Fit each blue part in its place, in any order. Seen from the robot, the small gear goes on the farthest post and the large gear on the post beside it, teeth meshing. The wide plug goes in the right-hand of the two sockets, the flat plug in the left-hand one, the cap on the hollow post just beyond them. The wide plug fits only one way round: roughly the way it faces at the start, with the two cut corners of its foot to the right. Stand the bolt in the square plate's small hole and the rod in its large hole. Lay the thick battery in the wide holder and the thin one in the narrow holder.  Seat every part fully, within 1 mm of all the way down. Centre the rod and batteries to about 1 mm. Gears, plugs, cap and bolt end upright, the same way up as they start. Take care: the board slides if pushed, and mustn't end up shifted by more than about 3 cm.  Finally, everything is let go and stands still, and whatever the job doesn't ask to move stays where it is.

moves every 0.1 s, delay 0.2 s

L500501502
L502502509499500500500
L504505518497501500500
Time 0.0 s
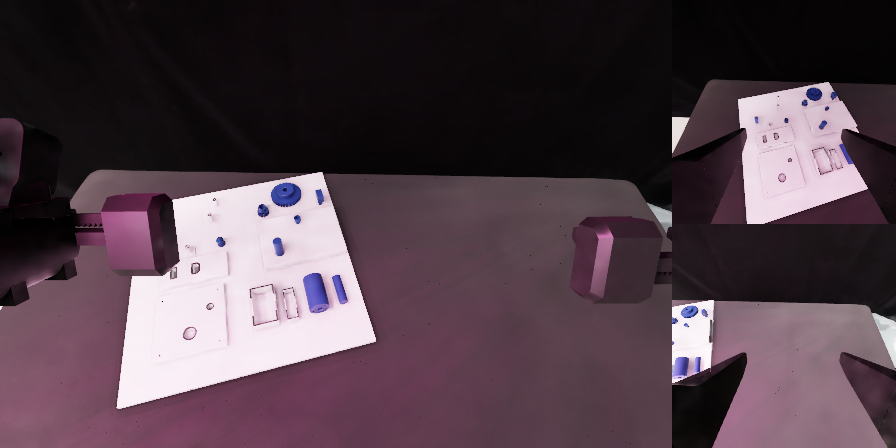C553 R572567299501565576600499500087 L445564304500563577600499501087

L505508527496502500500
L506513535495502500500
L509519542494502500500
L511524546493503500500
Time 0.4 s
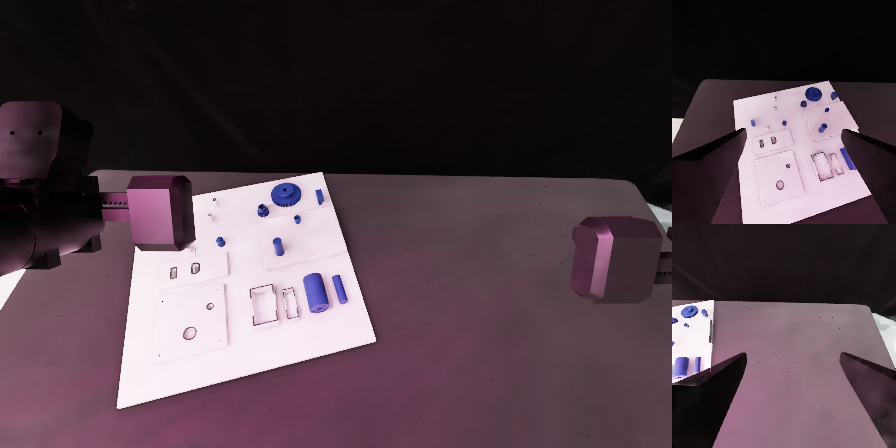C553 R572567299501565576600499500087 L447567312501567574600499500087

L512531549492503501500
L513537549492502501500
L514544548492503501500
L515549546493503500500
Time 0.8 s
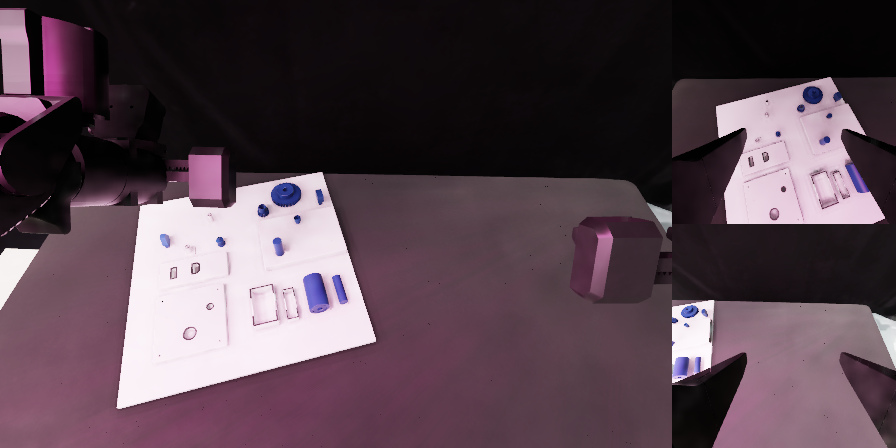C553 R572567299501565576600499500087 L452582333504576565600499495087

L515551542493503500500
L514553536493503501500
L513551530493502501500
L512547525494502501500
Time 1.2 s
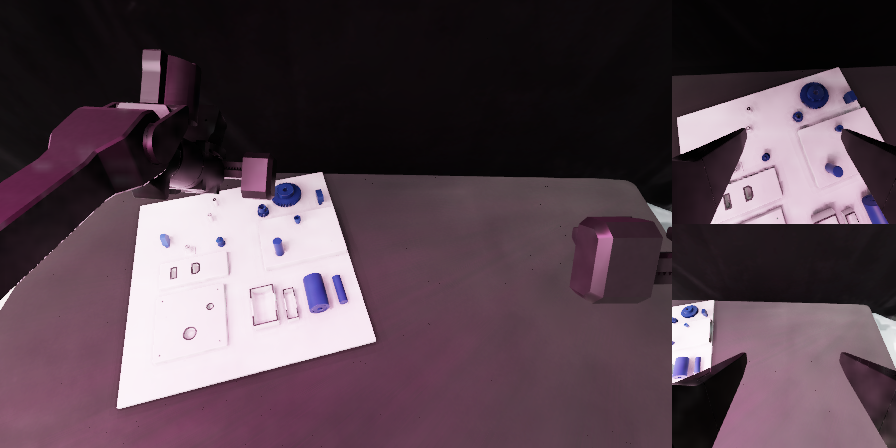C553 R572567299501565576600499500087 L457601348505582558600499492087

L509540519496501500500
L507530512497501500500
L504517507
L501505504
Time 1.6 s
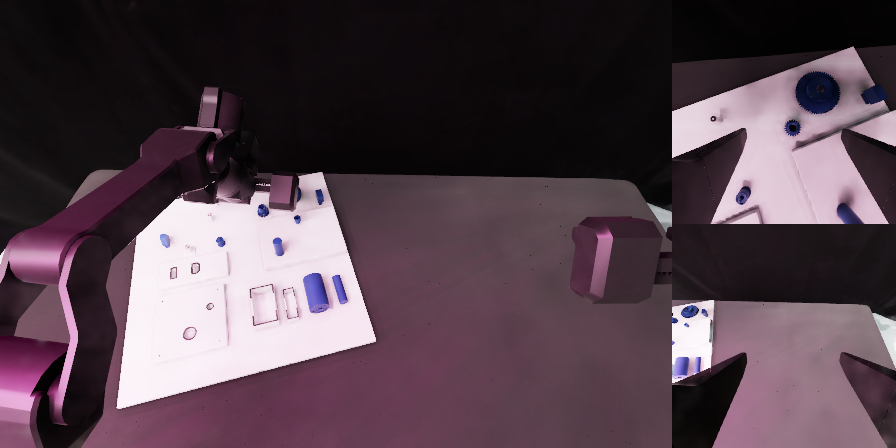C553 R572567299501565576600499500087 L462620356506586551599500489087

hold
L500498501
hold
hold
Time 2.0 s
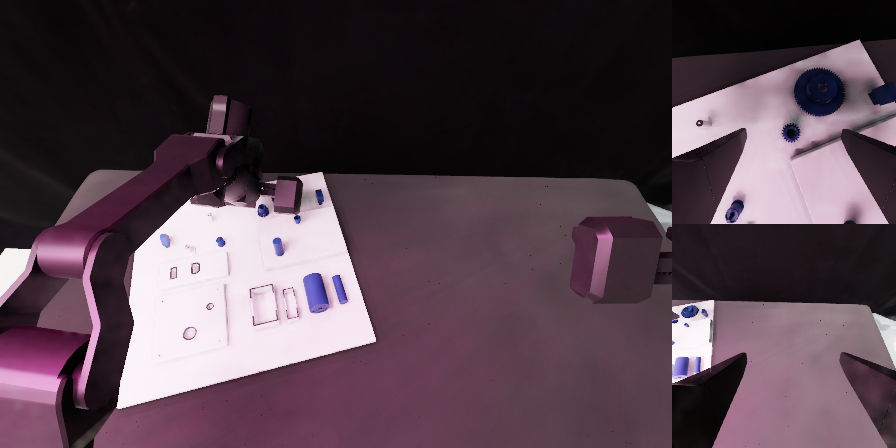C553 R572567299501565576600499500087 L462623358506586550599500489087

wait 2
L500501500500500500460
L499504500500500500460
L500506500500500500460
L500506500500500500482
L500506500
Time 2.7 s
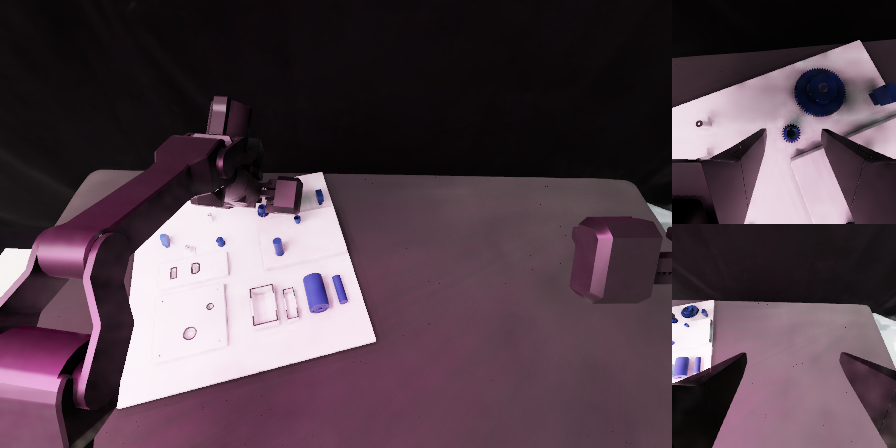C553 R572567299501565576600499500087 L462623358506586550599500489039

L500505500
L500506500
L500505500
L500506500
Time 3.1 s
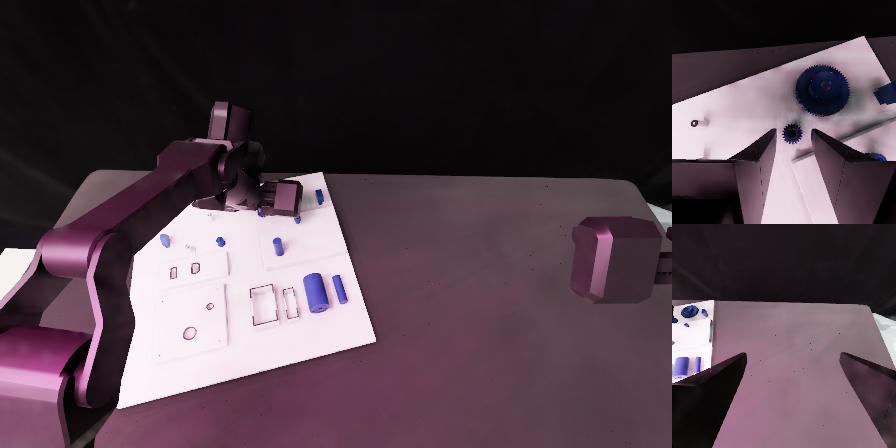C553 R572567299501565576600499500087 L462625358506586550599500489032

L500506500
L500506500
L499506500
L500505499
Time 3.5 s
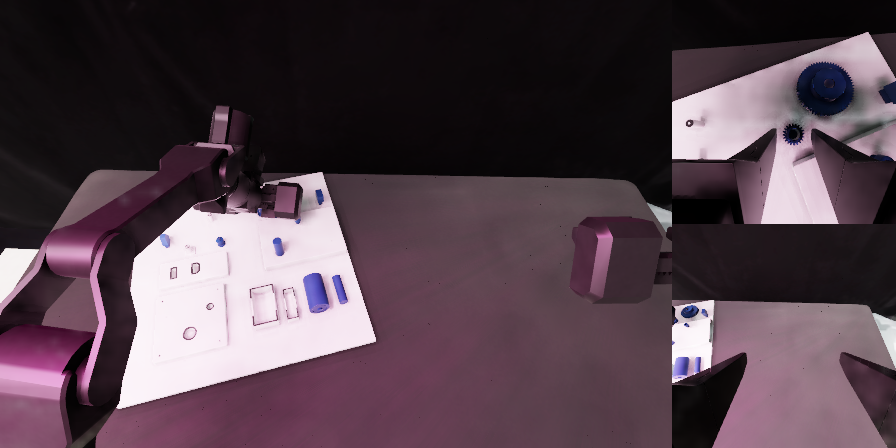C553 R572567299501565576600499500087 L462627358506586550599500489032

L500502499
L500501500
hold
hold
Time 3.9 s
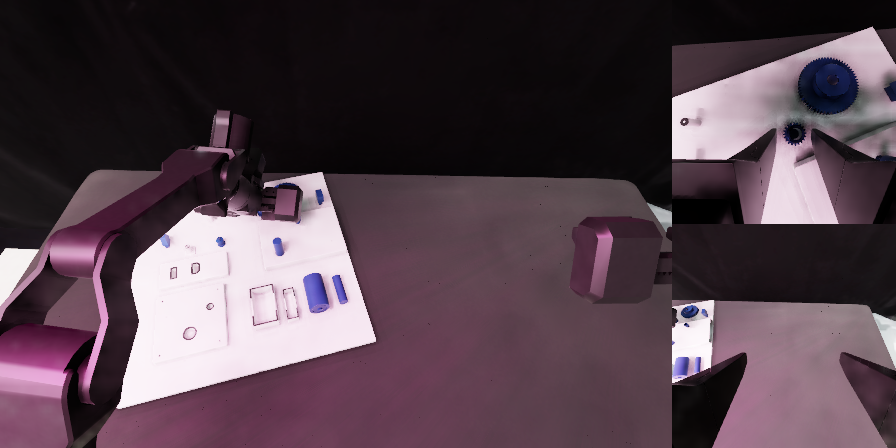C553 R572567299501565576600499500087 L462628358506586550599500489032

L501500500500501500468
L500501500500500500468
L500500500500500500484
L500501500500500500489
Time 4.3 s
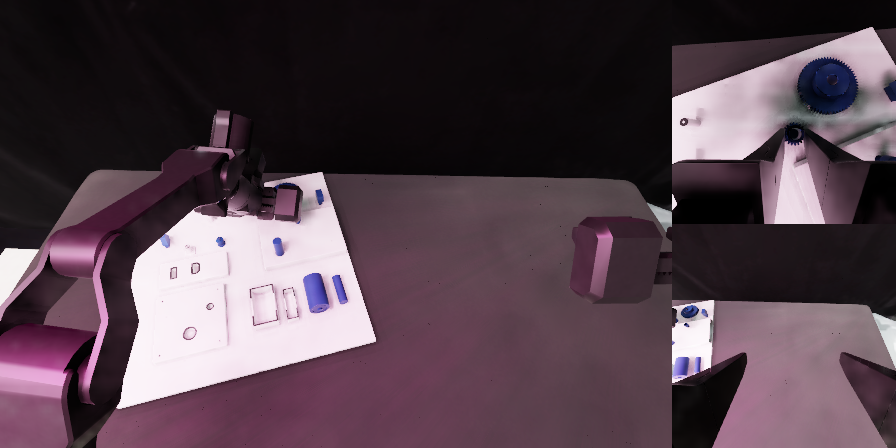C553 R572567299501565576600499500087 L462628358506586550599499489014

L500500500500500500489
L500500500500500500489
L499496500
L500491499
L499492500
L500496501
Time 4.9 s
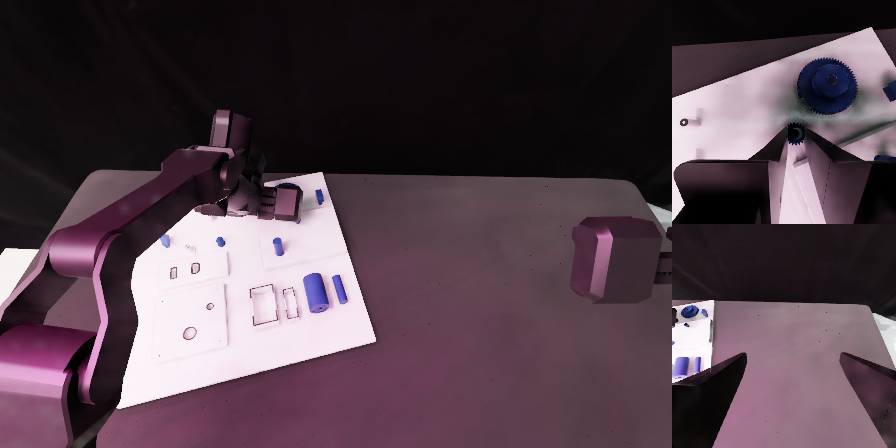C553 R572567299501565576600499500087 L462627358506587550599499489012

hold
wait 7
L484497505500497500490
L450489514500490500490
L422482517500485500490
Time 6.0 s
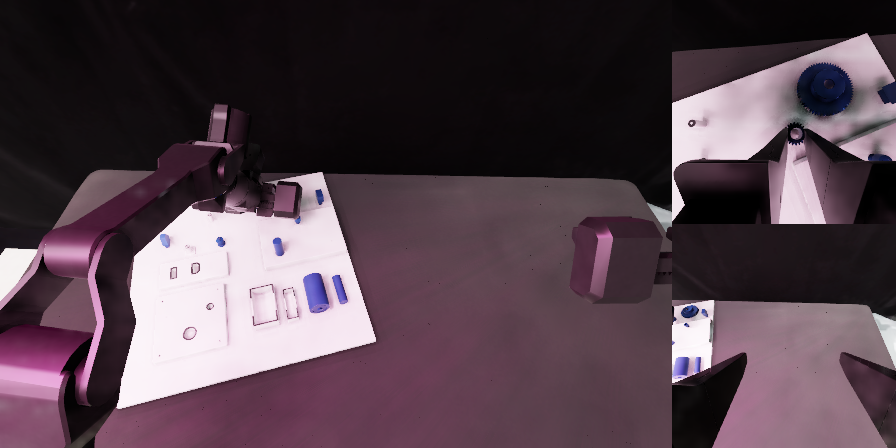C553 R572567299501565576600499500087 L461626358506586550599499489012

L431486512500487501490
L467493504500494501490
L496500501
L504501500
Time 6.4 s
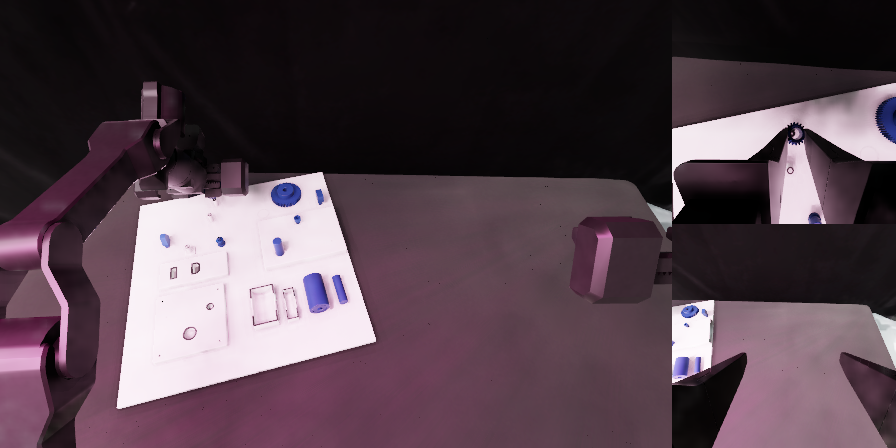C553 R572567299501565576600499500087 L435621363496586551600500507012

hold
hold
hold
hold
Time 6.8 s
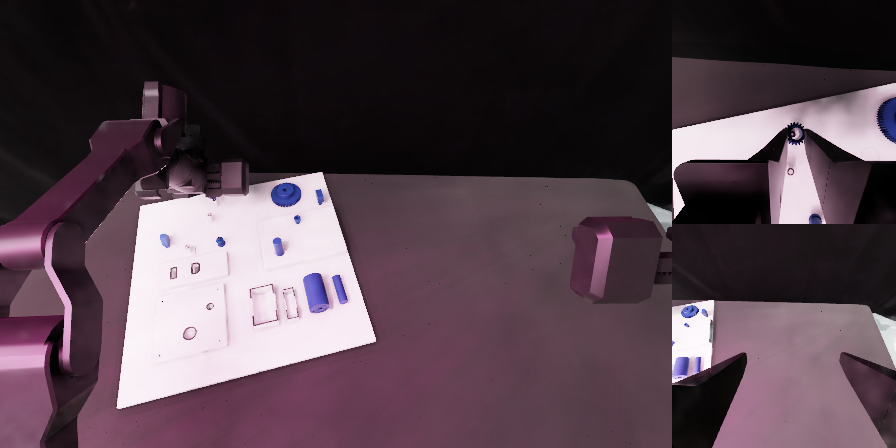C553 R572567299501565576600499500087 L437621363497586550600500505012

L499502500
L500503500
L500504500
L500505500
L500504500
L500503500
L499502500
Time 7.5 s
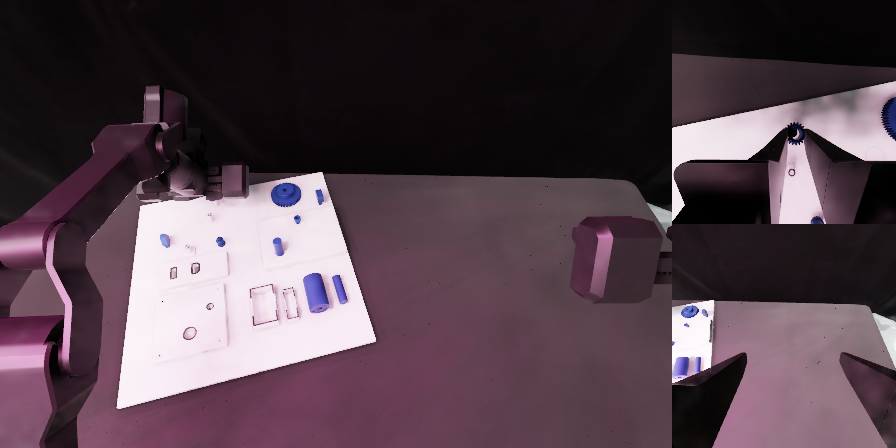C553 R572567299501565576600499500087 L437623363497587550600500505012

L500501500
L500501501
L500502501
L500502500
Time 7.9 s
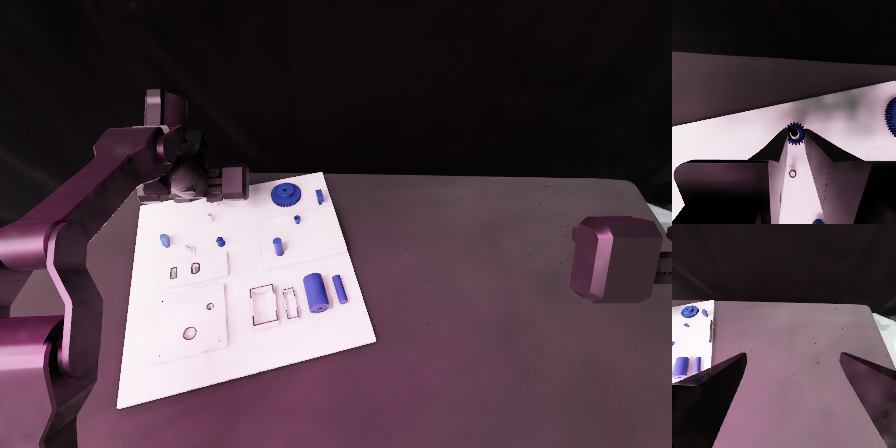C553 R572567299501565576600499500087 L437624363497587550600500505012

L499505500
L500503500
hold
hold
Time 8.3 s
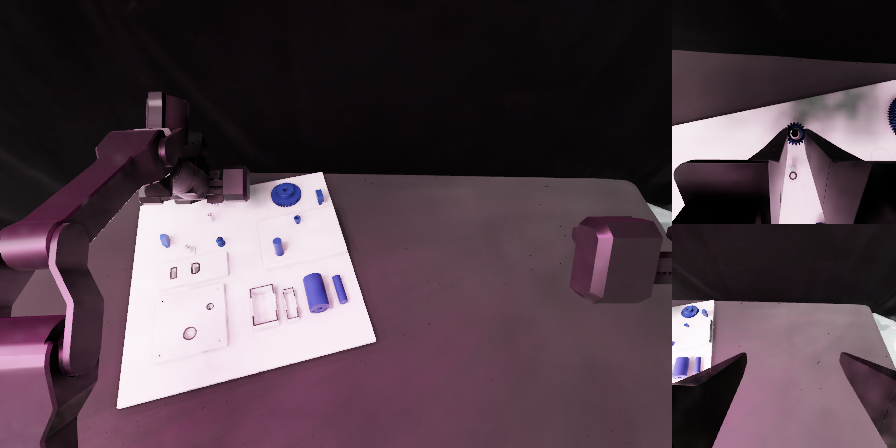C553 R572567299501565576600499500087 L437625363497587550600500505012

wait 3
L500501500
L500503500
L500505500
L501506500
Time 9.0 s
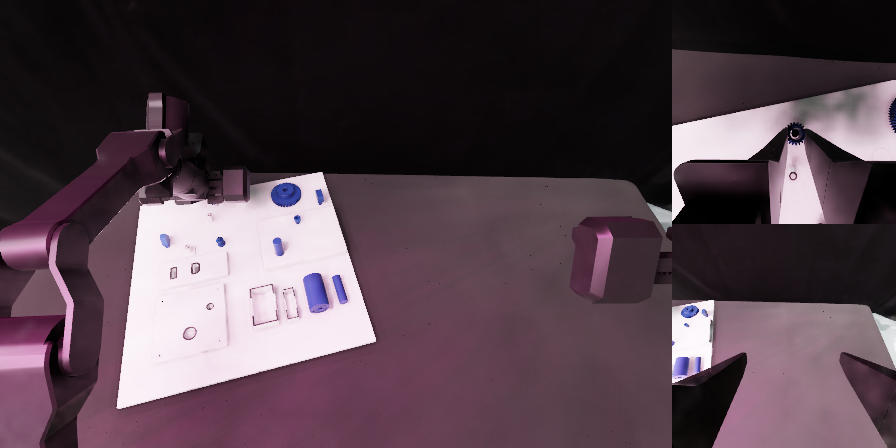C553 R572567299501565576600499500087 L437625363497586550600500505012

L500507500
L499506500
L500506500
L500505500
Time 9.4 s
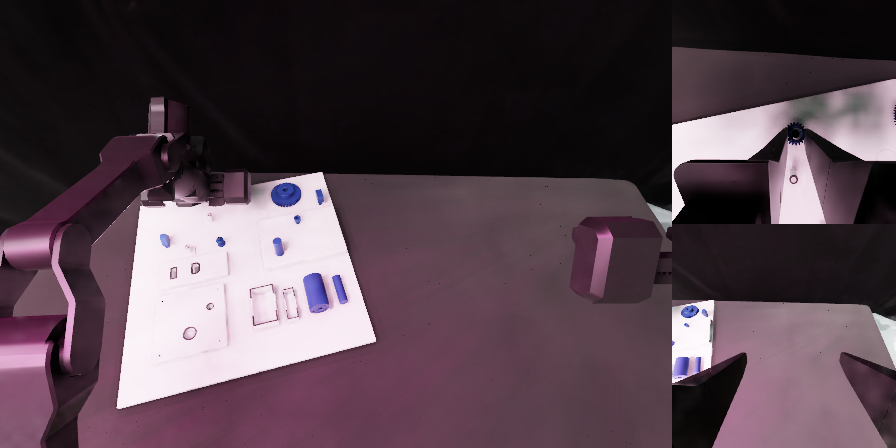C553 R572567299501565576600499500087 L437627363497586550600500505012

L501504499
hold
hold
hold
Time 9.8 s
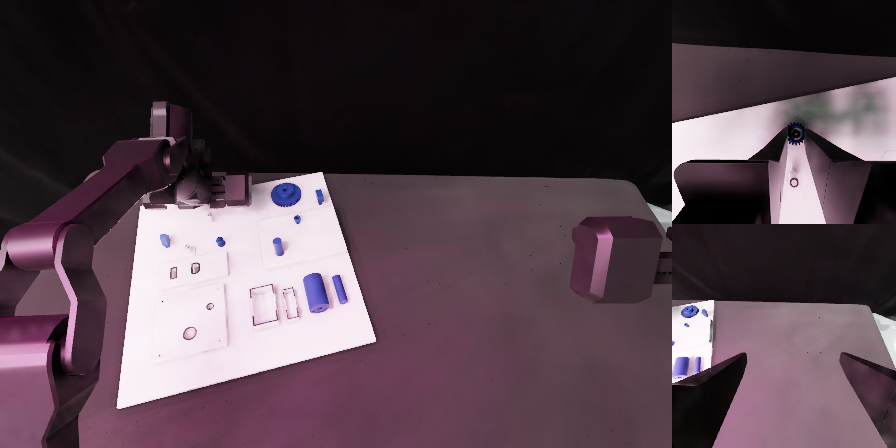C553 R572567299501565576600499500087 L437629363497586550600500505012

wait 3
L500501500499499500538
L500500500500500500538
L501500500500500500533
L500501500500500500511
L500497502
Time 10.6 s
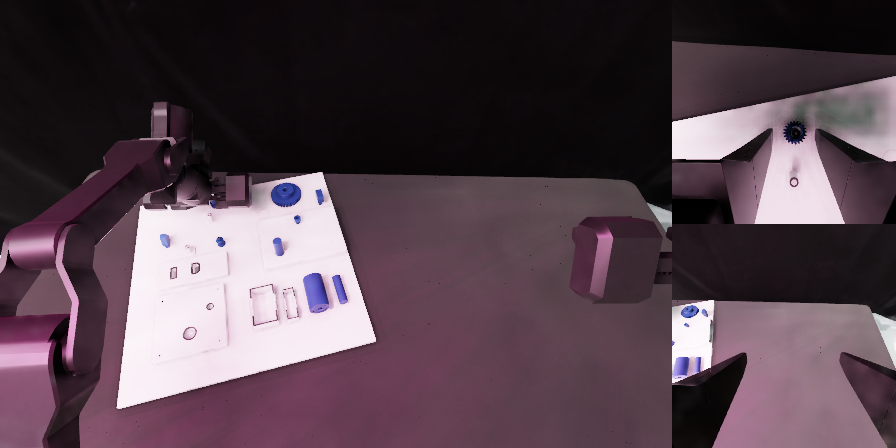C553 R572567299501565576600499500087 L437629363497587550600500505052

hold
hold
hold
hold
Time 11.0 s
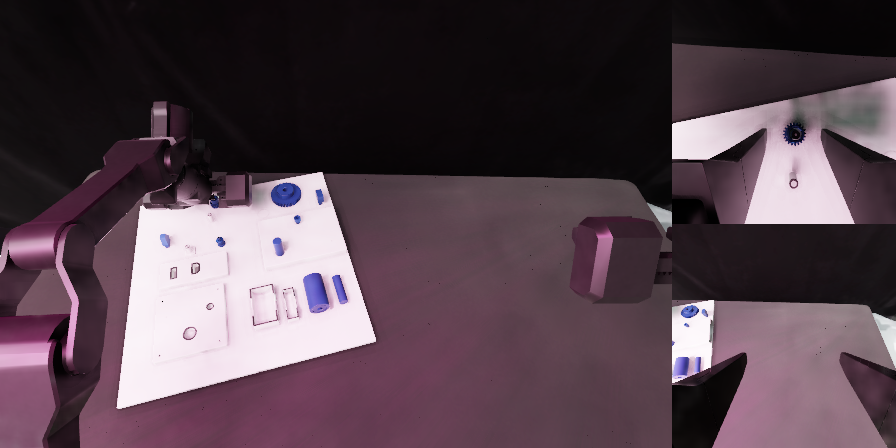C553 R572567299501565576600499500087 L437629363497586550600500505049

L500495499
L500489499
L500487500
L500491500
L500498500
hold
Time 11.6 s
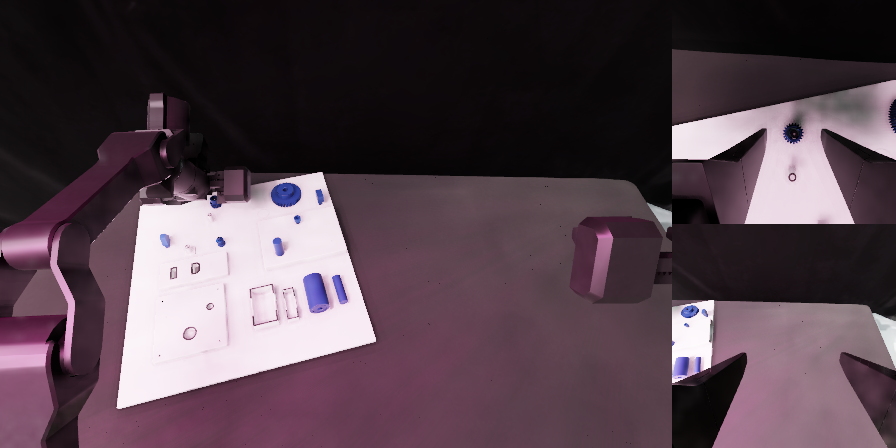C553 R572567299501565576600499500087 L437625363497586550600500505049

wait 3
L521500506503504500500
L570499516508513500500
L611499519512520499500
L600497512510518498500
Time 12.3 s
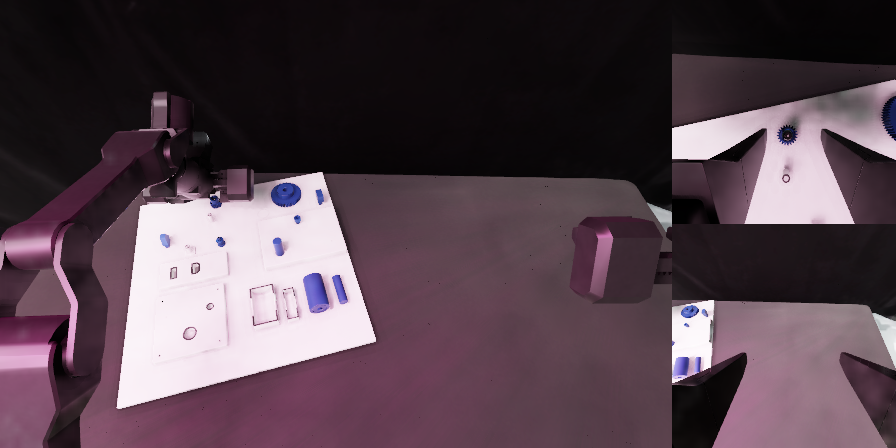C553 R572567299501565576600499500087 L442625365499585553600500502049

L547499503505508499500
L505499501
L495499501
L497499501
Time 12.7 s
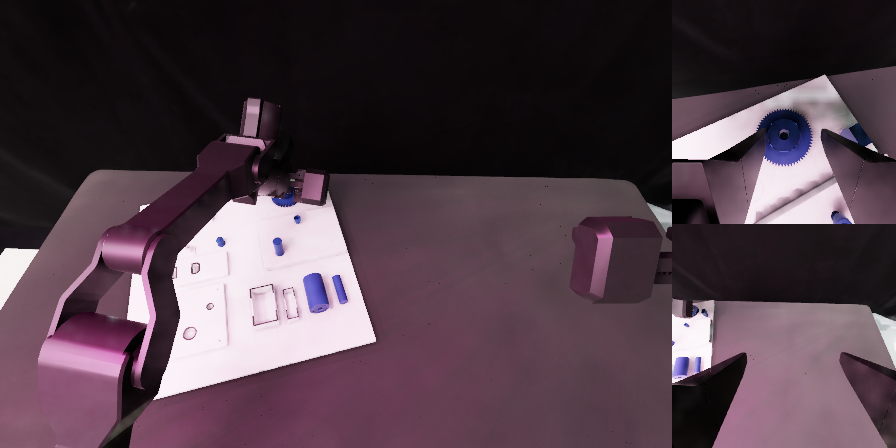C553 R572567299501565576600499500087 L474625369511579560598499482049

hold
hold
hold
hold
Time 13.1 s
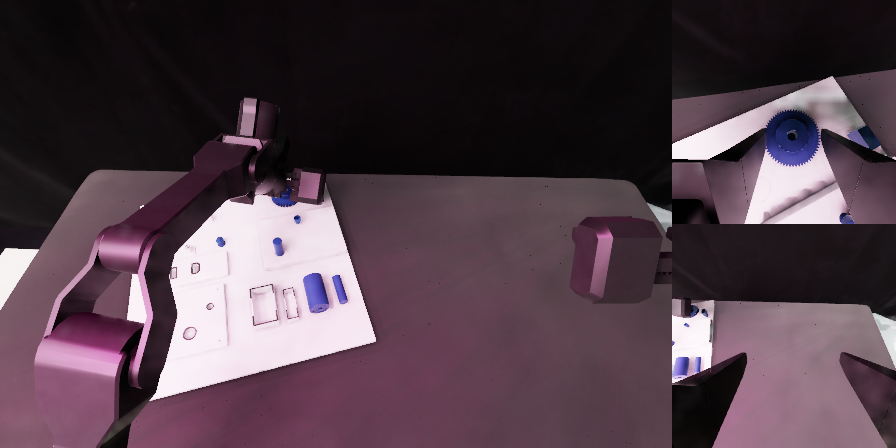C553 R572567299501565576600499500087 L473625369510579561599500483049

L500501500
L500505500
L499505500
L500505500
L500503501
L498504501
L499505500
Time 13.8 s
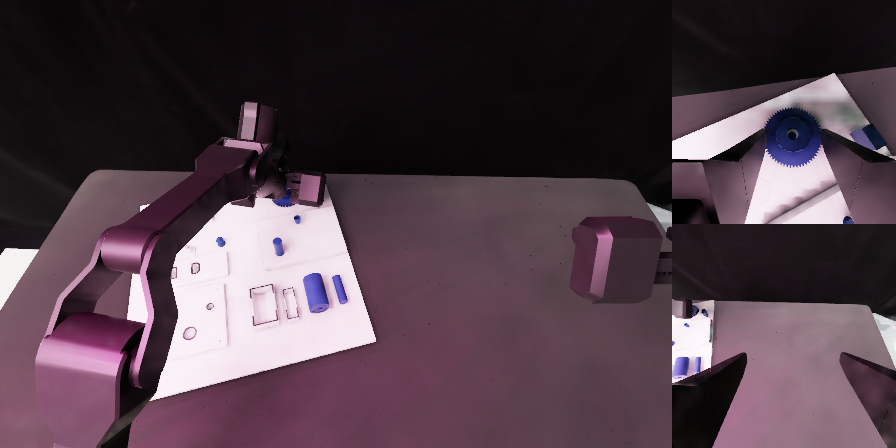C553 R572567299501565576600499500087 L473626369510579561599500483049

L500504500
L500504501
L500502501
hold
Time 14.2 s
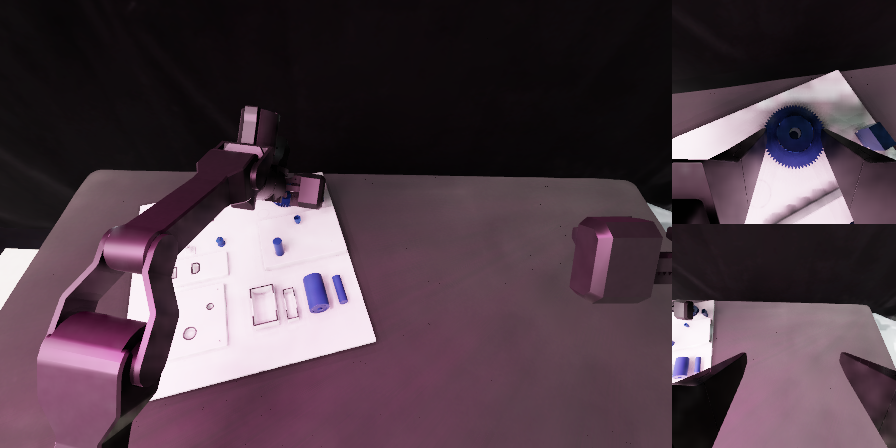C553 R572567299501565576600499500087 L472628369510579561599500483049

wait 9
L499502499
hold
hold
hold
hold
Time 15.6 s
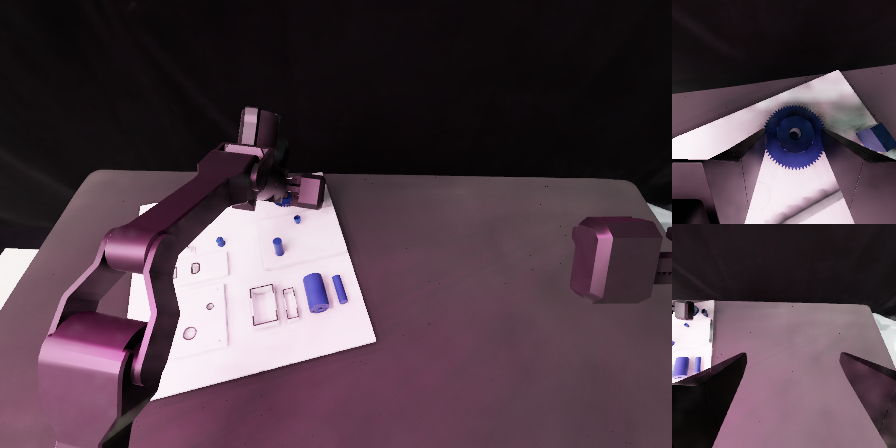C553 R572567299501565576600499500087 L472628369510578561599500483049

L500500500500500500460
L500500500499500500460
L499501500499500500466
L500500500500500500472
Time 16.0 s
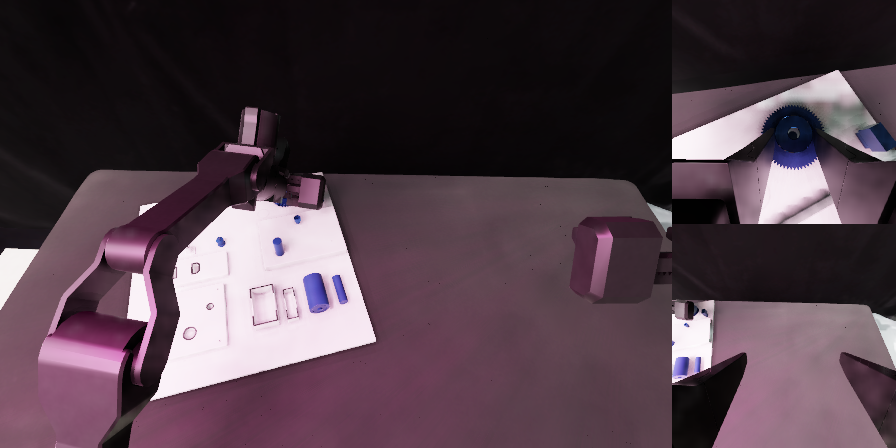C553 R572567299501565576600499500087 L472628369510579561599500483032

L500501500500500500472
L502500500500500500472
L499495500
L500487500
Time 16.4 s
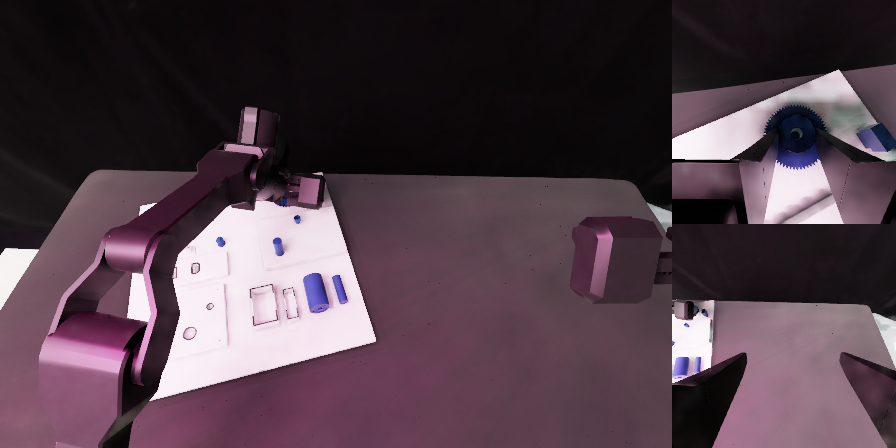C553 R572567299501565576600499500087 L472628369510579561599500483029

L500484500
L500482501
L500487500
L500494500
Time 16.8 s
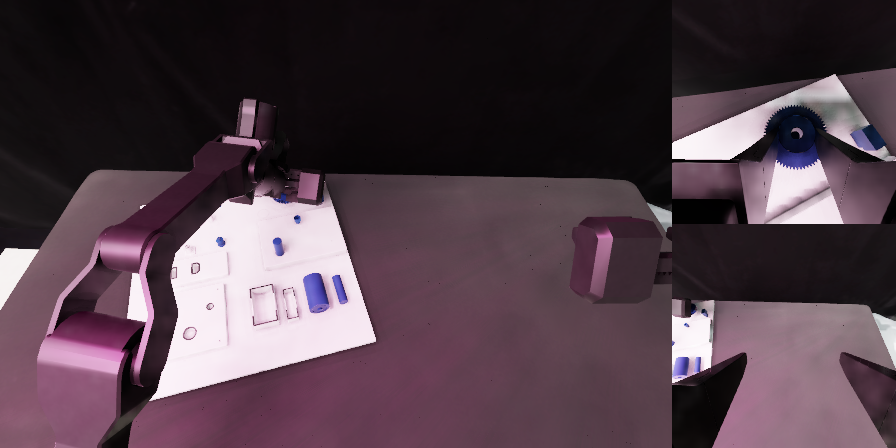C553 R572567299501565576600499500087 L472624369510579560599500483028

L501497501
hold
L500498500
hold
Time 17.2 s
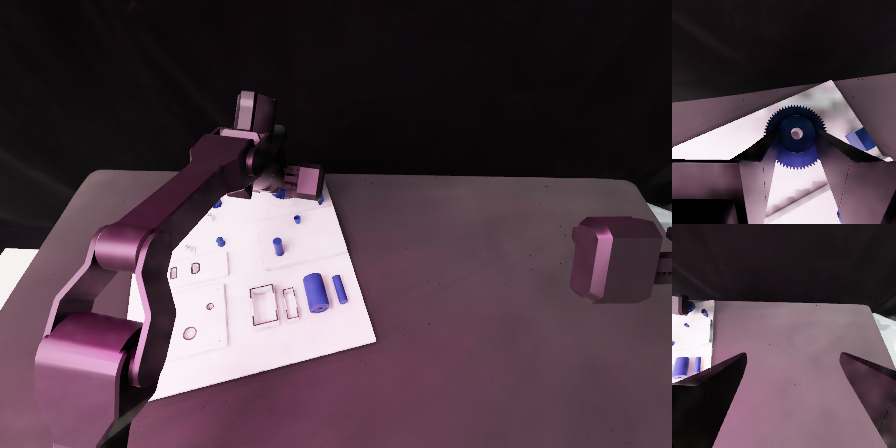C553 R572567299501565576600499500087 L472622369510579560599500483028

hold
L501498501
hold
hold
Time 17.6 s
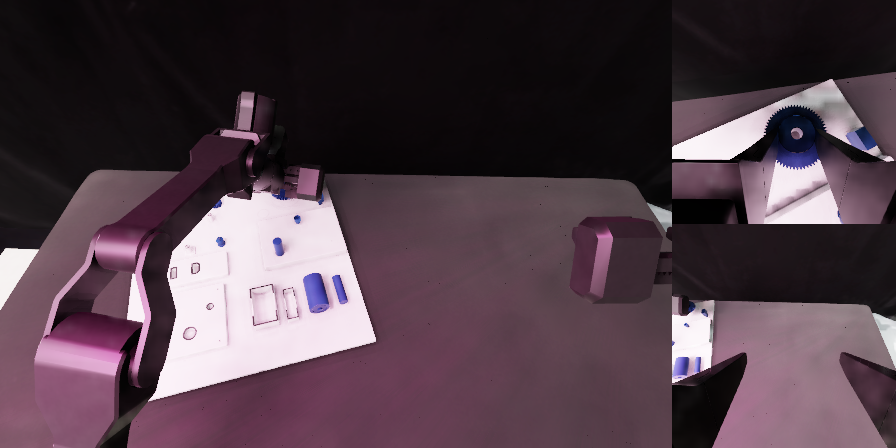C553 R572567299501565576600499500087 L472622369510579561599500483028

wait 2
L495499499
L480498495500496500490
L462499490500492499490
L448500484499490500490
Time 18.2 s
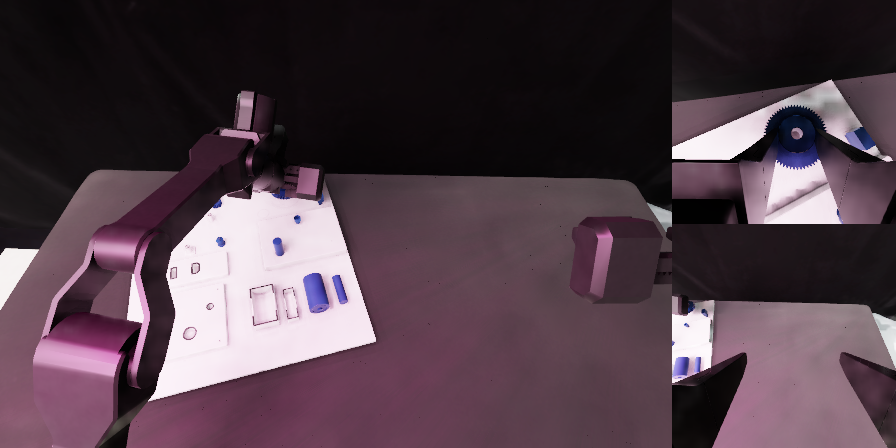C553 R572567299501565576600499500087 L470622368510579560599500485028

L442501478499488500490
L442500473499488500490
L449501472499489500490
L460502475499491500490
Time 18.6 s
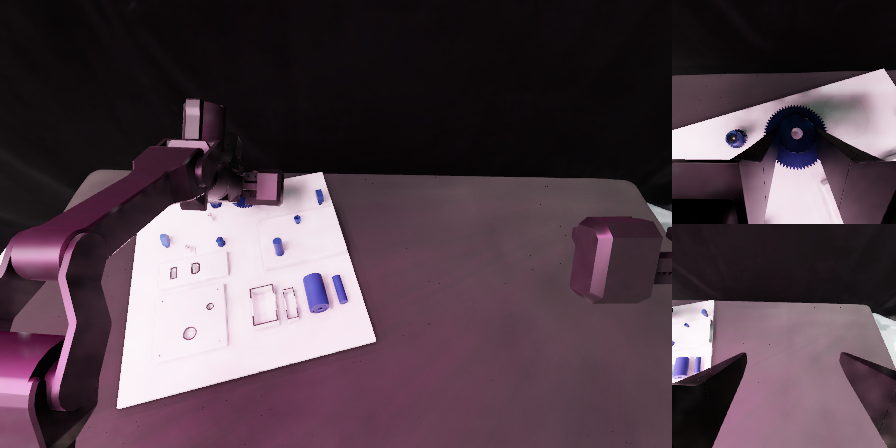C553 R572567299501565576600499500087 L448621360500579561600499500028

L475502483499494500490
L490501493
hold
hold
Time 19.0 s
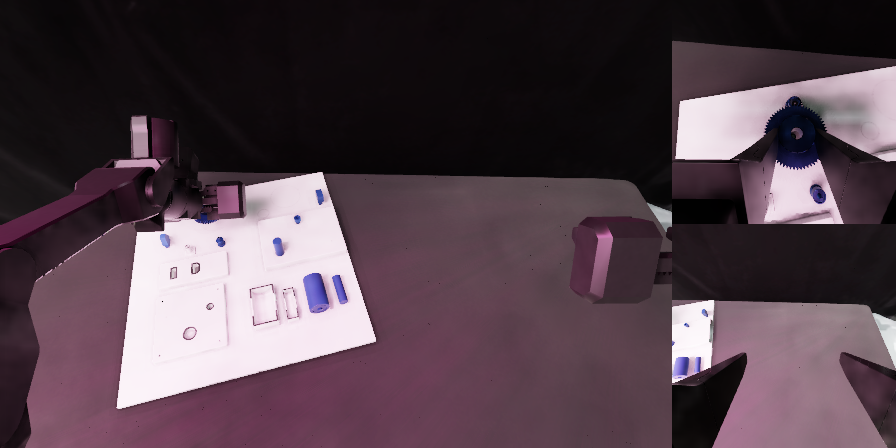C553 R572567299501565576600499500087 L436621353495580560600500509028

hold
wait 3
L500502500500499500490
L499504499
L499505499
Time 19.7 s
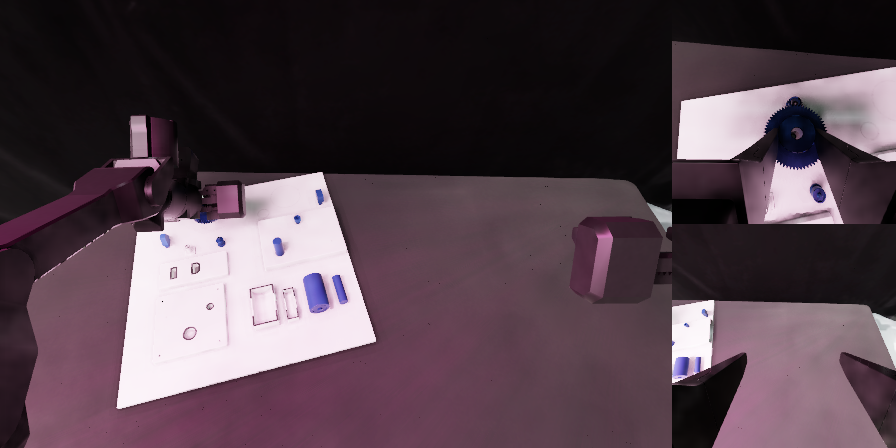C553 R572567299501565576600499500087 L437621353495580560600500509028

L500505500
L501504500
L500503500
hold
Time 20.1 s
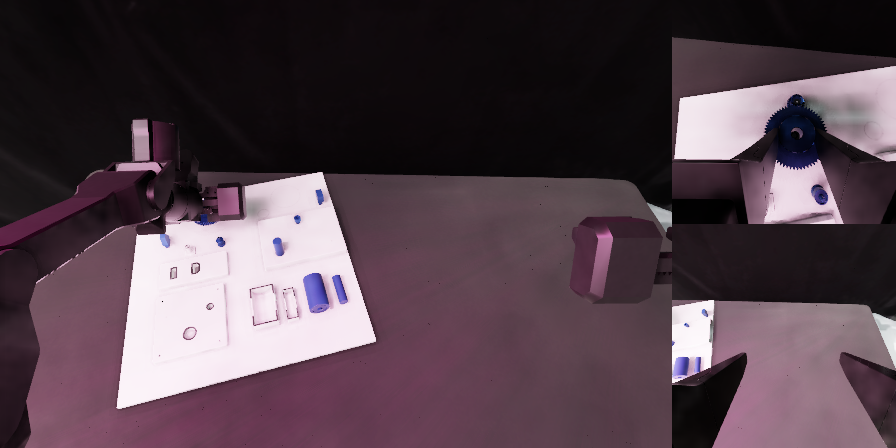C553 R572567299501565576600499500087 L436622353494580560600500510028

L500502500
L500503500
L500504500
L500505500
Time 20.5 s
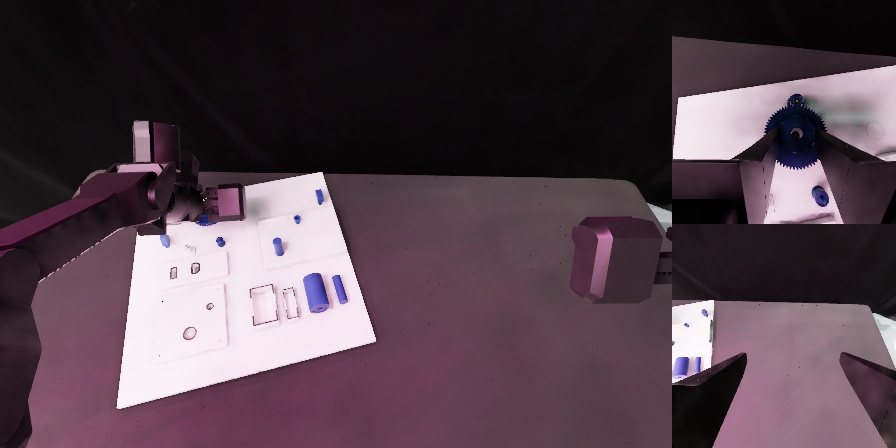C553 R572567299501565576600499500087 L436623353494580560600500510028

L501506500
L500504499
L500503499
L501503500
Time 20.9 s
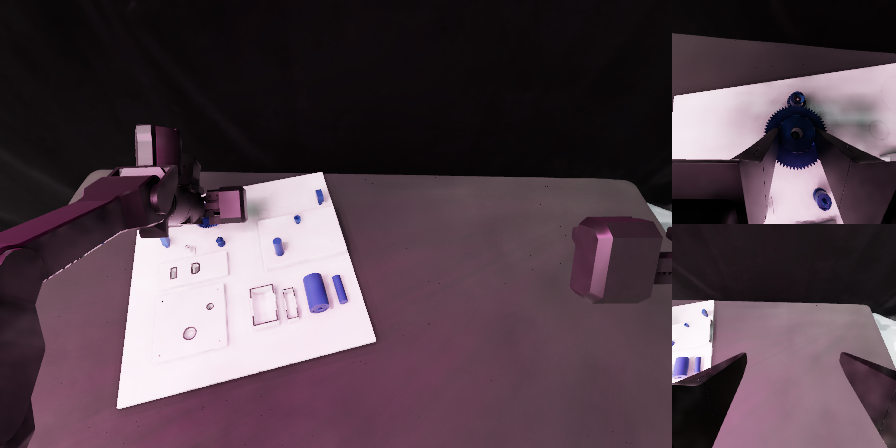C553 R572567299501565576600499500087 L436625353494580560600500510028

L500504500
L499505500
L500503500
hold
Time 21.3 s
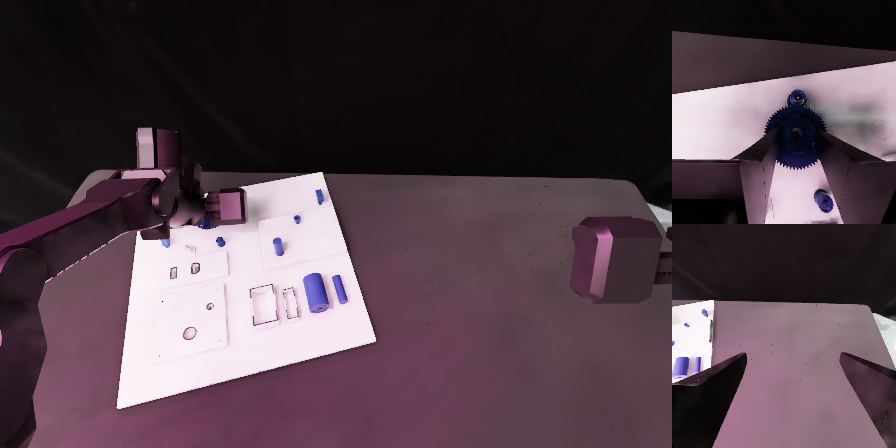C553 R572567299501565576600499500087 L436626353494580560600500510028

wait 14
L500502500
L501503500
L500504500
L500505500
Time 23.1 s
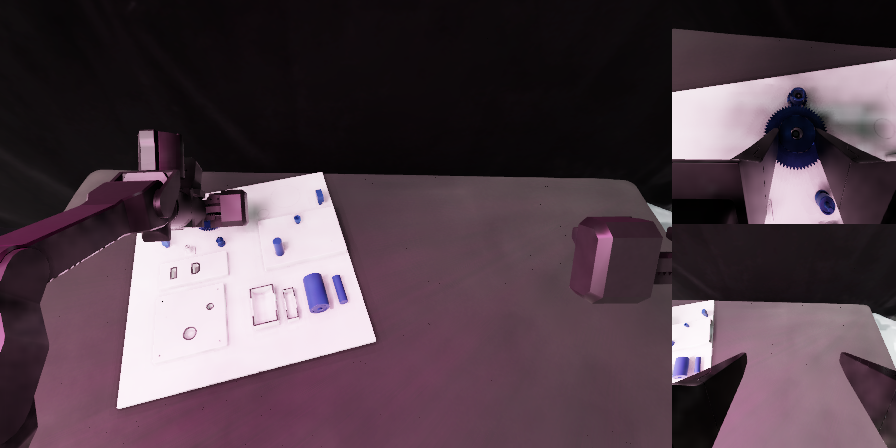C553 R572567299501565576600499500087 L436627353494580560600500510028

L500505500
L500502500
hold
hold
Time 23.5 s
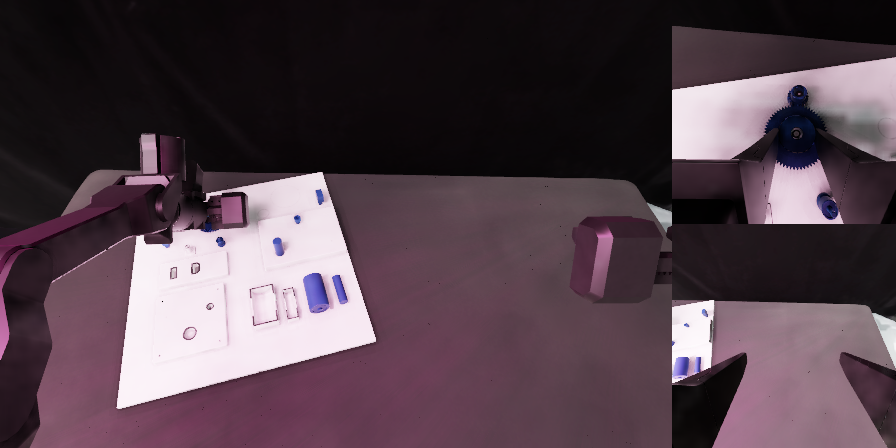C553 R572567299501565576600499500087 L436628353494580560600500510028

hold
L500501499500499500515
L500501499500499500515
L500501501500500500514
L500500501
hold
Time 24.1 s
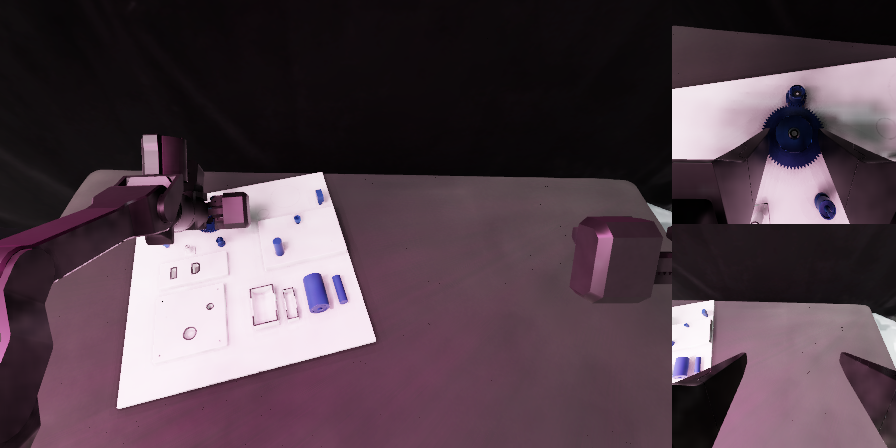C553 R572567299501565576600499500087 L437628353494580560599500510044

hold
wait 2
L500494500
L500487500
L499484500
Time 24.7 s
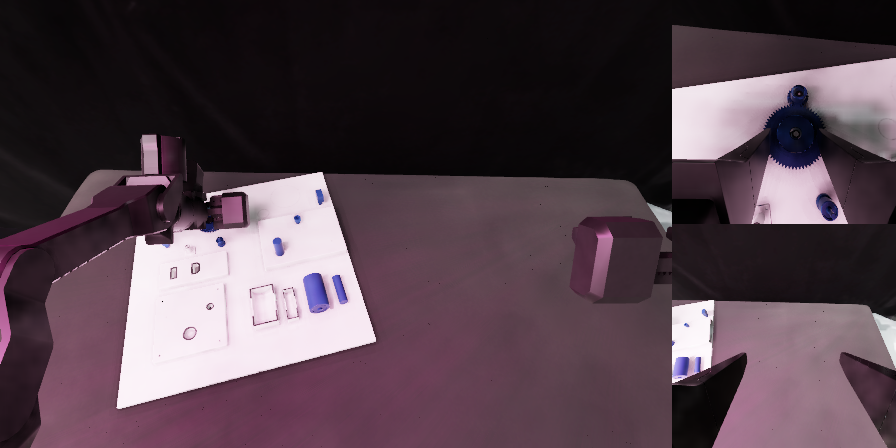C553 R572567299501565576600499500087 L437628353494580560599500510042

L501482500
L501485500
L500492500
L500497501
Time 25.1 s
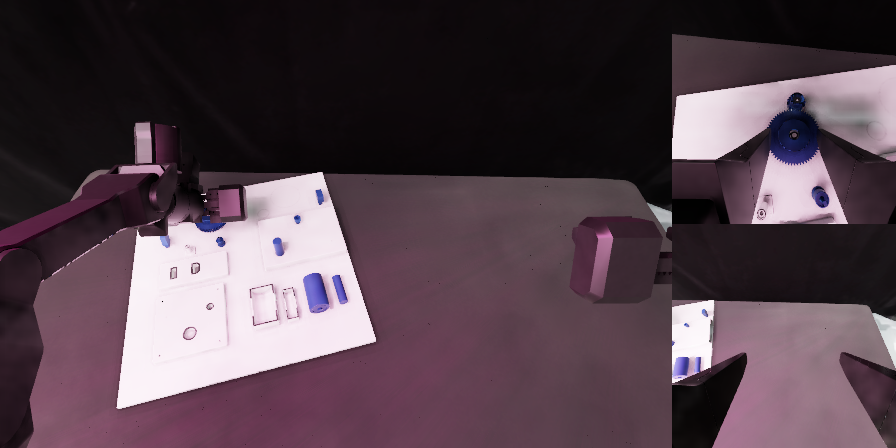C553 R572567299501565576600499500087 L437623353494580560599500510042

L500498501
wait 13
L498501499
L495501498497500500500
L489503495492498499500
L483503493489496499500
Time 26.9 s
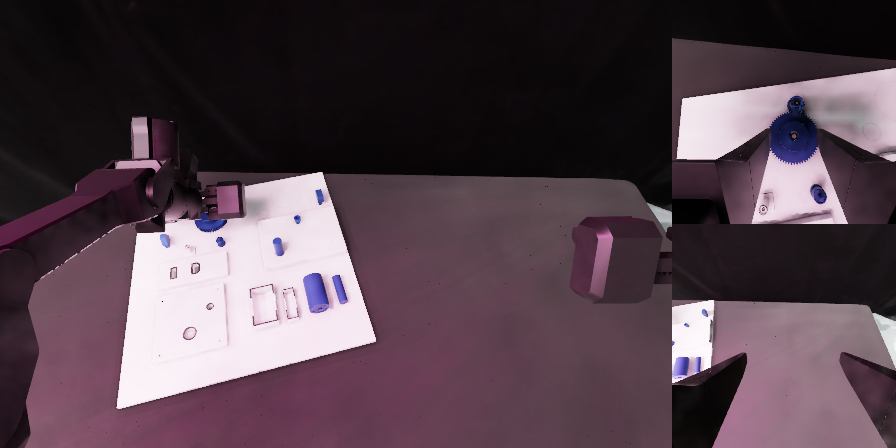C553 R572567299501565576600499500087 L436622353494580559599500511042

L480505489487496498500
L479503486486495498500
L478502483485495498500
L480502481485495498500
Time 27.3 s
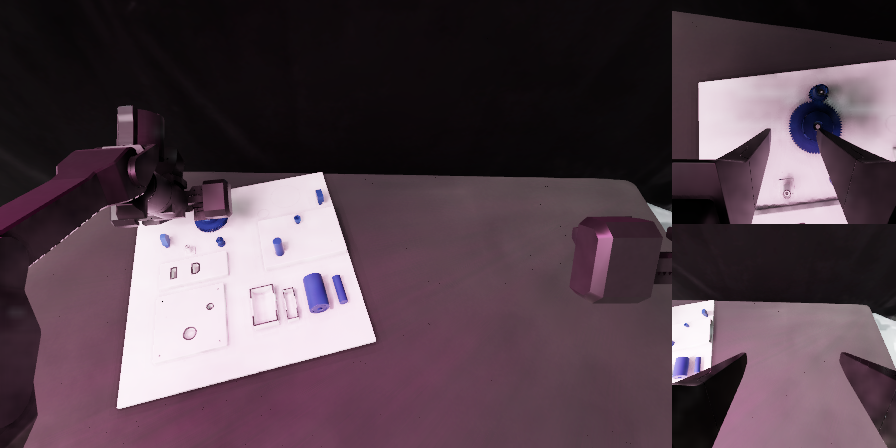C553 R572567299501565576600499500087 L429623350493589546599500515042

L482500481486495497500
L484499483488496497500
L489498486491497498500
L494499491495498499500
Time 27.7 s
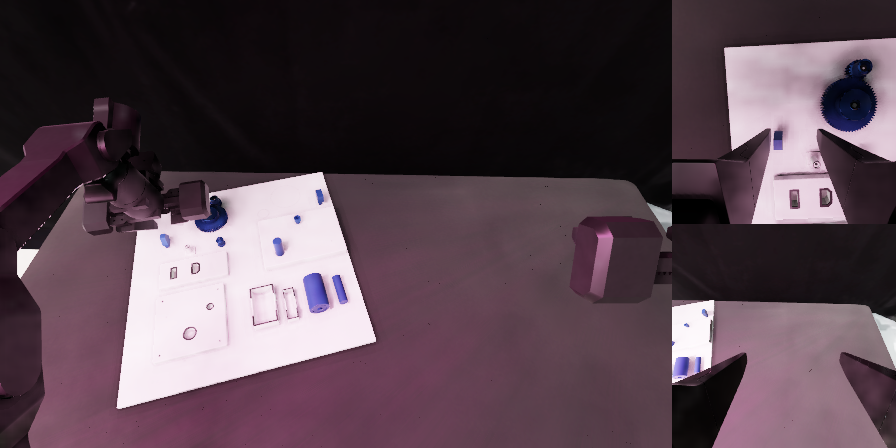C553 R572567299501565576600499500087 L420623342494597525597500523042

L498501496
hold
hold
hold
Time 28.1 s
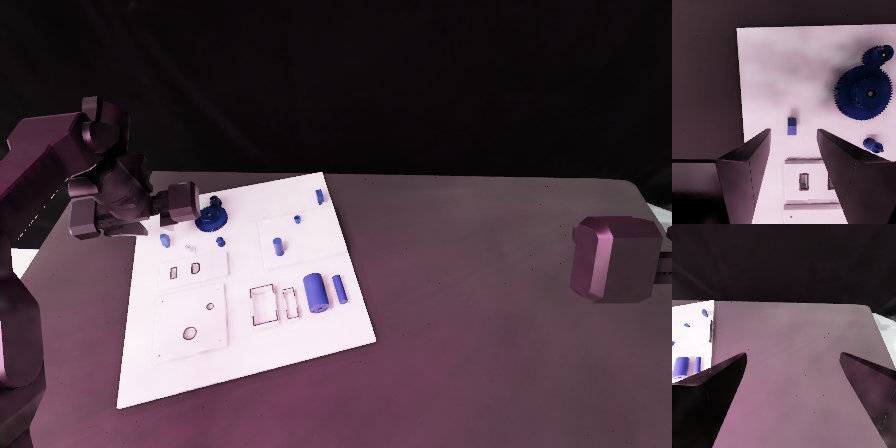C553 R572567299501565576600499500087 L419623339494598521597500524042

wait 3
L500502500500501500484
L500505500499501500484
L500505500500500500495
L499505500500500500505
L500505500
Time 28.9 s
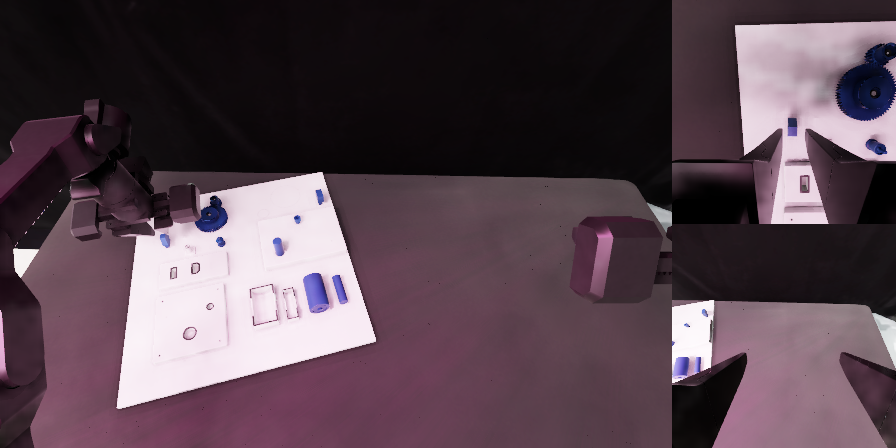C553 R572567299501565576600499500087 L419624339495598520597500524028

L500504501
L499504500
L500505500
L500504501
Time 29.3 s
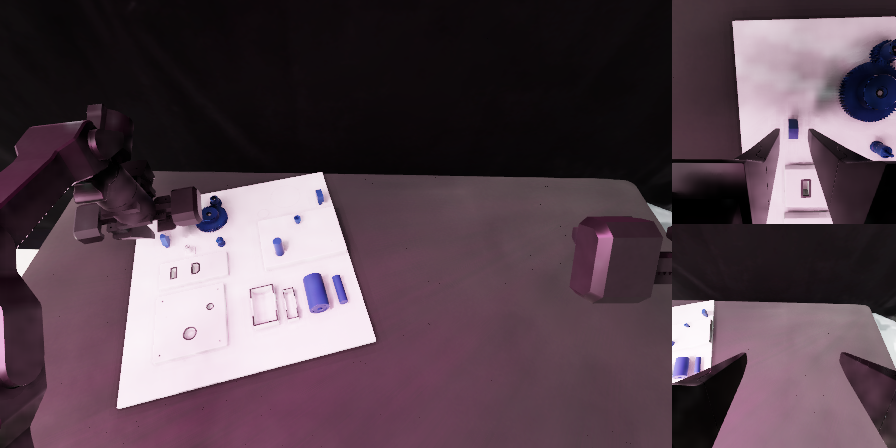C553 R572567299501565576600499500087 L419626339495598520597500524025

L500505500
L499505500
L500506499
L500503500
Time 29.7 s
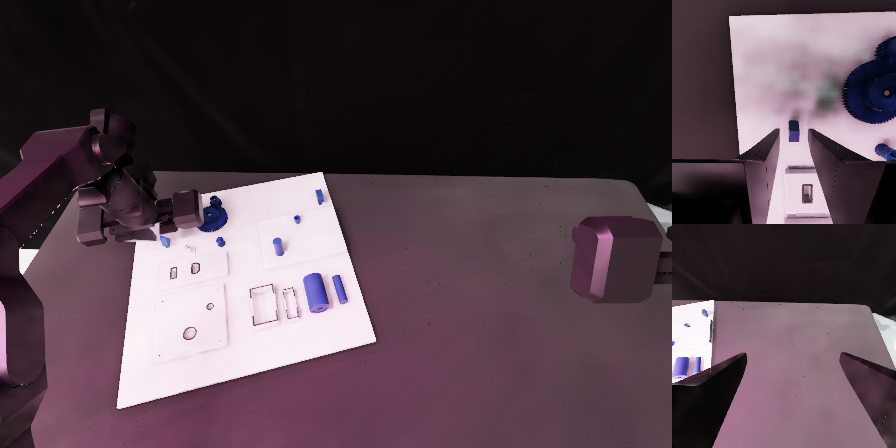C553 R572567299501565576600499500087 L419628339495598520597500524025

L499502500
hold
hold
hold
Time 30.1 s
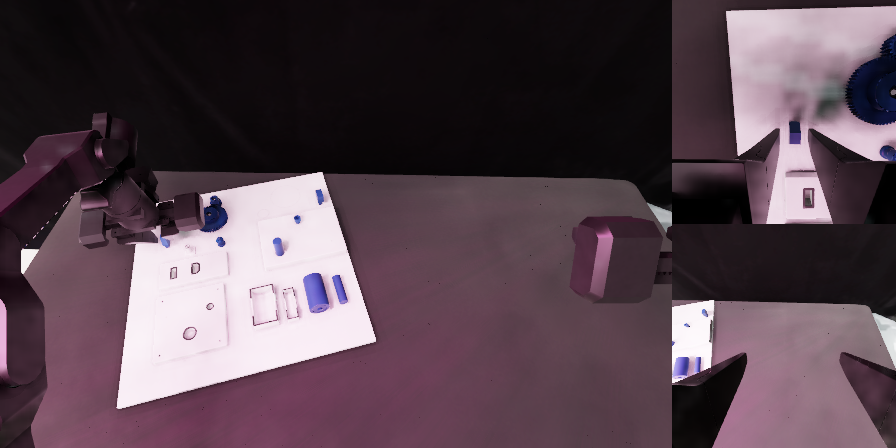C553 R572567299501565576600499500087 L419629339495598520597500524025

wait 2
L500500500500500500475
L500500500500500500475
L500500500500500500489
L500500500500500500494
L500500500500500500494
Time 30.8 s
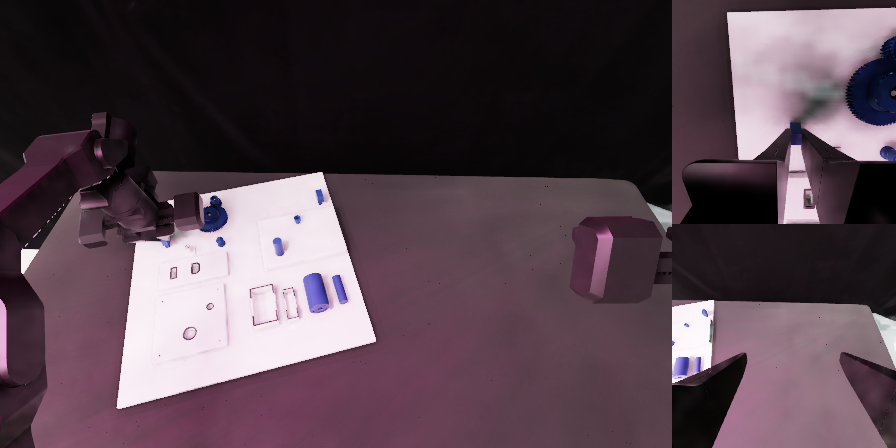C553 R572567299501565576600499500087 L419629339494598520597500524007

L500500500500500500494
L500494499
L500488500
L500485500
L500488500
L501494500
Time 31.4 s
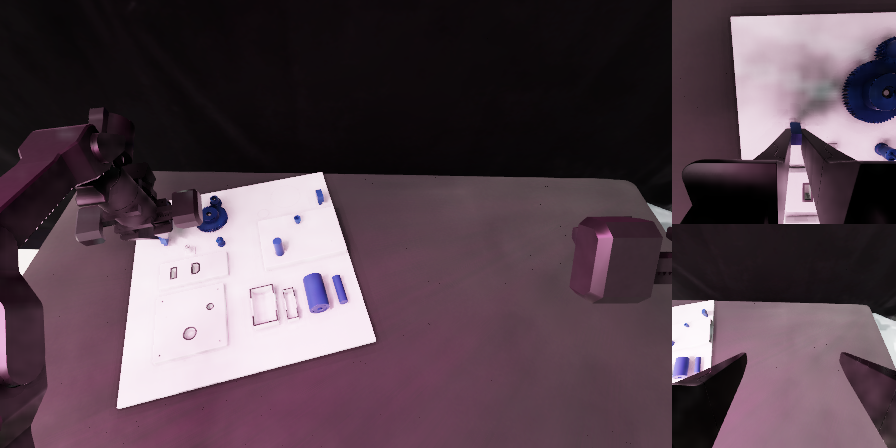C553 R572567299501565576600499500087 L419626339495598520597500524007

hold
hold
hold
L501500499
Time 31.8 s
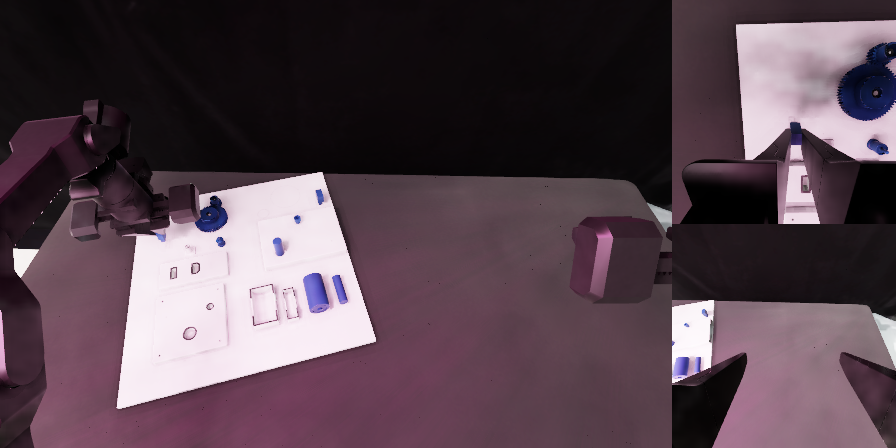C553 R572567299501565576600499500087 L419624339495598520597500524007

L504501494
L509499488501499500494
L511502480
L513503475
L513504473501499500494
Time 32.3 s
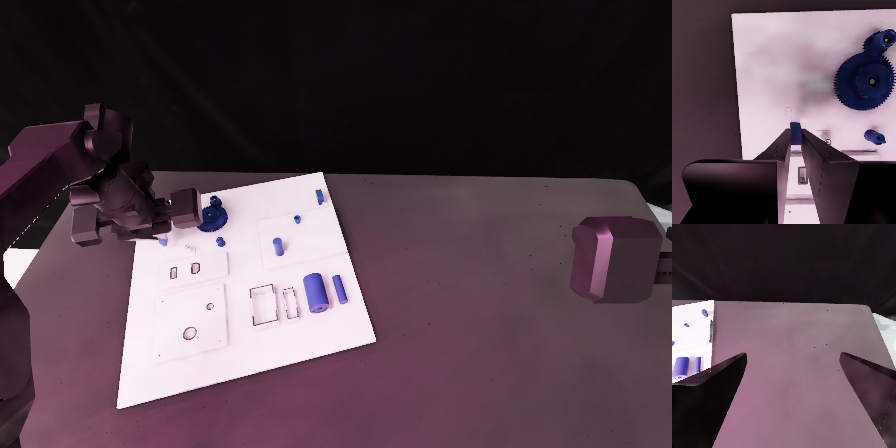C553 R572567299501565576600499500087 L422624335495598521597500525007

L512505473
L509504476501498500494
L505502485
L503501493
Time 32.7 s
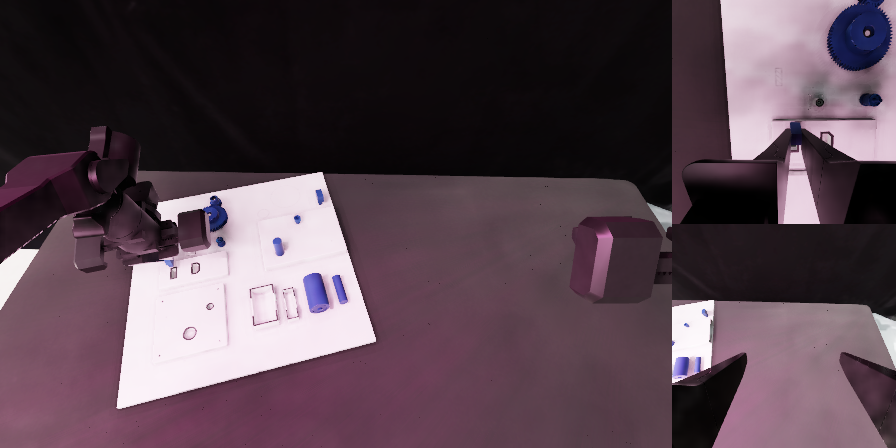C553 R572567299501565576600499500087 L427625324495597522597500525007

hold
hold
hold
hold
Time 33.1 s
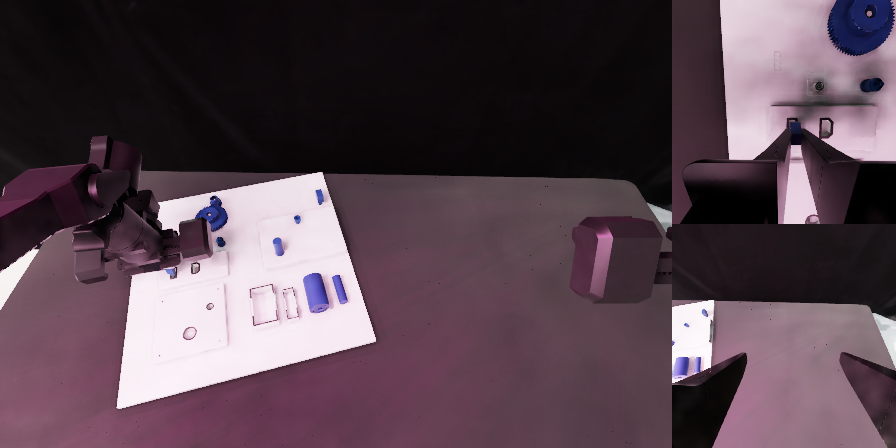C553 R572567299501565576600499500087 L427625323494597522596500526007

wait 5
L499502500
L499503501
L499503500
L500503500
L500502500
L500503500
L500503500
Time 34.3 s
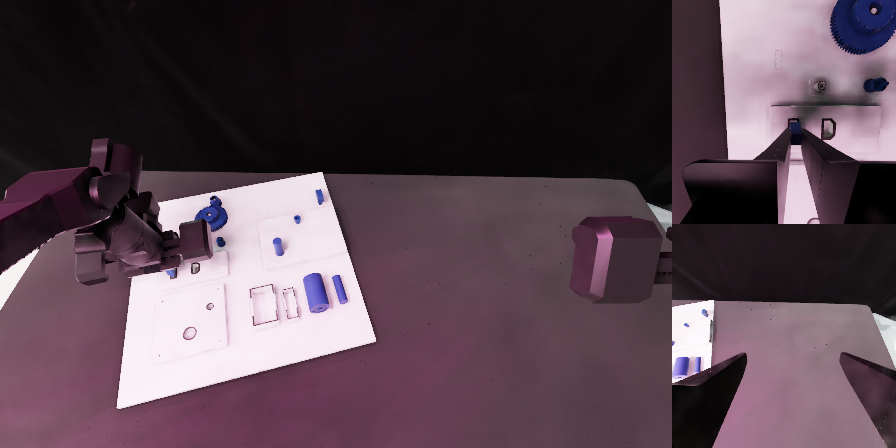C553 R572567299501565576600499500087 L427626323494597522596500526007

L499504501
L499502501
hold
hold
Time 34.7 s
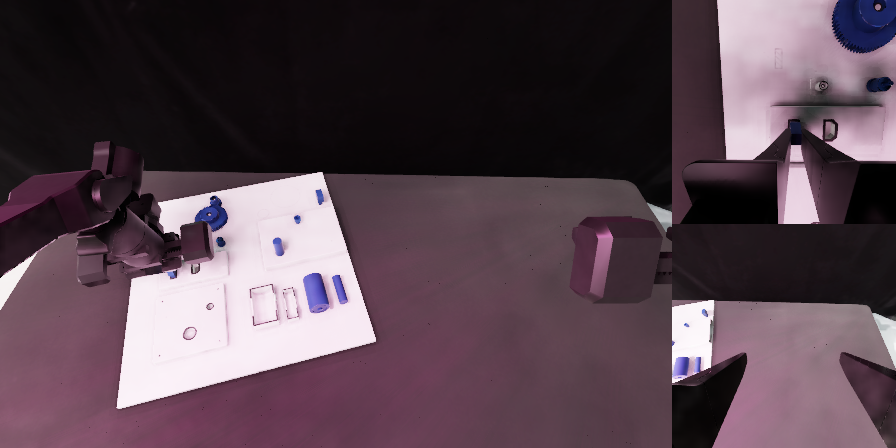C553 R572567299501565576600499500087 L427627323494597522596500527007

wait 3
L500502500
L501504500
L500505500
L500505500
L500503500
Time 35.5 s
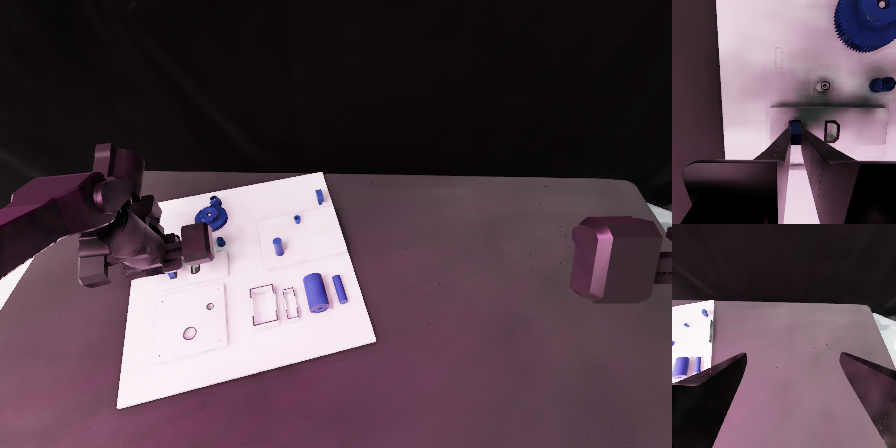C553 R572567299501565576600499500087 L427628323494597522596500527007

hold
hold
hold
L500500500499500500523
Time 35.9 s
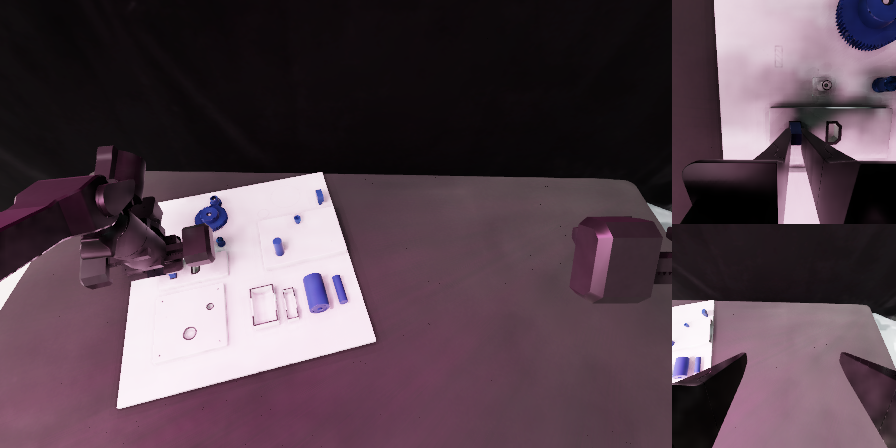C553 R572567299501565576600499500087 L427629323494597522596500527007

L500501500499500500523
L500501500500500500520
hold
hold
hold
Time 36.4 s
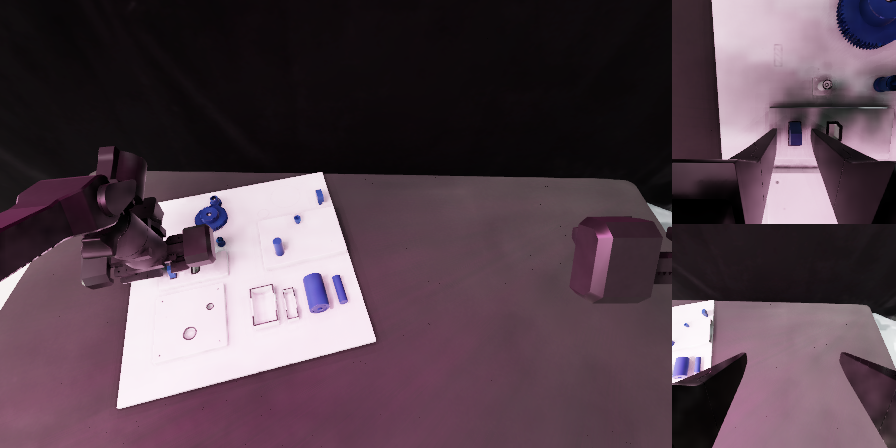C553 R572567299501565576600499500087 L427629323494597522596500527030

L500494500
L500487500
L500485500
L500488500
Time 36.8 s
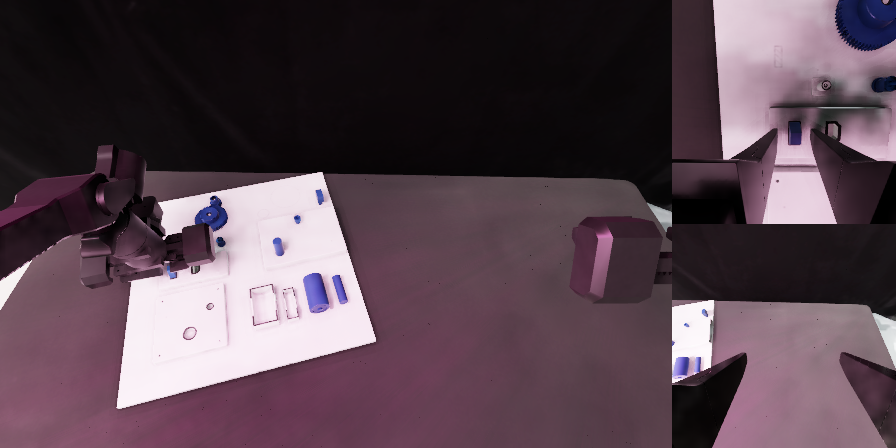C553 R572567299501565576600499500087 L427628323494597522596500527030

L500495500
hold
hold
hold
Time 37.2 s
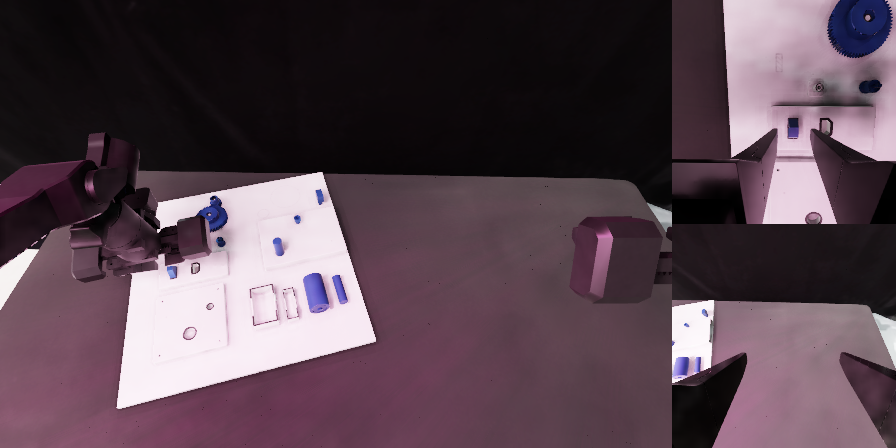C553 R572567299501565576600499500087 L427624323494597522596500527030

hold
L502500503500501500500
L508499510500504500500
L515499519499508500500
L522498525498510500500
L526499527497512500500
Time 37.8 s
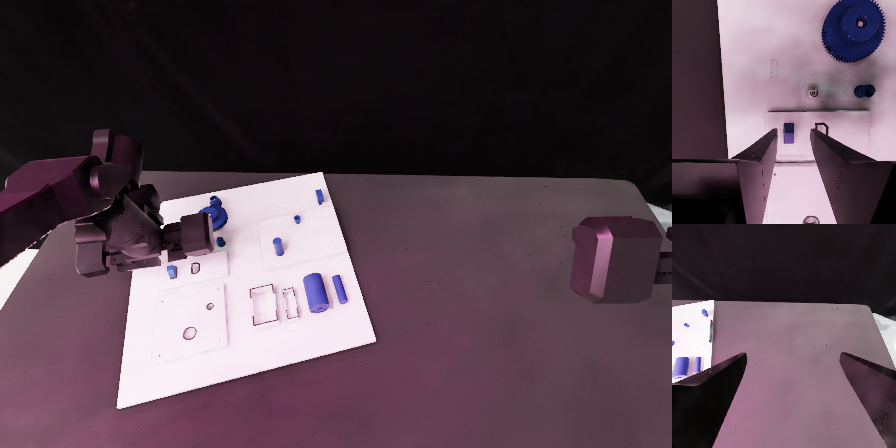C553 R572567299501565576600499500087 L429624326495597522597500524030

L529501525497512500500
L528502522498512500500
L523503516498509500500
L515501509499506500500
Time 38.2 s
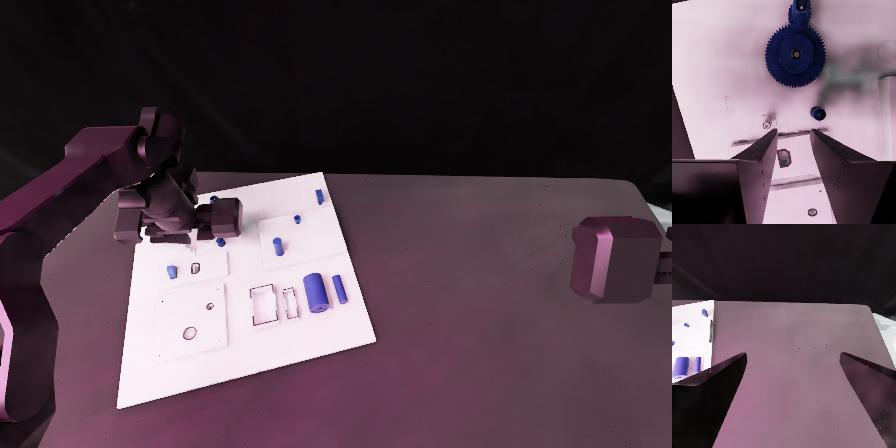C553 R572567299501565576600499500087 L439624336498598519600501508030

L507501503
hold
hold
hold
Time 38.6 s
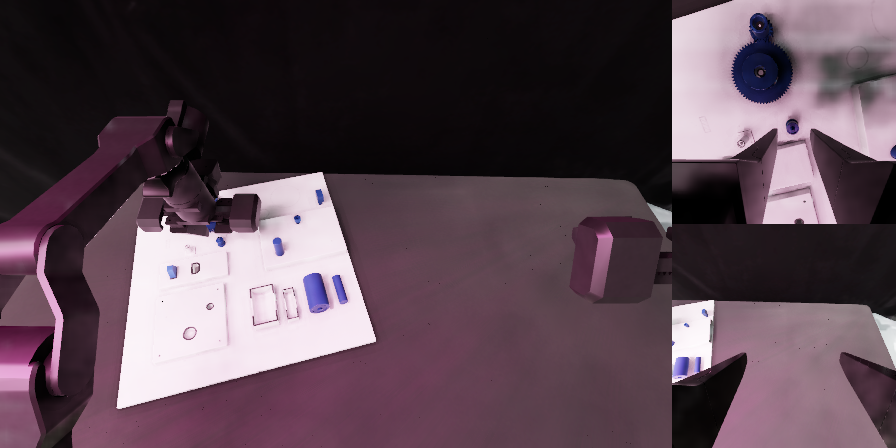C553 R572567299501565576600499500087 L445625339499598518600501500030

hold
L499502500
L500505500
L500505500
L500506500
L500505500
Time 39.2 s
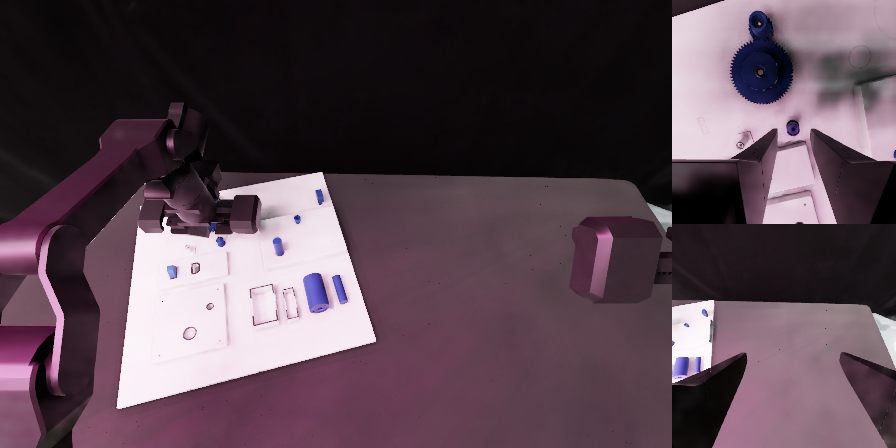C553 R572567299501565576600499500087 L445626339499598518600501500030

L500504500
L499505500
L500505500
L500505500
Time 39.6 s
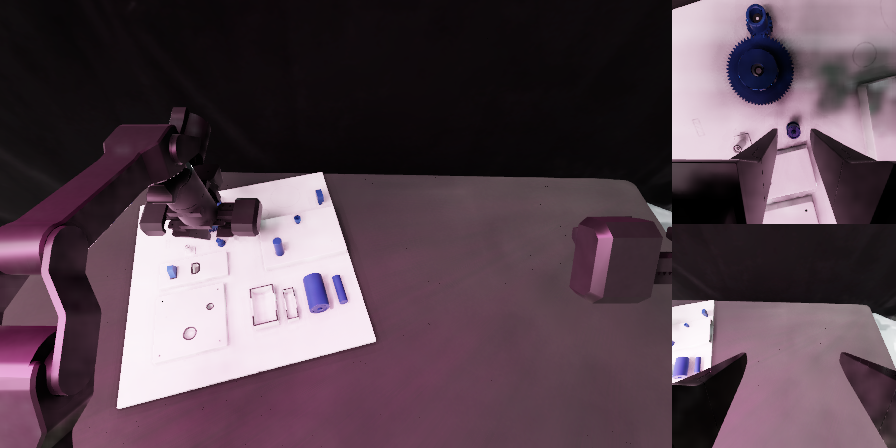C553 R572567299501565576600499500087 L445628339499598518600501500030

L499505500
L499504500
L500505500
L501504500
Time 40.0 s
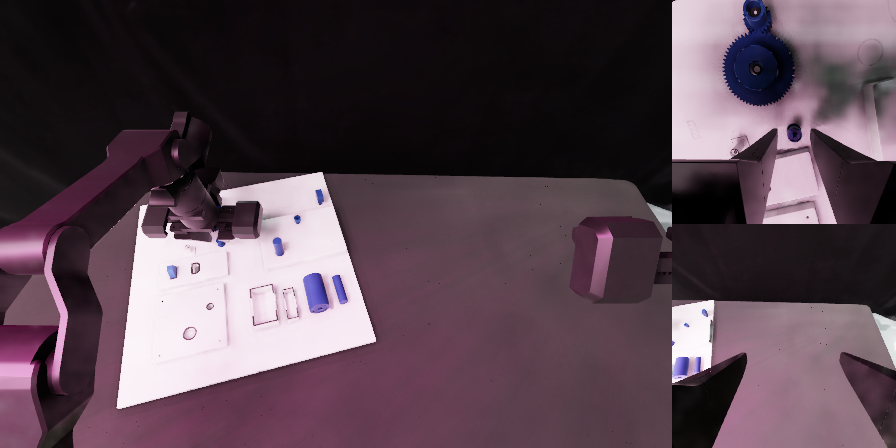C553 R572567299501565576600499500087 L444630339499598518600501500030

L500502500
hold
hold
hold
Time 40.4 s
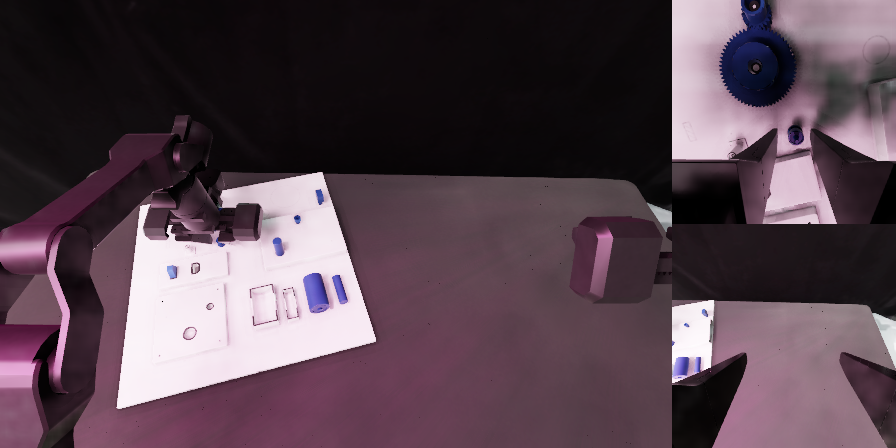C553 R572567299501565576600499500087 L444631339499598518600501500030

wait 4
L500500500500500500470
L500500500500500500470
L500500500500500500486
L501500500500500500490
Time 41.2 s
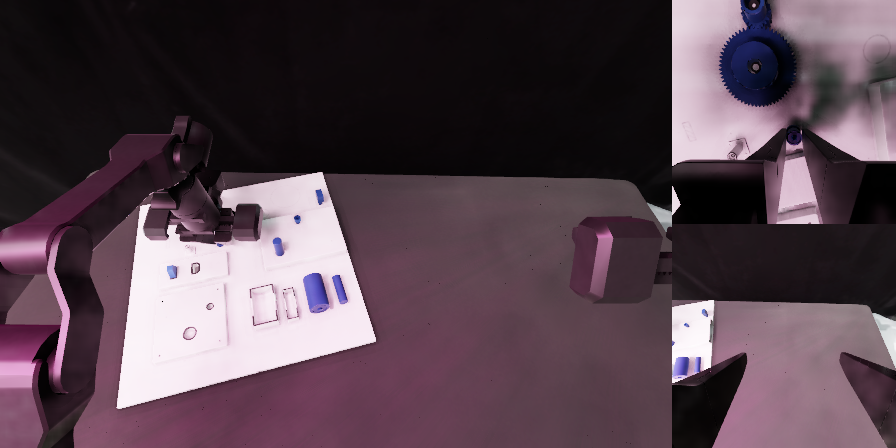C553 R572567299501565576600499500087 L444631339499598518600501500012

L500500500500500500490
L500500500500500500490
L500494500
L501488500
L500485500
L500485499
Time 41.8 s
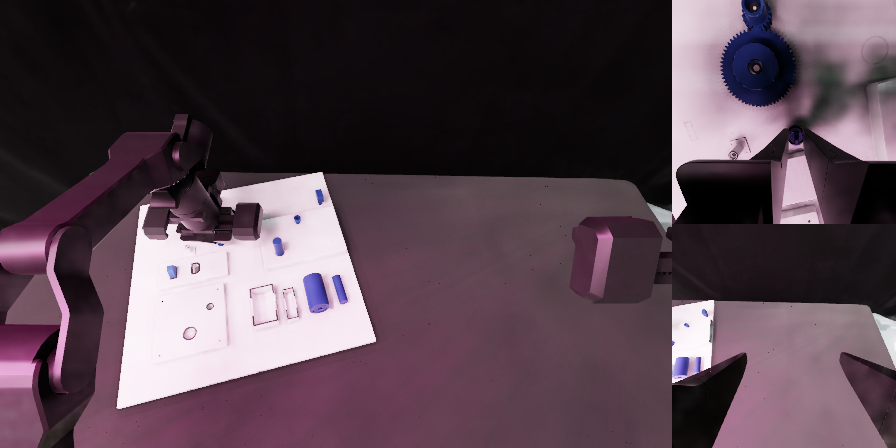C553 R572567299501565576600499500087 L444630339499598518600501500010

L500489499
L500495500
hold
hold
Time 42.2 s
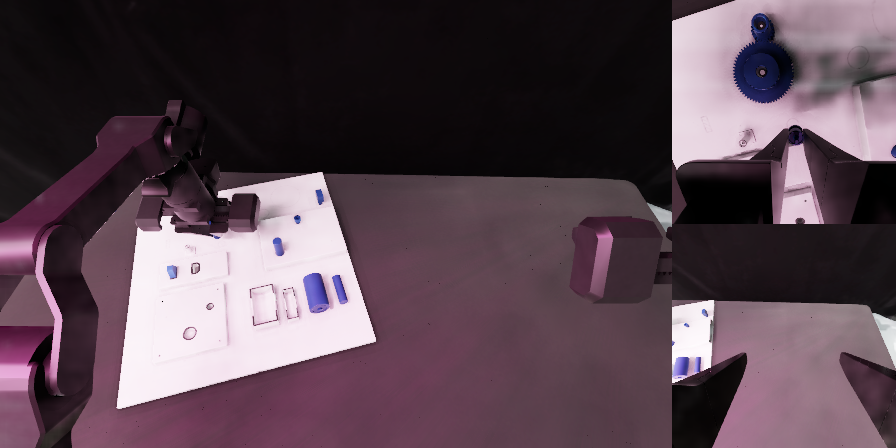C553 R572567299501565576600499500087 L444625339499598518600501500010

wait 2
L485501496499497500490
L459502489498491500490
L451501486498488500490
L472501491499493500490
L495500498
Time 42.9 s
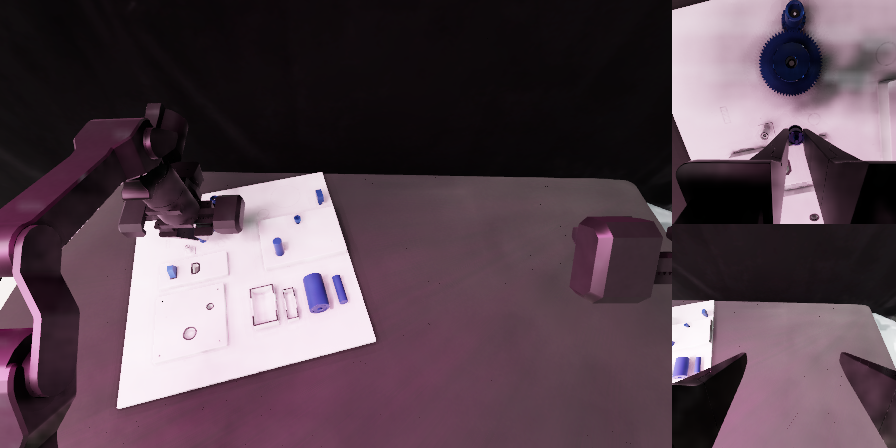C553 R572567299501565576600499500087 L435625337499599516600500508010

L503500500
hold
hold
hold
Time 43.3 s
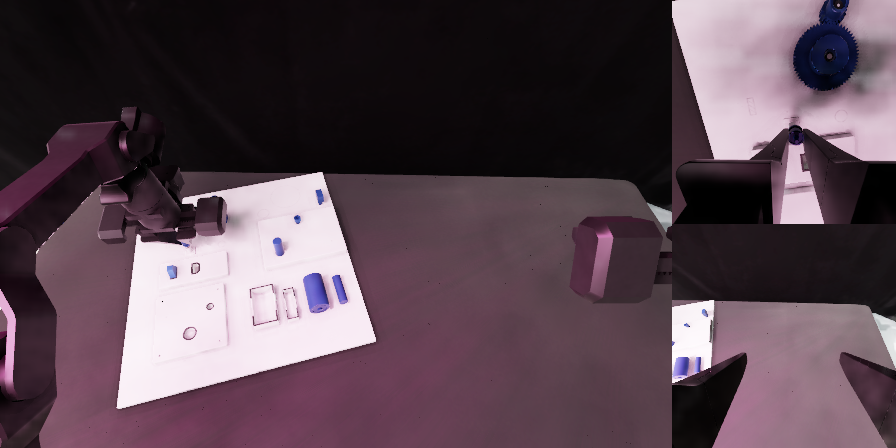C553 R572567299501565576600499500087 L431625335498599515599501511010

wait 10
L500502500
L501504500
L500504500
L500502500
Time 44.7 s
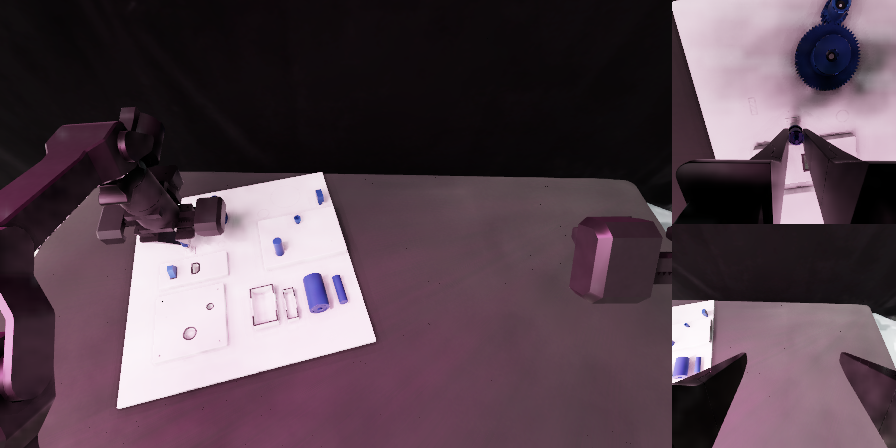C553 R572567299501565576600499500087 L431625335498599516599501511010

L500503499
L500503500
L499502500
L500503500
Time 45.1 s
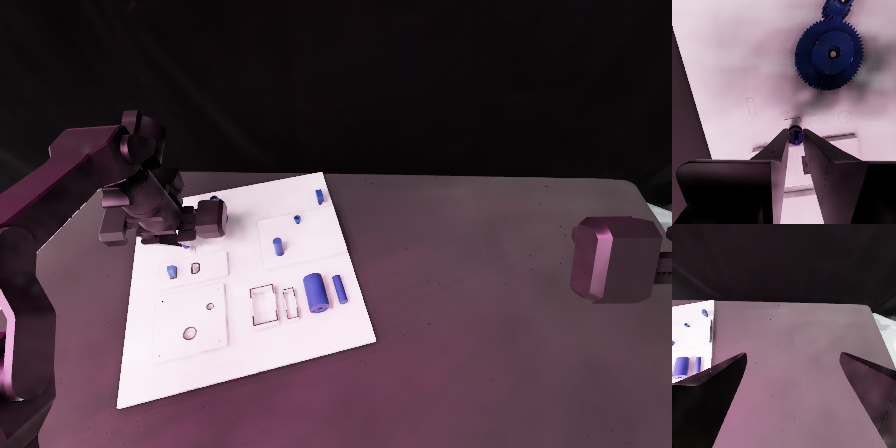C553 R572567299501565576600499500087 L431627335498599516599501511010

L500505500
L501505501
L500503500
L500502499
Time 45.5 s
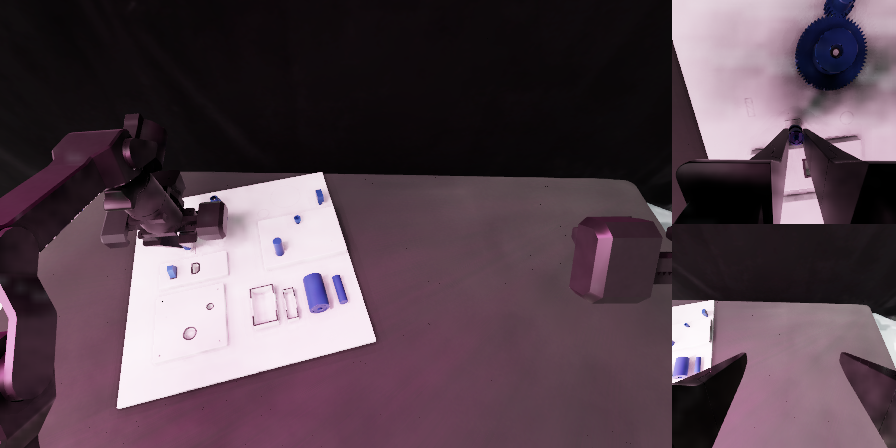C553 R572567299501565576600499500087 L431628335498599516599501511010

hold
hold
hold
L500500500501500500518
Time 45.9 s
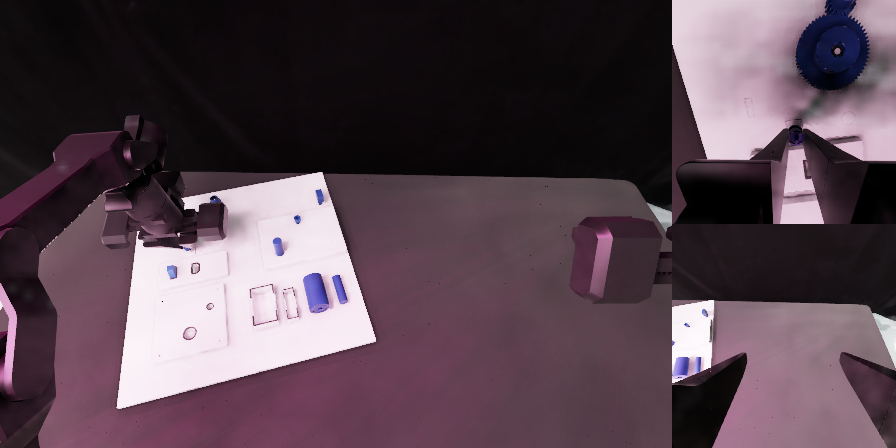C553 R572567299501565576600499500087 L431628335498599516599501511010

L500501500500500500518
L500500500500500500517
hold
hold
hold
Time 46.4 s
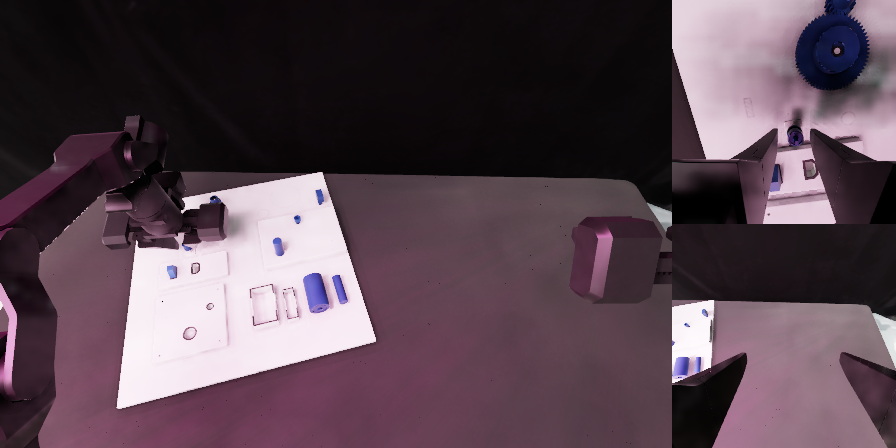C553 R572567299501565576600499500087 L431629335498599516599501511029

hold
L500493500
L500488500
L500485500
L500484500
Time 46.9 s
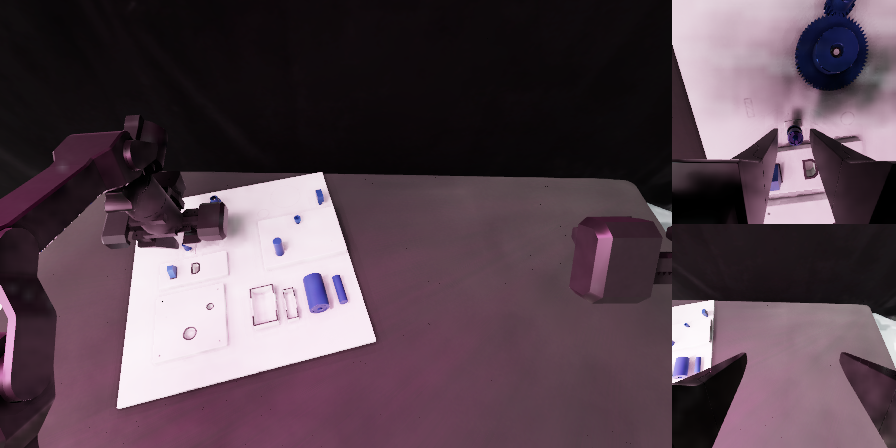C553 R572567299501565576600499500087 L431627335498599516599501511029

L500485500
L500485499
L500491499
L500495500
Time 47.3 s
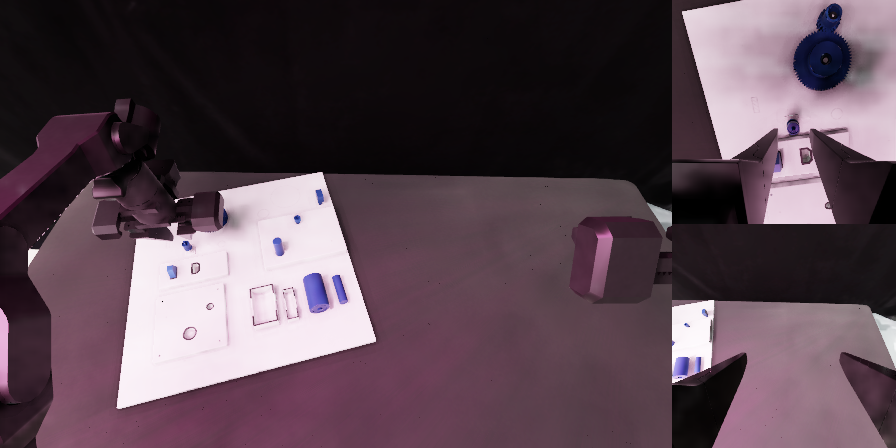C553 R572567299501565576600499500087 L431620335498599516599501511029

hold
hold
hold
hold
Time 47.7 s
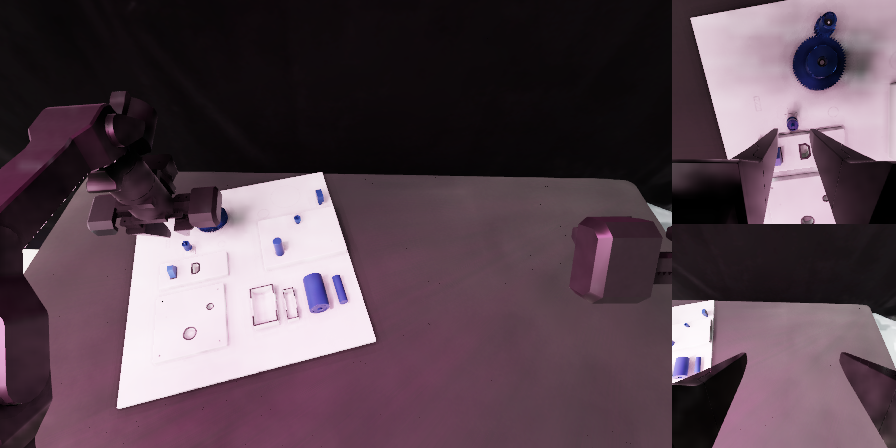C553 R572567299501565576600499500087 L431619335498599516599501511029

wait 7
L504501505501500501500
L518505519505500504500
L538506537512500506500
L558507549519500508500
L574506553523499506500
L585502549525499504500
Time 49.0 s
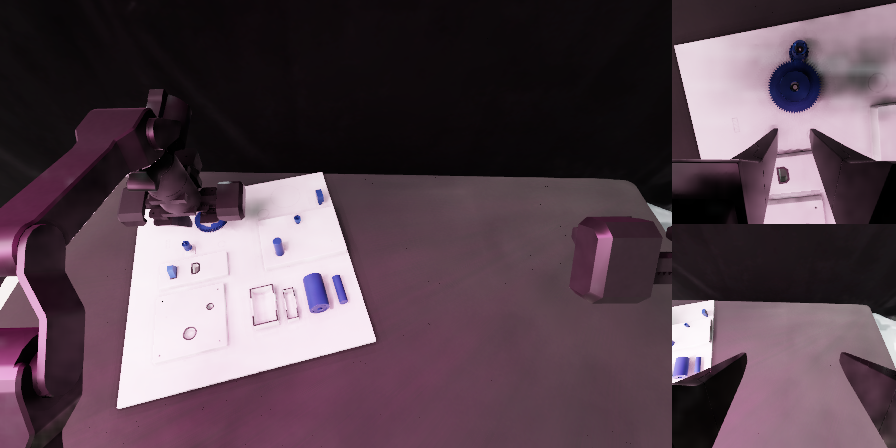C553 R572567299501565576600499500087 L444622347490595530599506512029

L591498540526499500500
L587495529524498497500
L570495517519498496500
L543496509511499496500
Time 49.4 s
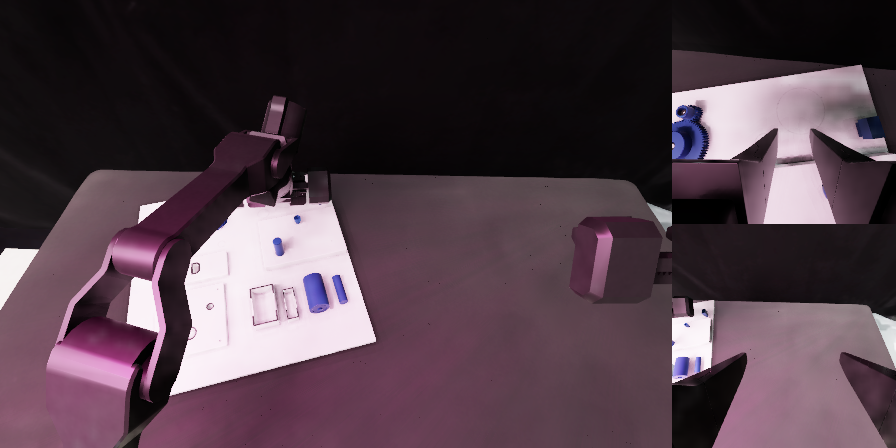C553 R572567299501565576600499500087 L480623364488579560599504515029

L516497504505500498500
hold
hold
hold
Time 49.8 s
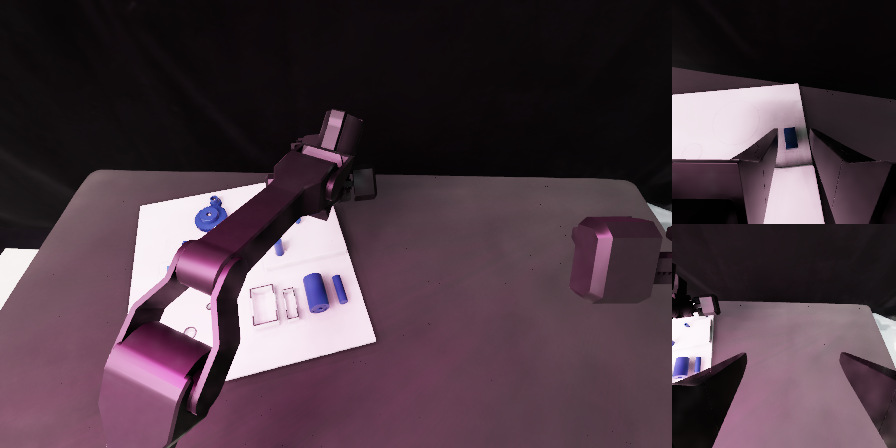C553 R572567299501565576600499500087 L490622366489573567599500516029

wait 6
L501503500
L500506500
L501506499
L500506500500499500500
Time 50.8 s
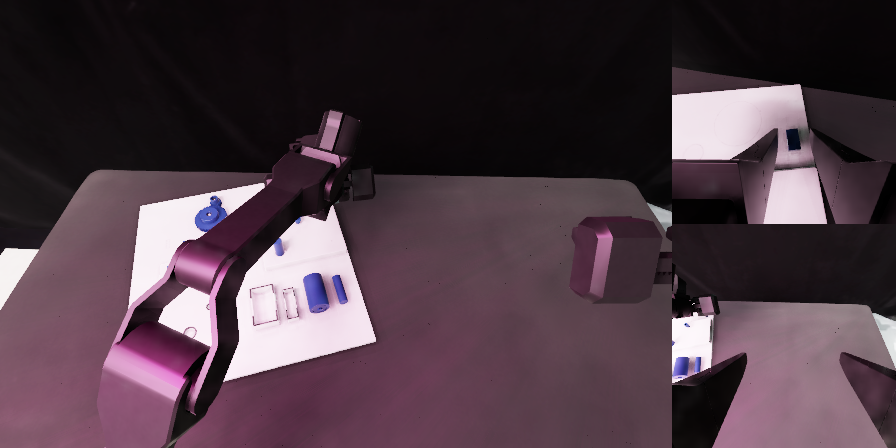C553 R572567299501565576600499500087 L490622366489573568599500516029

L500505500
L500504500
L500505500
L500505500
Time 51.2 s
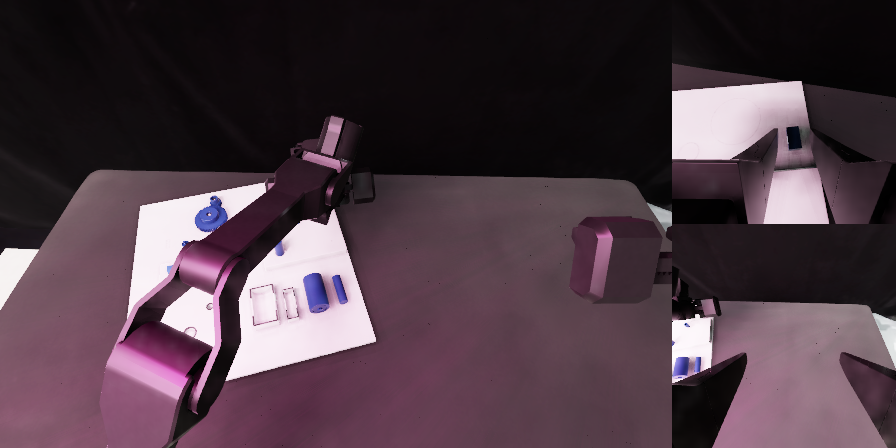C553 R572567299501565576600499500087 L490625366489573568599500517029

L500506500
L501505500
L500506500499499500500
L500505500
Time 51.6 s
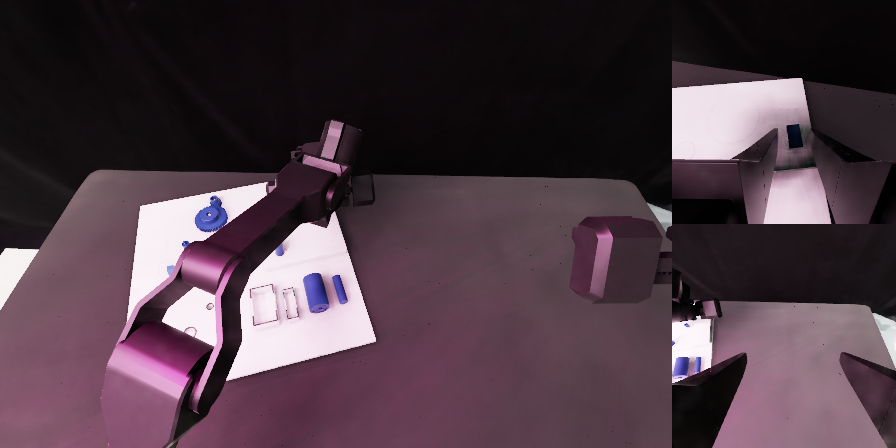C553 R572567299501565576600499500087 L490626366489573568599500517029

L500503500
L500502500
hold
hold
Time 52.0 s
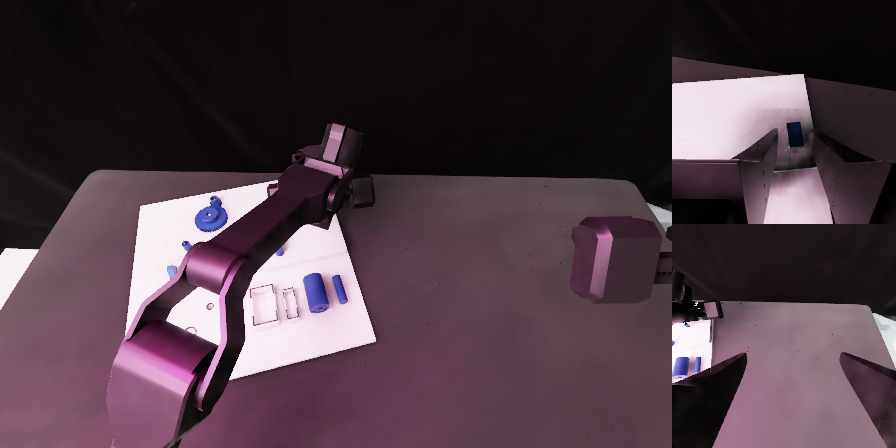C553 R572567299501565576600499500087 L490628366488573567598500518029

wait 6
L500500500500500500472
L500501500500500500471
L500500500500500500487
L499501500500500500491
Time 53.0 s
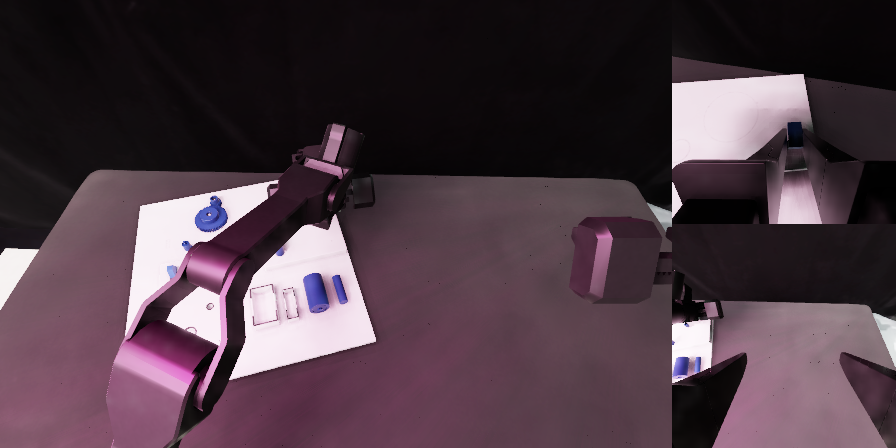C553 R572567299501565576600499500087 L490628366488573567598500518009

L500500500500500500491
L500501500500500500491
L500494500
L501491499
L500492500
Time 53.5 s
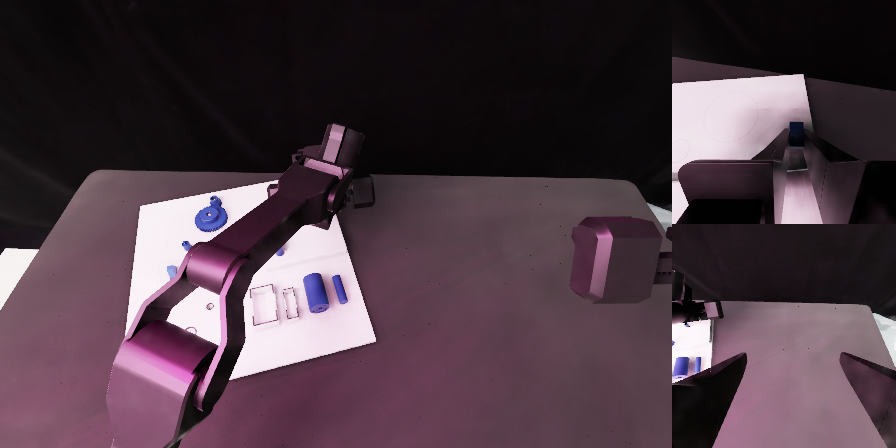C553 R572567299501565576600499500086 L490628366488573567598500518009

L501497500
hold
hold
hold
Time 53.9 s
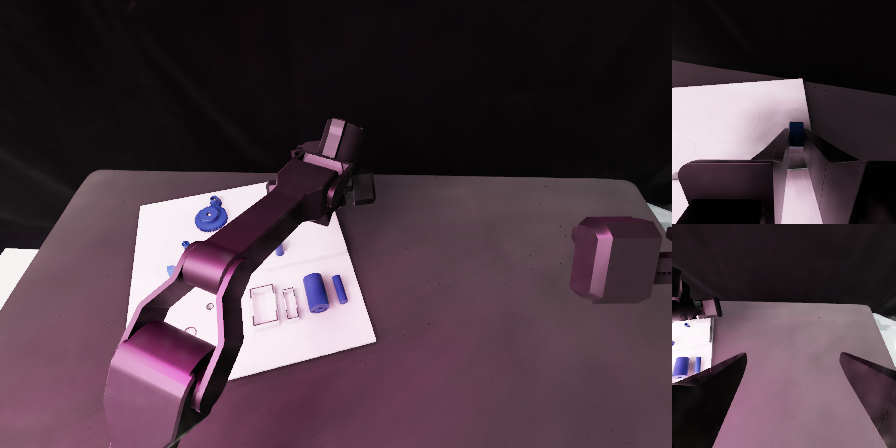C553 R572567299501565576600499500086 L490626366488573567598500518009

hold
L497500500
L492499499
L484498497
L475497494499499500491
L469495491499498500491
L464495487
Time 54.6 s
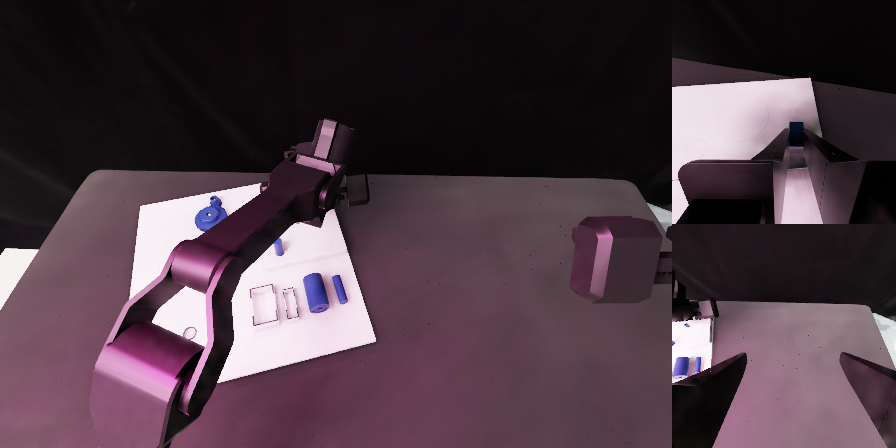C553 R572567299501565576600499500086 L486625365488573567598500518009

L459495484500498500491
L457496480
L455497475500498500491
L456499470500498501491
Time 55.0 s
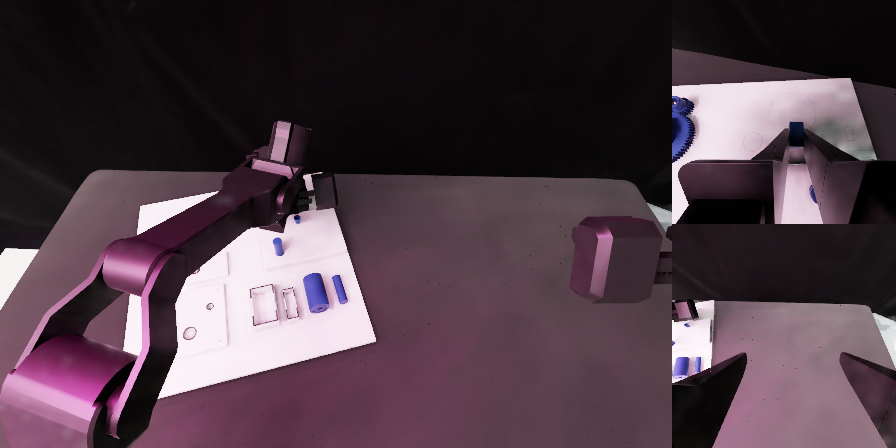C553 R572567299501565576600499500086 L471623359486574566598500521009

L458500467500498501491
L460502464500498500491
L464503463
L468504462500498500491
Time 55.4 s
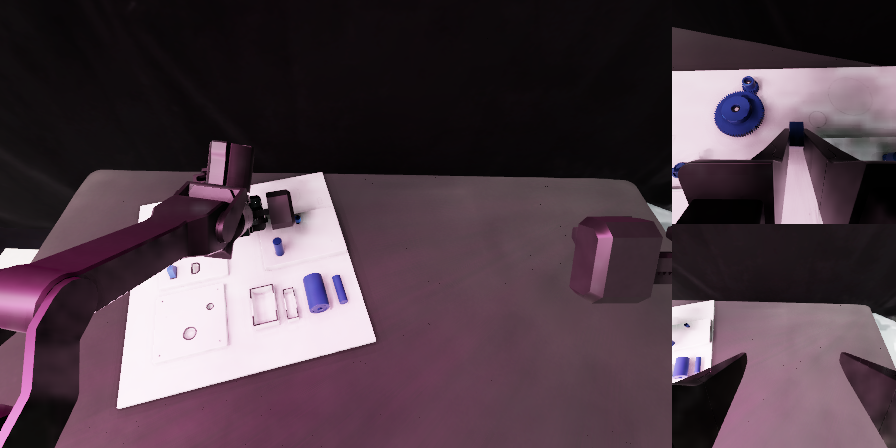C553 R572567299501565576600499500086 L451622345484574565597500525009

L472504464
L477504468
L483505473500499500491
L488504479
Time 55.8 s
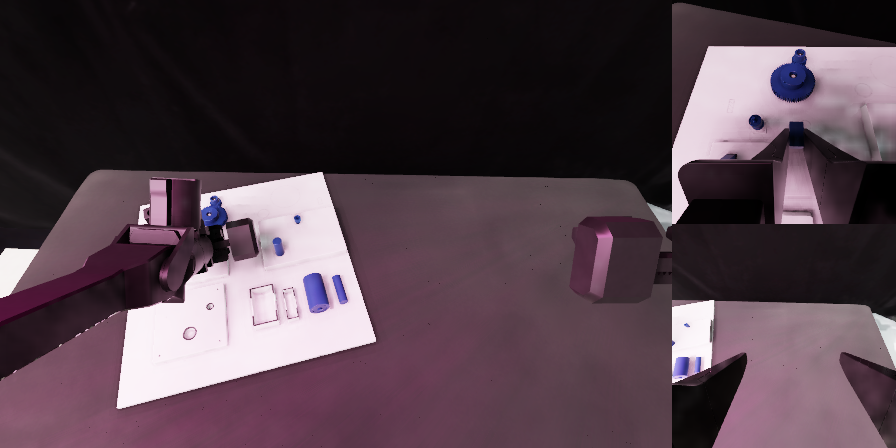C553 R572567299501565576600499500086 L439623331482574565596500527009

L493502488
L497500496
hold
hold
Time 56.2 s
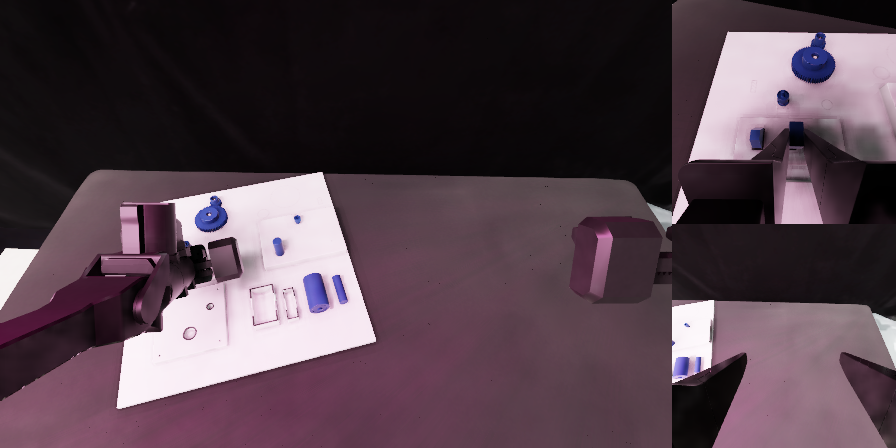C553 R572567299501565576600499500086 L436624325482574565596499528009

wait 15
L500502500
L500503501
L500503500
L500504500
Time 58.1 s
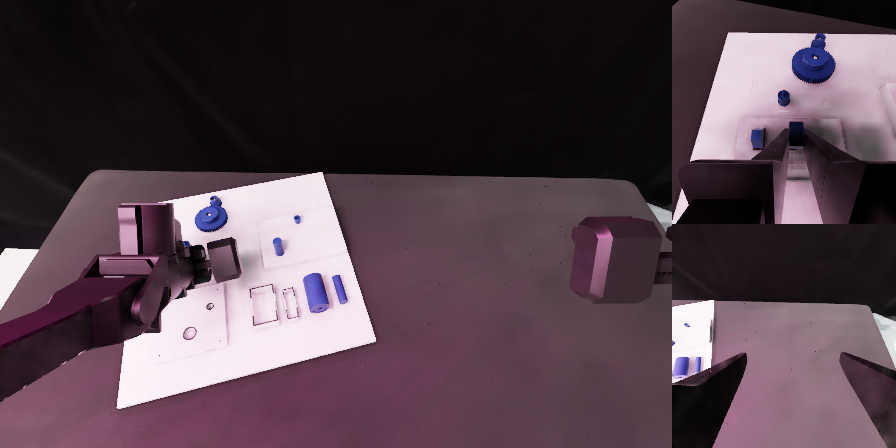C553 R572567299501565576600499500086 L436624325482573565596499528009

L500503500
L501503500
L500504499
L500504499
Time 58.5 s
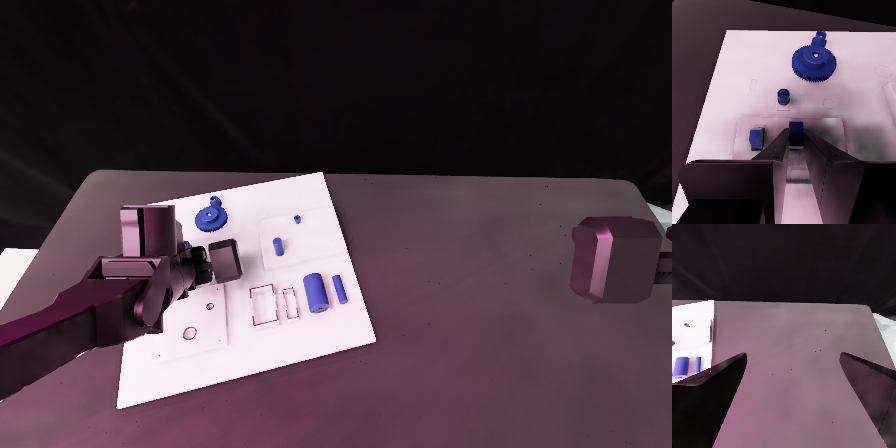C553 R572567299501565576600499500086 L436625325482573565596499528009

L500503500
L500502499
hold
hold
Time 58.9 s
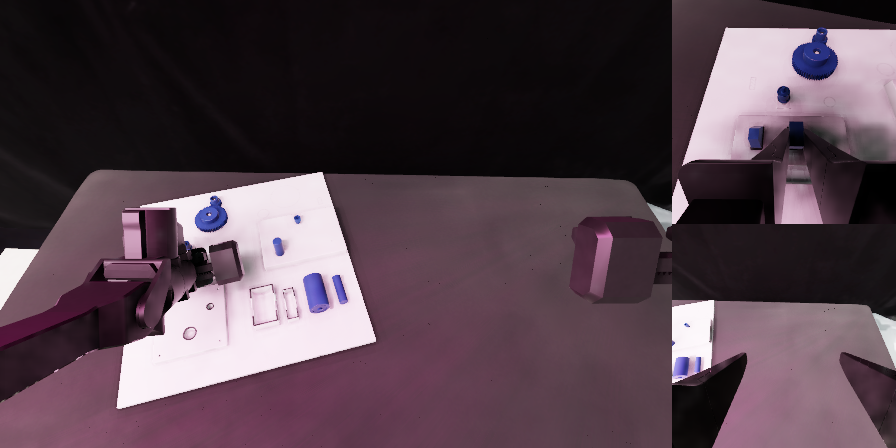C553 R572567299501565576600499500086 L436626325482573565596499528009

hold
L500503500501501500492
L500505500
L500506500
L501504500
L500503500
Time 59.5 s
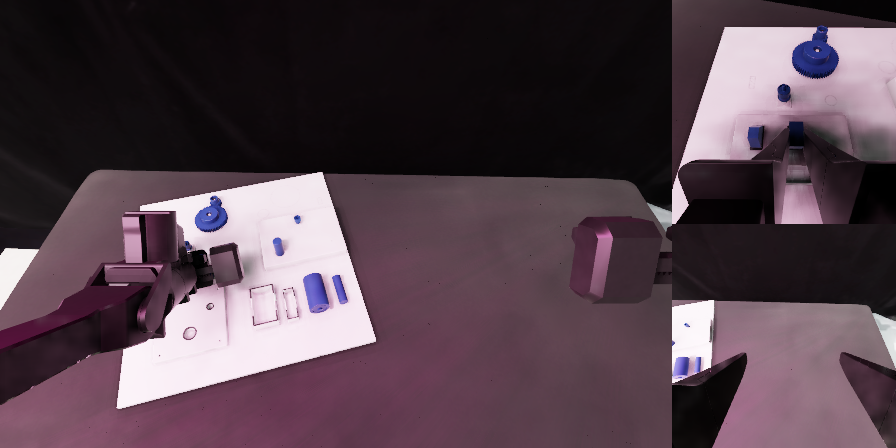C553 R572567299501565576600499500086 L436628325482573566596499527009

hold
hold
hold
hold
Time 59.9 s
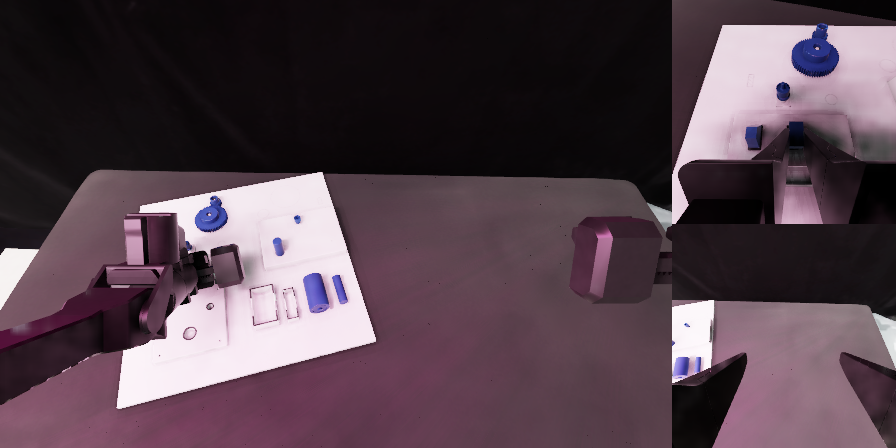C553 R572567299501565576600499500086 L436628325482573566596499527009

hold
hold
L500500500500499500520
L500499500500500500520
L500500499499500500518
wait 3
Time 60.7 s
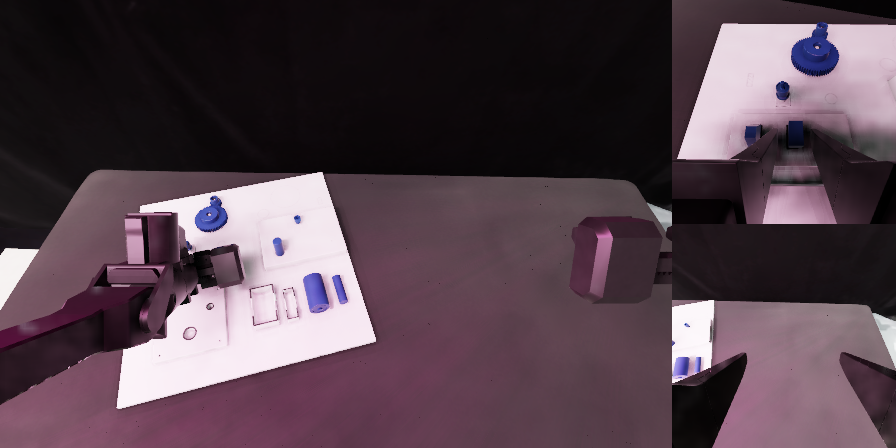C553 R572567299501565576600499500086 L436628325482573566596499527029

hold
L500494500
L500488500
L500484501501500500500
L500486501
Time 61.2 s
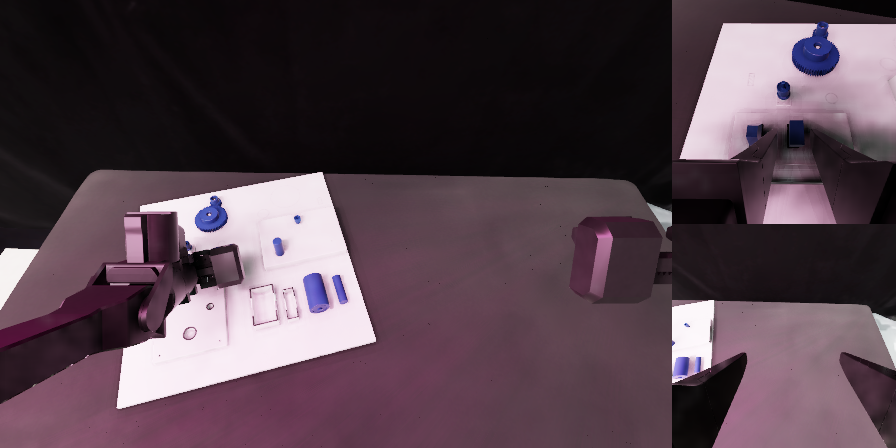C553 R572567299501565576600499500086 L436627325482574565596500527029

L500493501
L500497500
hold
hold
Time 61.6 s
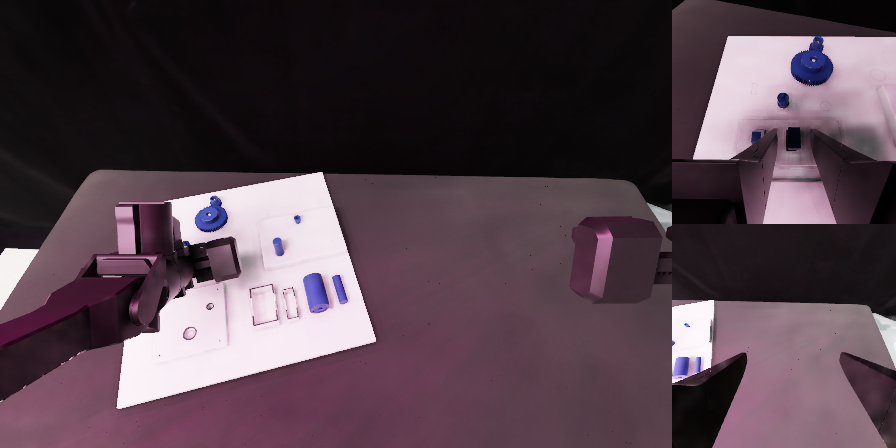C553 R572567299501565576600499500086 L436623325482573566596499527029

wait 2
L501500502
L506500507499503500500
L511498513498505500500
L517497519496506500500
L522496523495508500500
L526497526494510500500
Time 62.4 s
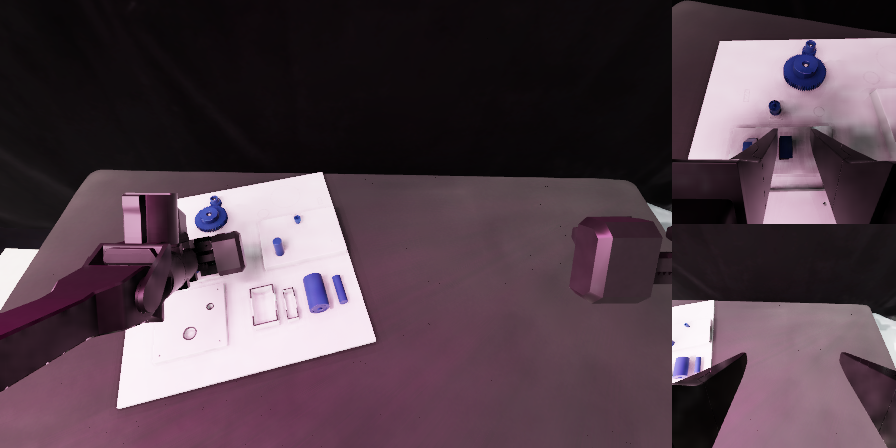C553 R572567299501565576600499500086 L440622330485575565598500522029

L531497526493511500500
L534498525492511500500
L537498524492512500500
L537499521492512500500
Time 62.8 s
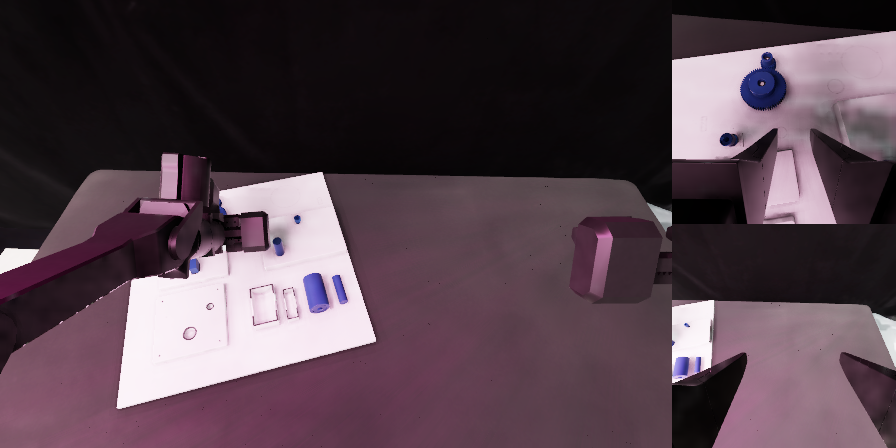C553 R572567299501565576600499500086 L452622340494581559600501508029

L537500518492512500500
L537500514492512500500
L536500511493512500500
L533501507494510500500
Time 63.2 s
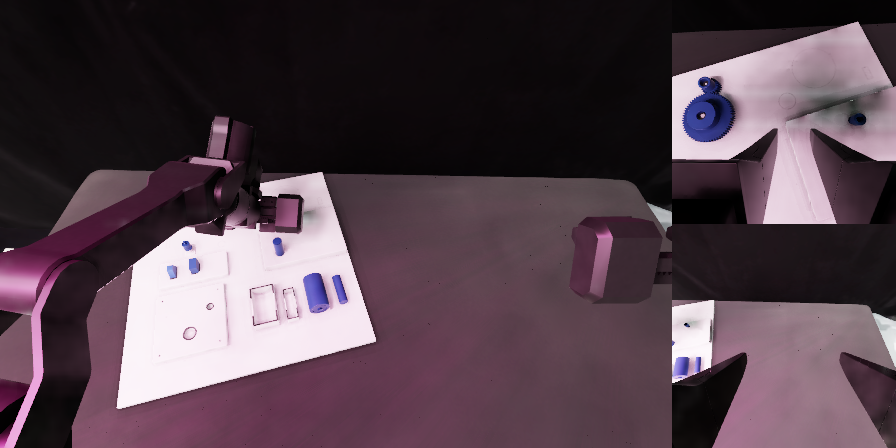C553 R572567299501565576600499500086 L465622347502586551600502493029

L527501504495508500500
L522501502495507500500
L517501501496506501500
L510500501498503500500
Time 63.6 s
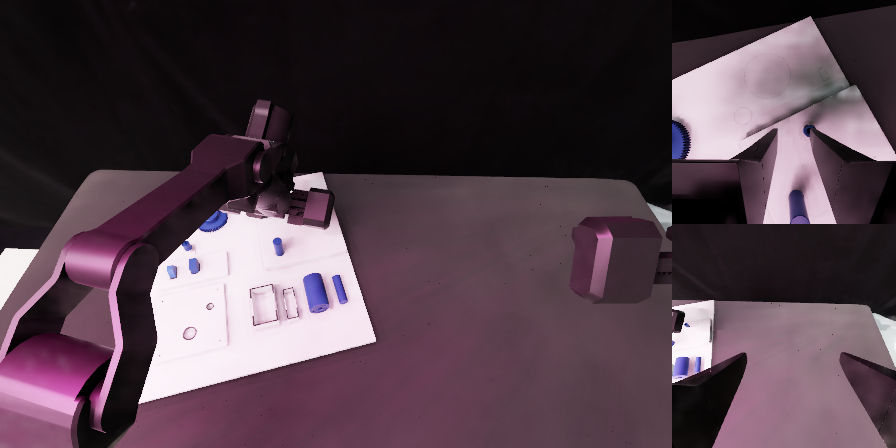C553 R572567299501565576600499500086 L478623350509591542598500478029

L504500500
hold
hold
hold
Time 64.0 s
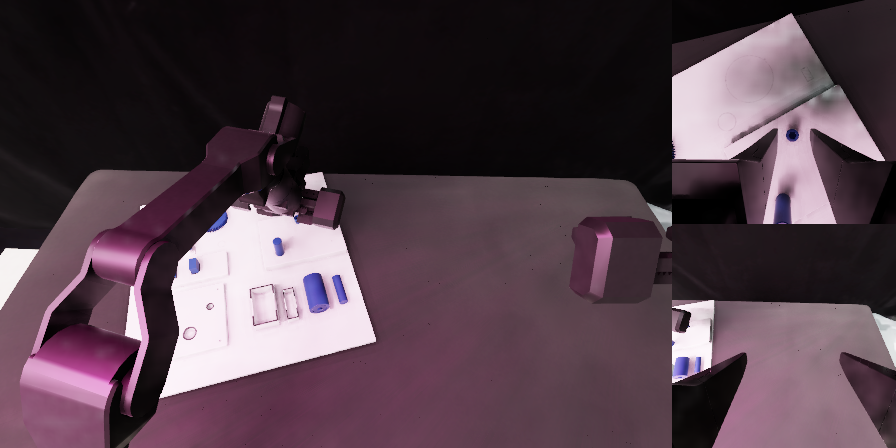C553 R572567299501565576600499500086 L481623350510591540597500476029

hold
L499502501
L500504500
L500505499
L500506499
L500505500
L500505500
L500506500
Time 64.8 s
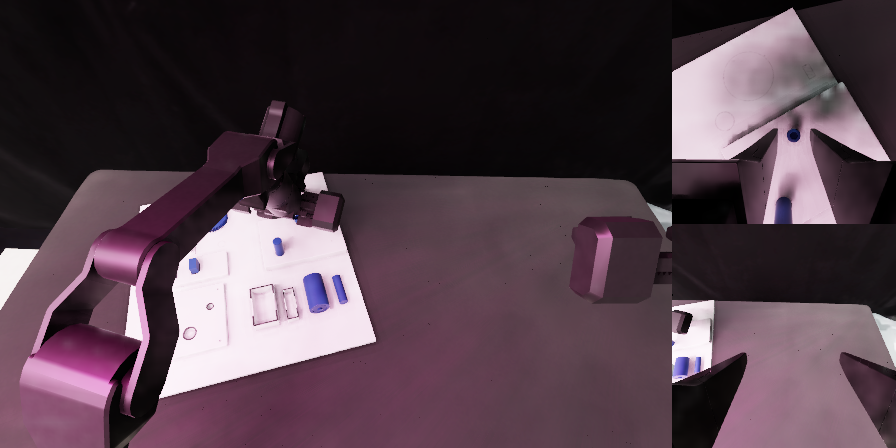C553 R572567299501565576600499500086 L481625350510591539597500476029

L500506499
L500505500
L500505500
L500503500
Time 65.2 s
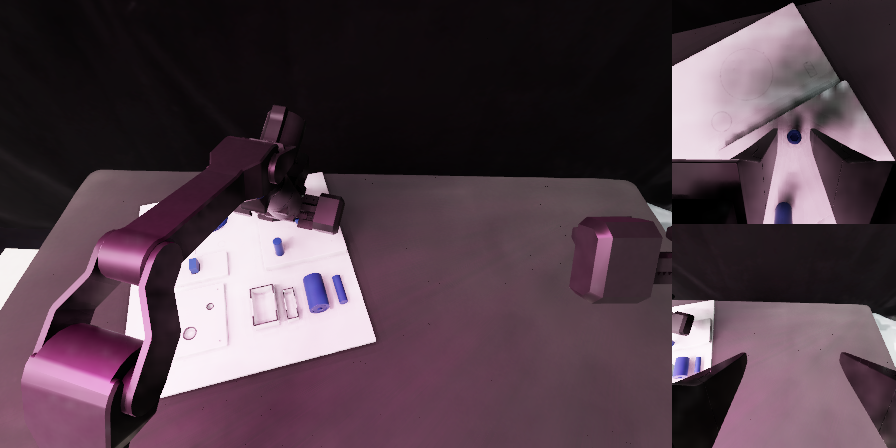C553 R572567299501565576600499500086 L481627350510591539597500476029

hold
hold
hold
hold
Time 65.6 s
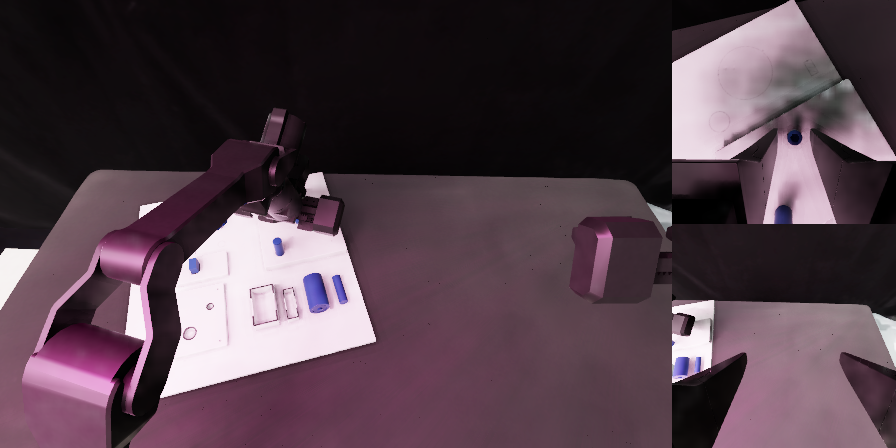C553 R572567299501565576600499500086 L481628350510591539597500476029

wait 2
L500500500500500500471
L500500500500500500471
L500500500500500500487
L501499500501500500491
L500500500501500500491
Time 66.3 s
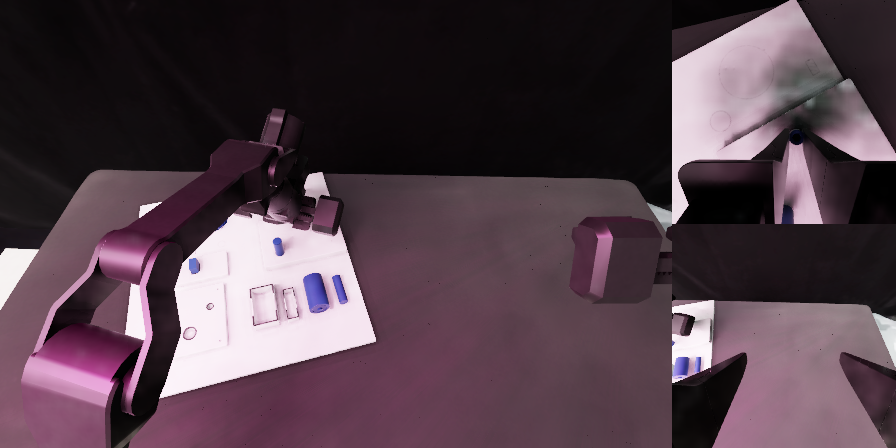C553 R572567299501565576600499500086 L480628350510591539597500476009

L499501500500500500491
L500494500
L500487500
L501484500
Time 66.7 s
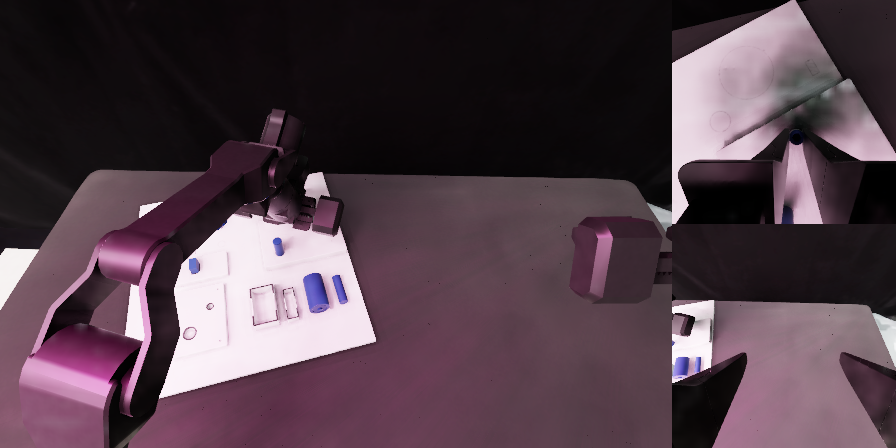C553 R572567299501565576600499500086 L480628350510591540597500476009

L500488499
L500493500
L499498500
hold
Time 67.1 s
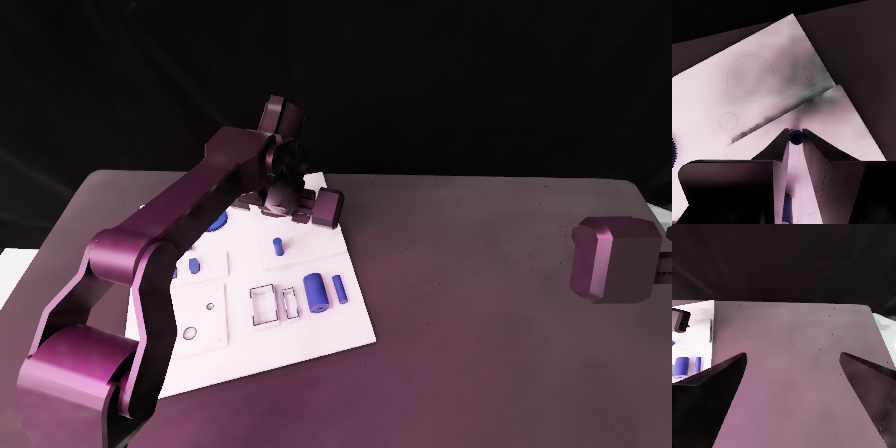C553 R572567299501565576600499500086 L480623350510591540597500476009

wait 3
L498500500
L494499497500499500491
L490497493500498500491
L484496489500497500491
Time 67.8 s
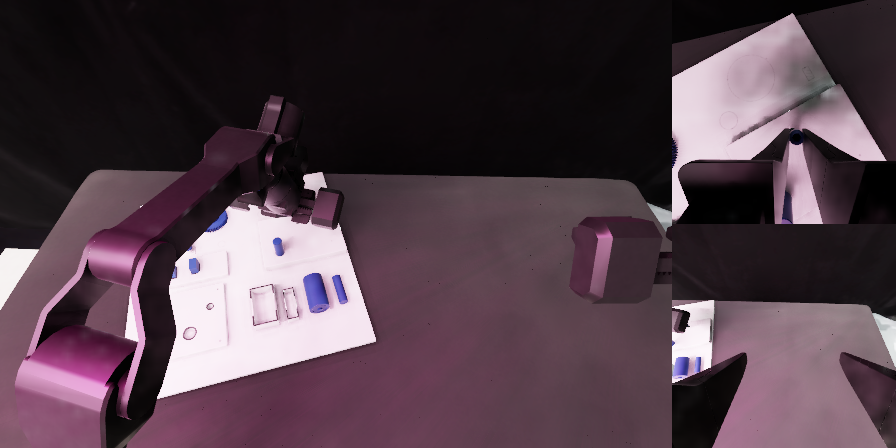C553 R572567299501565576600499500086 L480623349510591540597500476009

L479496484500496500491
L475497480500496501491
L473497476500496501491
L472498472500496500491
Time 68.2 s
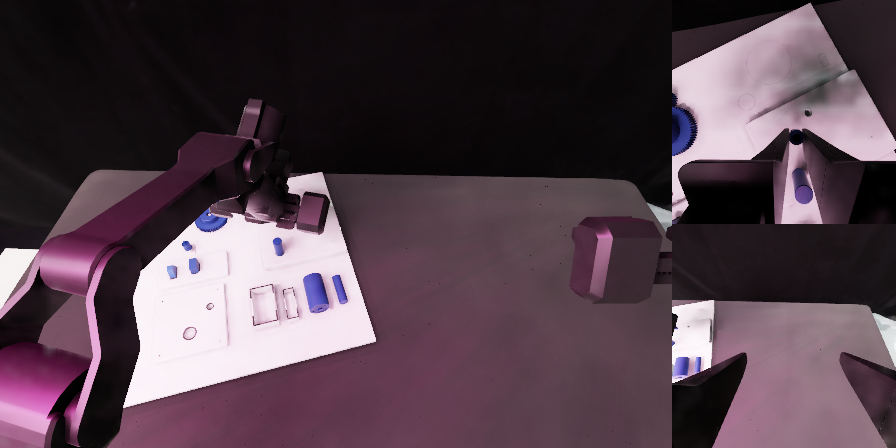C553 R572567299501565576600499500086 L472621344508591540598500481009

L471501468500495500491
L472501465500495500491
L473503463500495501491
L475505462500495500491
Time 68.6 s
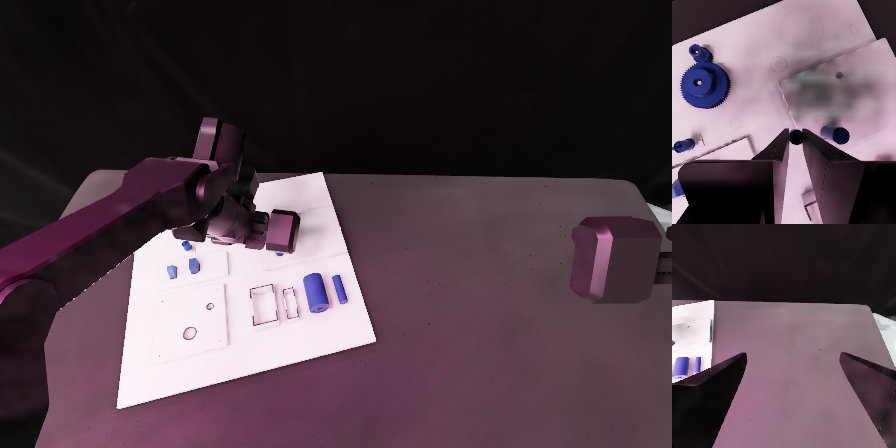C553 R572567299501565576600499500086 L460620331505591540599500488009

L477507463501495500491
L480509465500496500491
L484508469500496501491
L488507473500497501491
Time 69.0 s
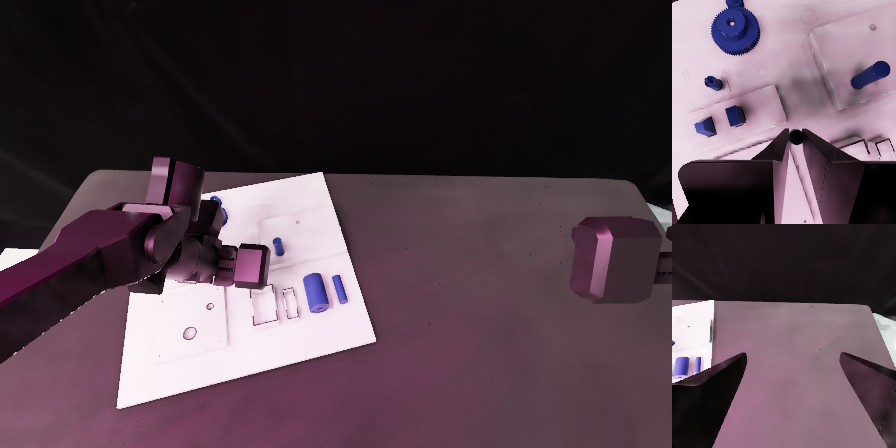C553 R572567299501565576600499500086 L452622318502591541600500494009

L491506479
L495503488500499500492
L497500496
hold
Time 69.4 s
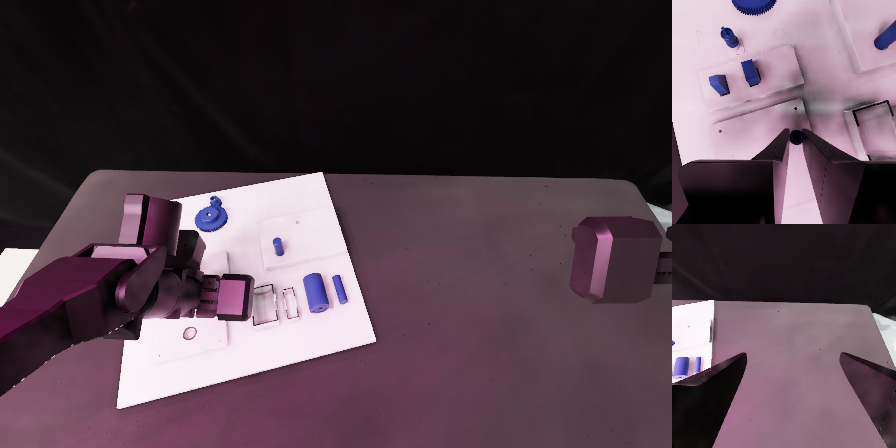C553 R572567299501565576600499500086 L447624308500591541600501497009

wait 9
L501502500
L501504500
L500504499
L500503500
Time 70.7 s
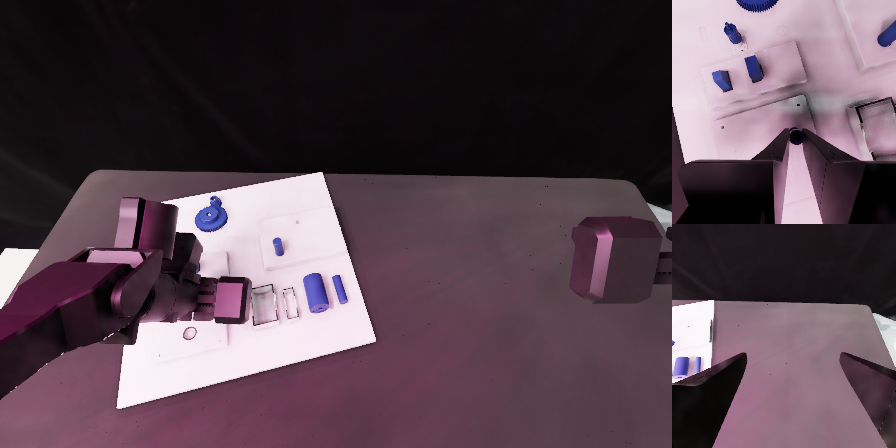C553 R572567299501565576600499500086 L447624308500591541600501498009

L499503500
L500502501
L500503500
L500504500
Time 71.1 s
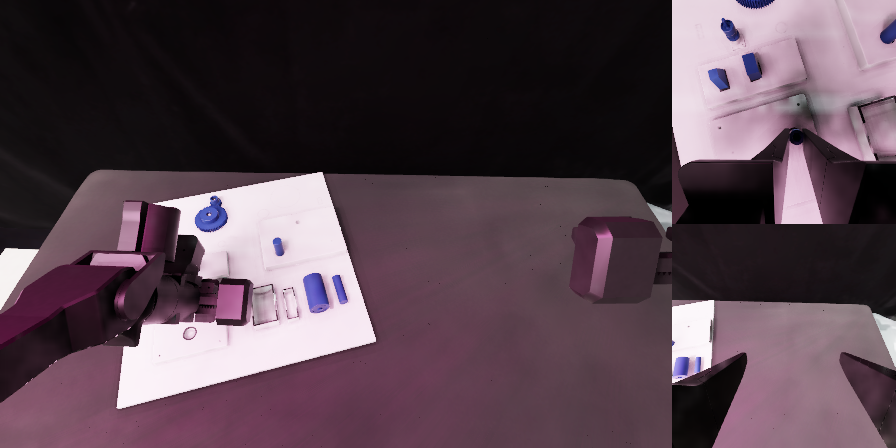C553 R572567299501565576600499500086 L447625308500591541600501497009

L500503500
L499502499
hold
hold
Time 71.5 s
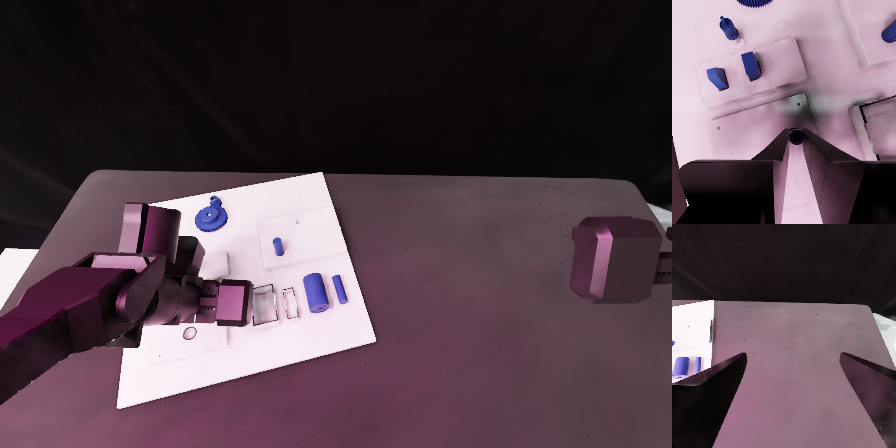C553 R572567299501565576600499500086 L447626308500591542600501497009

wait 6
L500501500
L501504500
L500504501
L500504500
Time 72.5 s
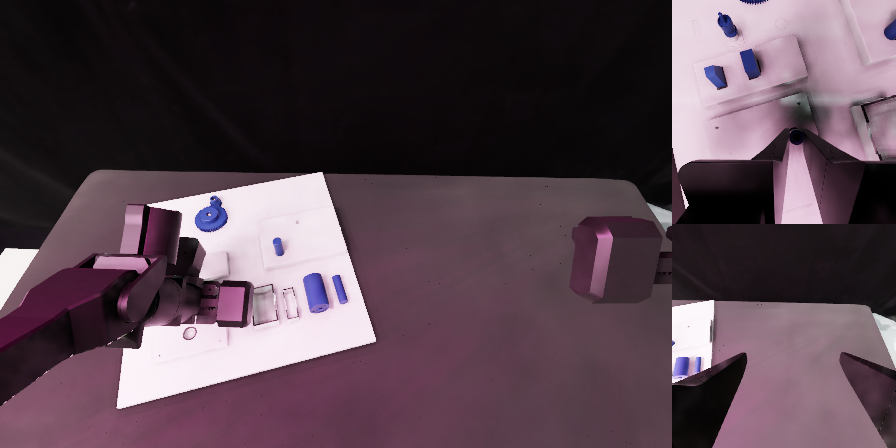C553 R572567299501565576600499500086 L447627308500591541600501497009

L500502500
hold
hold
hold
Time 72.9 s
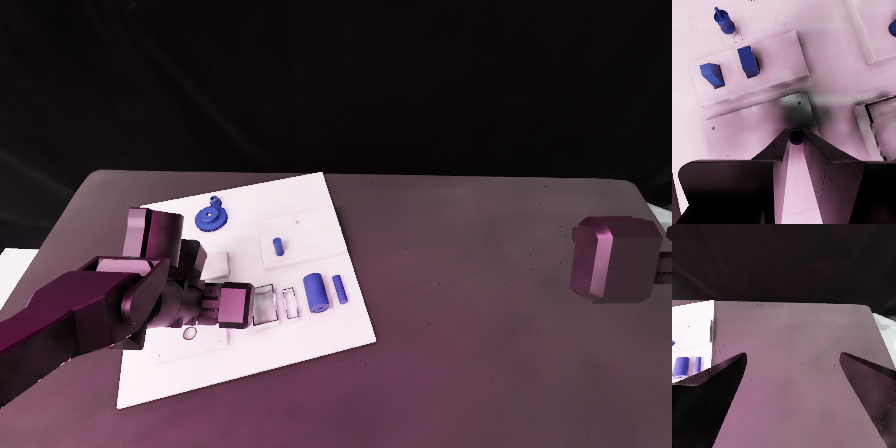C553 R572567299501565576600499500086 L447628308500591541600501497009

L501501500500500499523
L500501499500500499523
L500501500500500500520
hold
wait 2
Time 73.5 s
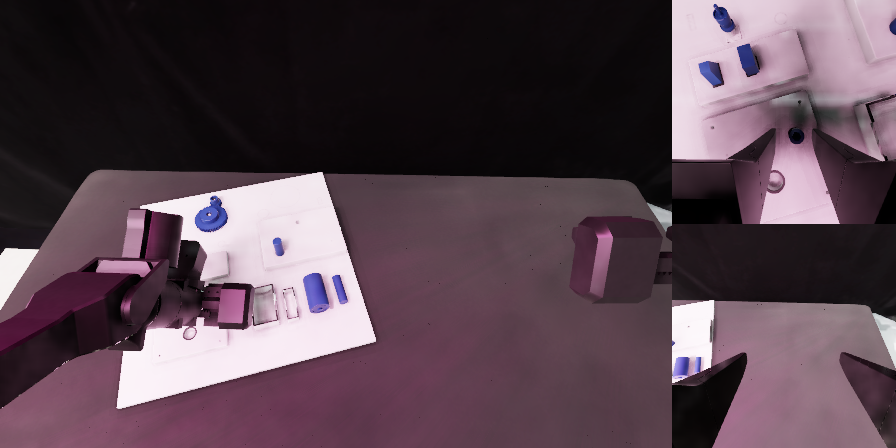C553 R572567299501565576600499500086 L447628308500591541600501497032

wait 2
L500494500
L500488500
L500484500
L500489500
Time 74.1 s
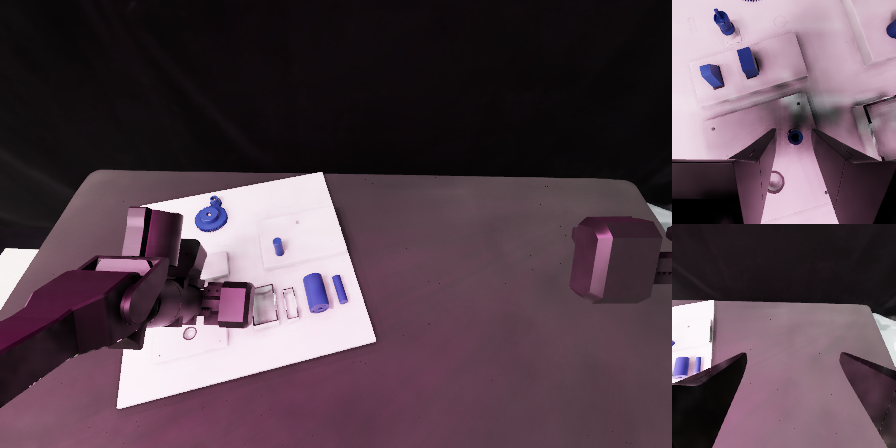C553 R572567299501565576600499500086 L447627308500591542600501497032

L501495499
hold
hold
hold
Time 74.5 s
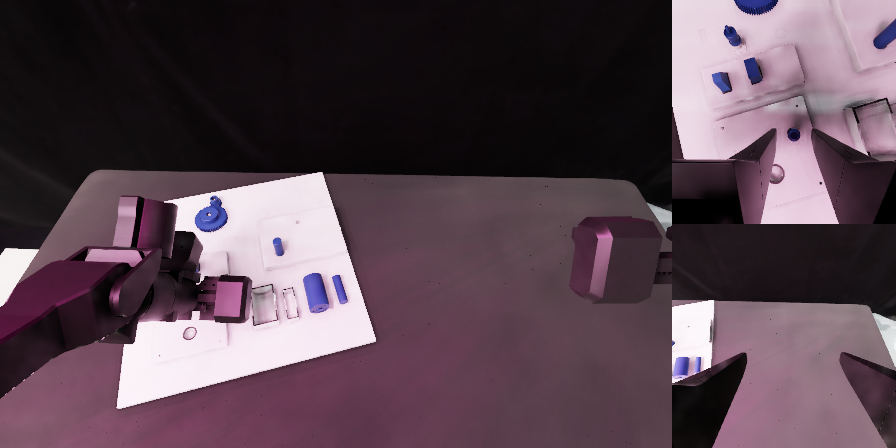C553 R572567299501565576600499500086 L447623308500591542600501497032

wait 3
L500499502
L503498505499501500500
L506495511498502500500
L509493516497503500500
L512492520496503500500
L515492522495504501500
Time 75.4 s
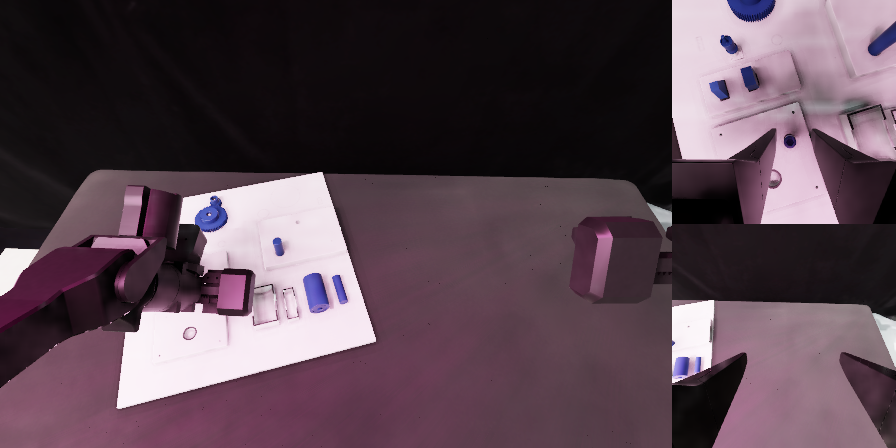C553 R572567299501565576600499500086 L449622311501592539600501496032

L519491524495504500500
L520493524495504501500
L522492524495505500500
L522494522495505501500
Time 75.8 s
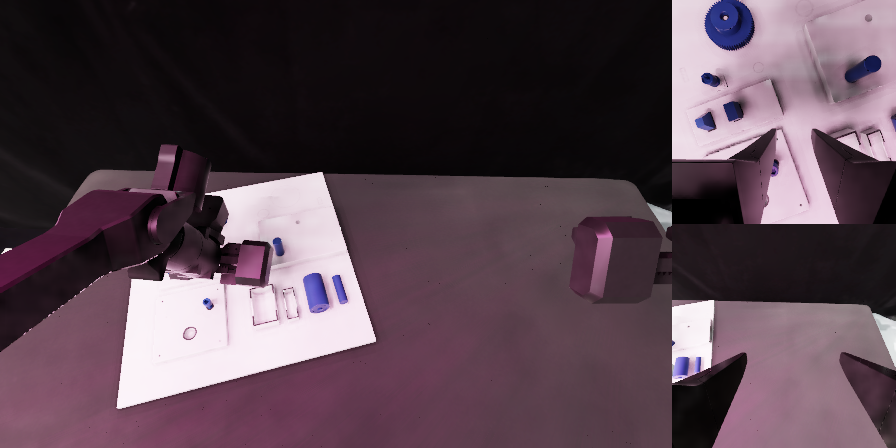C553 R572567299501565576600499500086 L455619320502594533600501491032

L523495519494505500500
L522497517494504501500
L521499514494504501500
L520499511495504501500
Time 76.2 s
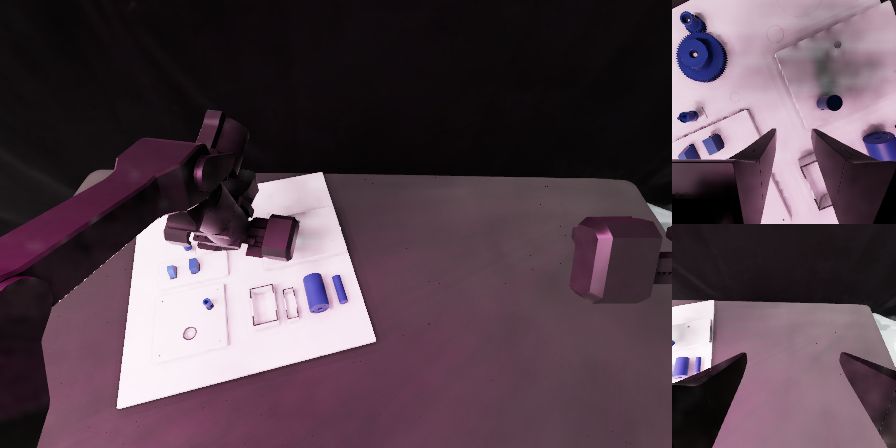C553 R572567299501565576600499500086 L464618328503597526599501484032

L518500508496503500500
L514500506497503500500
L510500504498502500500
L507500502
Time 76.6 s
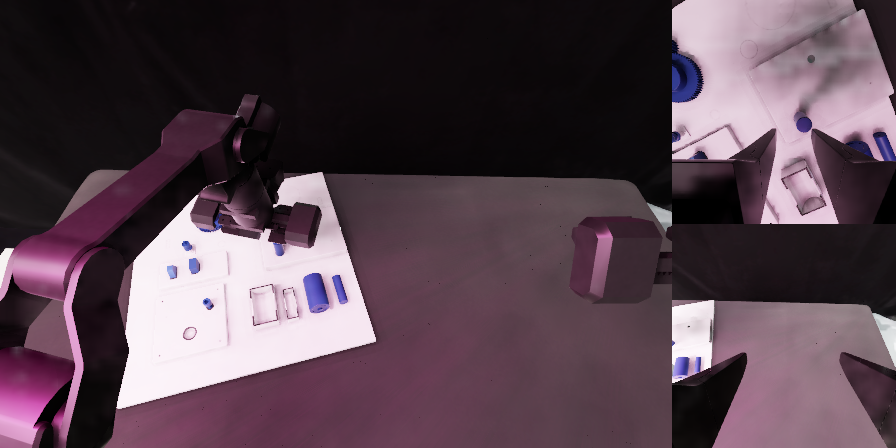C553 R572567299501565576600499500086 L472618332504598518598500479032

L504500501
hold
hold
hold
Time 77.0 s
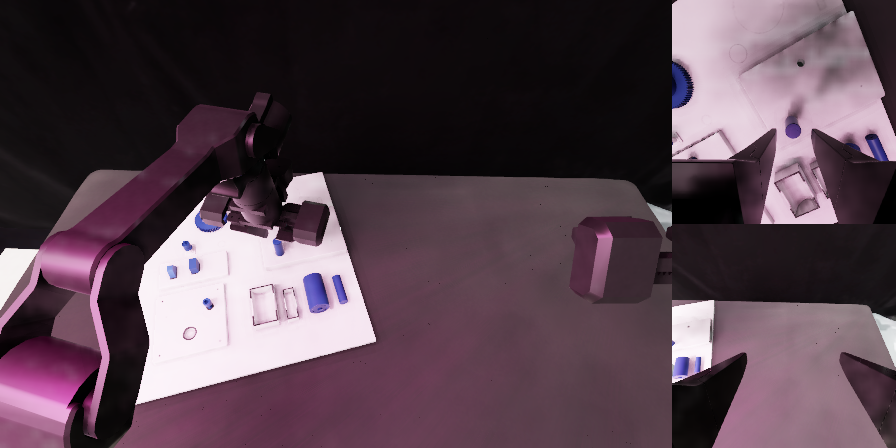C553 R572567299501565576600499500086 L474618333504598517597500478032

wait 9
L500503500
L500506500
L500505500
L500505500
L500505500
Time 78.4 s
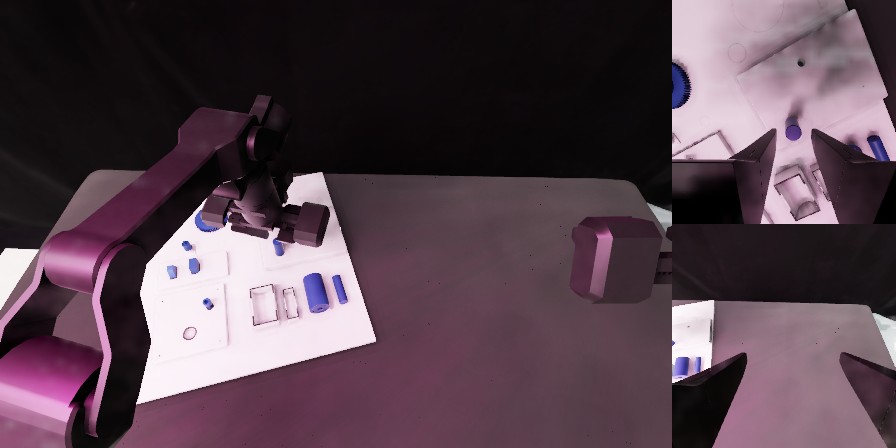C553 R572567299501565576600499500086 L474620333504598517597500478032

L500504500
L500504500
L499504500
L500504500
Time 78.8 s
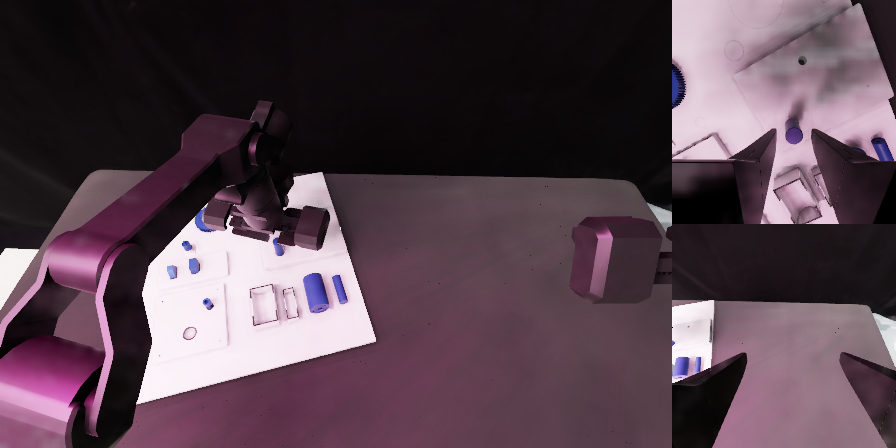C553 R572567299501565576600499500086 L474621333504598517597500478032

L499504500
L500504500
L500504500
L500502501
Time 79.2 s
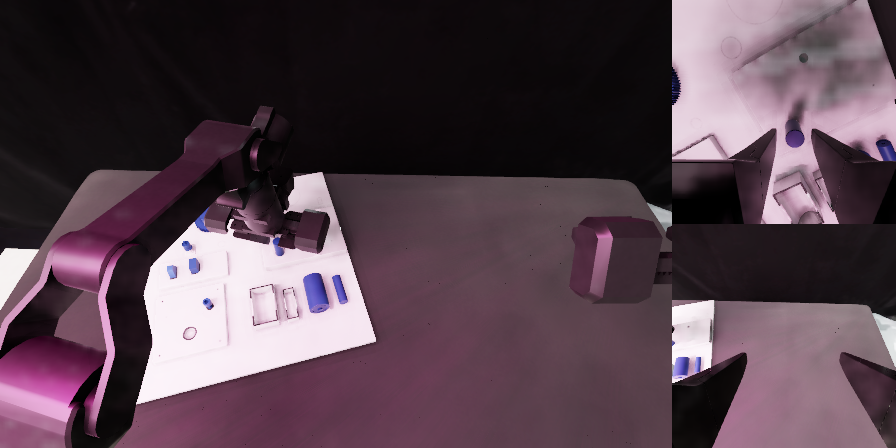C553 R572567299501565576600499500086 L474623333504598517597500478032

L500503500
hold
hold
hold
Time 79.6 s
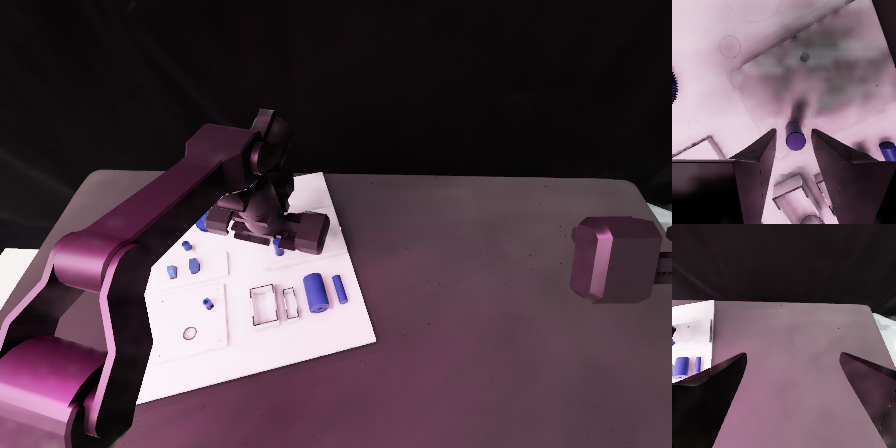C553 R572567299501565576600499500086 L473624333504598517597500478032

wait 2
L500500500500501500468
L500499500500501500468
L501500499500500500484
L500500500500500500488
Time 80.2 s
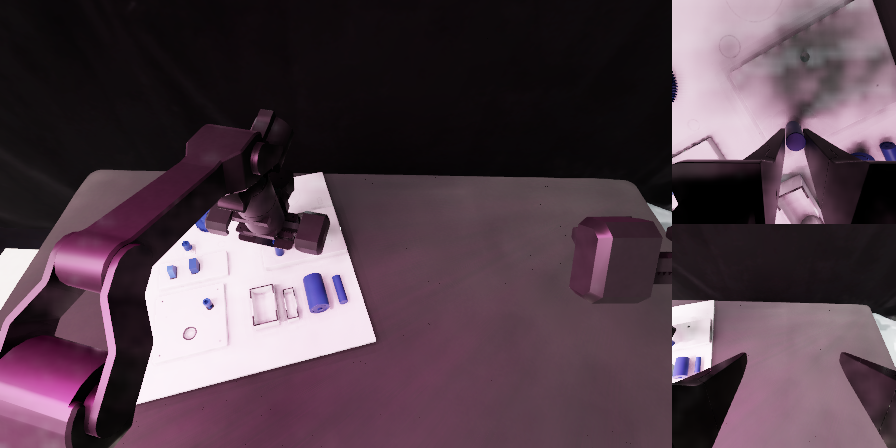C553 R572567299501565576600499500086 L473624333504598517597500478012

L500500500500500500488
L500499500500500500488
L500494499
L500488501
L501484500
L500488500
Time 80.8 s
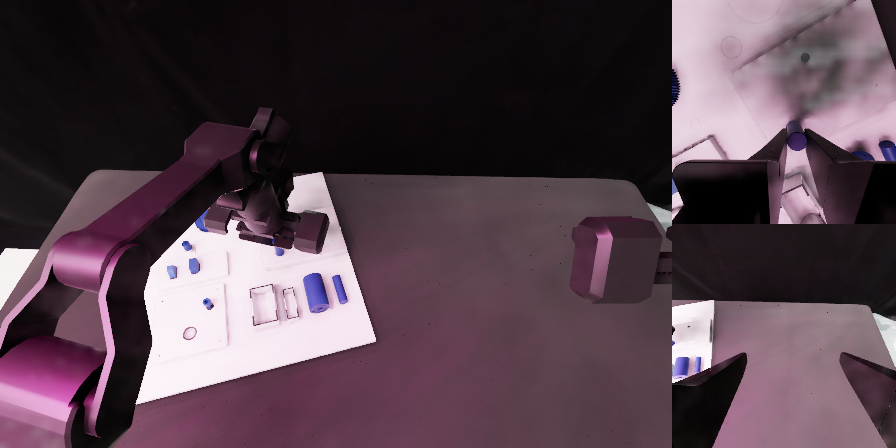C553 R572567299501565576600499500086 L473623333504598517597500478012

L500494500
L500498500
hold
hold
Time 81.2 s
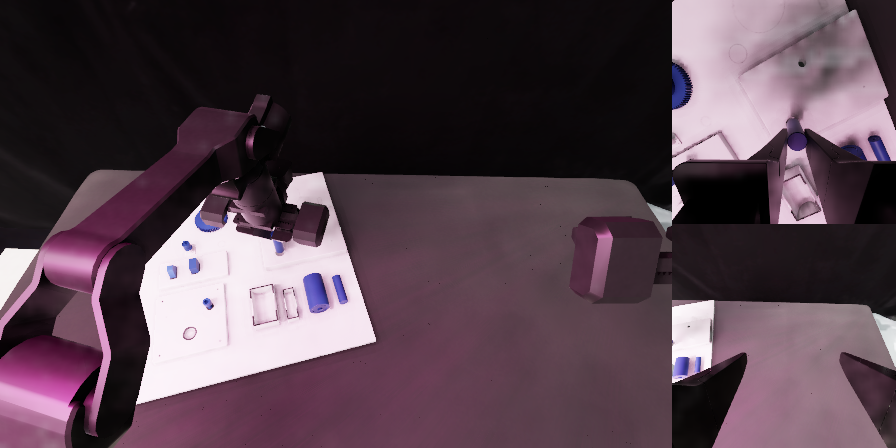C553 R572567299501565576600499500086 L473619333504598517597500477012

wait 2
L498500499
L492497495500498500490
L484495490500497500490
L477493485500495500490
L472493480500494501490
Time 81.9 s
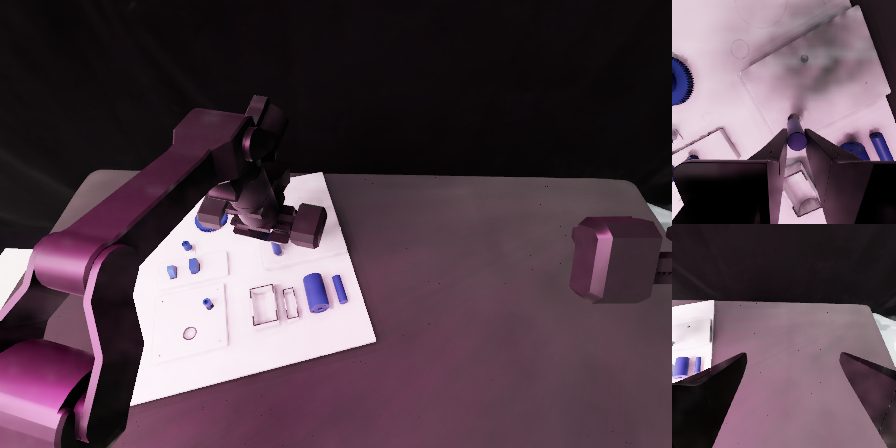C553 R572567299501565576600499500086 L472618331503598517598500479012

L469494474500494501490
L467496469500493500490
L466498465500493500490
L469499463500493500490
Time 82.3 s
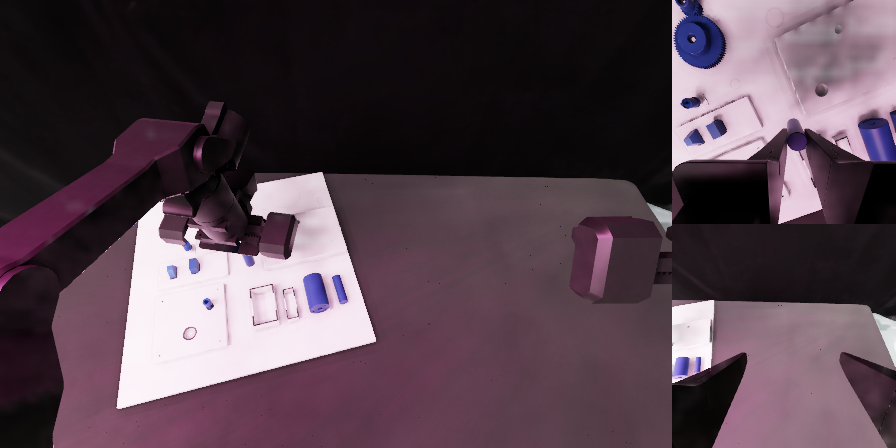C553 R572567299501565576600499500086 L458615321502598518599500488012

L472502462500493501490
L475504462500493500490
L479505465500494500490
L484505470500495500490
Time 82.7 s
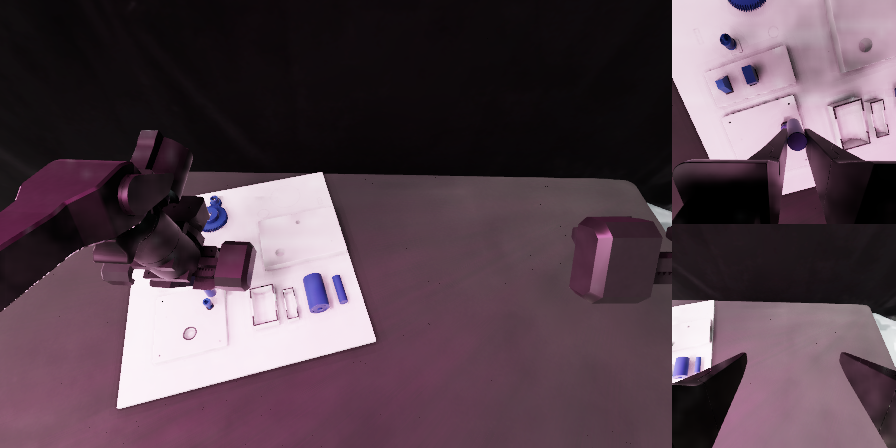C553 R572567299501565576600499500086 L448615308500598518600501497012

L489505477500497501490
L493503486
L497501495
hold
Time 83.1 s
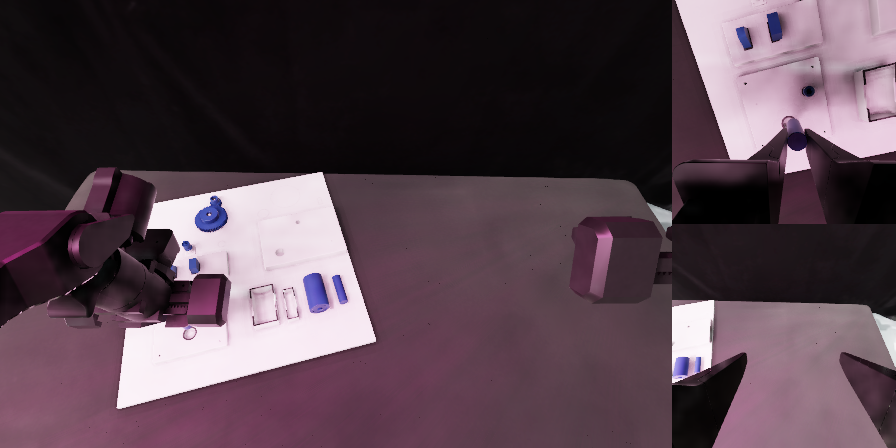C553 R572567299501565576600499500086 L441616296498598518600501503012

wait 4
L500501500500499500490
L500503500
L500505500
L500506499
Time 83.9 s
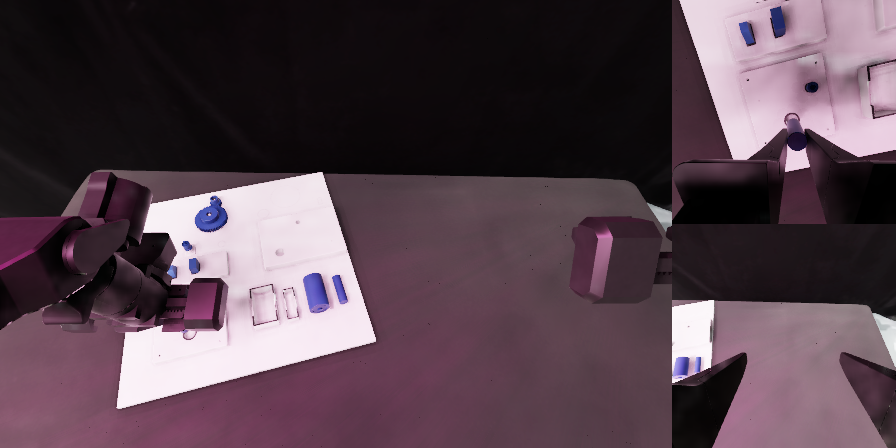C553 R572567299501565576600499500086 L441617296498598518600501503012

L500506500
L500505500
L500505500
L500504500
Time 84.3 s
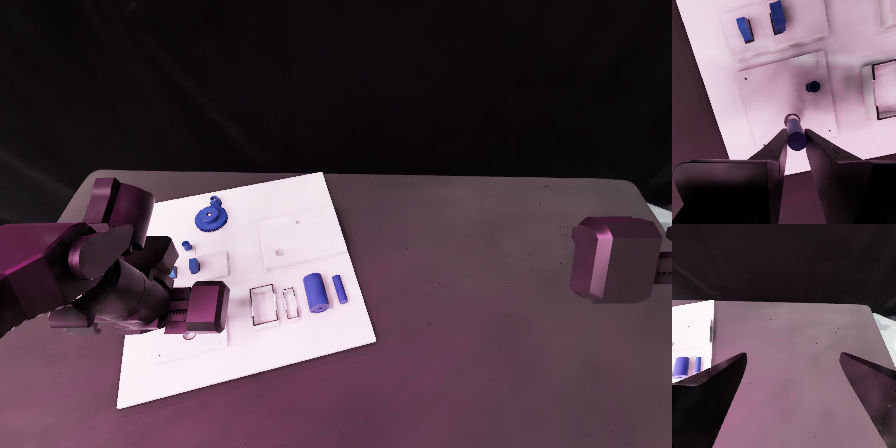C553 R572567299501565576600499500086 L441619296498598518600501503012

L500504500
L500505499
L500504500
L500503500
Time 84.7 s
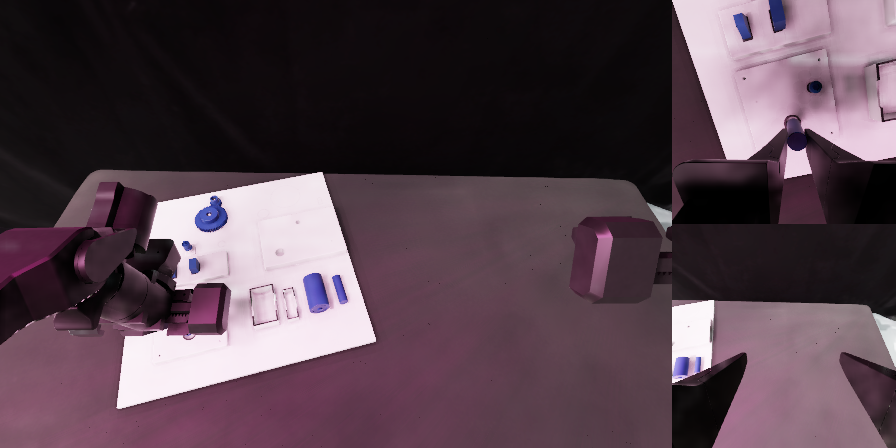C553 R572567299501565576600499500086 L441621296498598518600501503012

L500503500
L500503500
L500503500
L500503499
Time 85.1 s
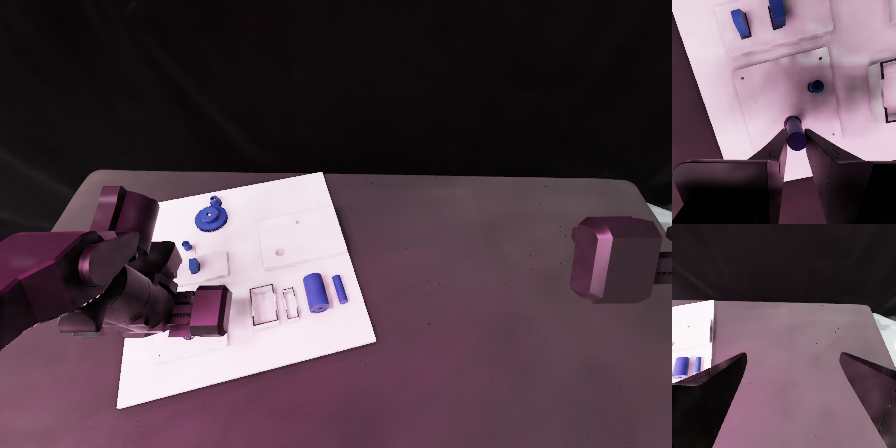C553 R572567299501565576600499500086 L441622296498598518600501503012

L500504500
L500503500
hold
hold
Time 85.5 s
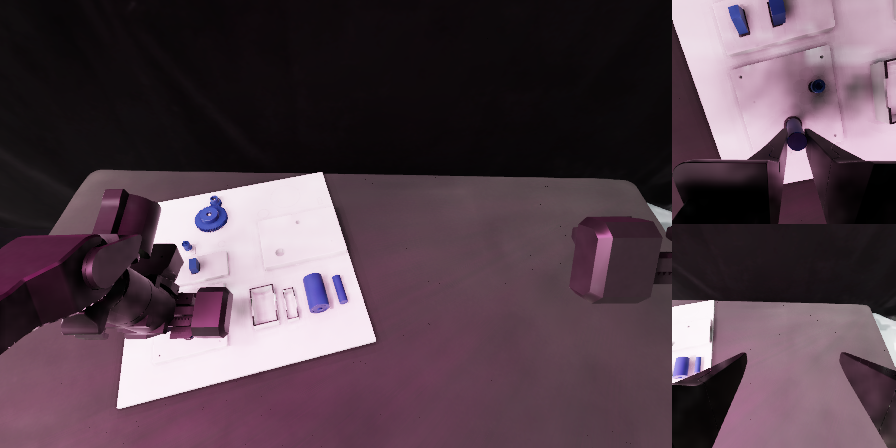C553 R572567299501565576600499500086 L441623296498598518600501503012

hold
L500501500
L501504500
L500505500
L500503500
hold
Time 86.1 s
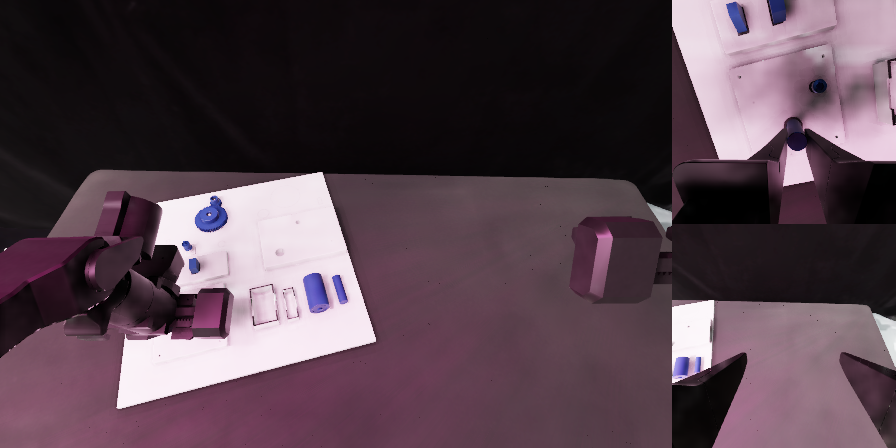C553 R572567299501565576600499500086 L441624296498598518600501504012

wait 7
L499500500500500500537
L500500499500500499537
L500500500500500500532
L500499501501500500510
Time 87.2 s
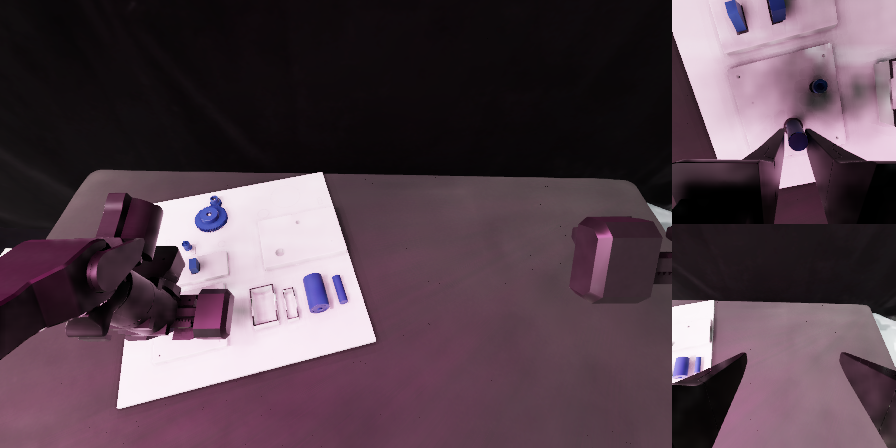C553 R572567299501565576600499500086 L441624296498598518600501504028

hold
hold
hold
hold
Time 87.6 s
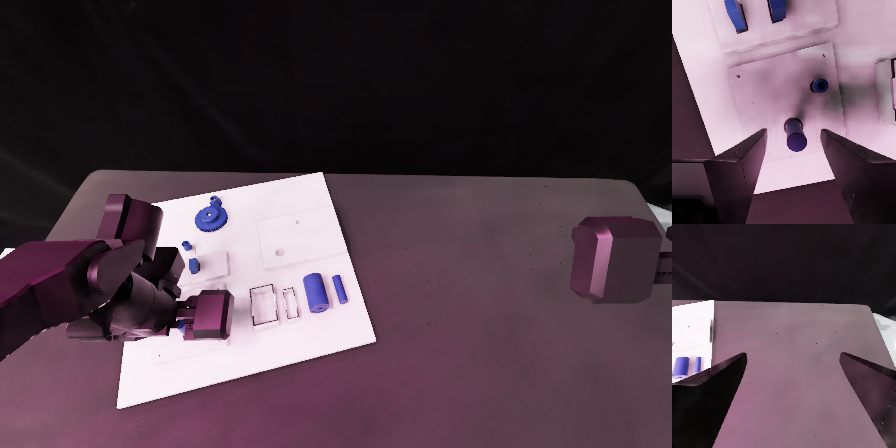C553 R572567299501565576600499500086 L441624296498598518600501504049

hold
L500494500
L501488500
L501485500
L500485500
L500489500
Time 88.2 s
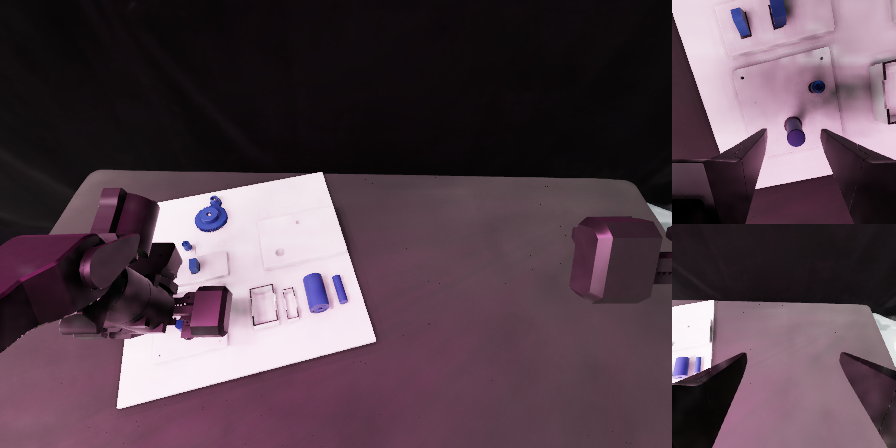C553 R572567299501565576600499500086 L441621296498598519600501504049

L500495500
hold
hold
hold
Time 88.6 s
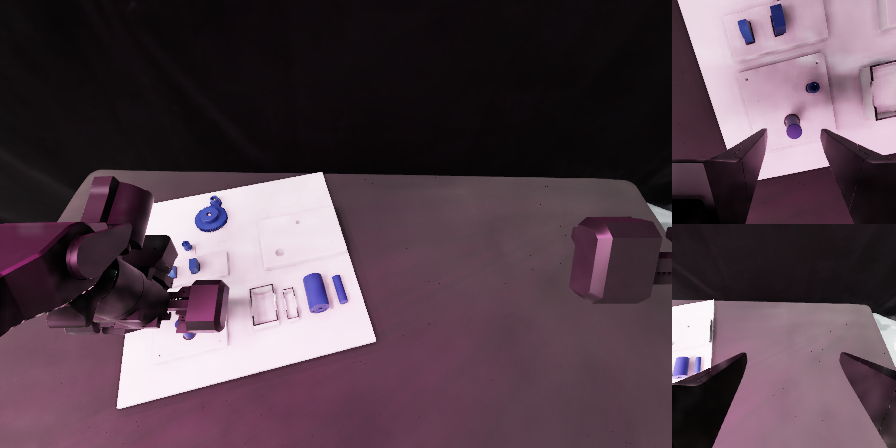C553 R572567299501565576600499500086 L441618296498598519600501504049

hold
L503500502
L512499508498498499500
L524497518497496498500
L536497523496494497500
L546498526495493497500
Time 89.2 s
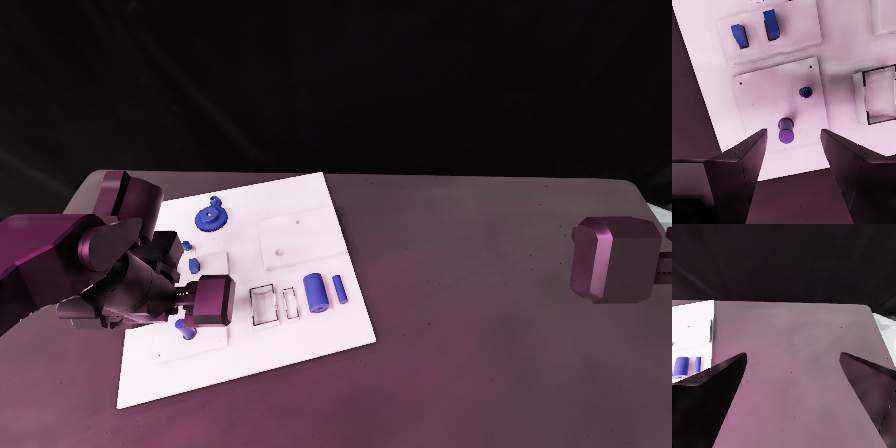C553 R572567299501565576600499500086 L446617300499599516600500506049

L555501525494492497500
L560504522493491498500
L562507516493492499500
L558508510494492500500
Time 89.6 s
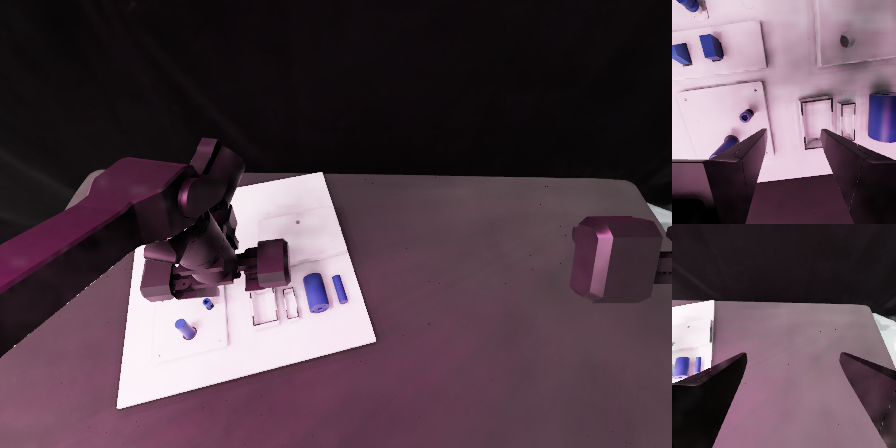C553 R572567299501565576600499500086 L464618309500600509599498515049

L552509504495493501500
L540509500496494501500
L524506500498496500500
L509502501
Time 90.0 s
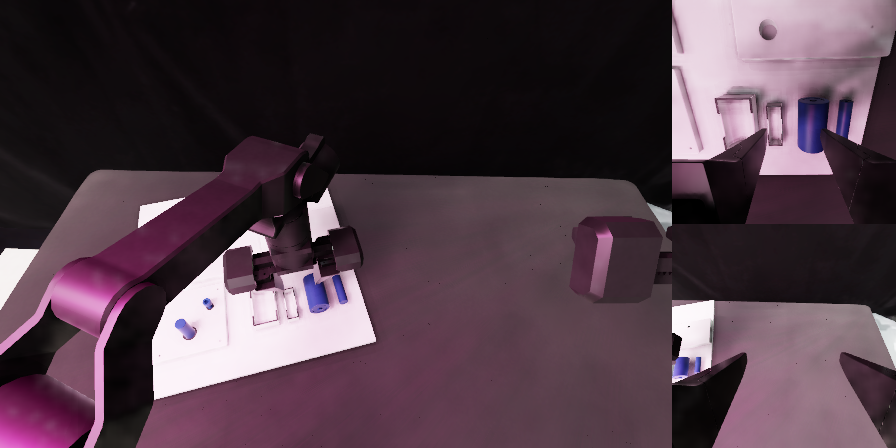C553 R572567299501565576600499500086 L486621311499600501597501526049

hold
hold
hold
hold
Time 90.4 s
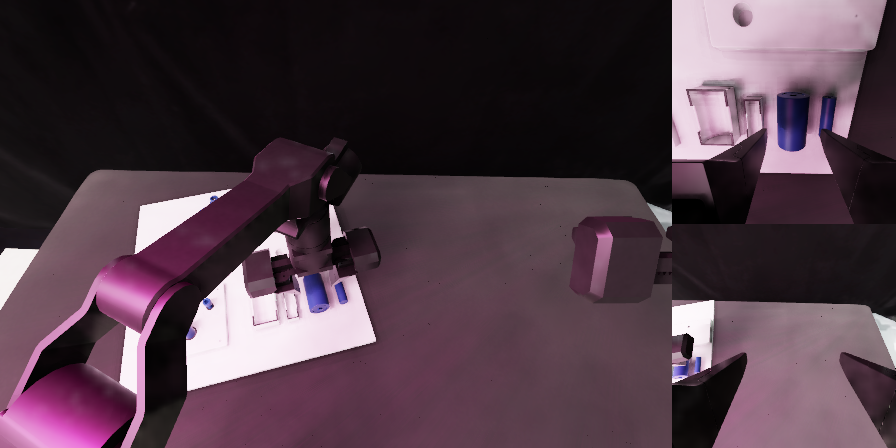C553 R572567299501565576600499500086 L490622311499600500596501528049

hold
L500503501
L499505501
L499506500
L500505500
L500506500
L500505500
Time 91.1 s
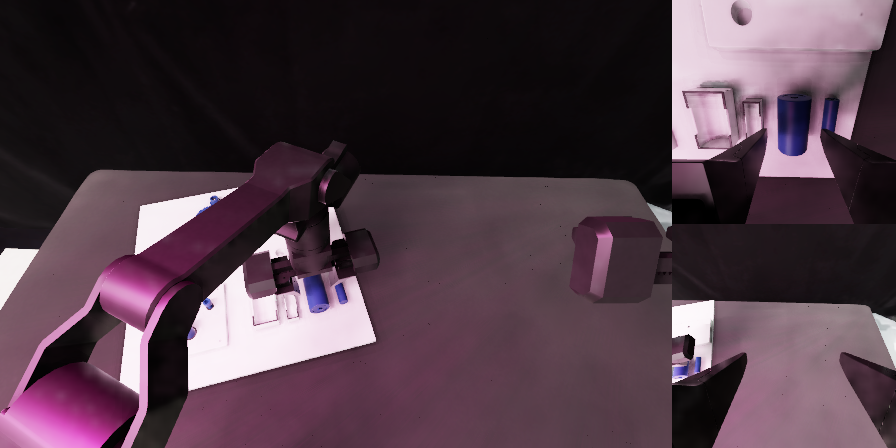C553 R572567299501565576600499500086 L490624312499600500596501528049

L500505499
L500505500
L500506499
L500504500
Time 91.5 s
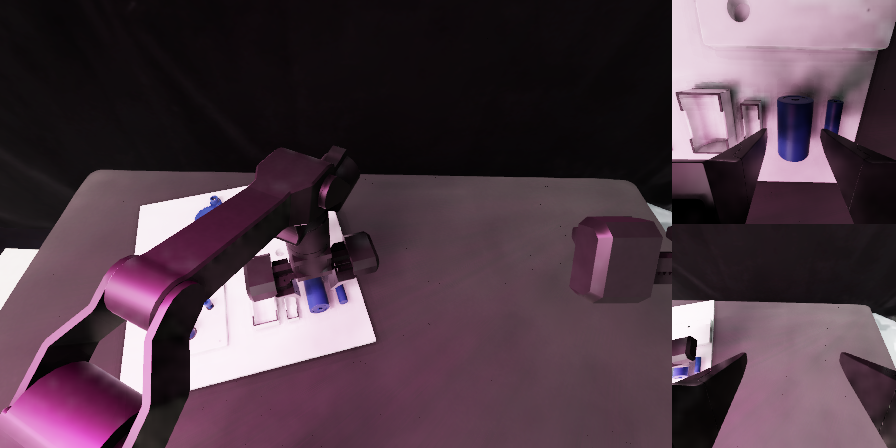C553 R572567299501565576600499500086 L490626311499600500596501528049

L500505500
L500504500
L500505500
L500504500
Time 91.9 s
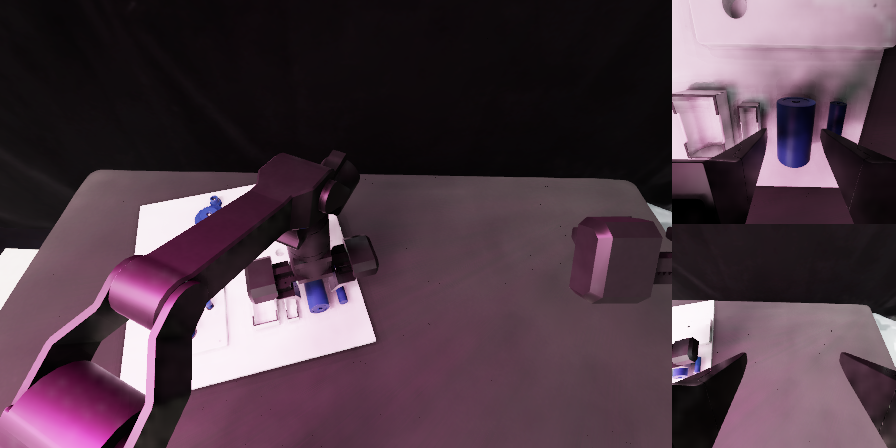C553 R572567299501565576600499500086 L490628312499600500596501528049

L500502500
hold
hold
hold
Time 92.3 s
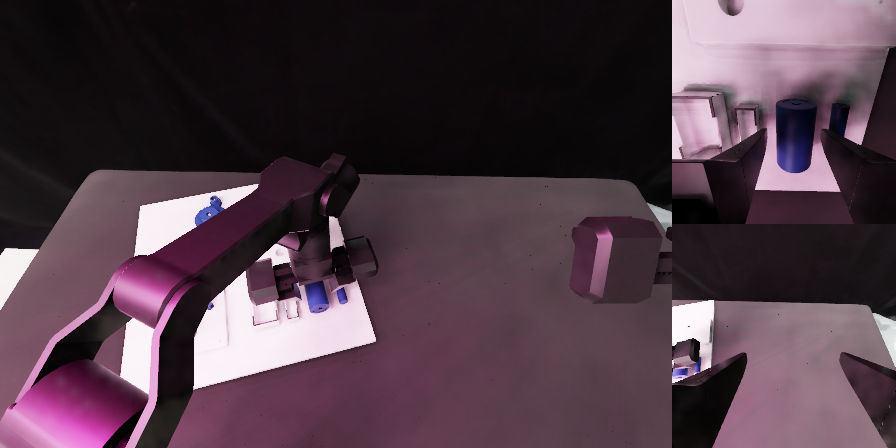C553 R572567299501565576600499500086 L490629312499600500596501528049

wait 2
L500501499500500500460
L500500499500500500460
L499500500500500500466
L500500500500500500472
L501500500500501500472
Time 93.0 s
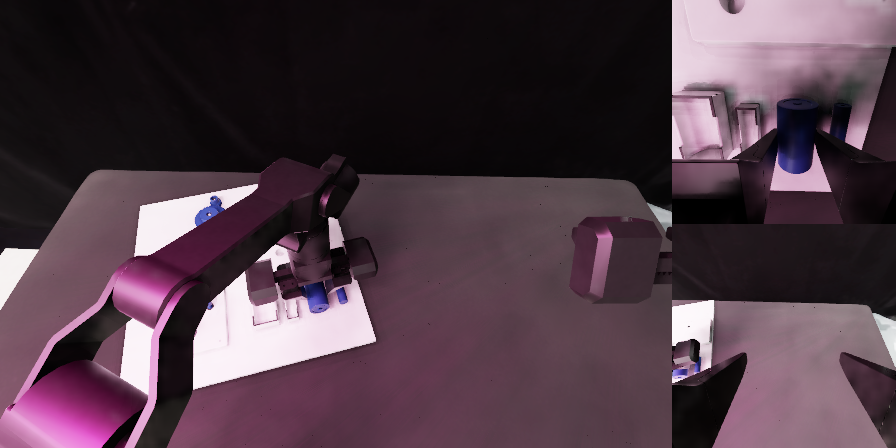C553 R572567299501565576600499500086 L490629311499600500596501528029

L500500500500500500472
L500494500
L499488500
L500484500
L500490500
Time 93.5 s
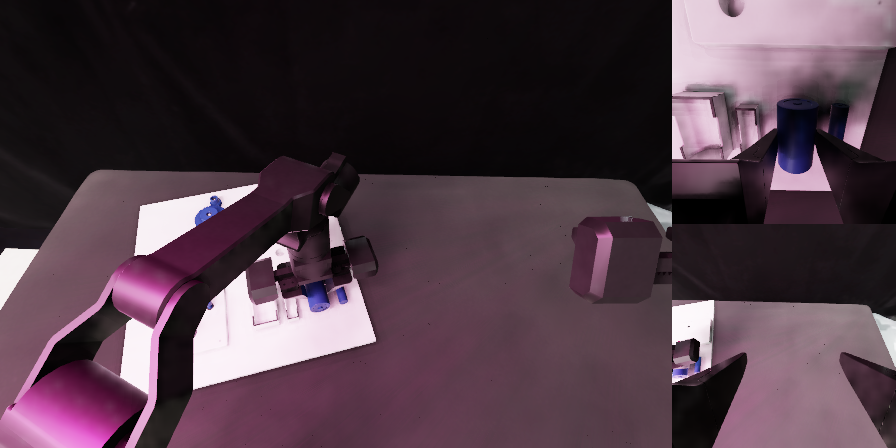C553 R572567299501565576600499500086 L490628312499600500596501528029

L500496501
hold
hold
hold
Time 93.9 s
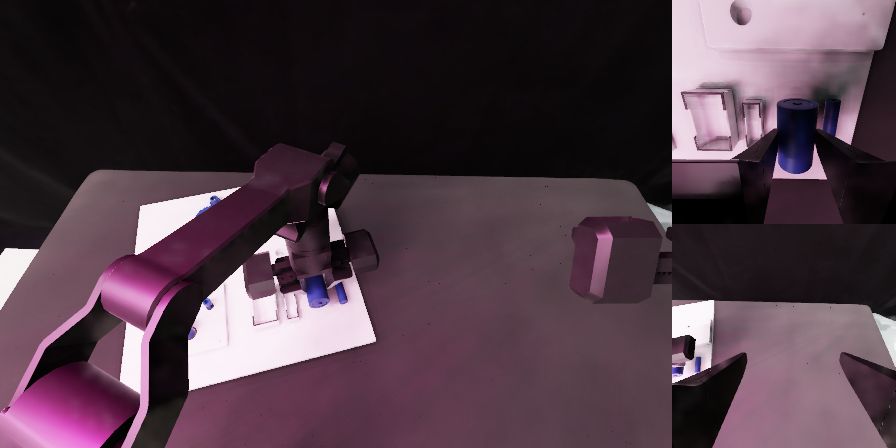C553 R572567299501565576600499500086 L490624312499600500596501528029

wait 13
L494500499
L477497497
L459496492
L449495489501501501490
L454497486
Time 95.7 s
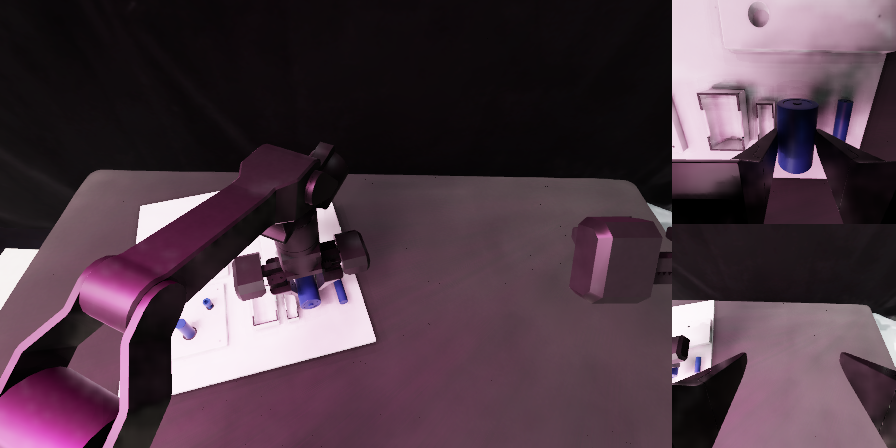C553 R572567299501565576600499500086 L484624311499600500596501528029

L469499489
L487500494
L498500498
hold
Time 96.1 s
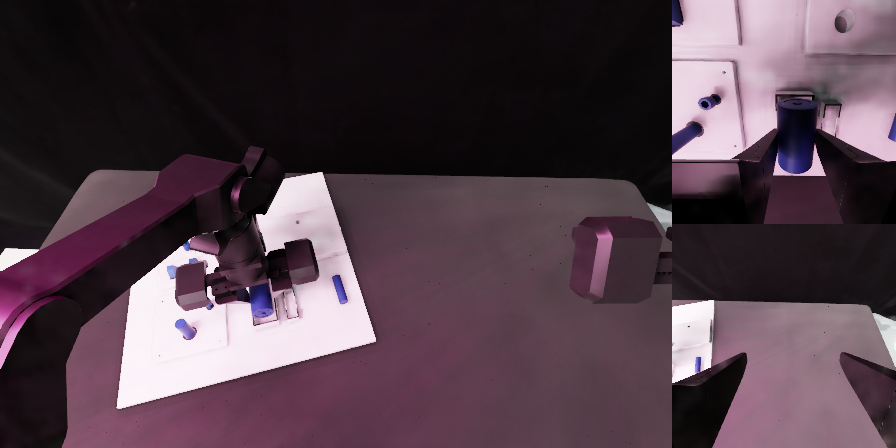C553 R572567299501565576600499500086 L469622307499600501596501527029

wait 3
L500502501
L501504501501501500490
L501503500
L499503499
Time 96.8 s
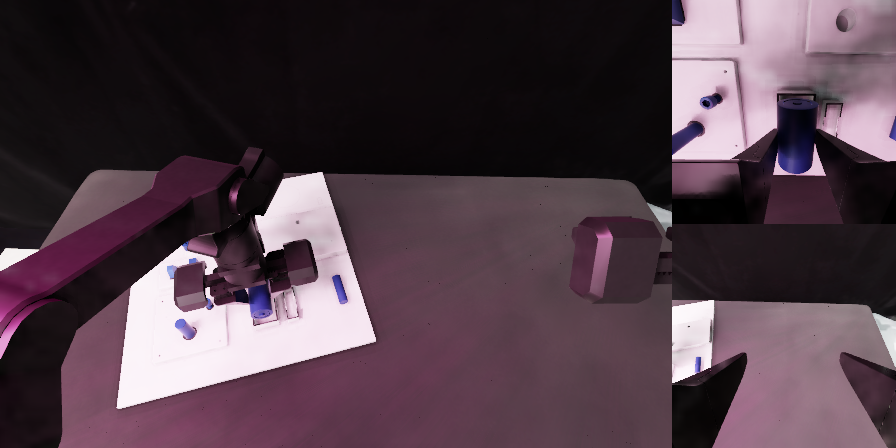C553 R572567299501565576600499500086 L469623307499600501596501527029

L500502500
L500502500
L500502500
L500504500
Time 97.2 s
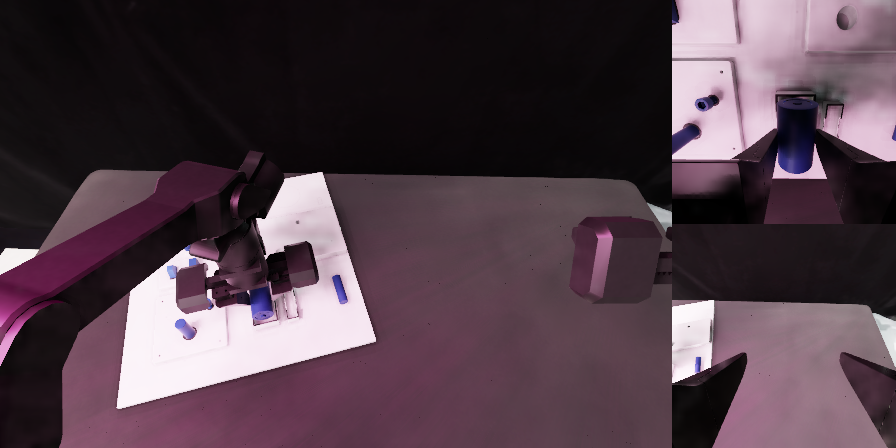C553 R572567299501565576600499500086 L469624306499600502596500526029

L500505500
L500505500
L500505500
L499505500
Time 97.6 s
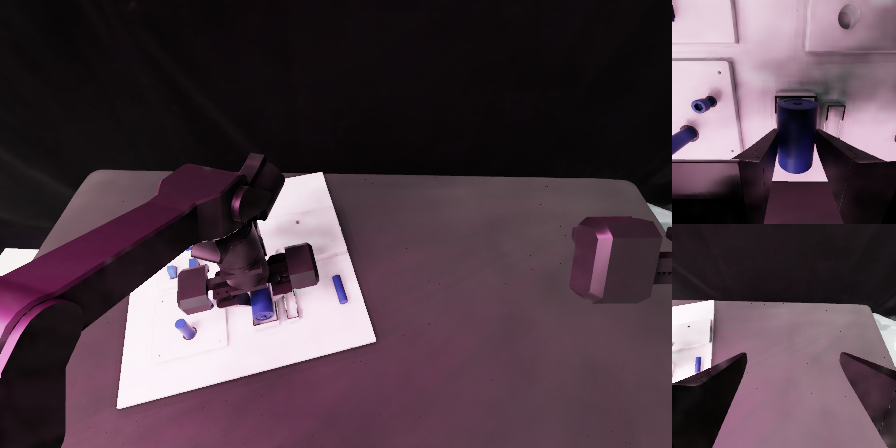C553 R572567299501565576600499500086 L469625306499600502596500526029

L500505500
L500505500
L501503500
L499504500
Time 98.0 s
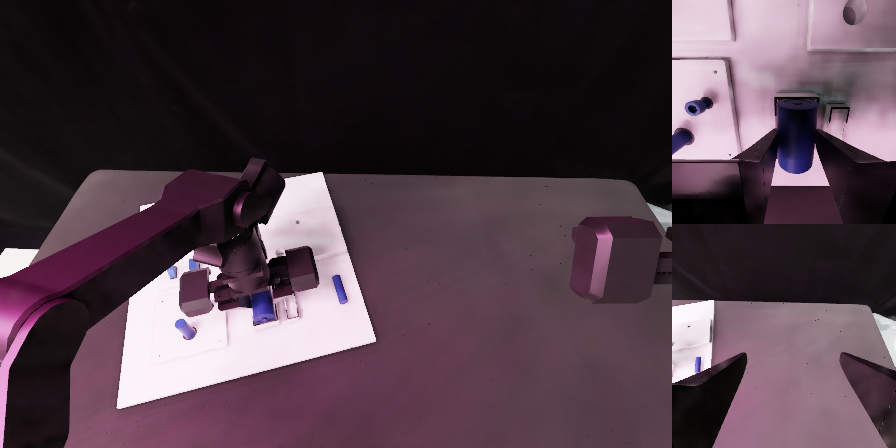C553 R572567299501565576600499500086 L469627306499600502596500526029

L499504499
L500503500
hold
hold
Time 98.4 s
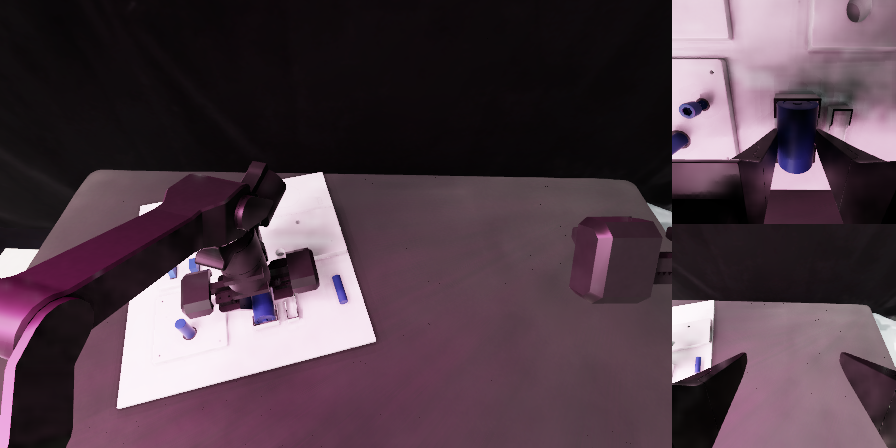C553 R572567299501565576600499500086 L469628306499600502596500526029

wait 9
L500500500500500500514
L500500500500500500514
L500500500500500500514
hold
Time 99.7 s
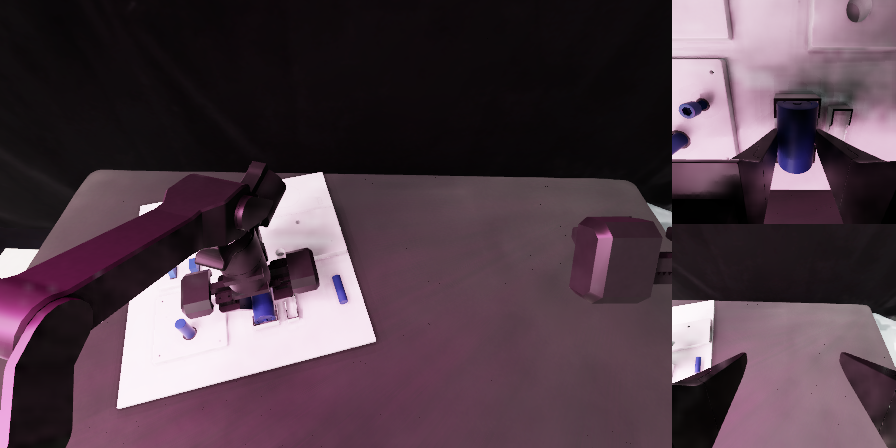C553 R572567299501565576600499500086 L470628307500600502597499526042

hold
hold
L499494499
L499488500
L499484501
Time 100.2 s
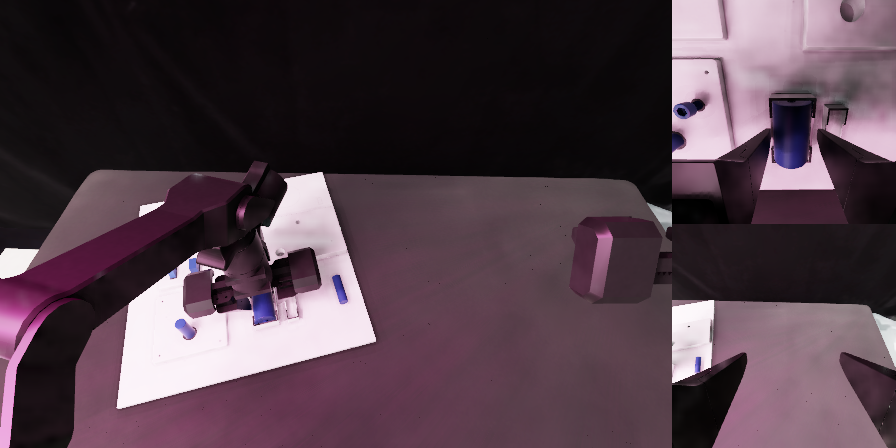C553 R572567299501565576600499500086 L470628307500600502597500526042

L501483500
L501482501
L501484500
L501490500
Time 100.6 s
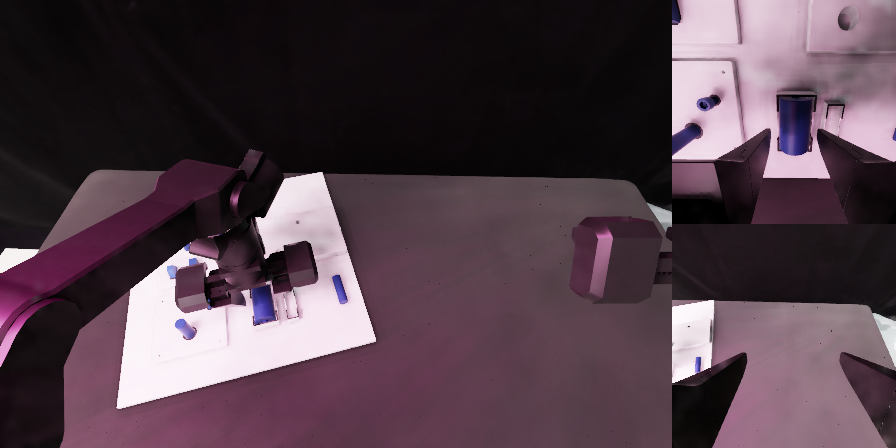C553 R572567299501565576600499500086 L469623306499600501596501527042

L500496500
hold
hold
hold
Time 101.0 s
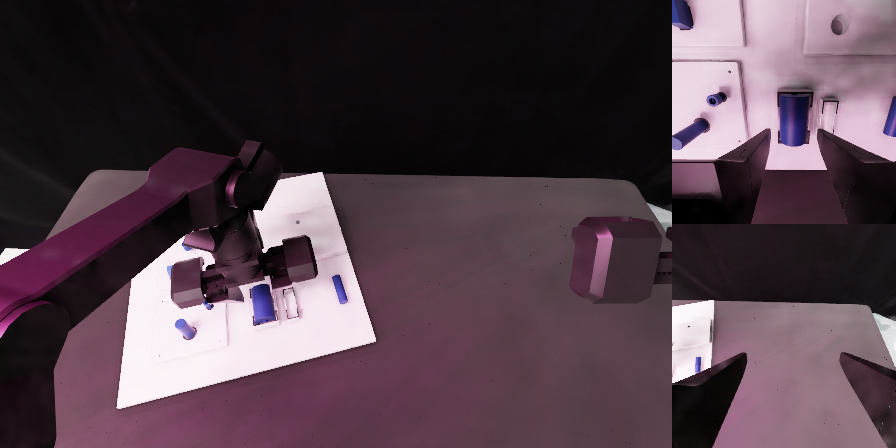C553 R572567299501565576600499500086 L469620306499600501596501527042

L501498500
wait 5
L507500504
L524503511
L545508518500499500500
L559512519
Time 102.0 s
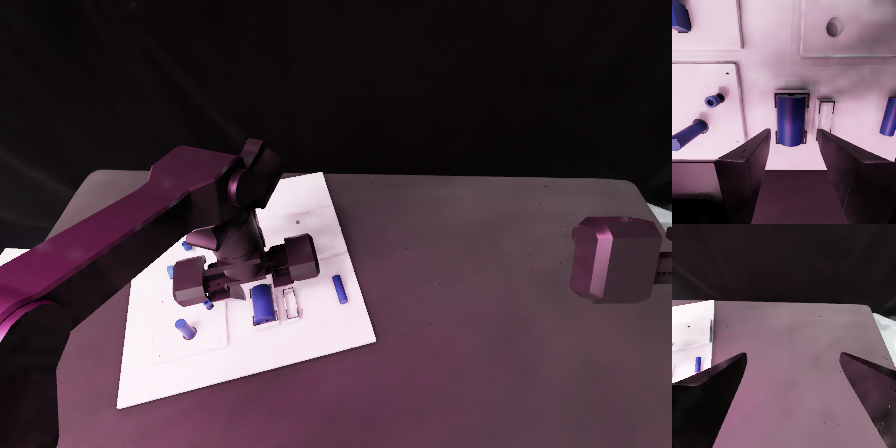C553 R572567299501565576600499500086 L471620308499600502597501526042

L563516515499498499500
L556516509
L538512503
L515505501
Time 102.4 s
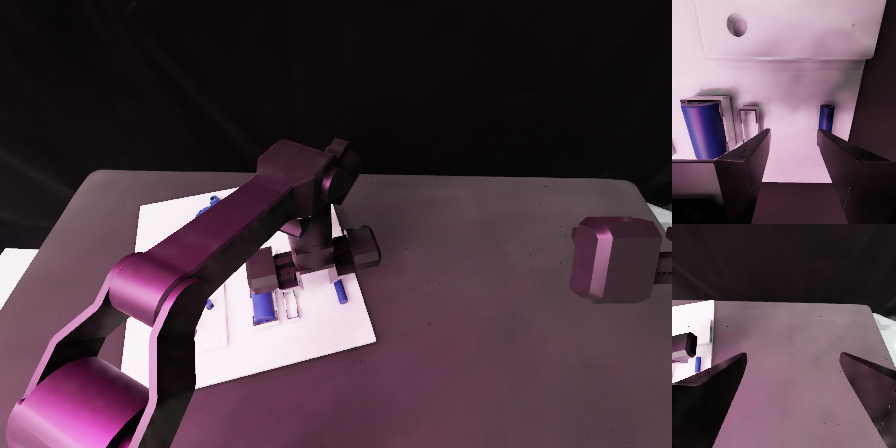C553 R572567299501565576600499500086 L493625314499600501596501527042

L502501501
hold
hold
hold
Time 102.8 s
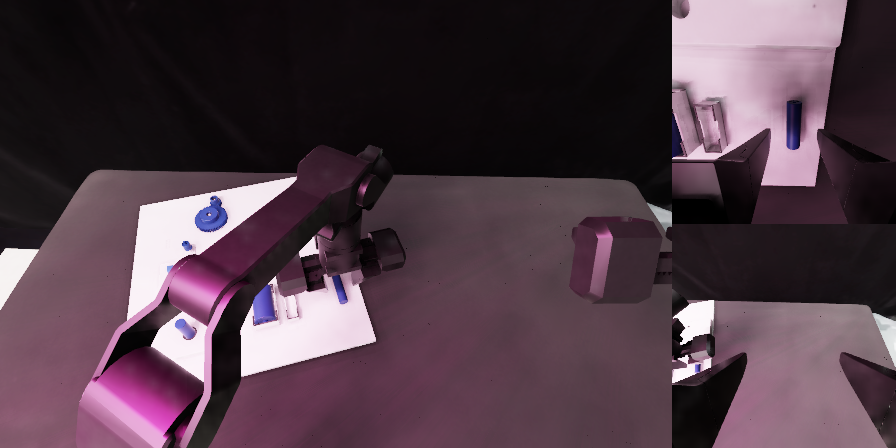C553 R572567299501565576600499500086 L500627314499600500596501528042

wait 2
L500502500500500500488
L500504500499500500488
L500505500
L500505500
L500505500
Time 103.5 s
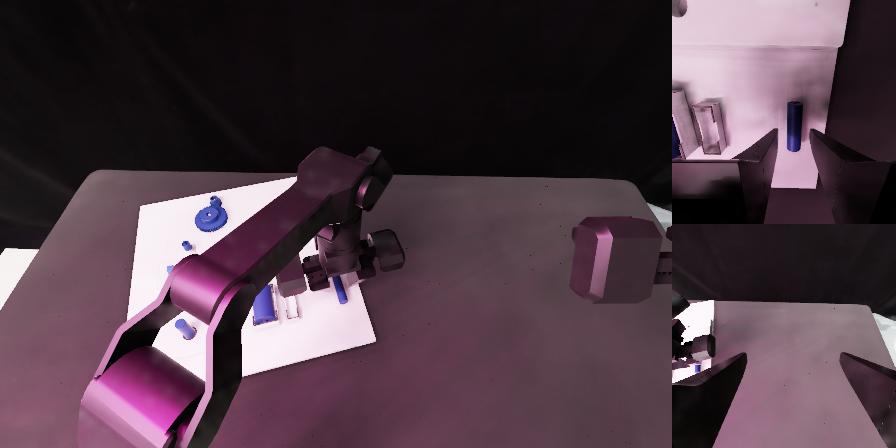C553 R572567299501565576600499500086 L500628314499600500596501528032

L501505500
L500505500
L501505500
L500505500
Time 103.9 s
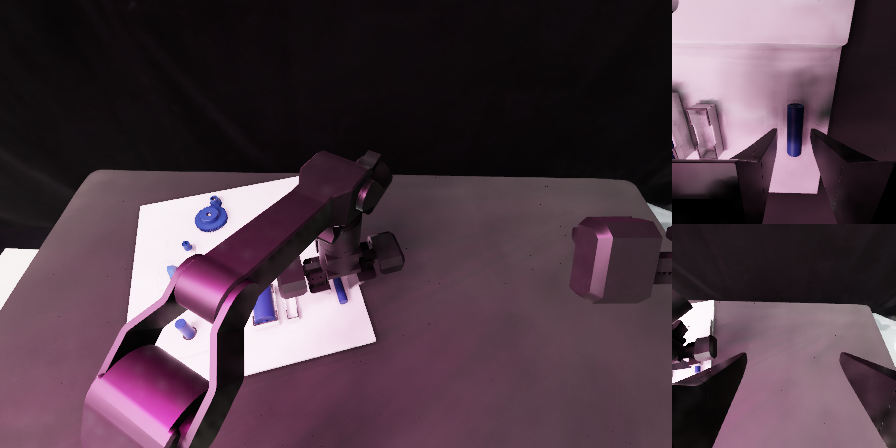C553 R572567299501565576600499500086 L500630314499600500596501528030

L500502500
hold
hold
hold
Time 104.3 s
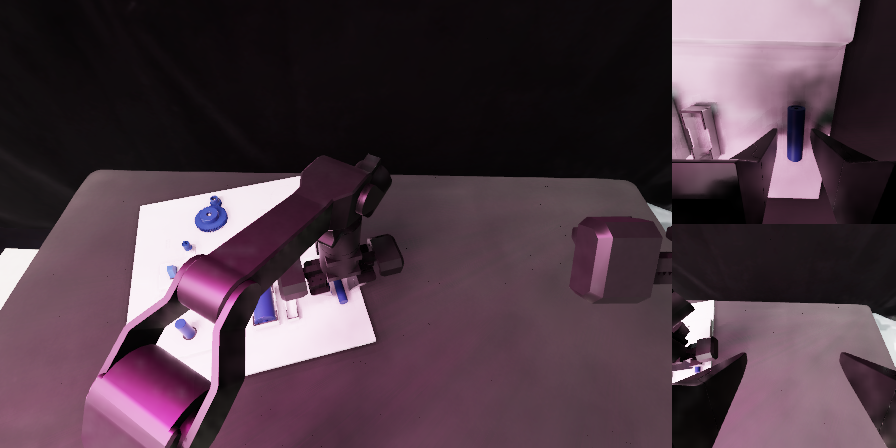C553 R572567299501565576600499500086 L500631314499600500596501528030

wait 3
L500501500500500500470
L500500501501500500470
L500501500500500500485
L500500500500500500489
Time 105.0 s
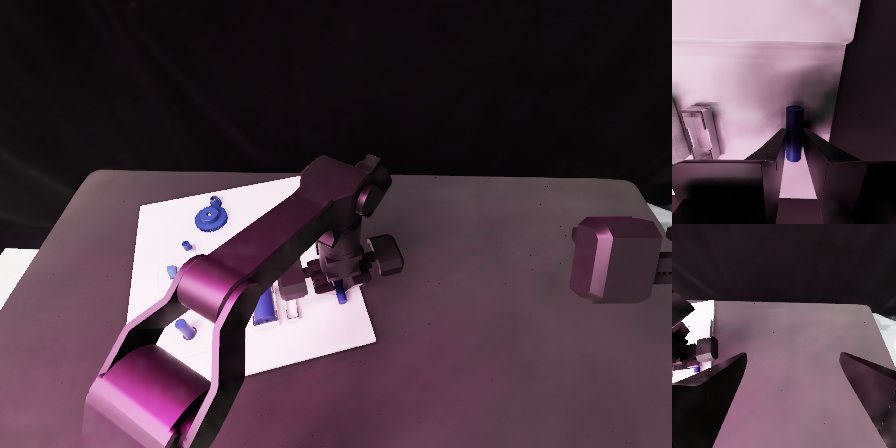C553 R572567299501565576600499500086 L500631314499600500596501528011

L501500500500500500489
L500500500500500500489
L500495500
L500491499
L499493500
L500497500
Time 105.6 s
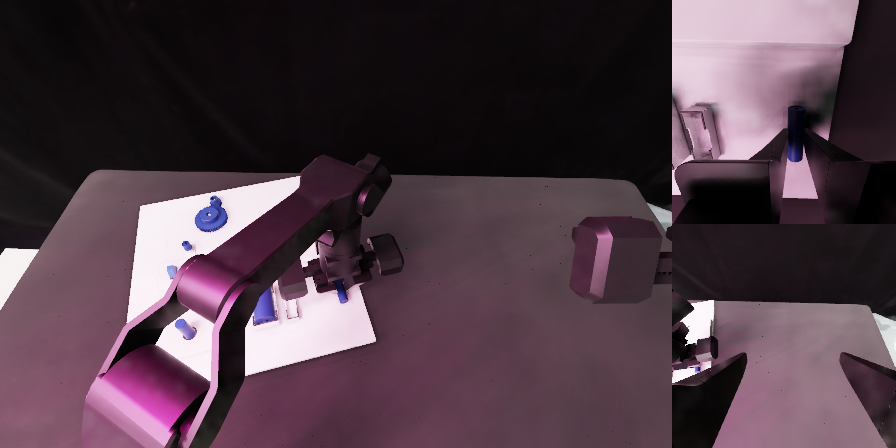C553 R572567299501565576600499500086 L500631314499600500596501528011

hold
hold
L495499500
L484497498
L470495494501501501490
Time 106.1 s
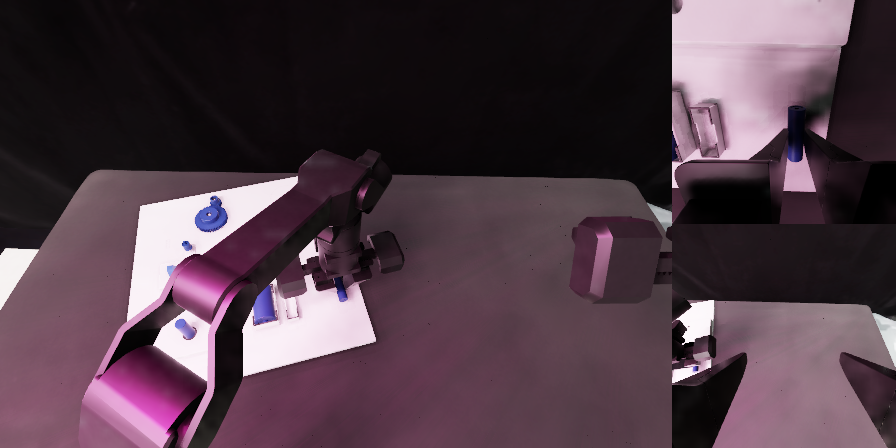C553 R572567299501565576600499500086 L500629314499600500596501528011

L460494489
L459496485
L464497485501501500490
L477498489
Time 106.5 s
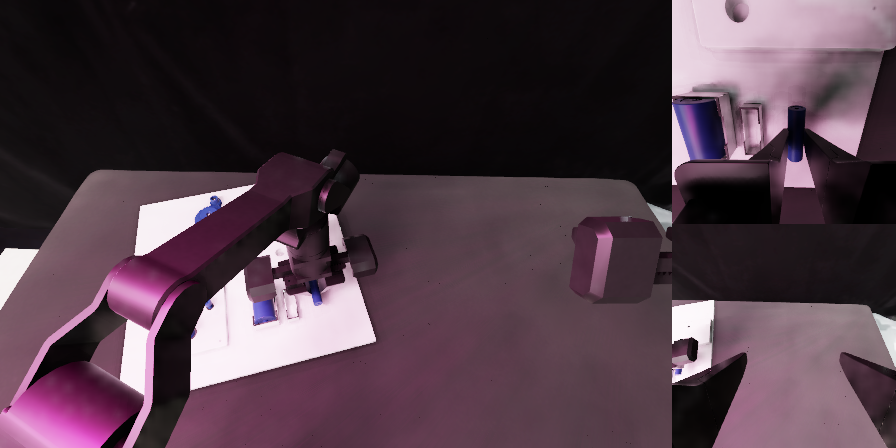C553 R572567299501565576600499500086 L487627311499600501596501527011

L490499495
hold
hold
hold
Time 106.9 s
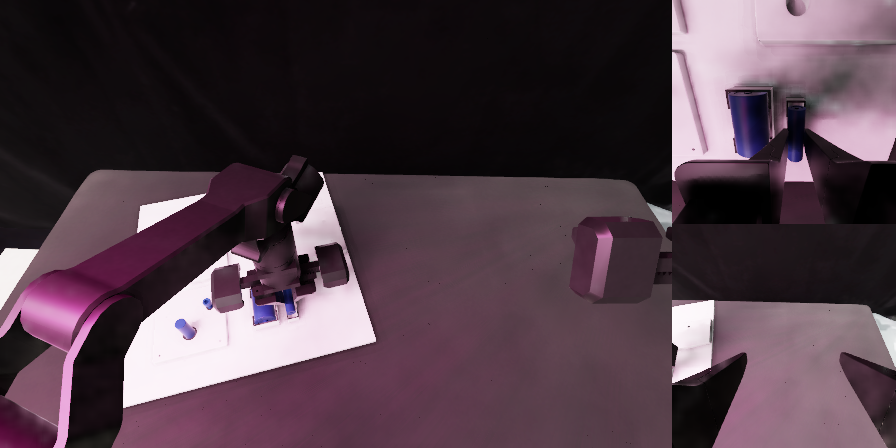C553 R572567299501565576600499500086 L479626308499600501596501526011

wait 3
L500502500
L500503501
L500504500
L500505499
L500504499
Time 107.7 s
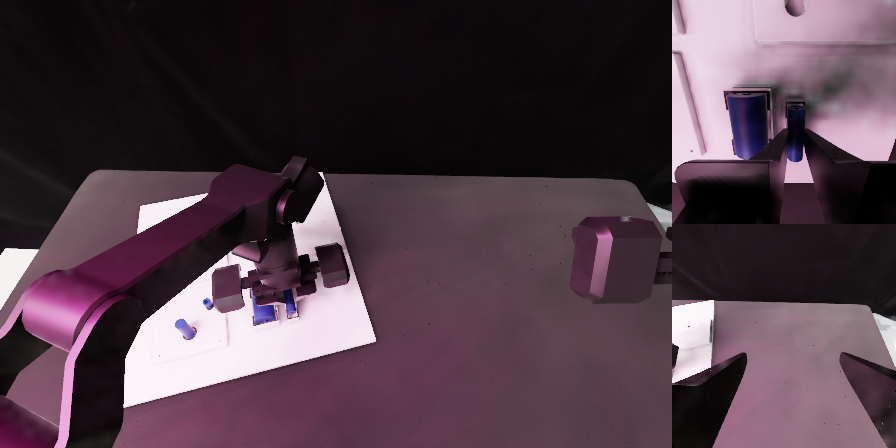C553 R572567299501565576600499500086 L480627308499600502596500526011

L500503499
L500503499
L499504500
L500505500
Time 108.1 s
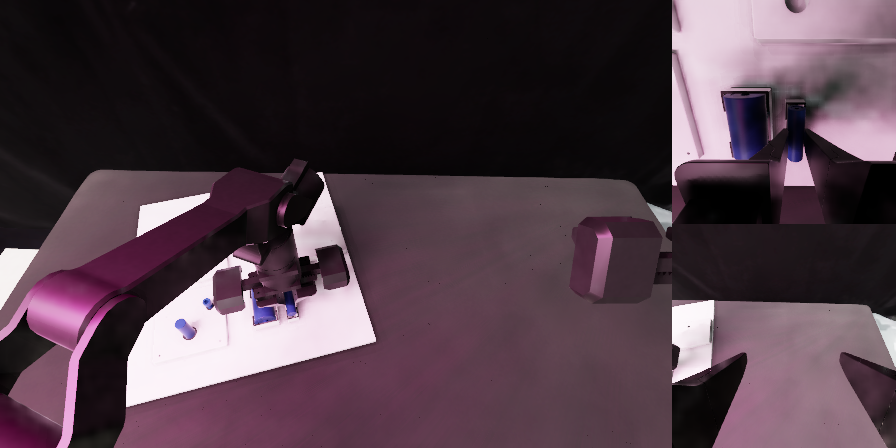C553 R572567299501565576600499500086 L480628308499600502597500526011

L500504499
L499503499
L500503499
L500503500
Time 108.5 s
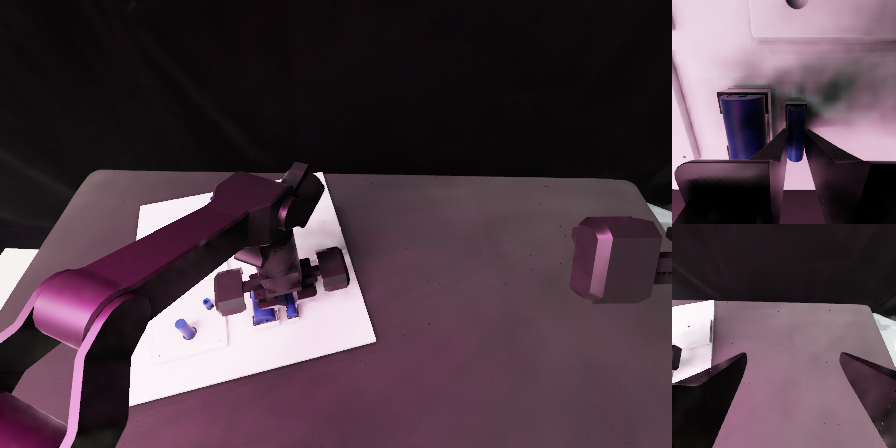C553 R572567299501565576600499500086 L480629308499600502597501526011

L500503500
hold
hold
hold
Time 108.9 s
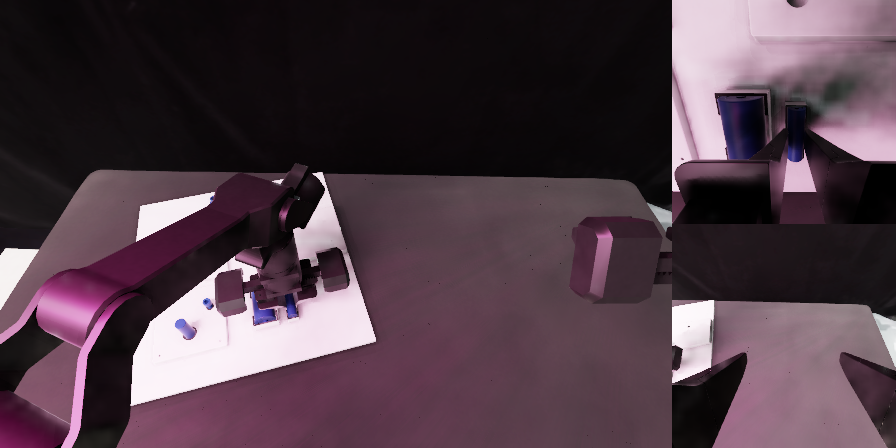C553 R572567299501565576600499500086 L480630308499600502597501526011

hold
L499501499500500500514
L500500499500500500513
L500501499499500500512
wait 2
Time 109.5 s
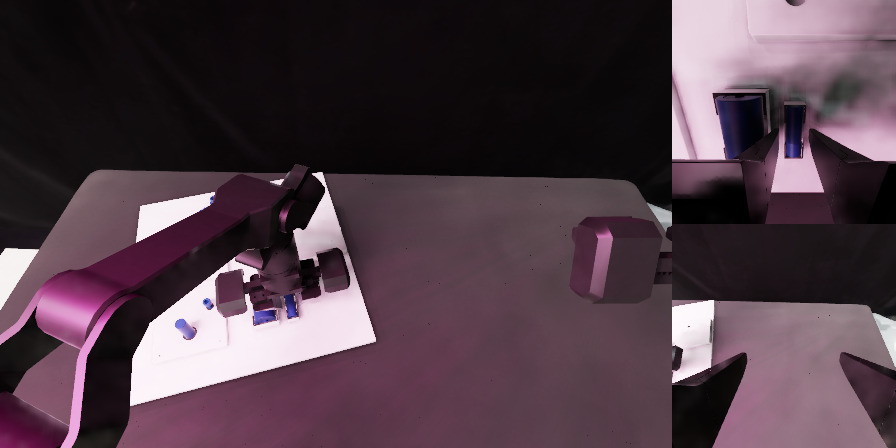C553 R572567299501565576600499500086 L480630307499600501597501526024

hold
hold
L500494500
L501487500
L500485500
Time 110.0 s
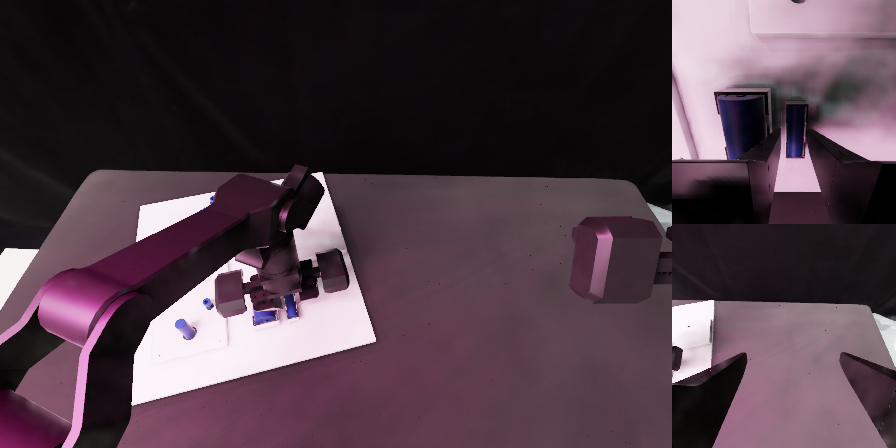C553 R572567299501565576600499500086 L480630308499600501596501526023

L500485500
L500485500
L500484501
L500484500
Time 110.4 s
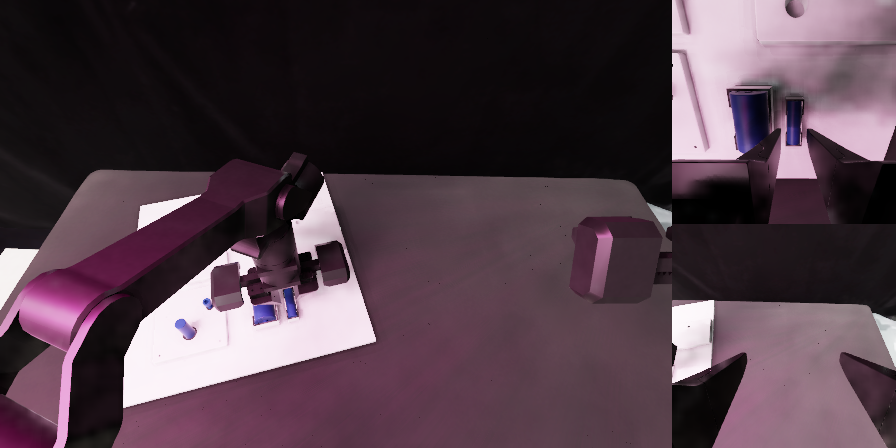C553 R572567299501565576600499500086 L480624308499600501596501526023

L501490499
L501495500
hold
hold
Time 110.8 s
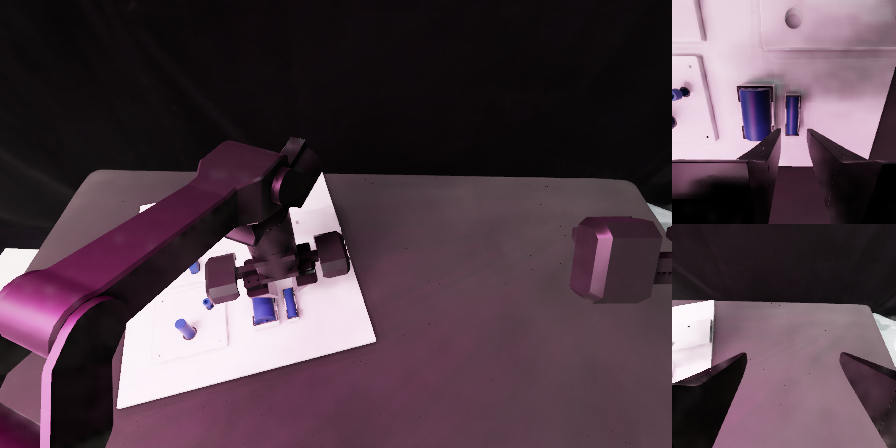C553 R572567299501565576600499500086 L480619308499600501596501526023

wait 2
L498496502502501500500
L492486504506502498500
L484472507512504497500
L475458509518506496500
L468448508523507497500
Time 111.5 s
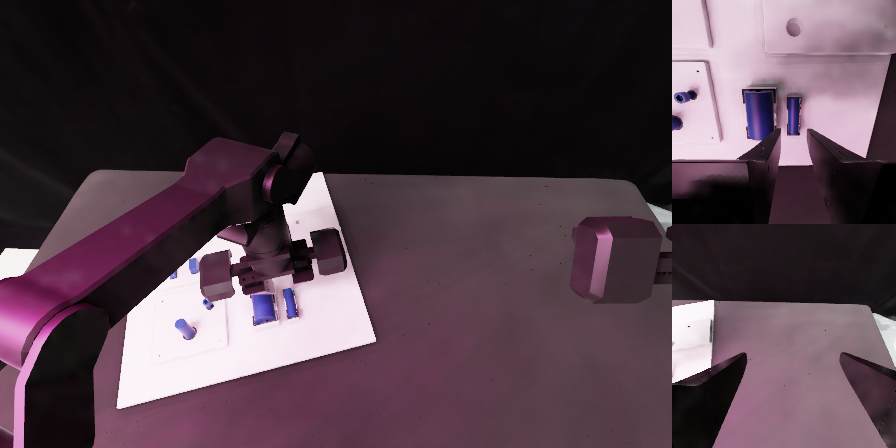C553 R572567299501565576600499500086 L478615309501600507597498525023

L462441505527507499500
L460439499528507501500
L459439493529506504500
L461442487528505506500
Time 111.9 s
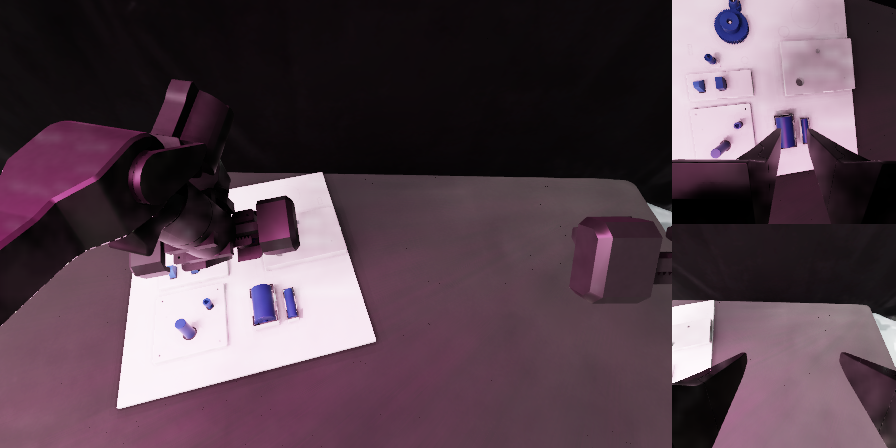C553 R572567299501565576600499500086 L465594312506592538598488513023

L465449483525504508500
L471458482521503508500
L478469484516501508500
L487482490510501505500
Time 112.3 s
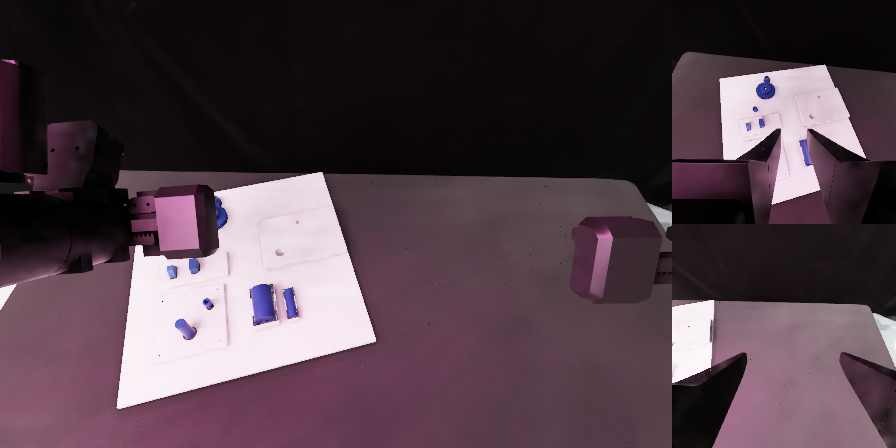C553 R572567299501565576600499500086 L449571307503572569600493503023

L495494496504500502500
hold
hold
hold
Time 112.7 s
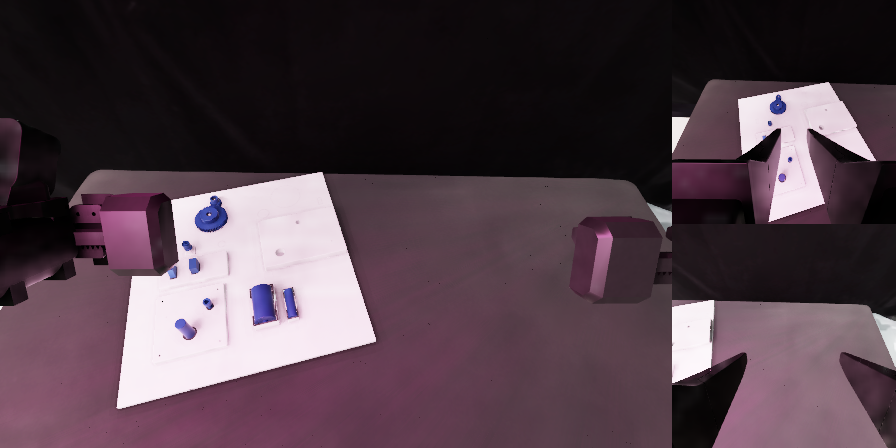C553 R572567299501565576600499500086 L445564304500563577600499501023

hold
hold
hold
hold
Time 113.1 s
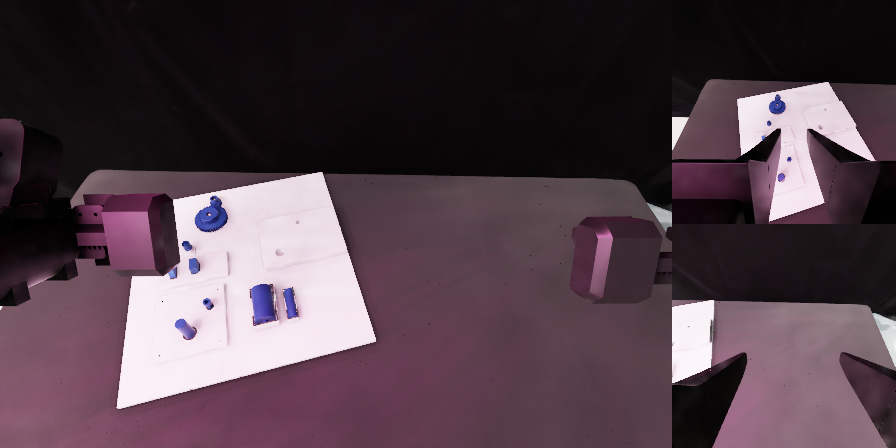C553 R572567299501565576600499500086 L445564304500563577600498501023

hold
hold
hold
hold
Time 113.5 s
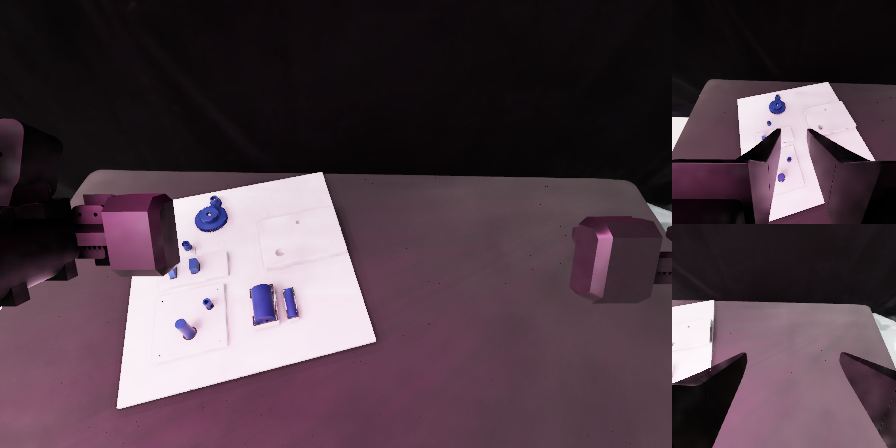C553 R572567299501565576600499500086 L445564304500563577600498501023

hold
hold
hold
hold
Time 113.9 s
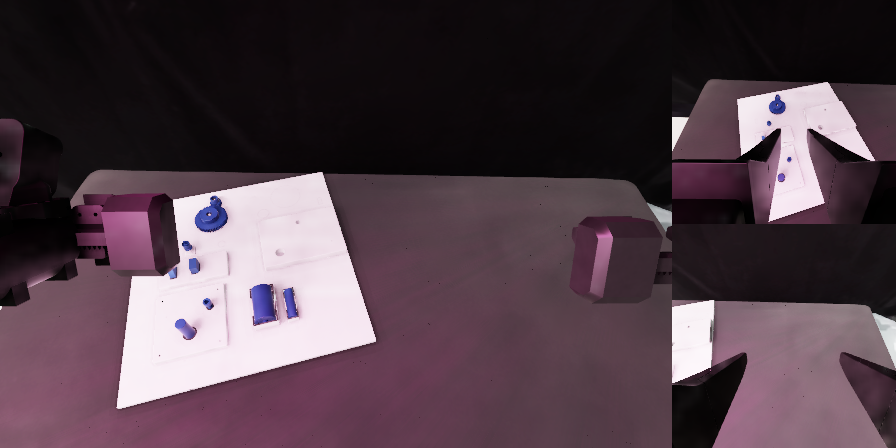C553 R572567299501565576600499500086 L445564304500563577600498501023

done
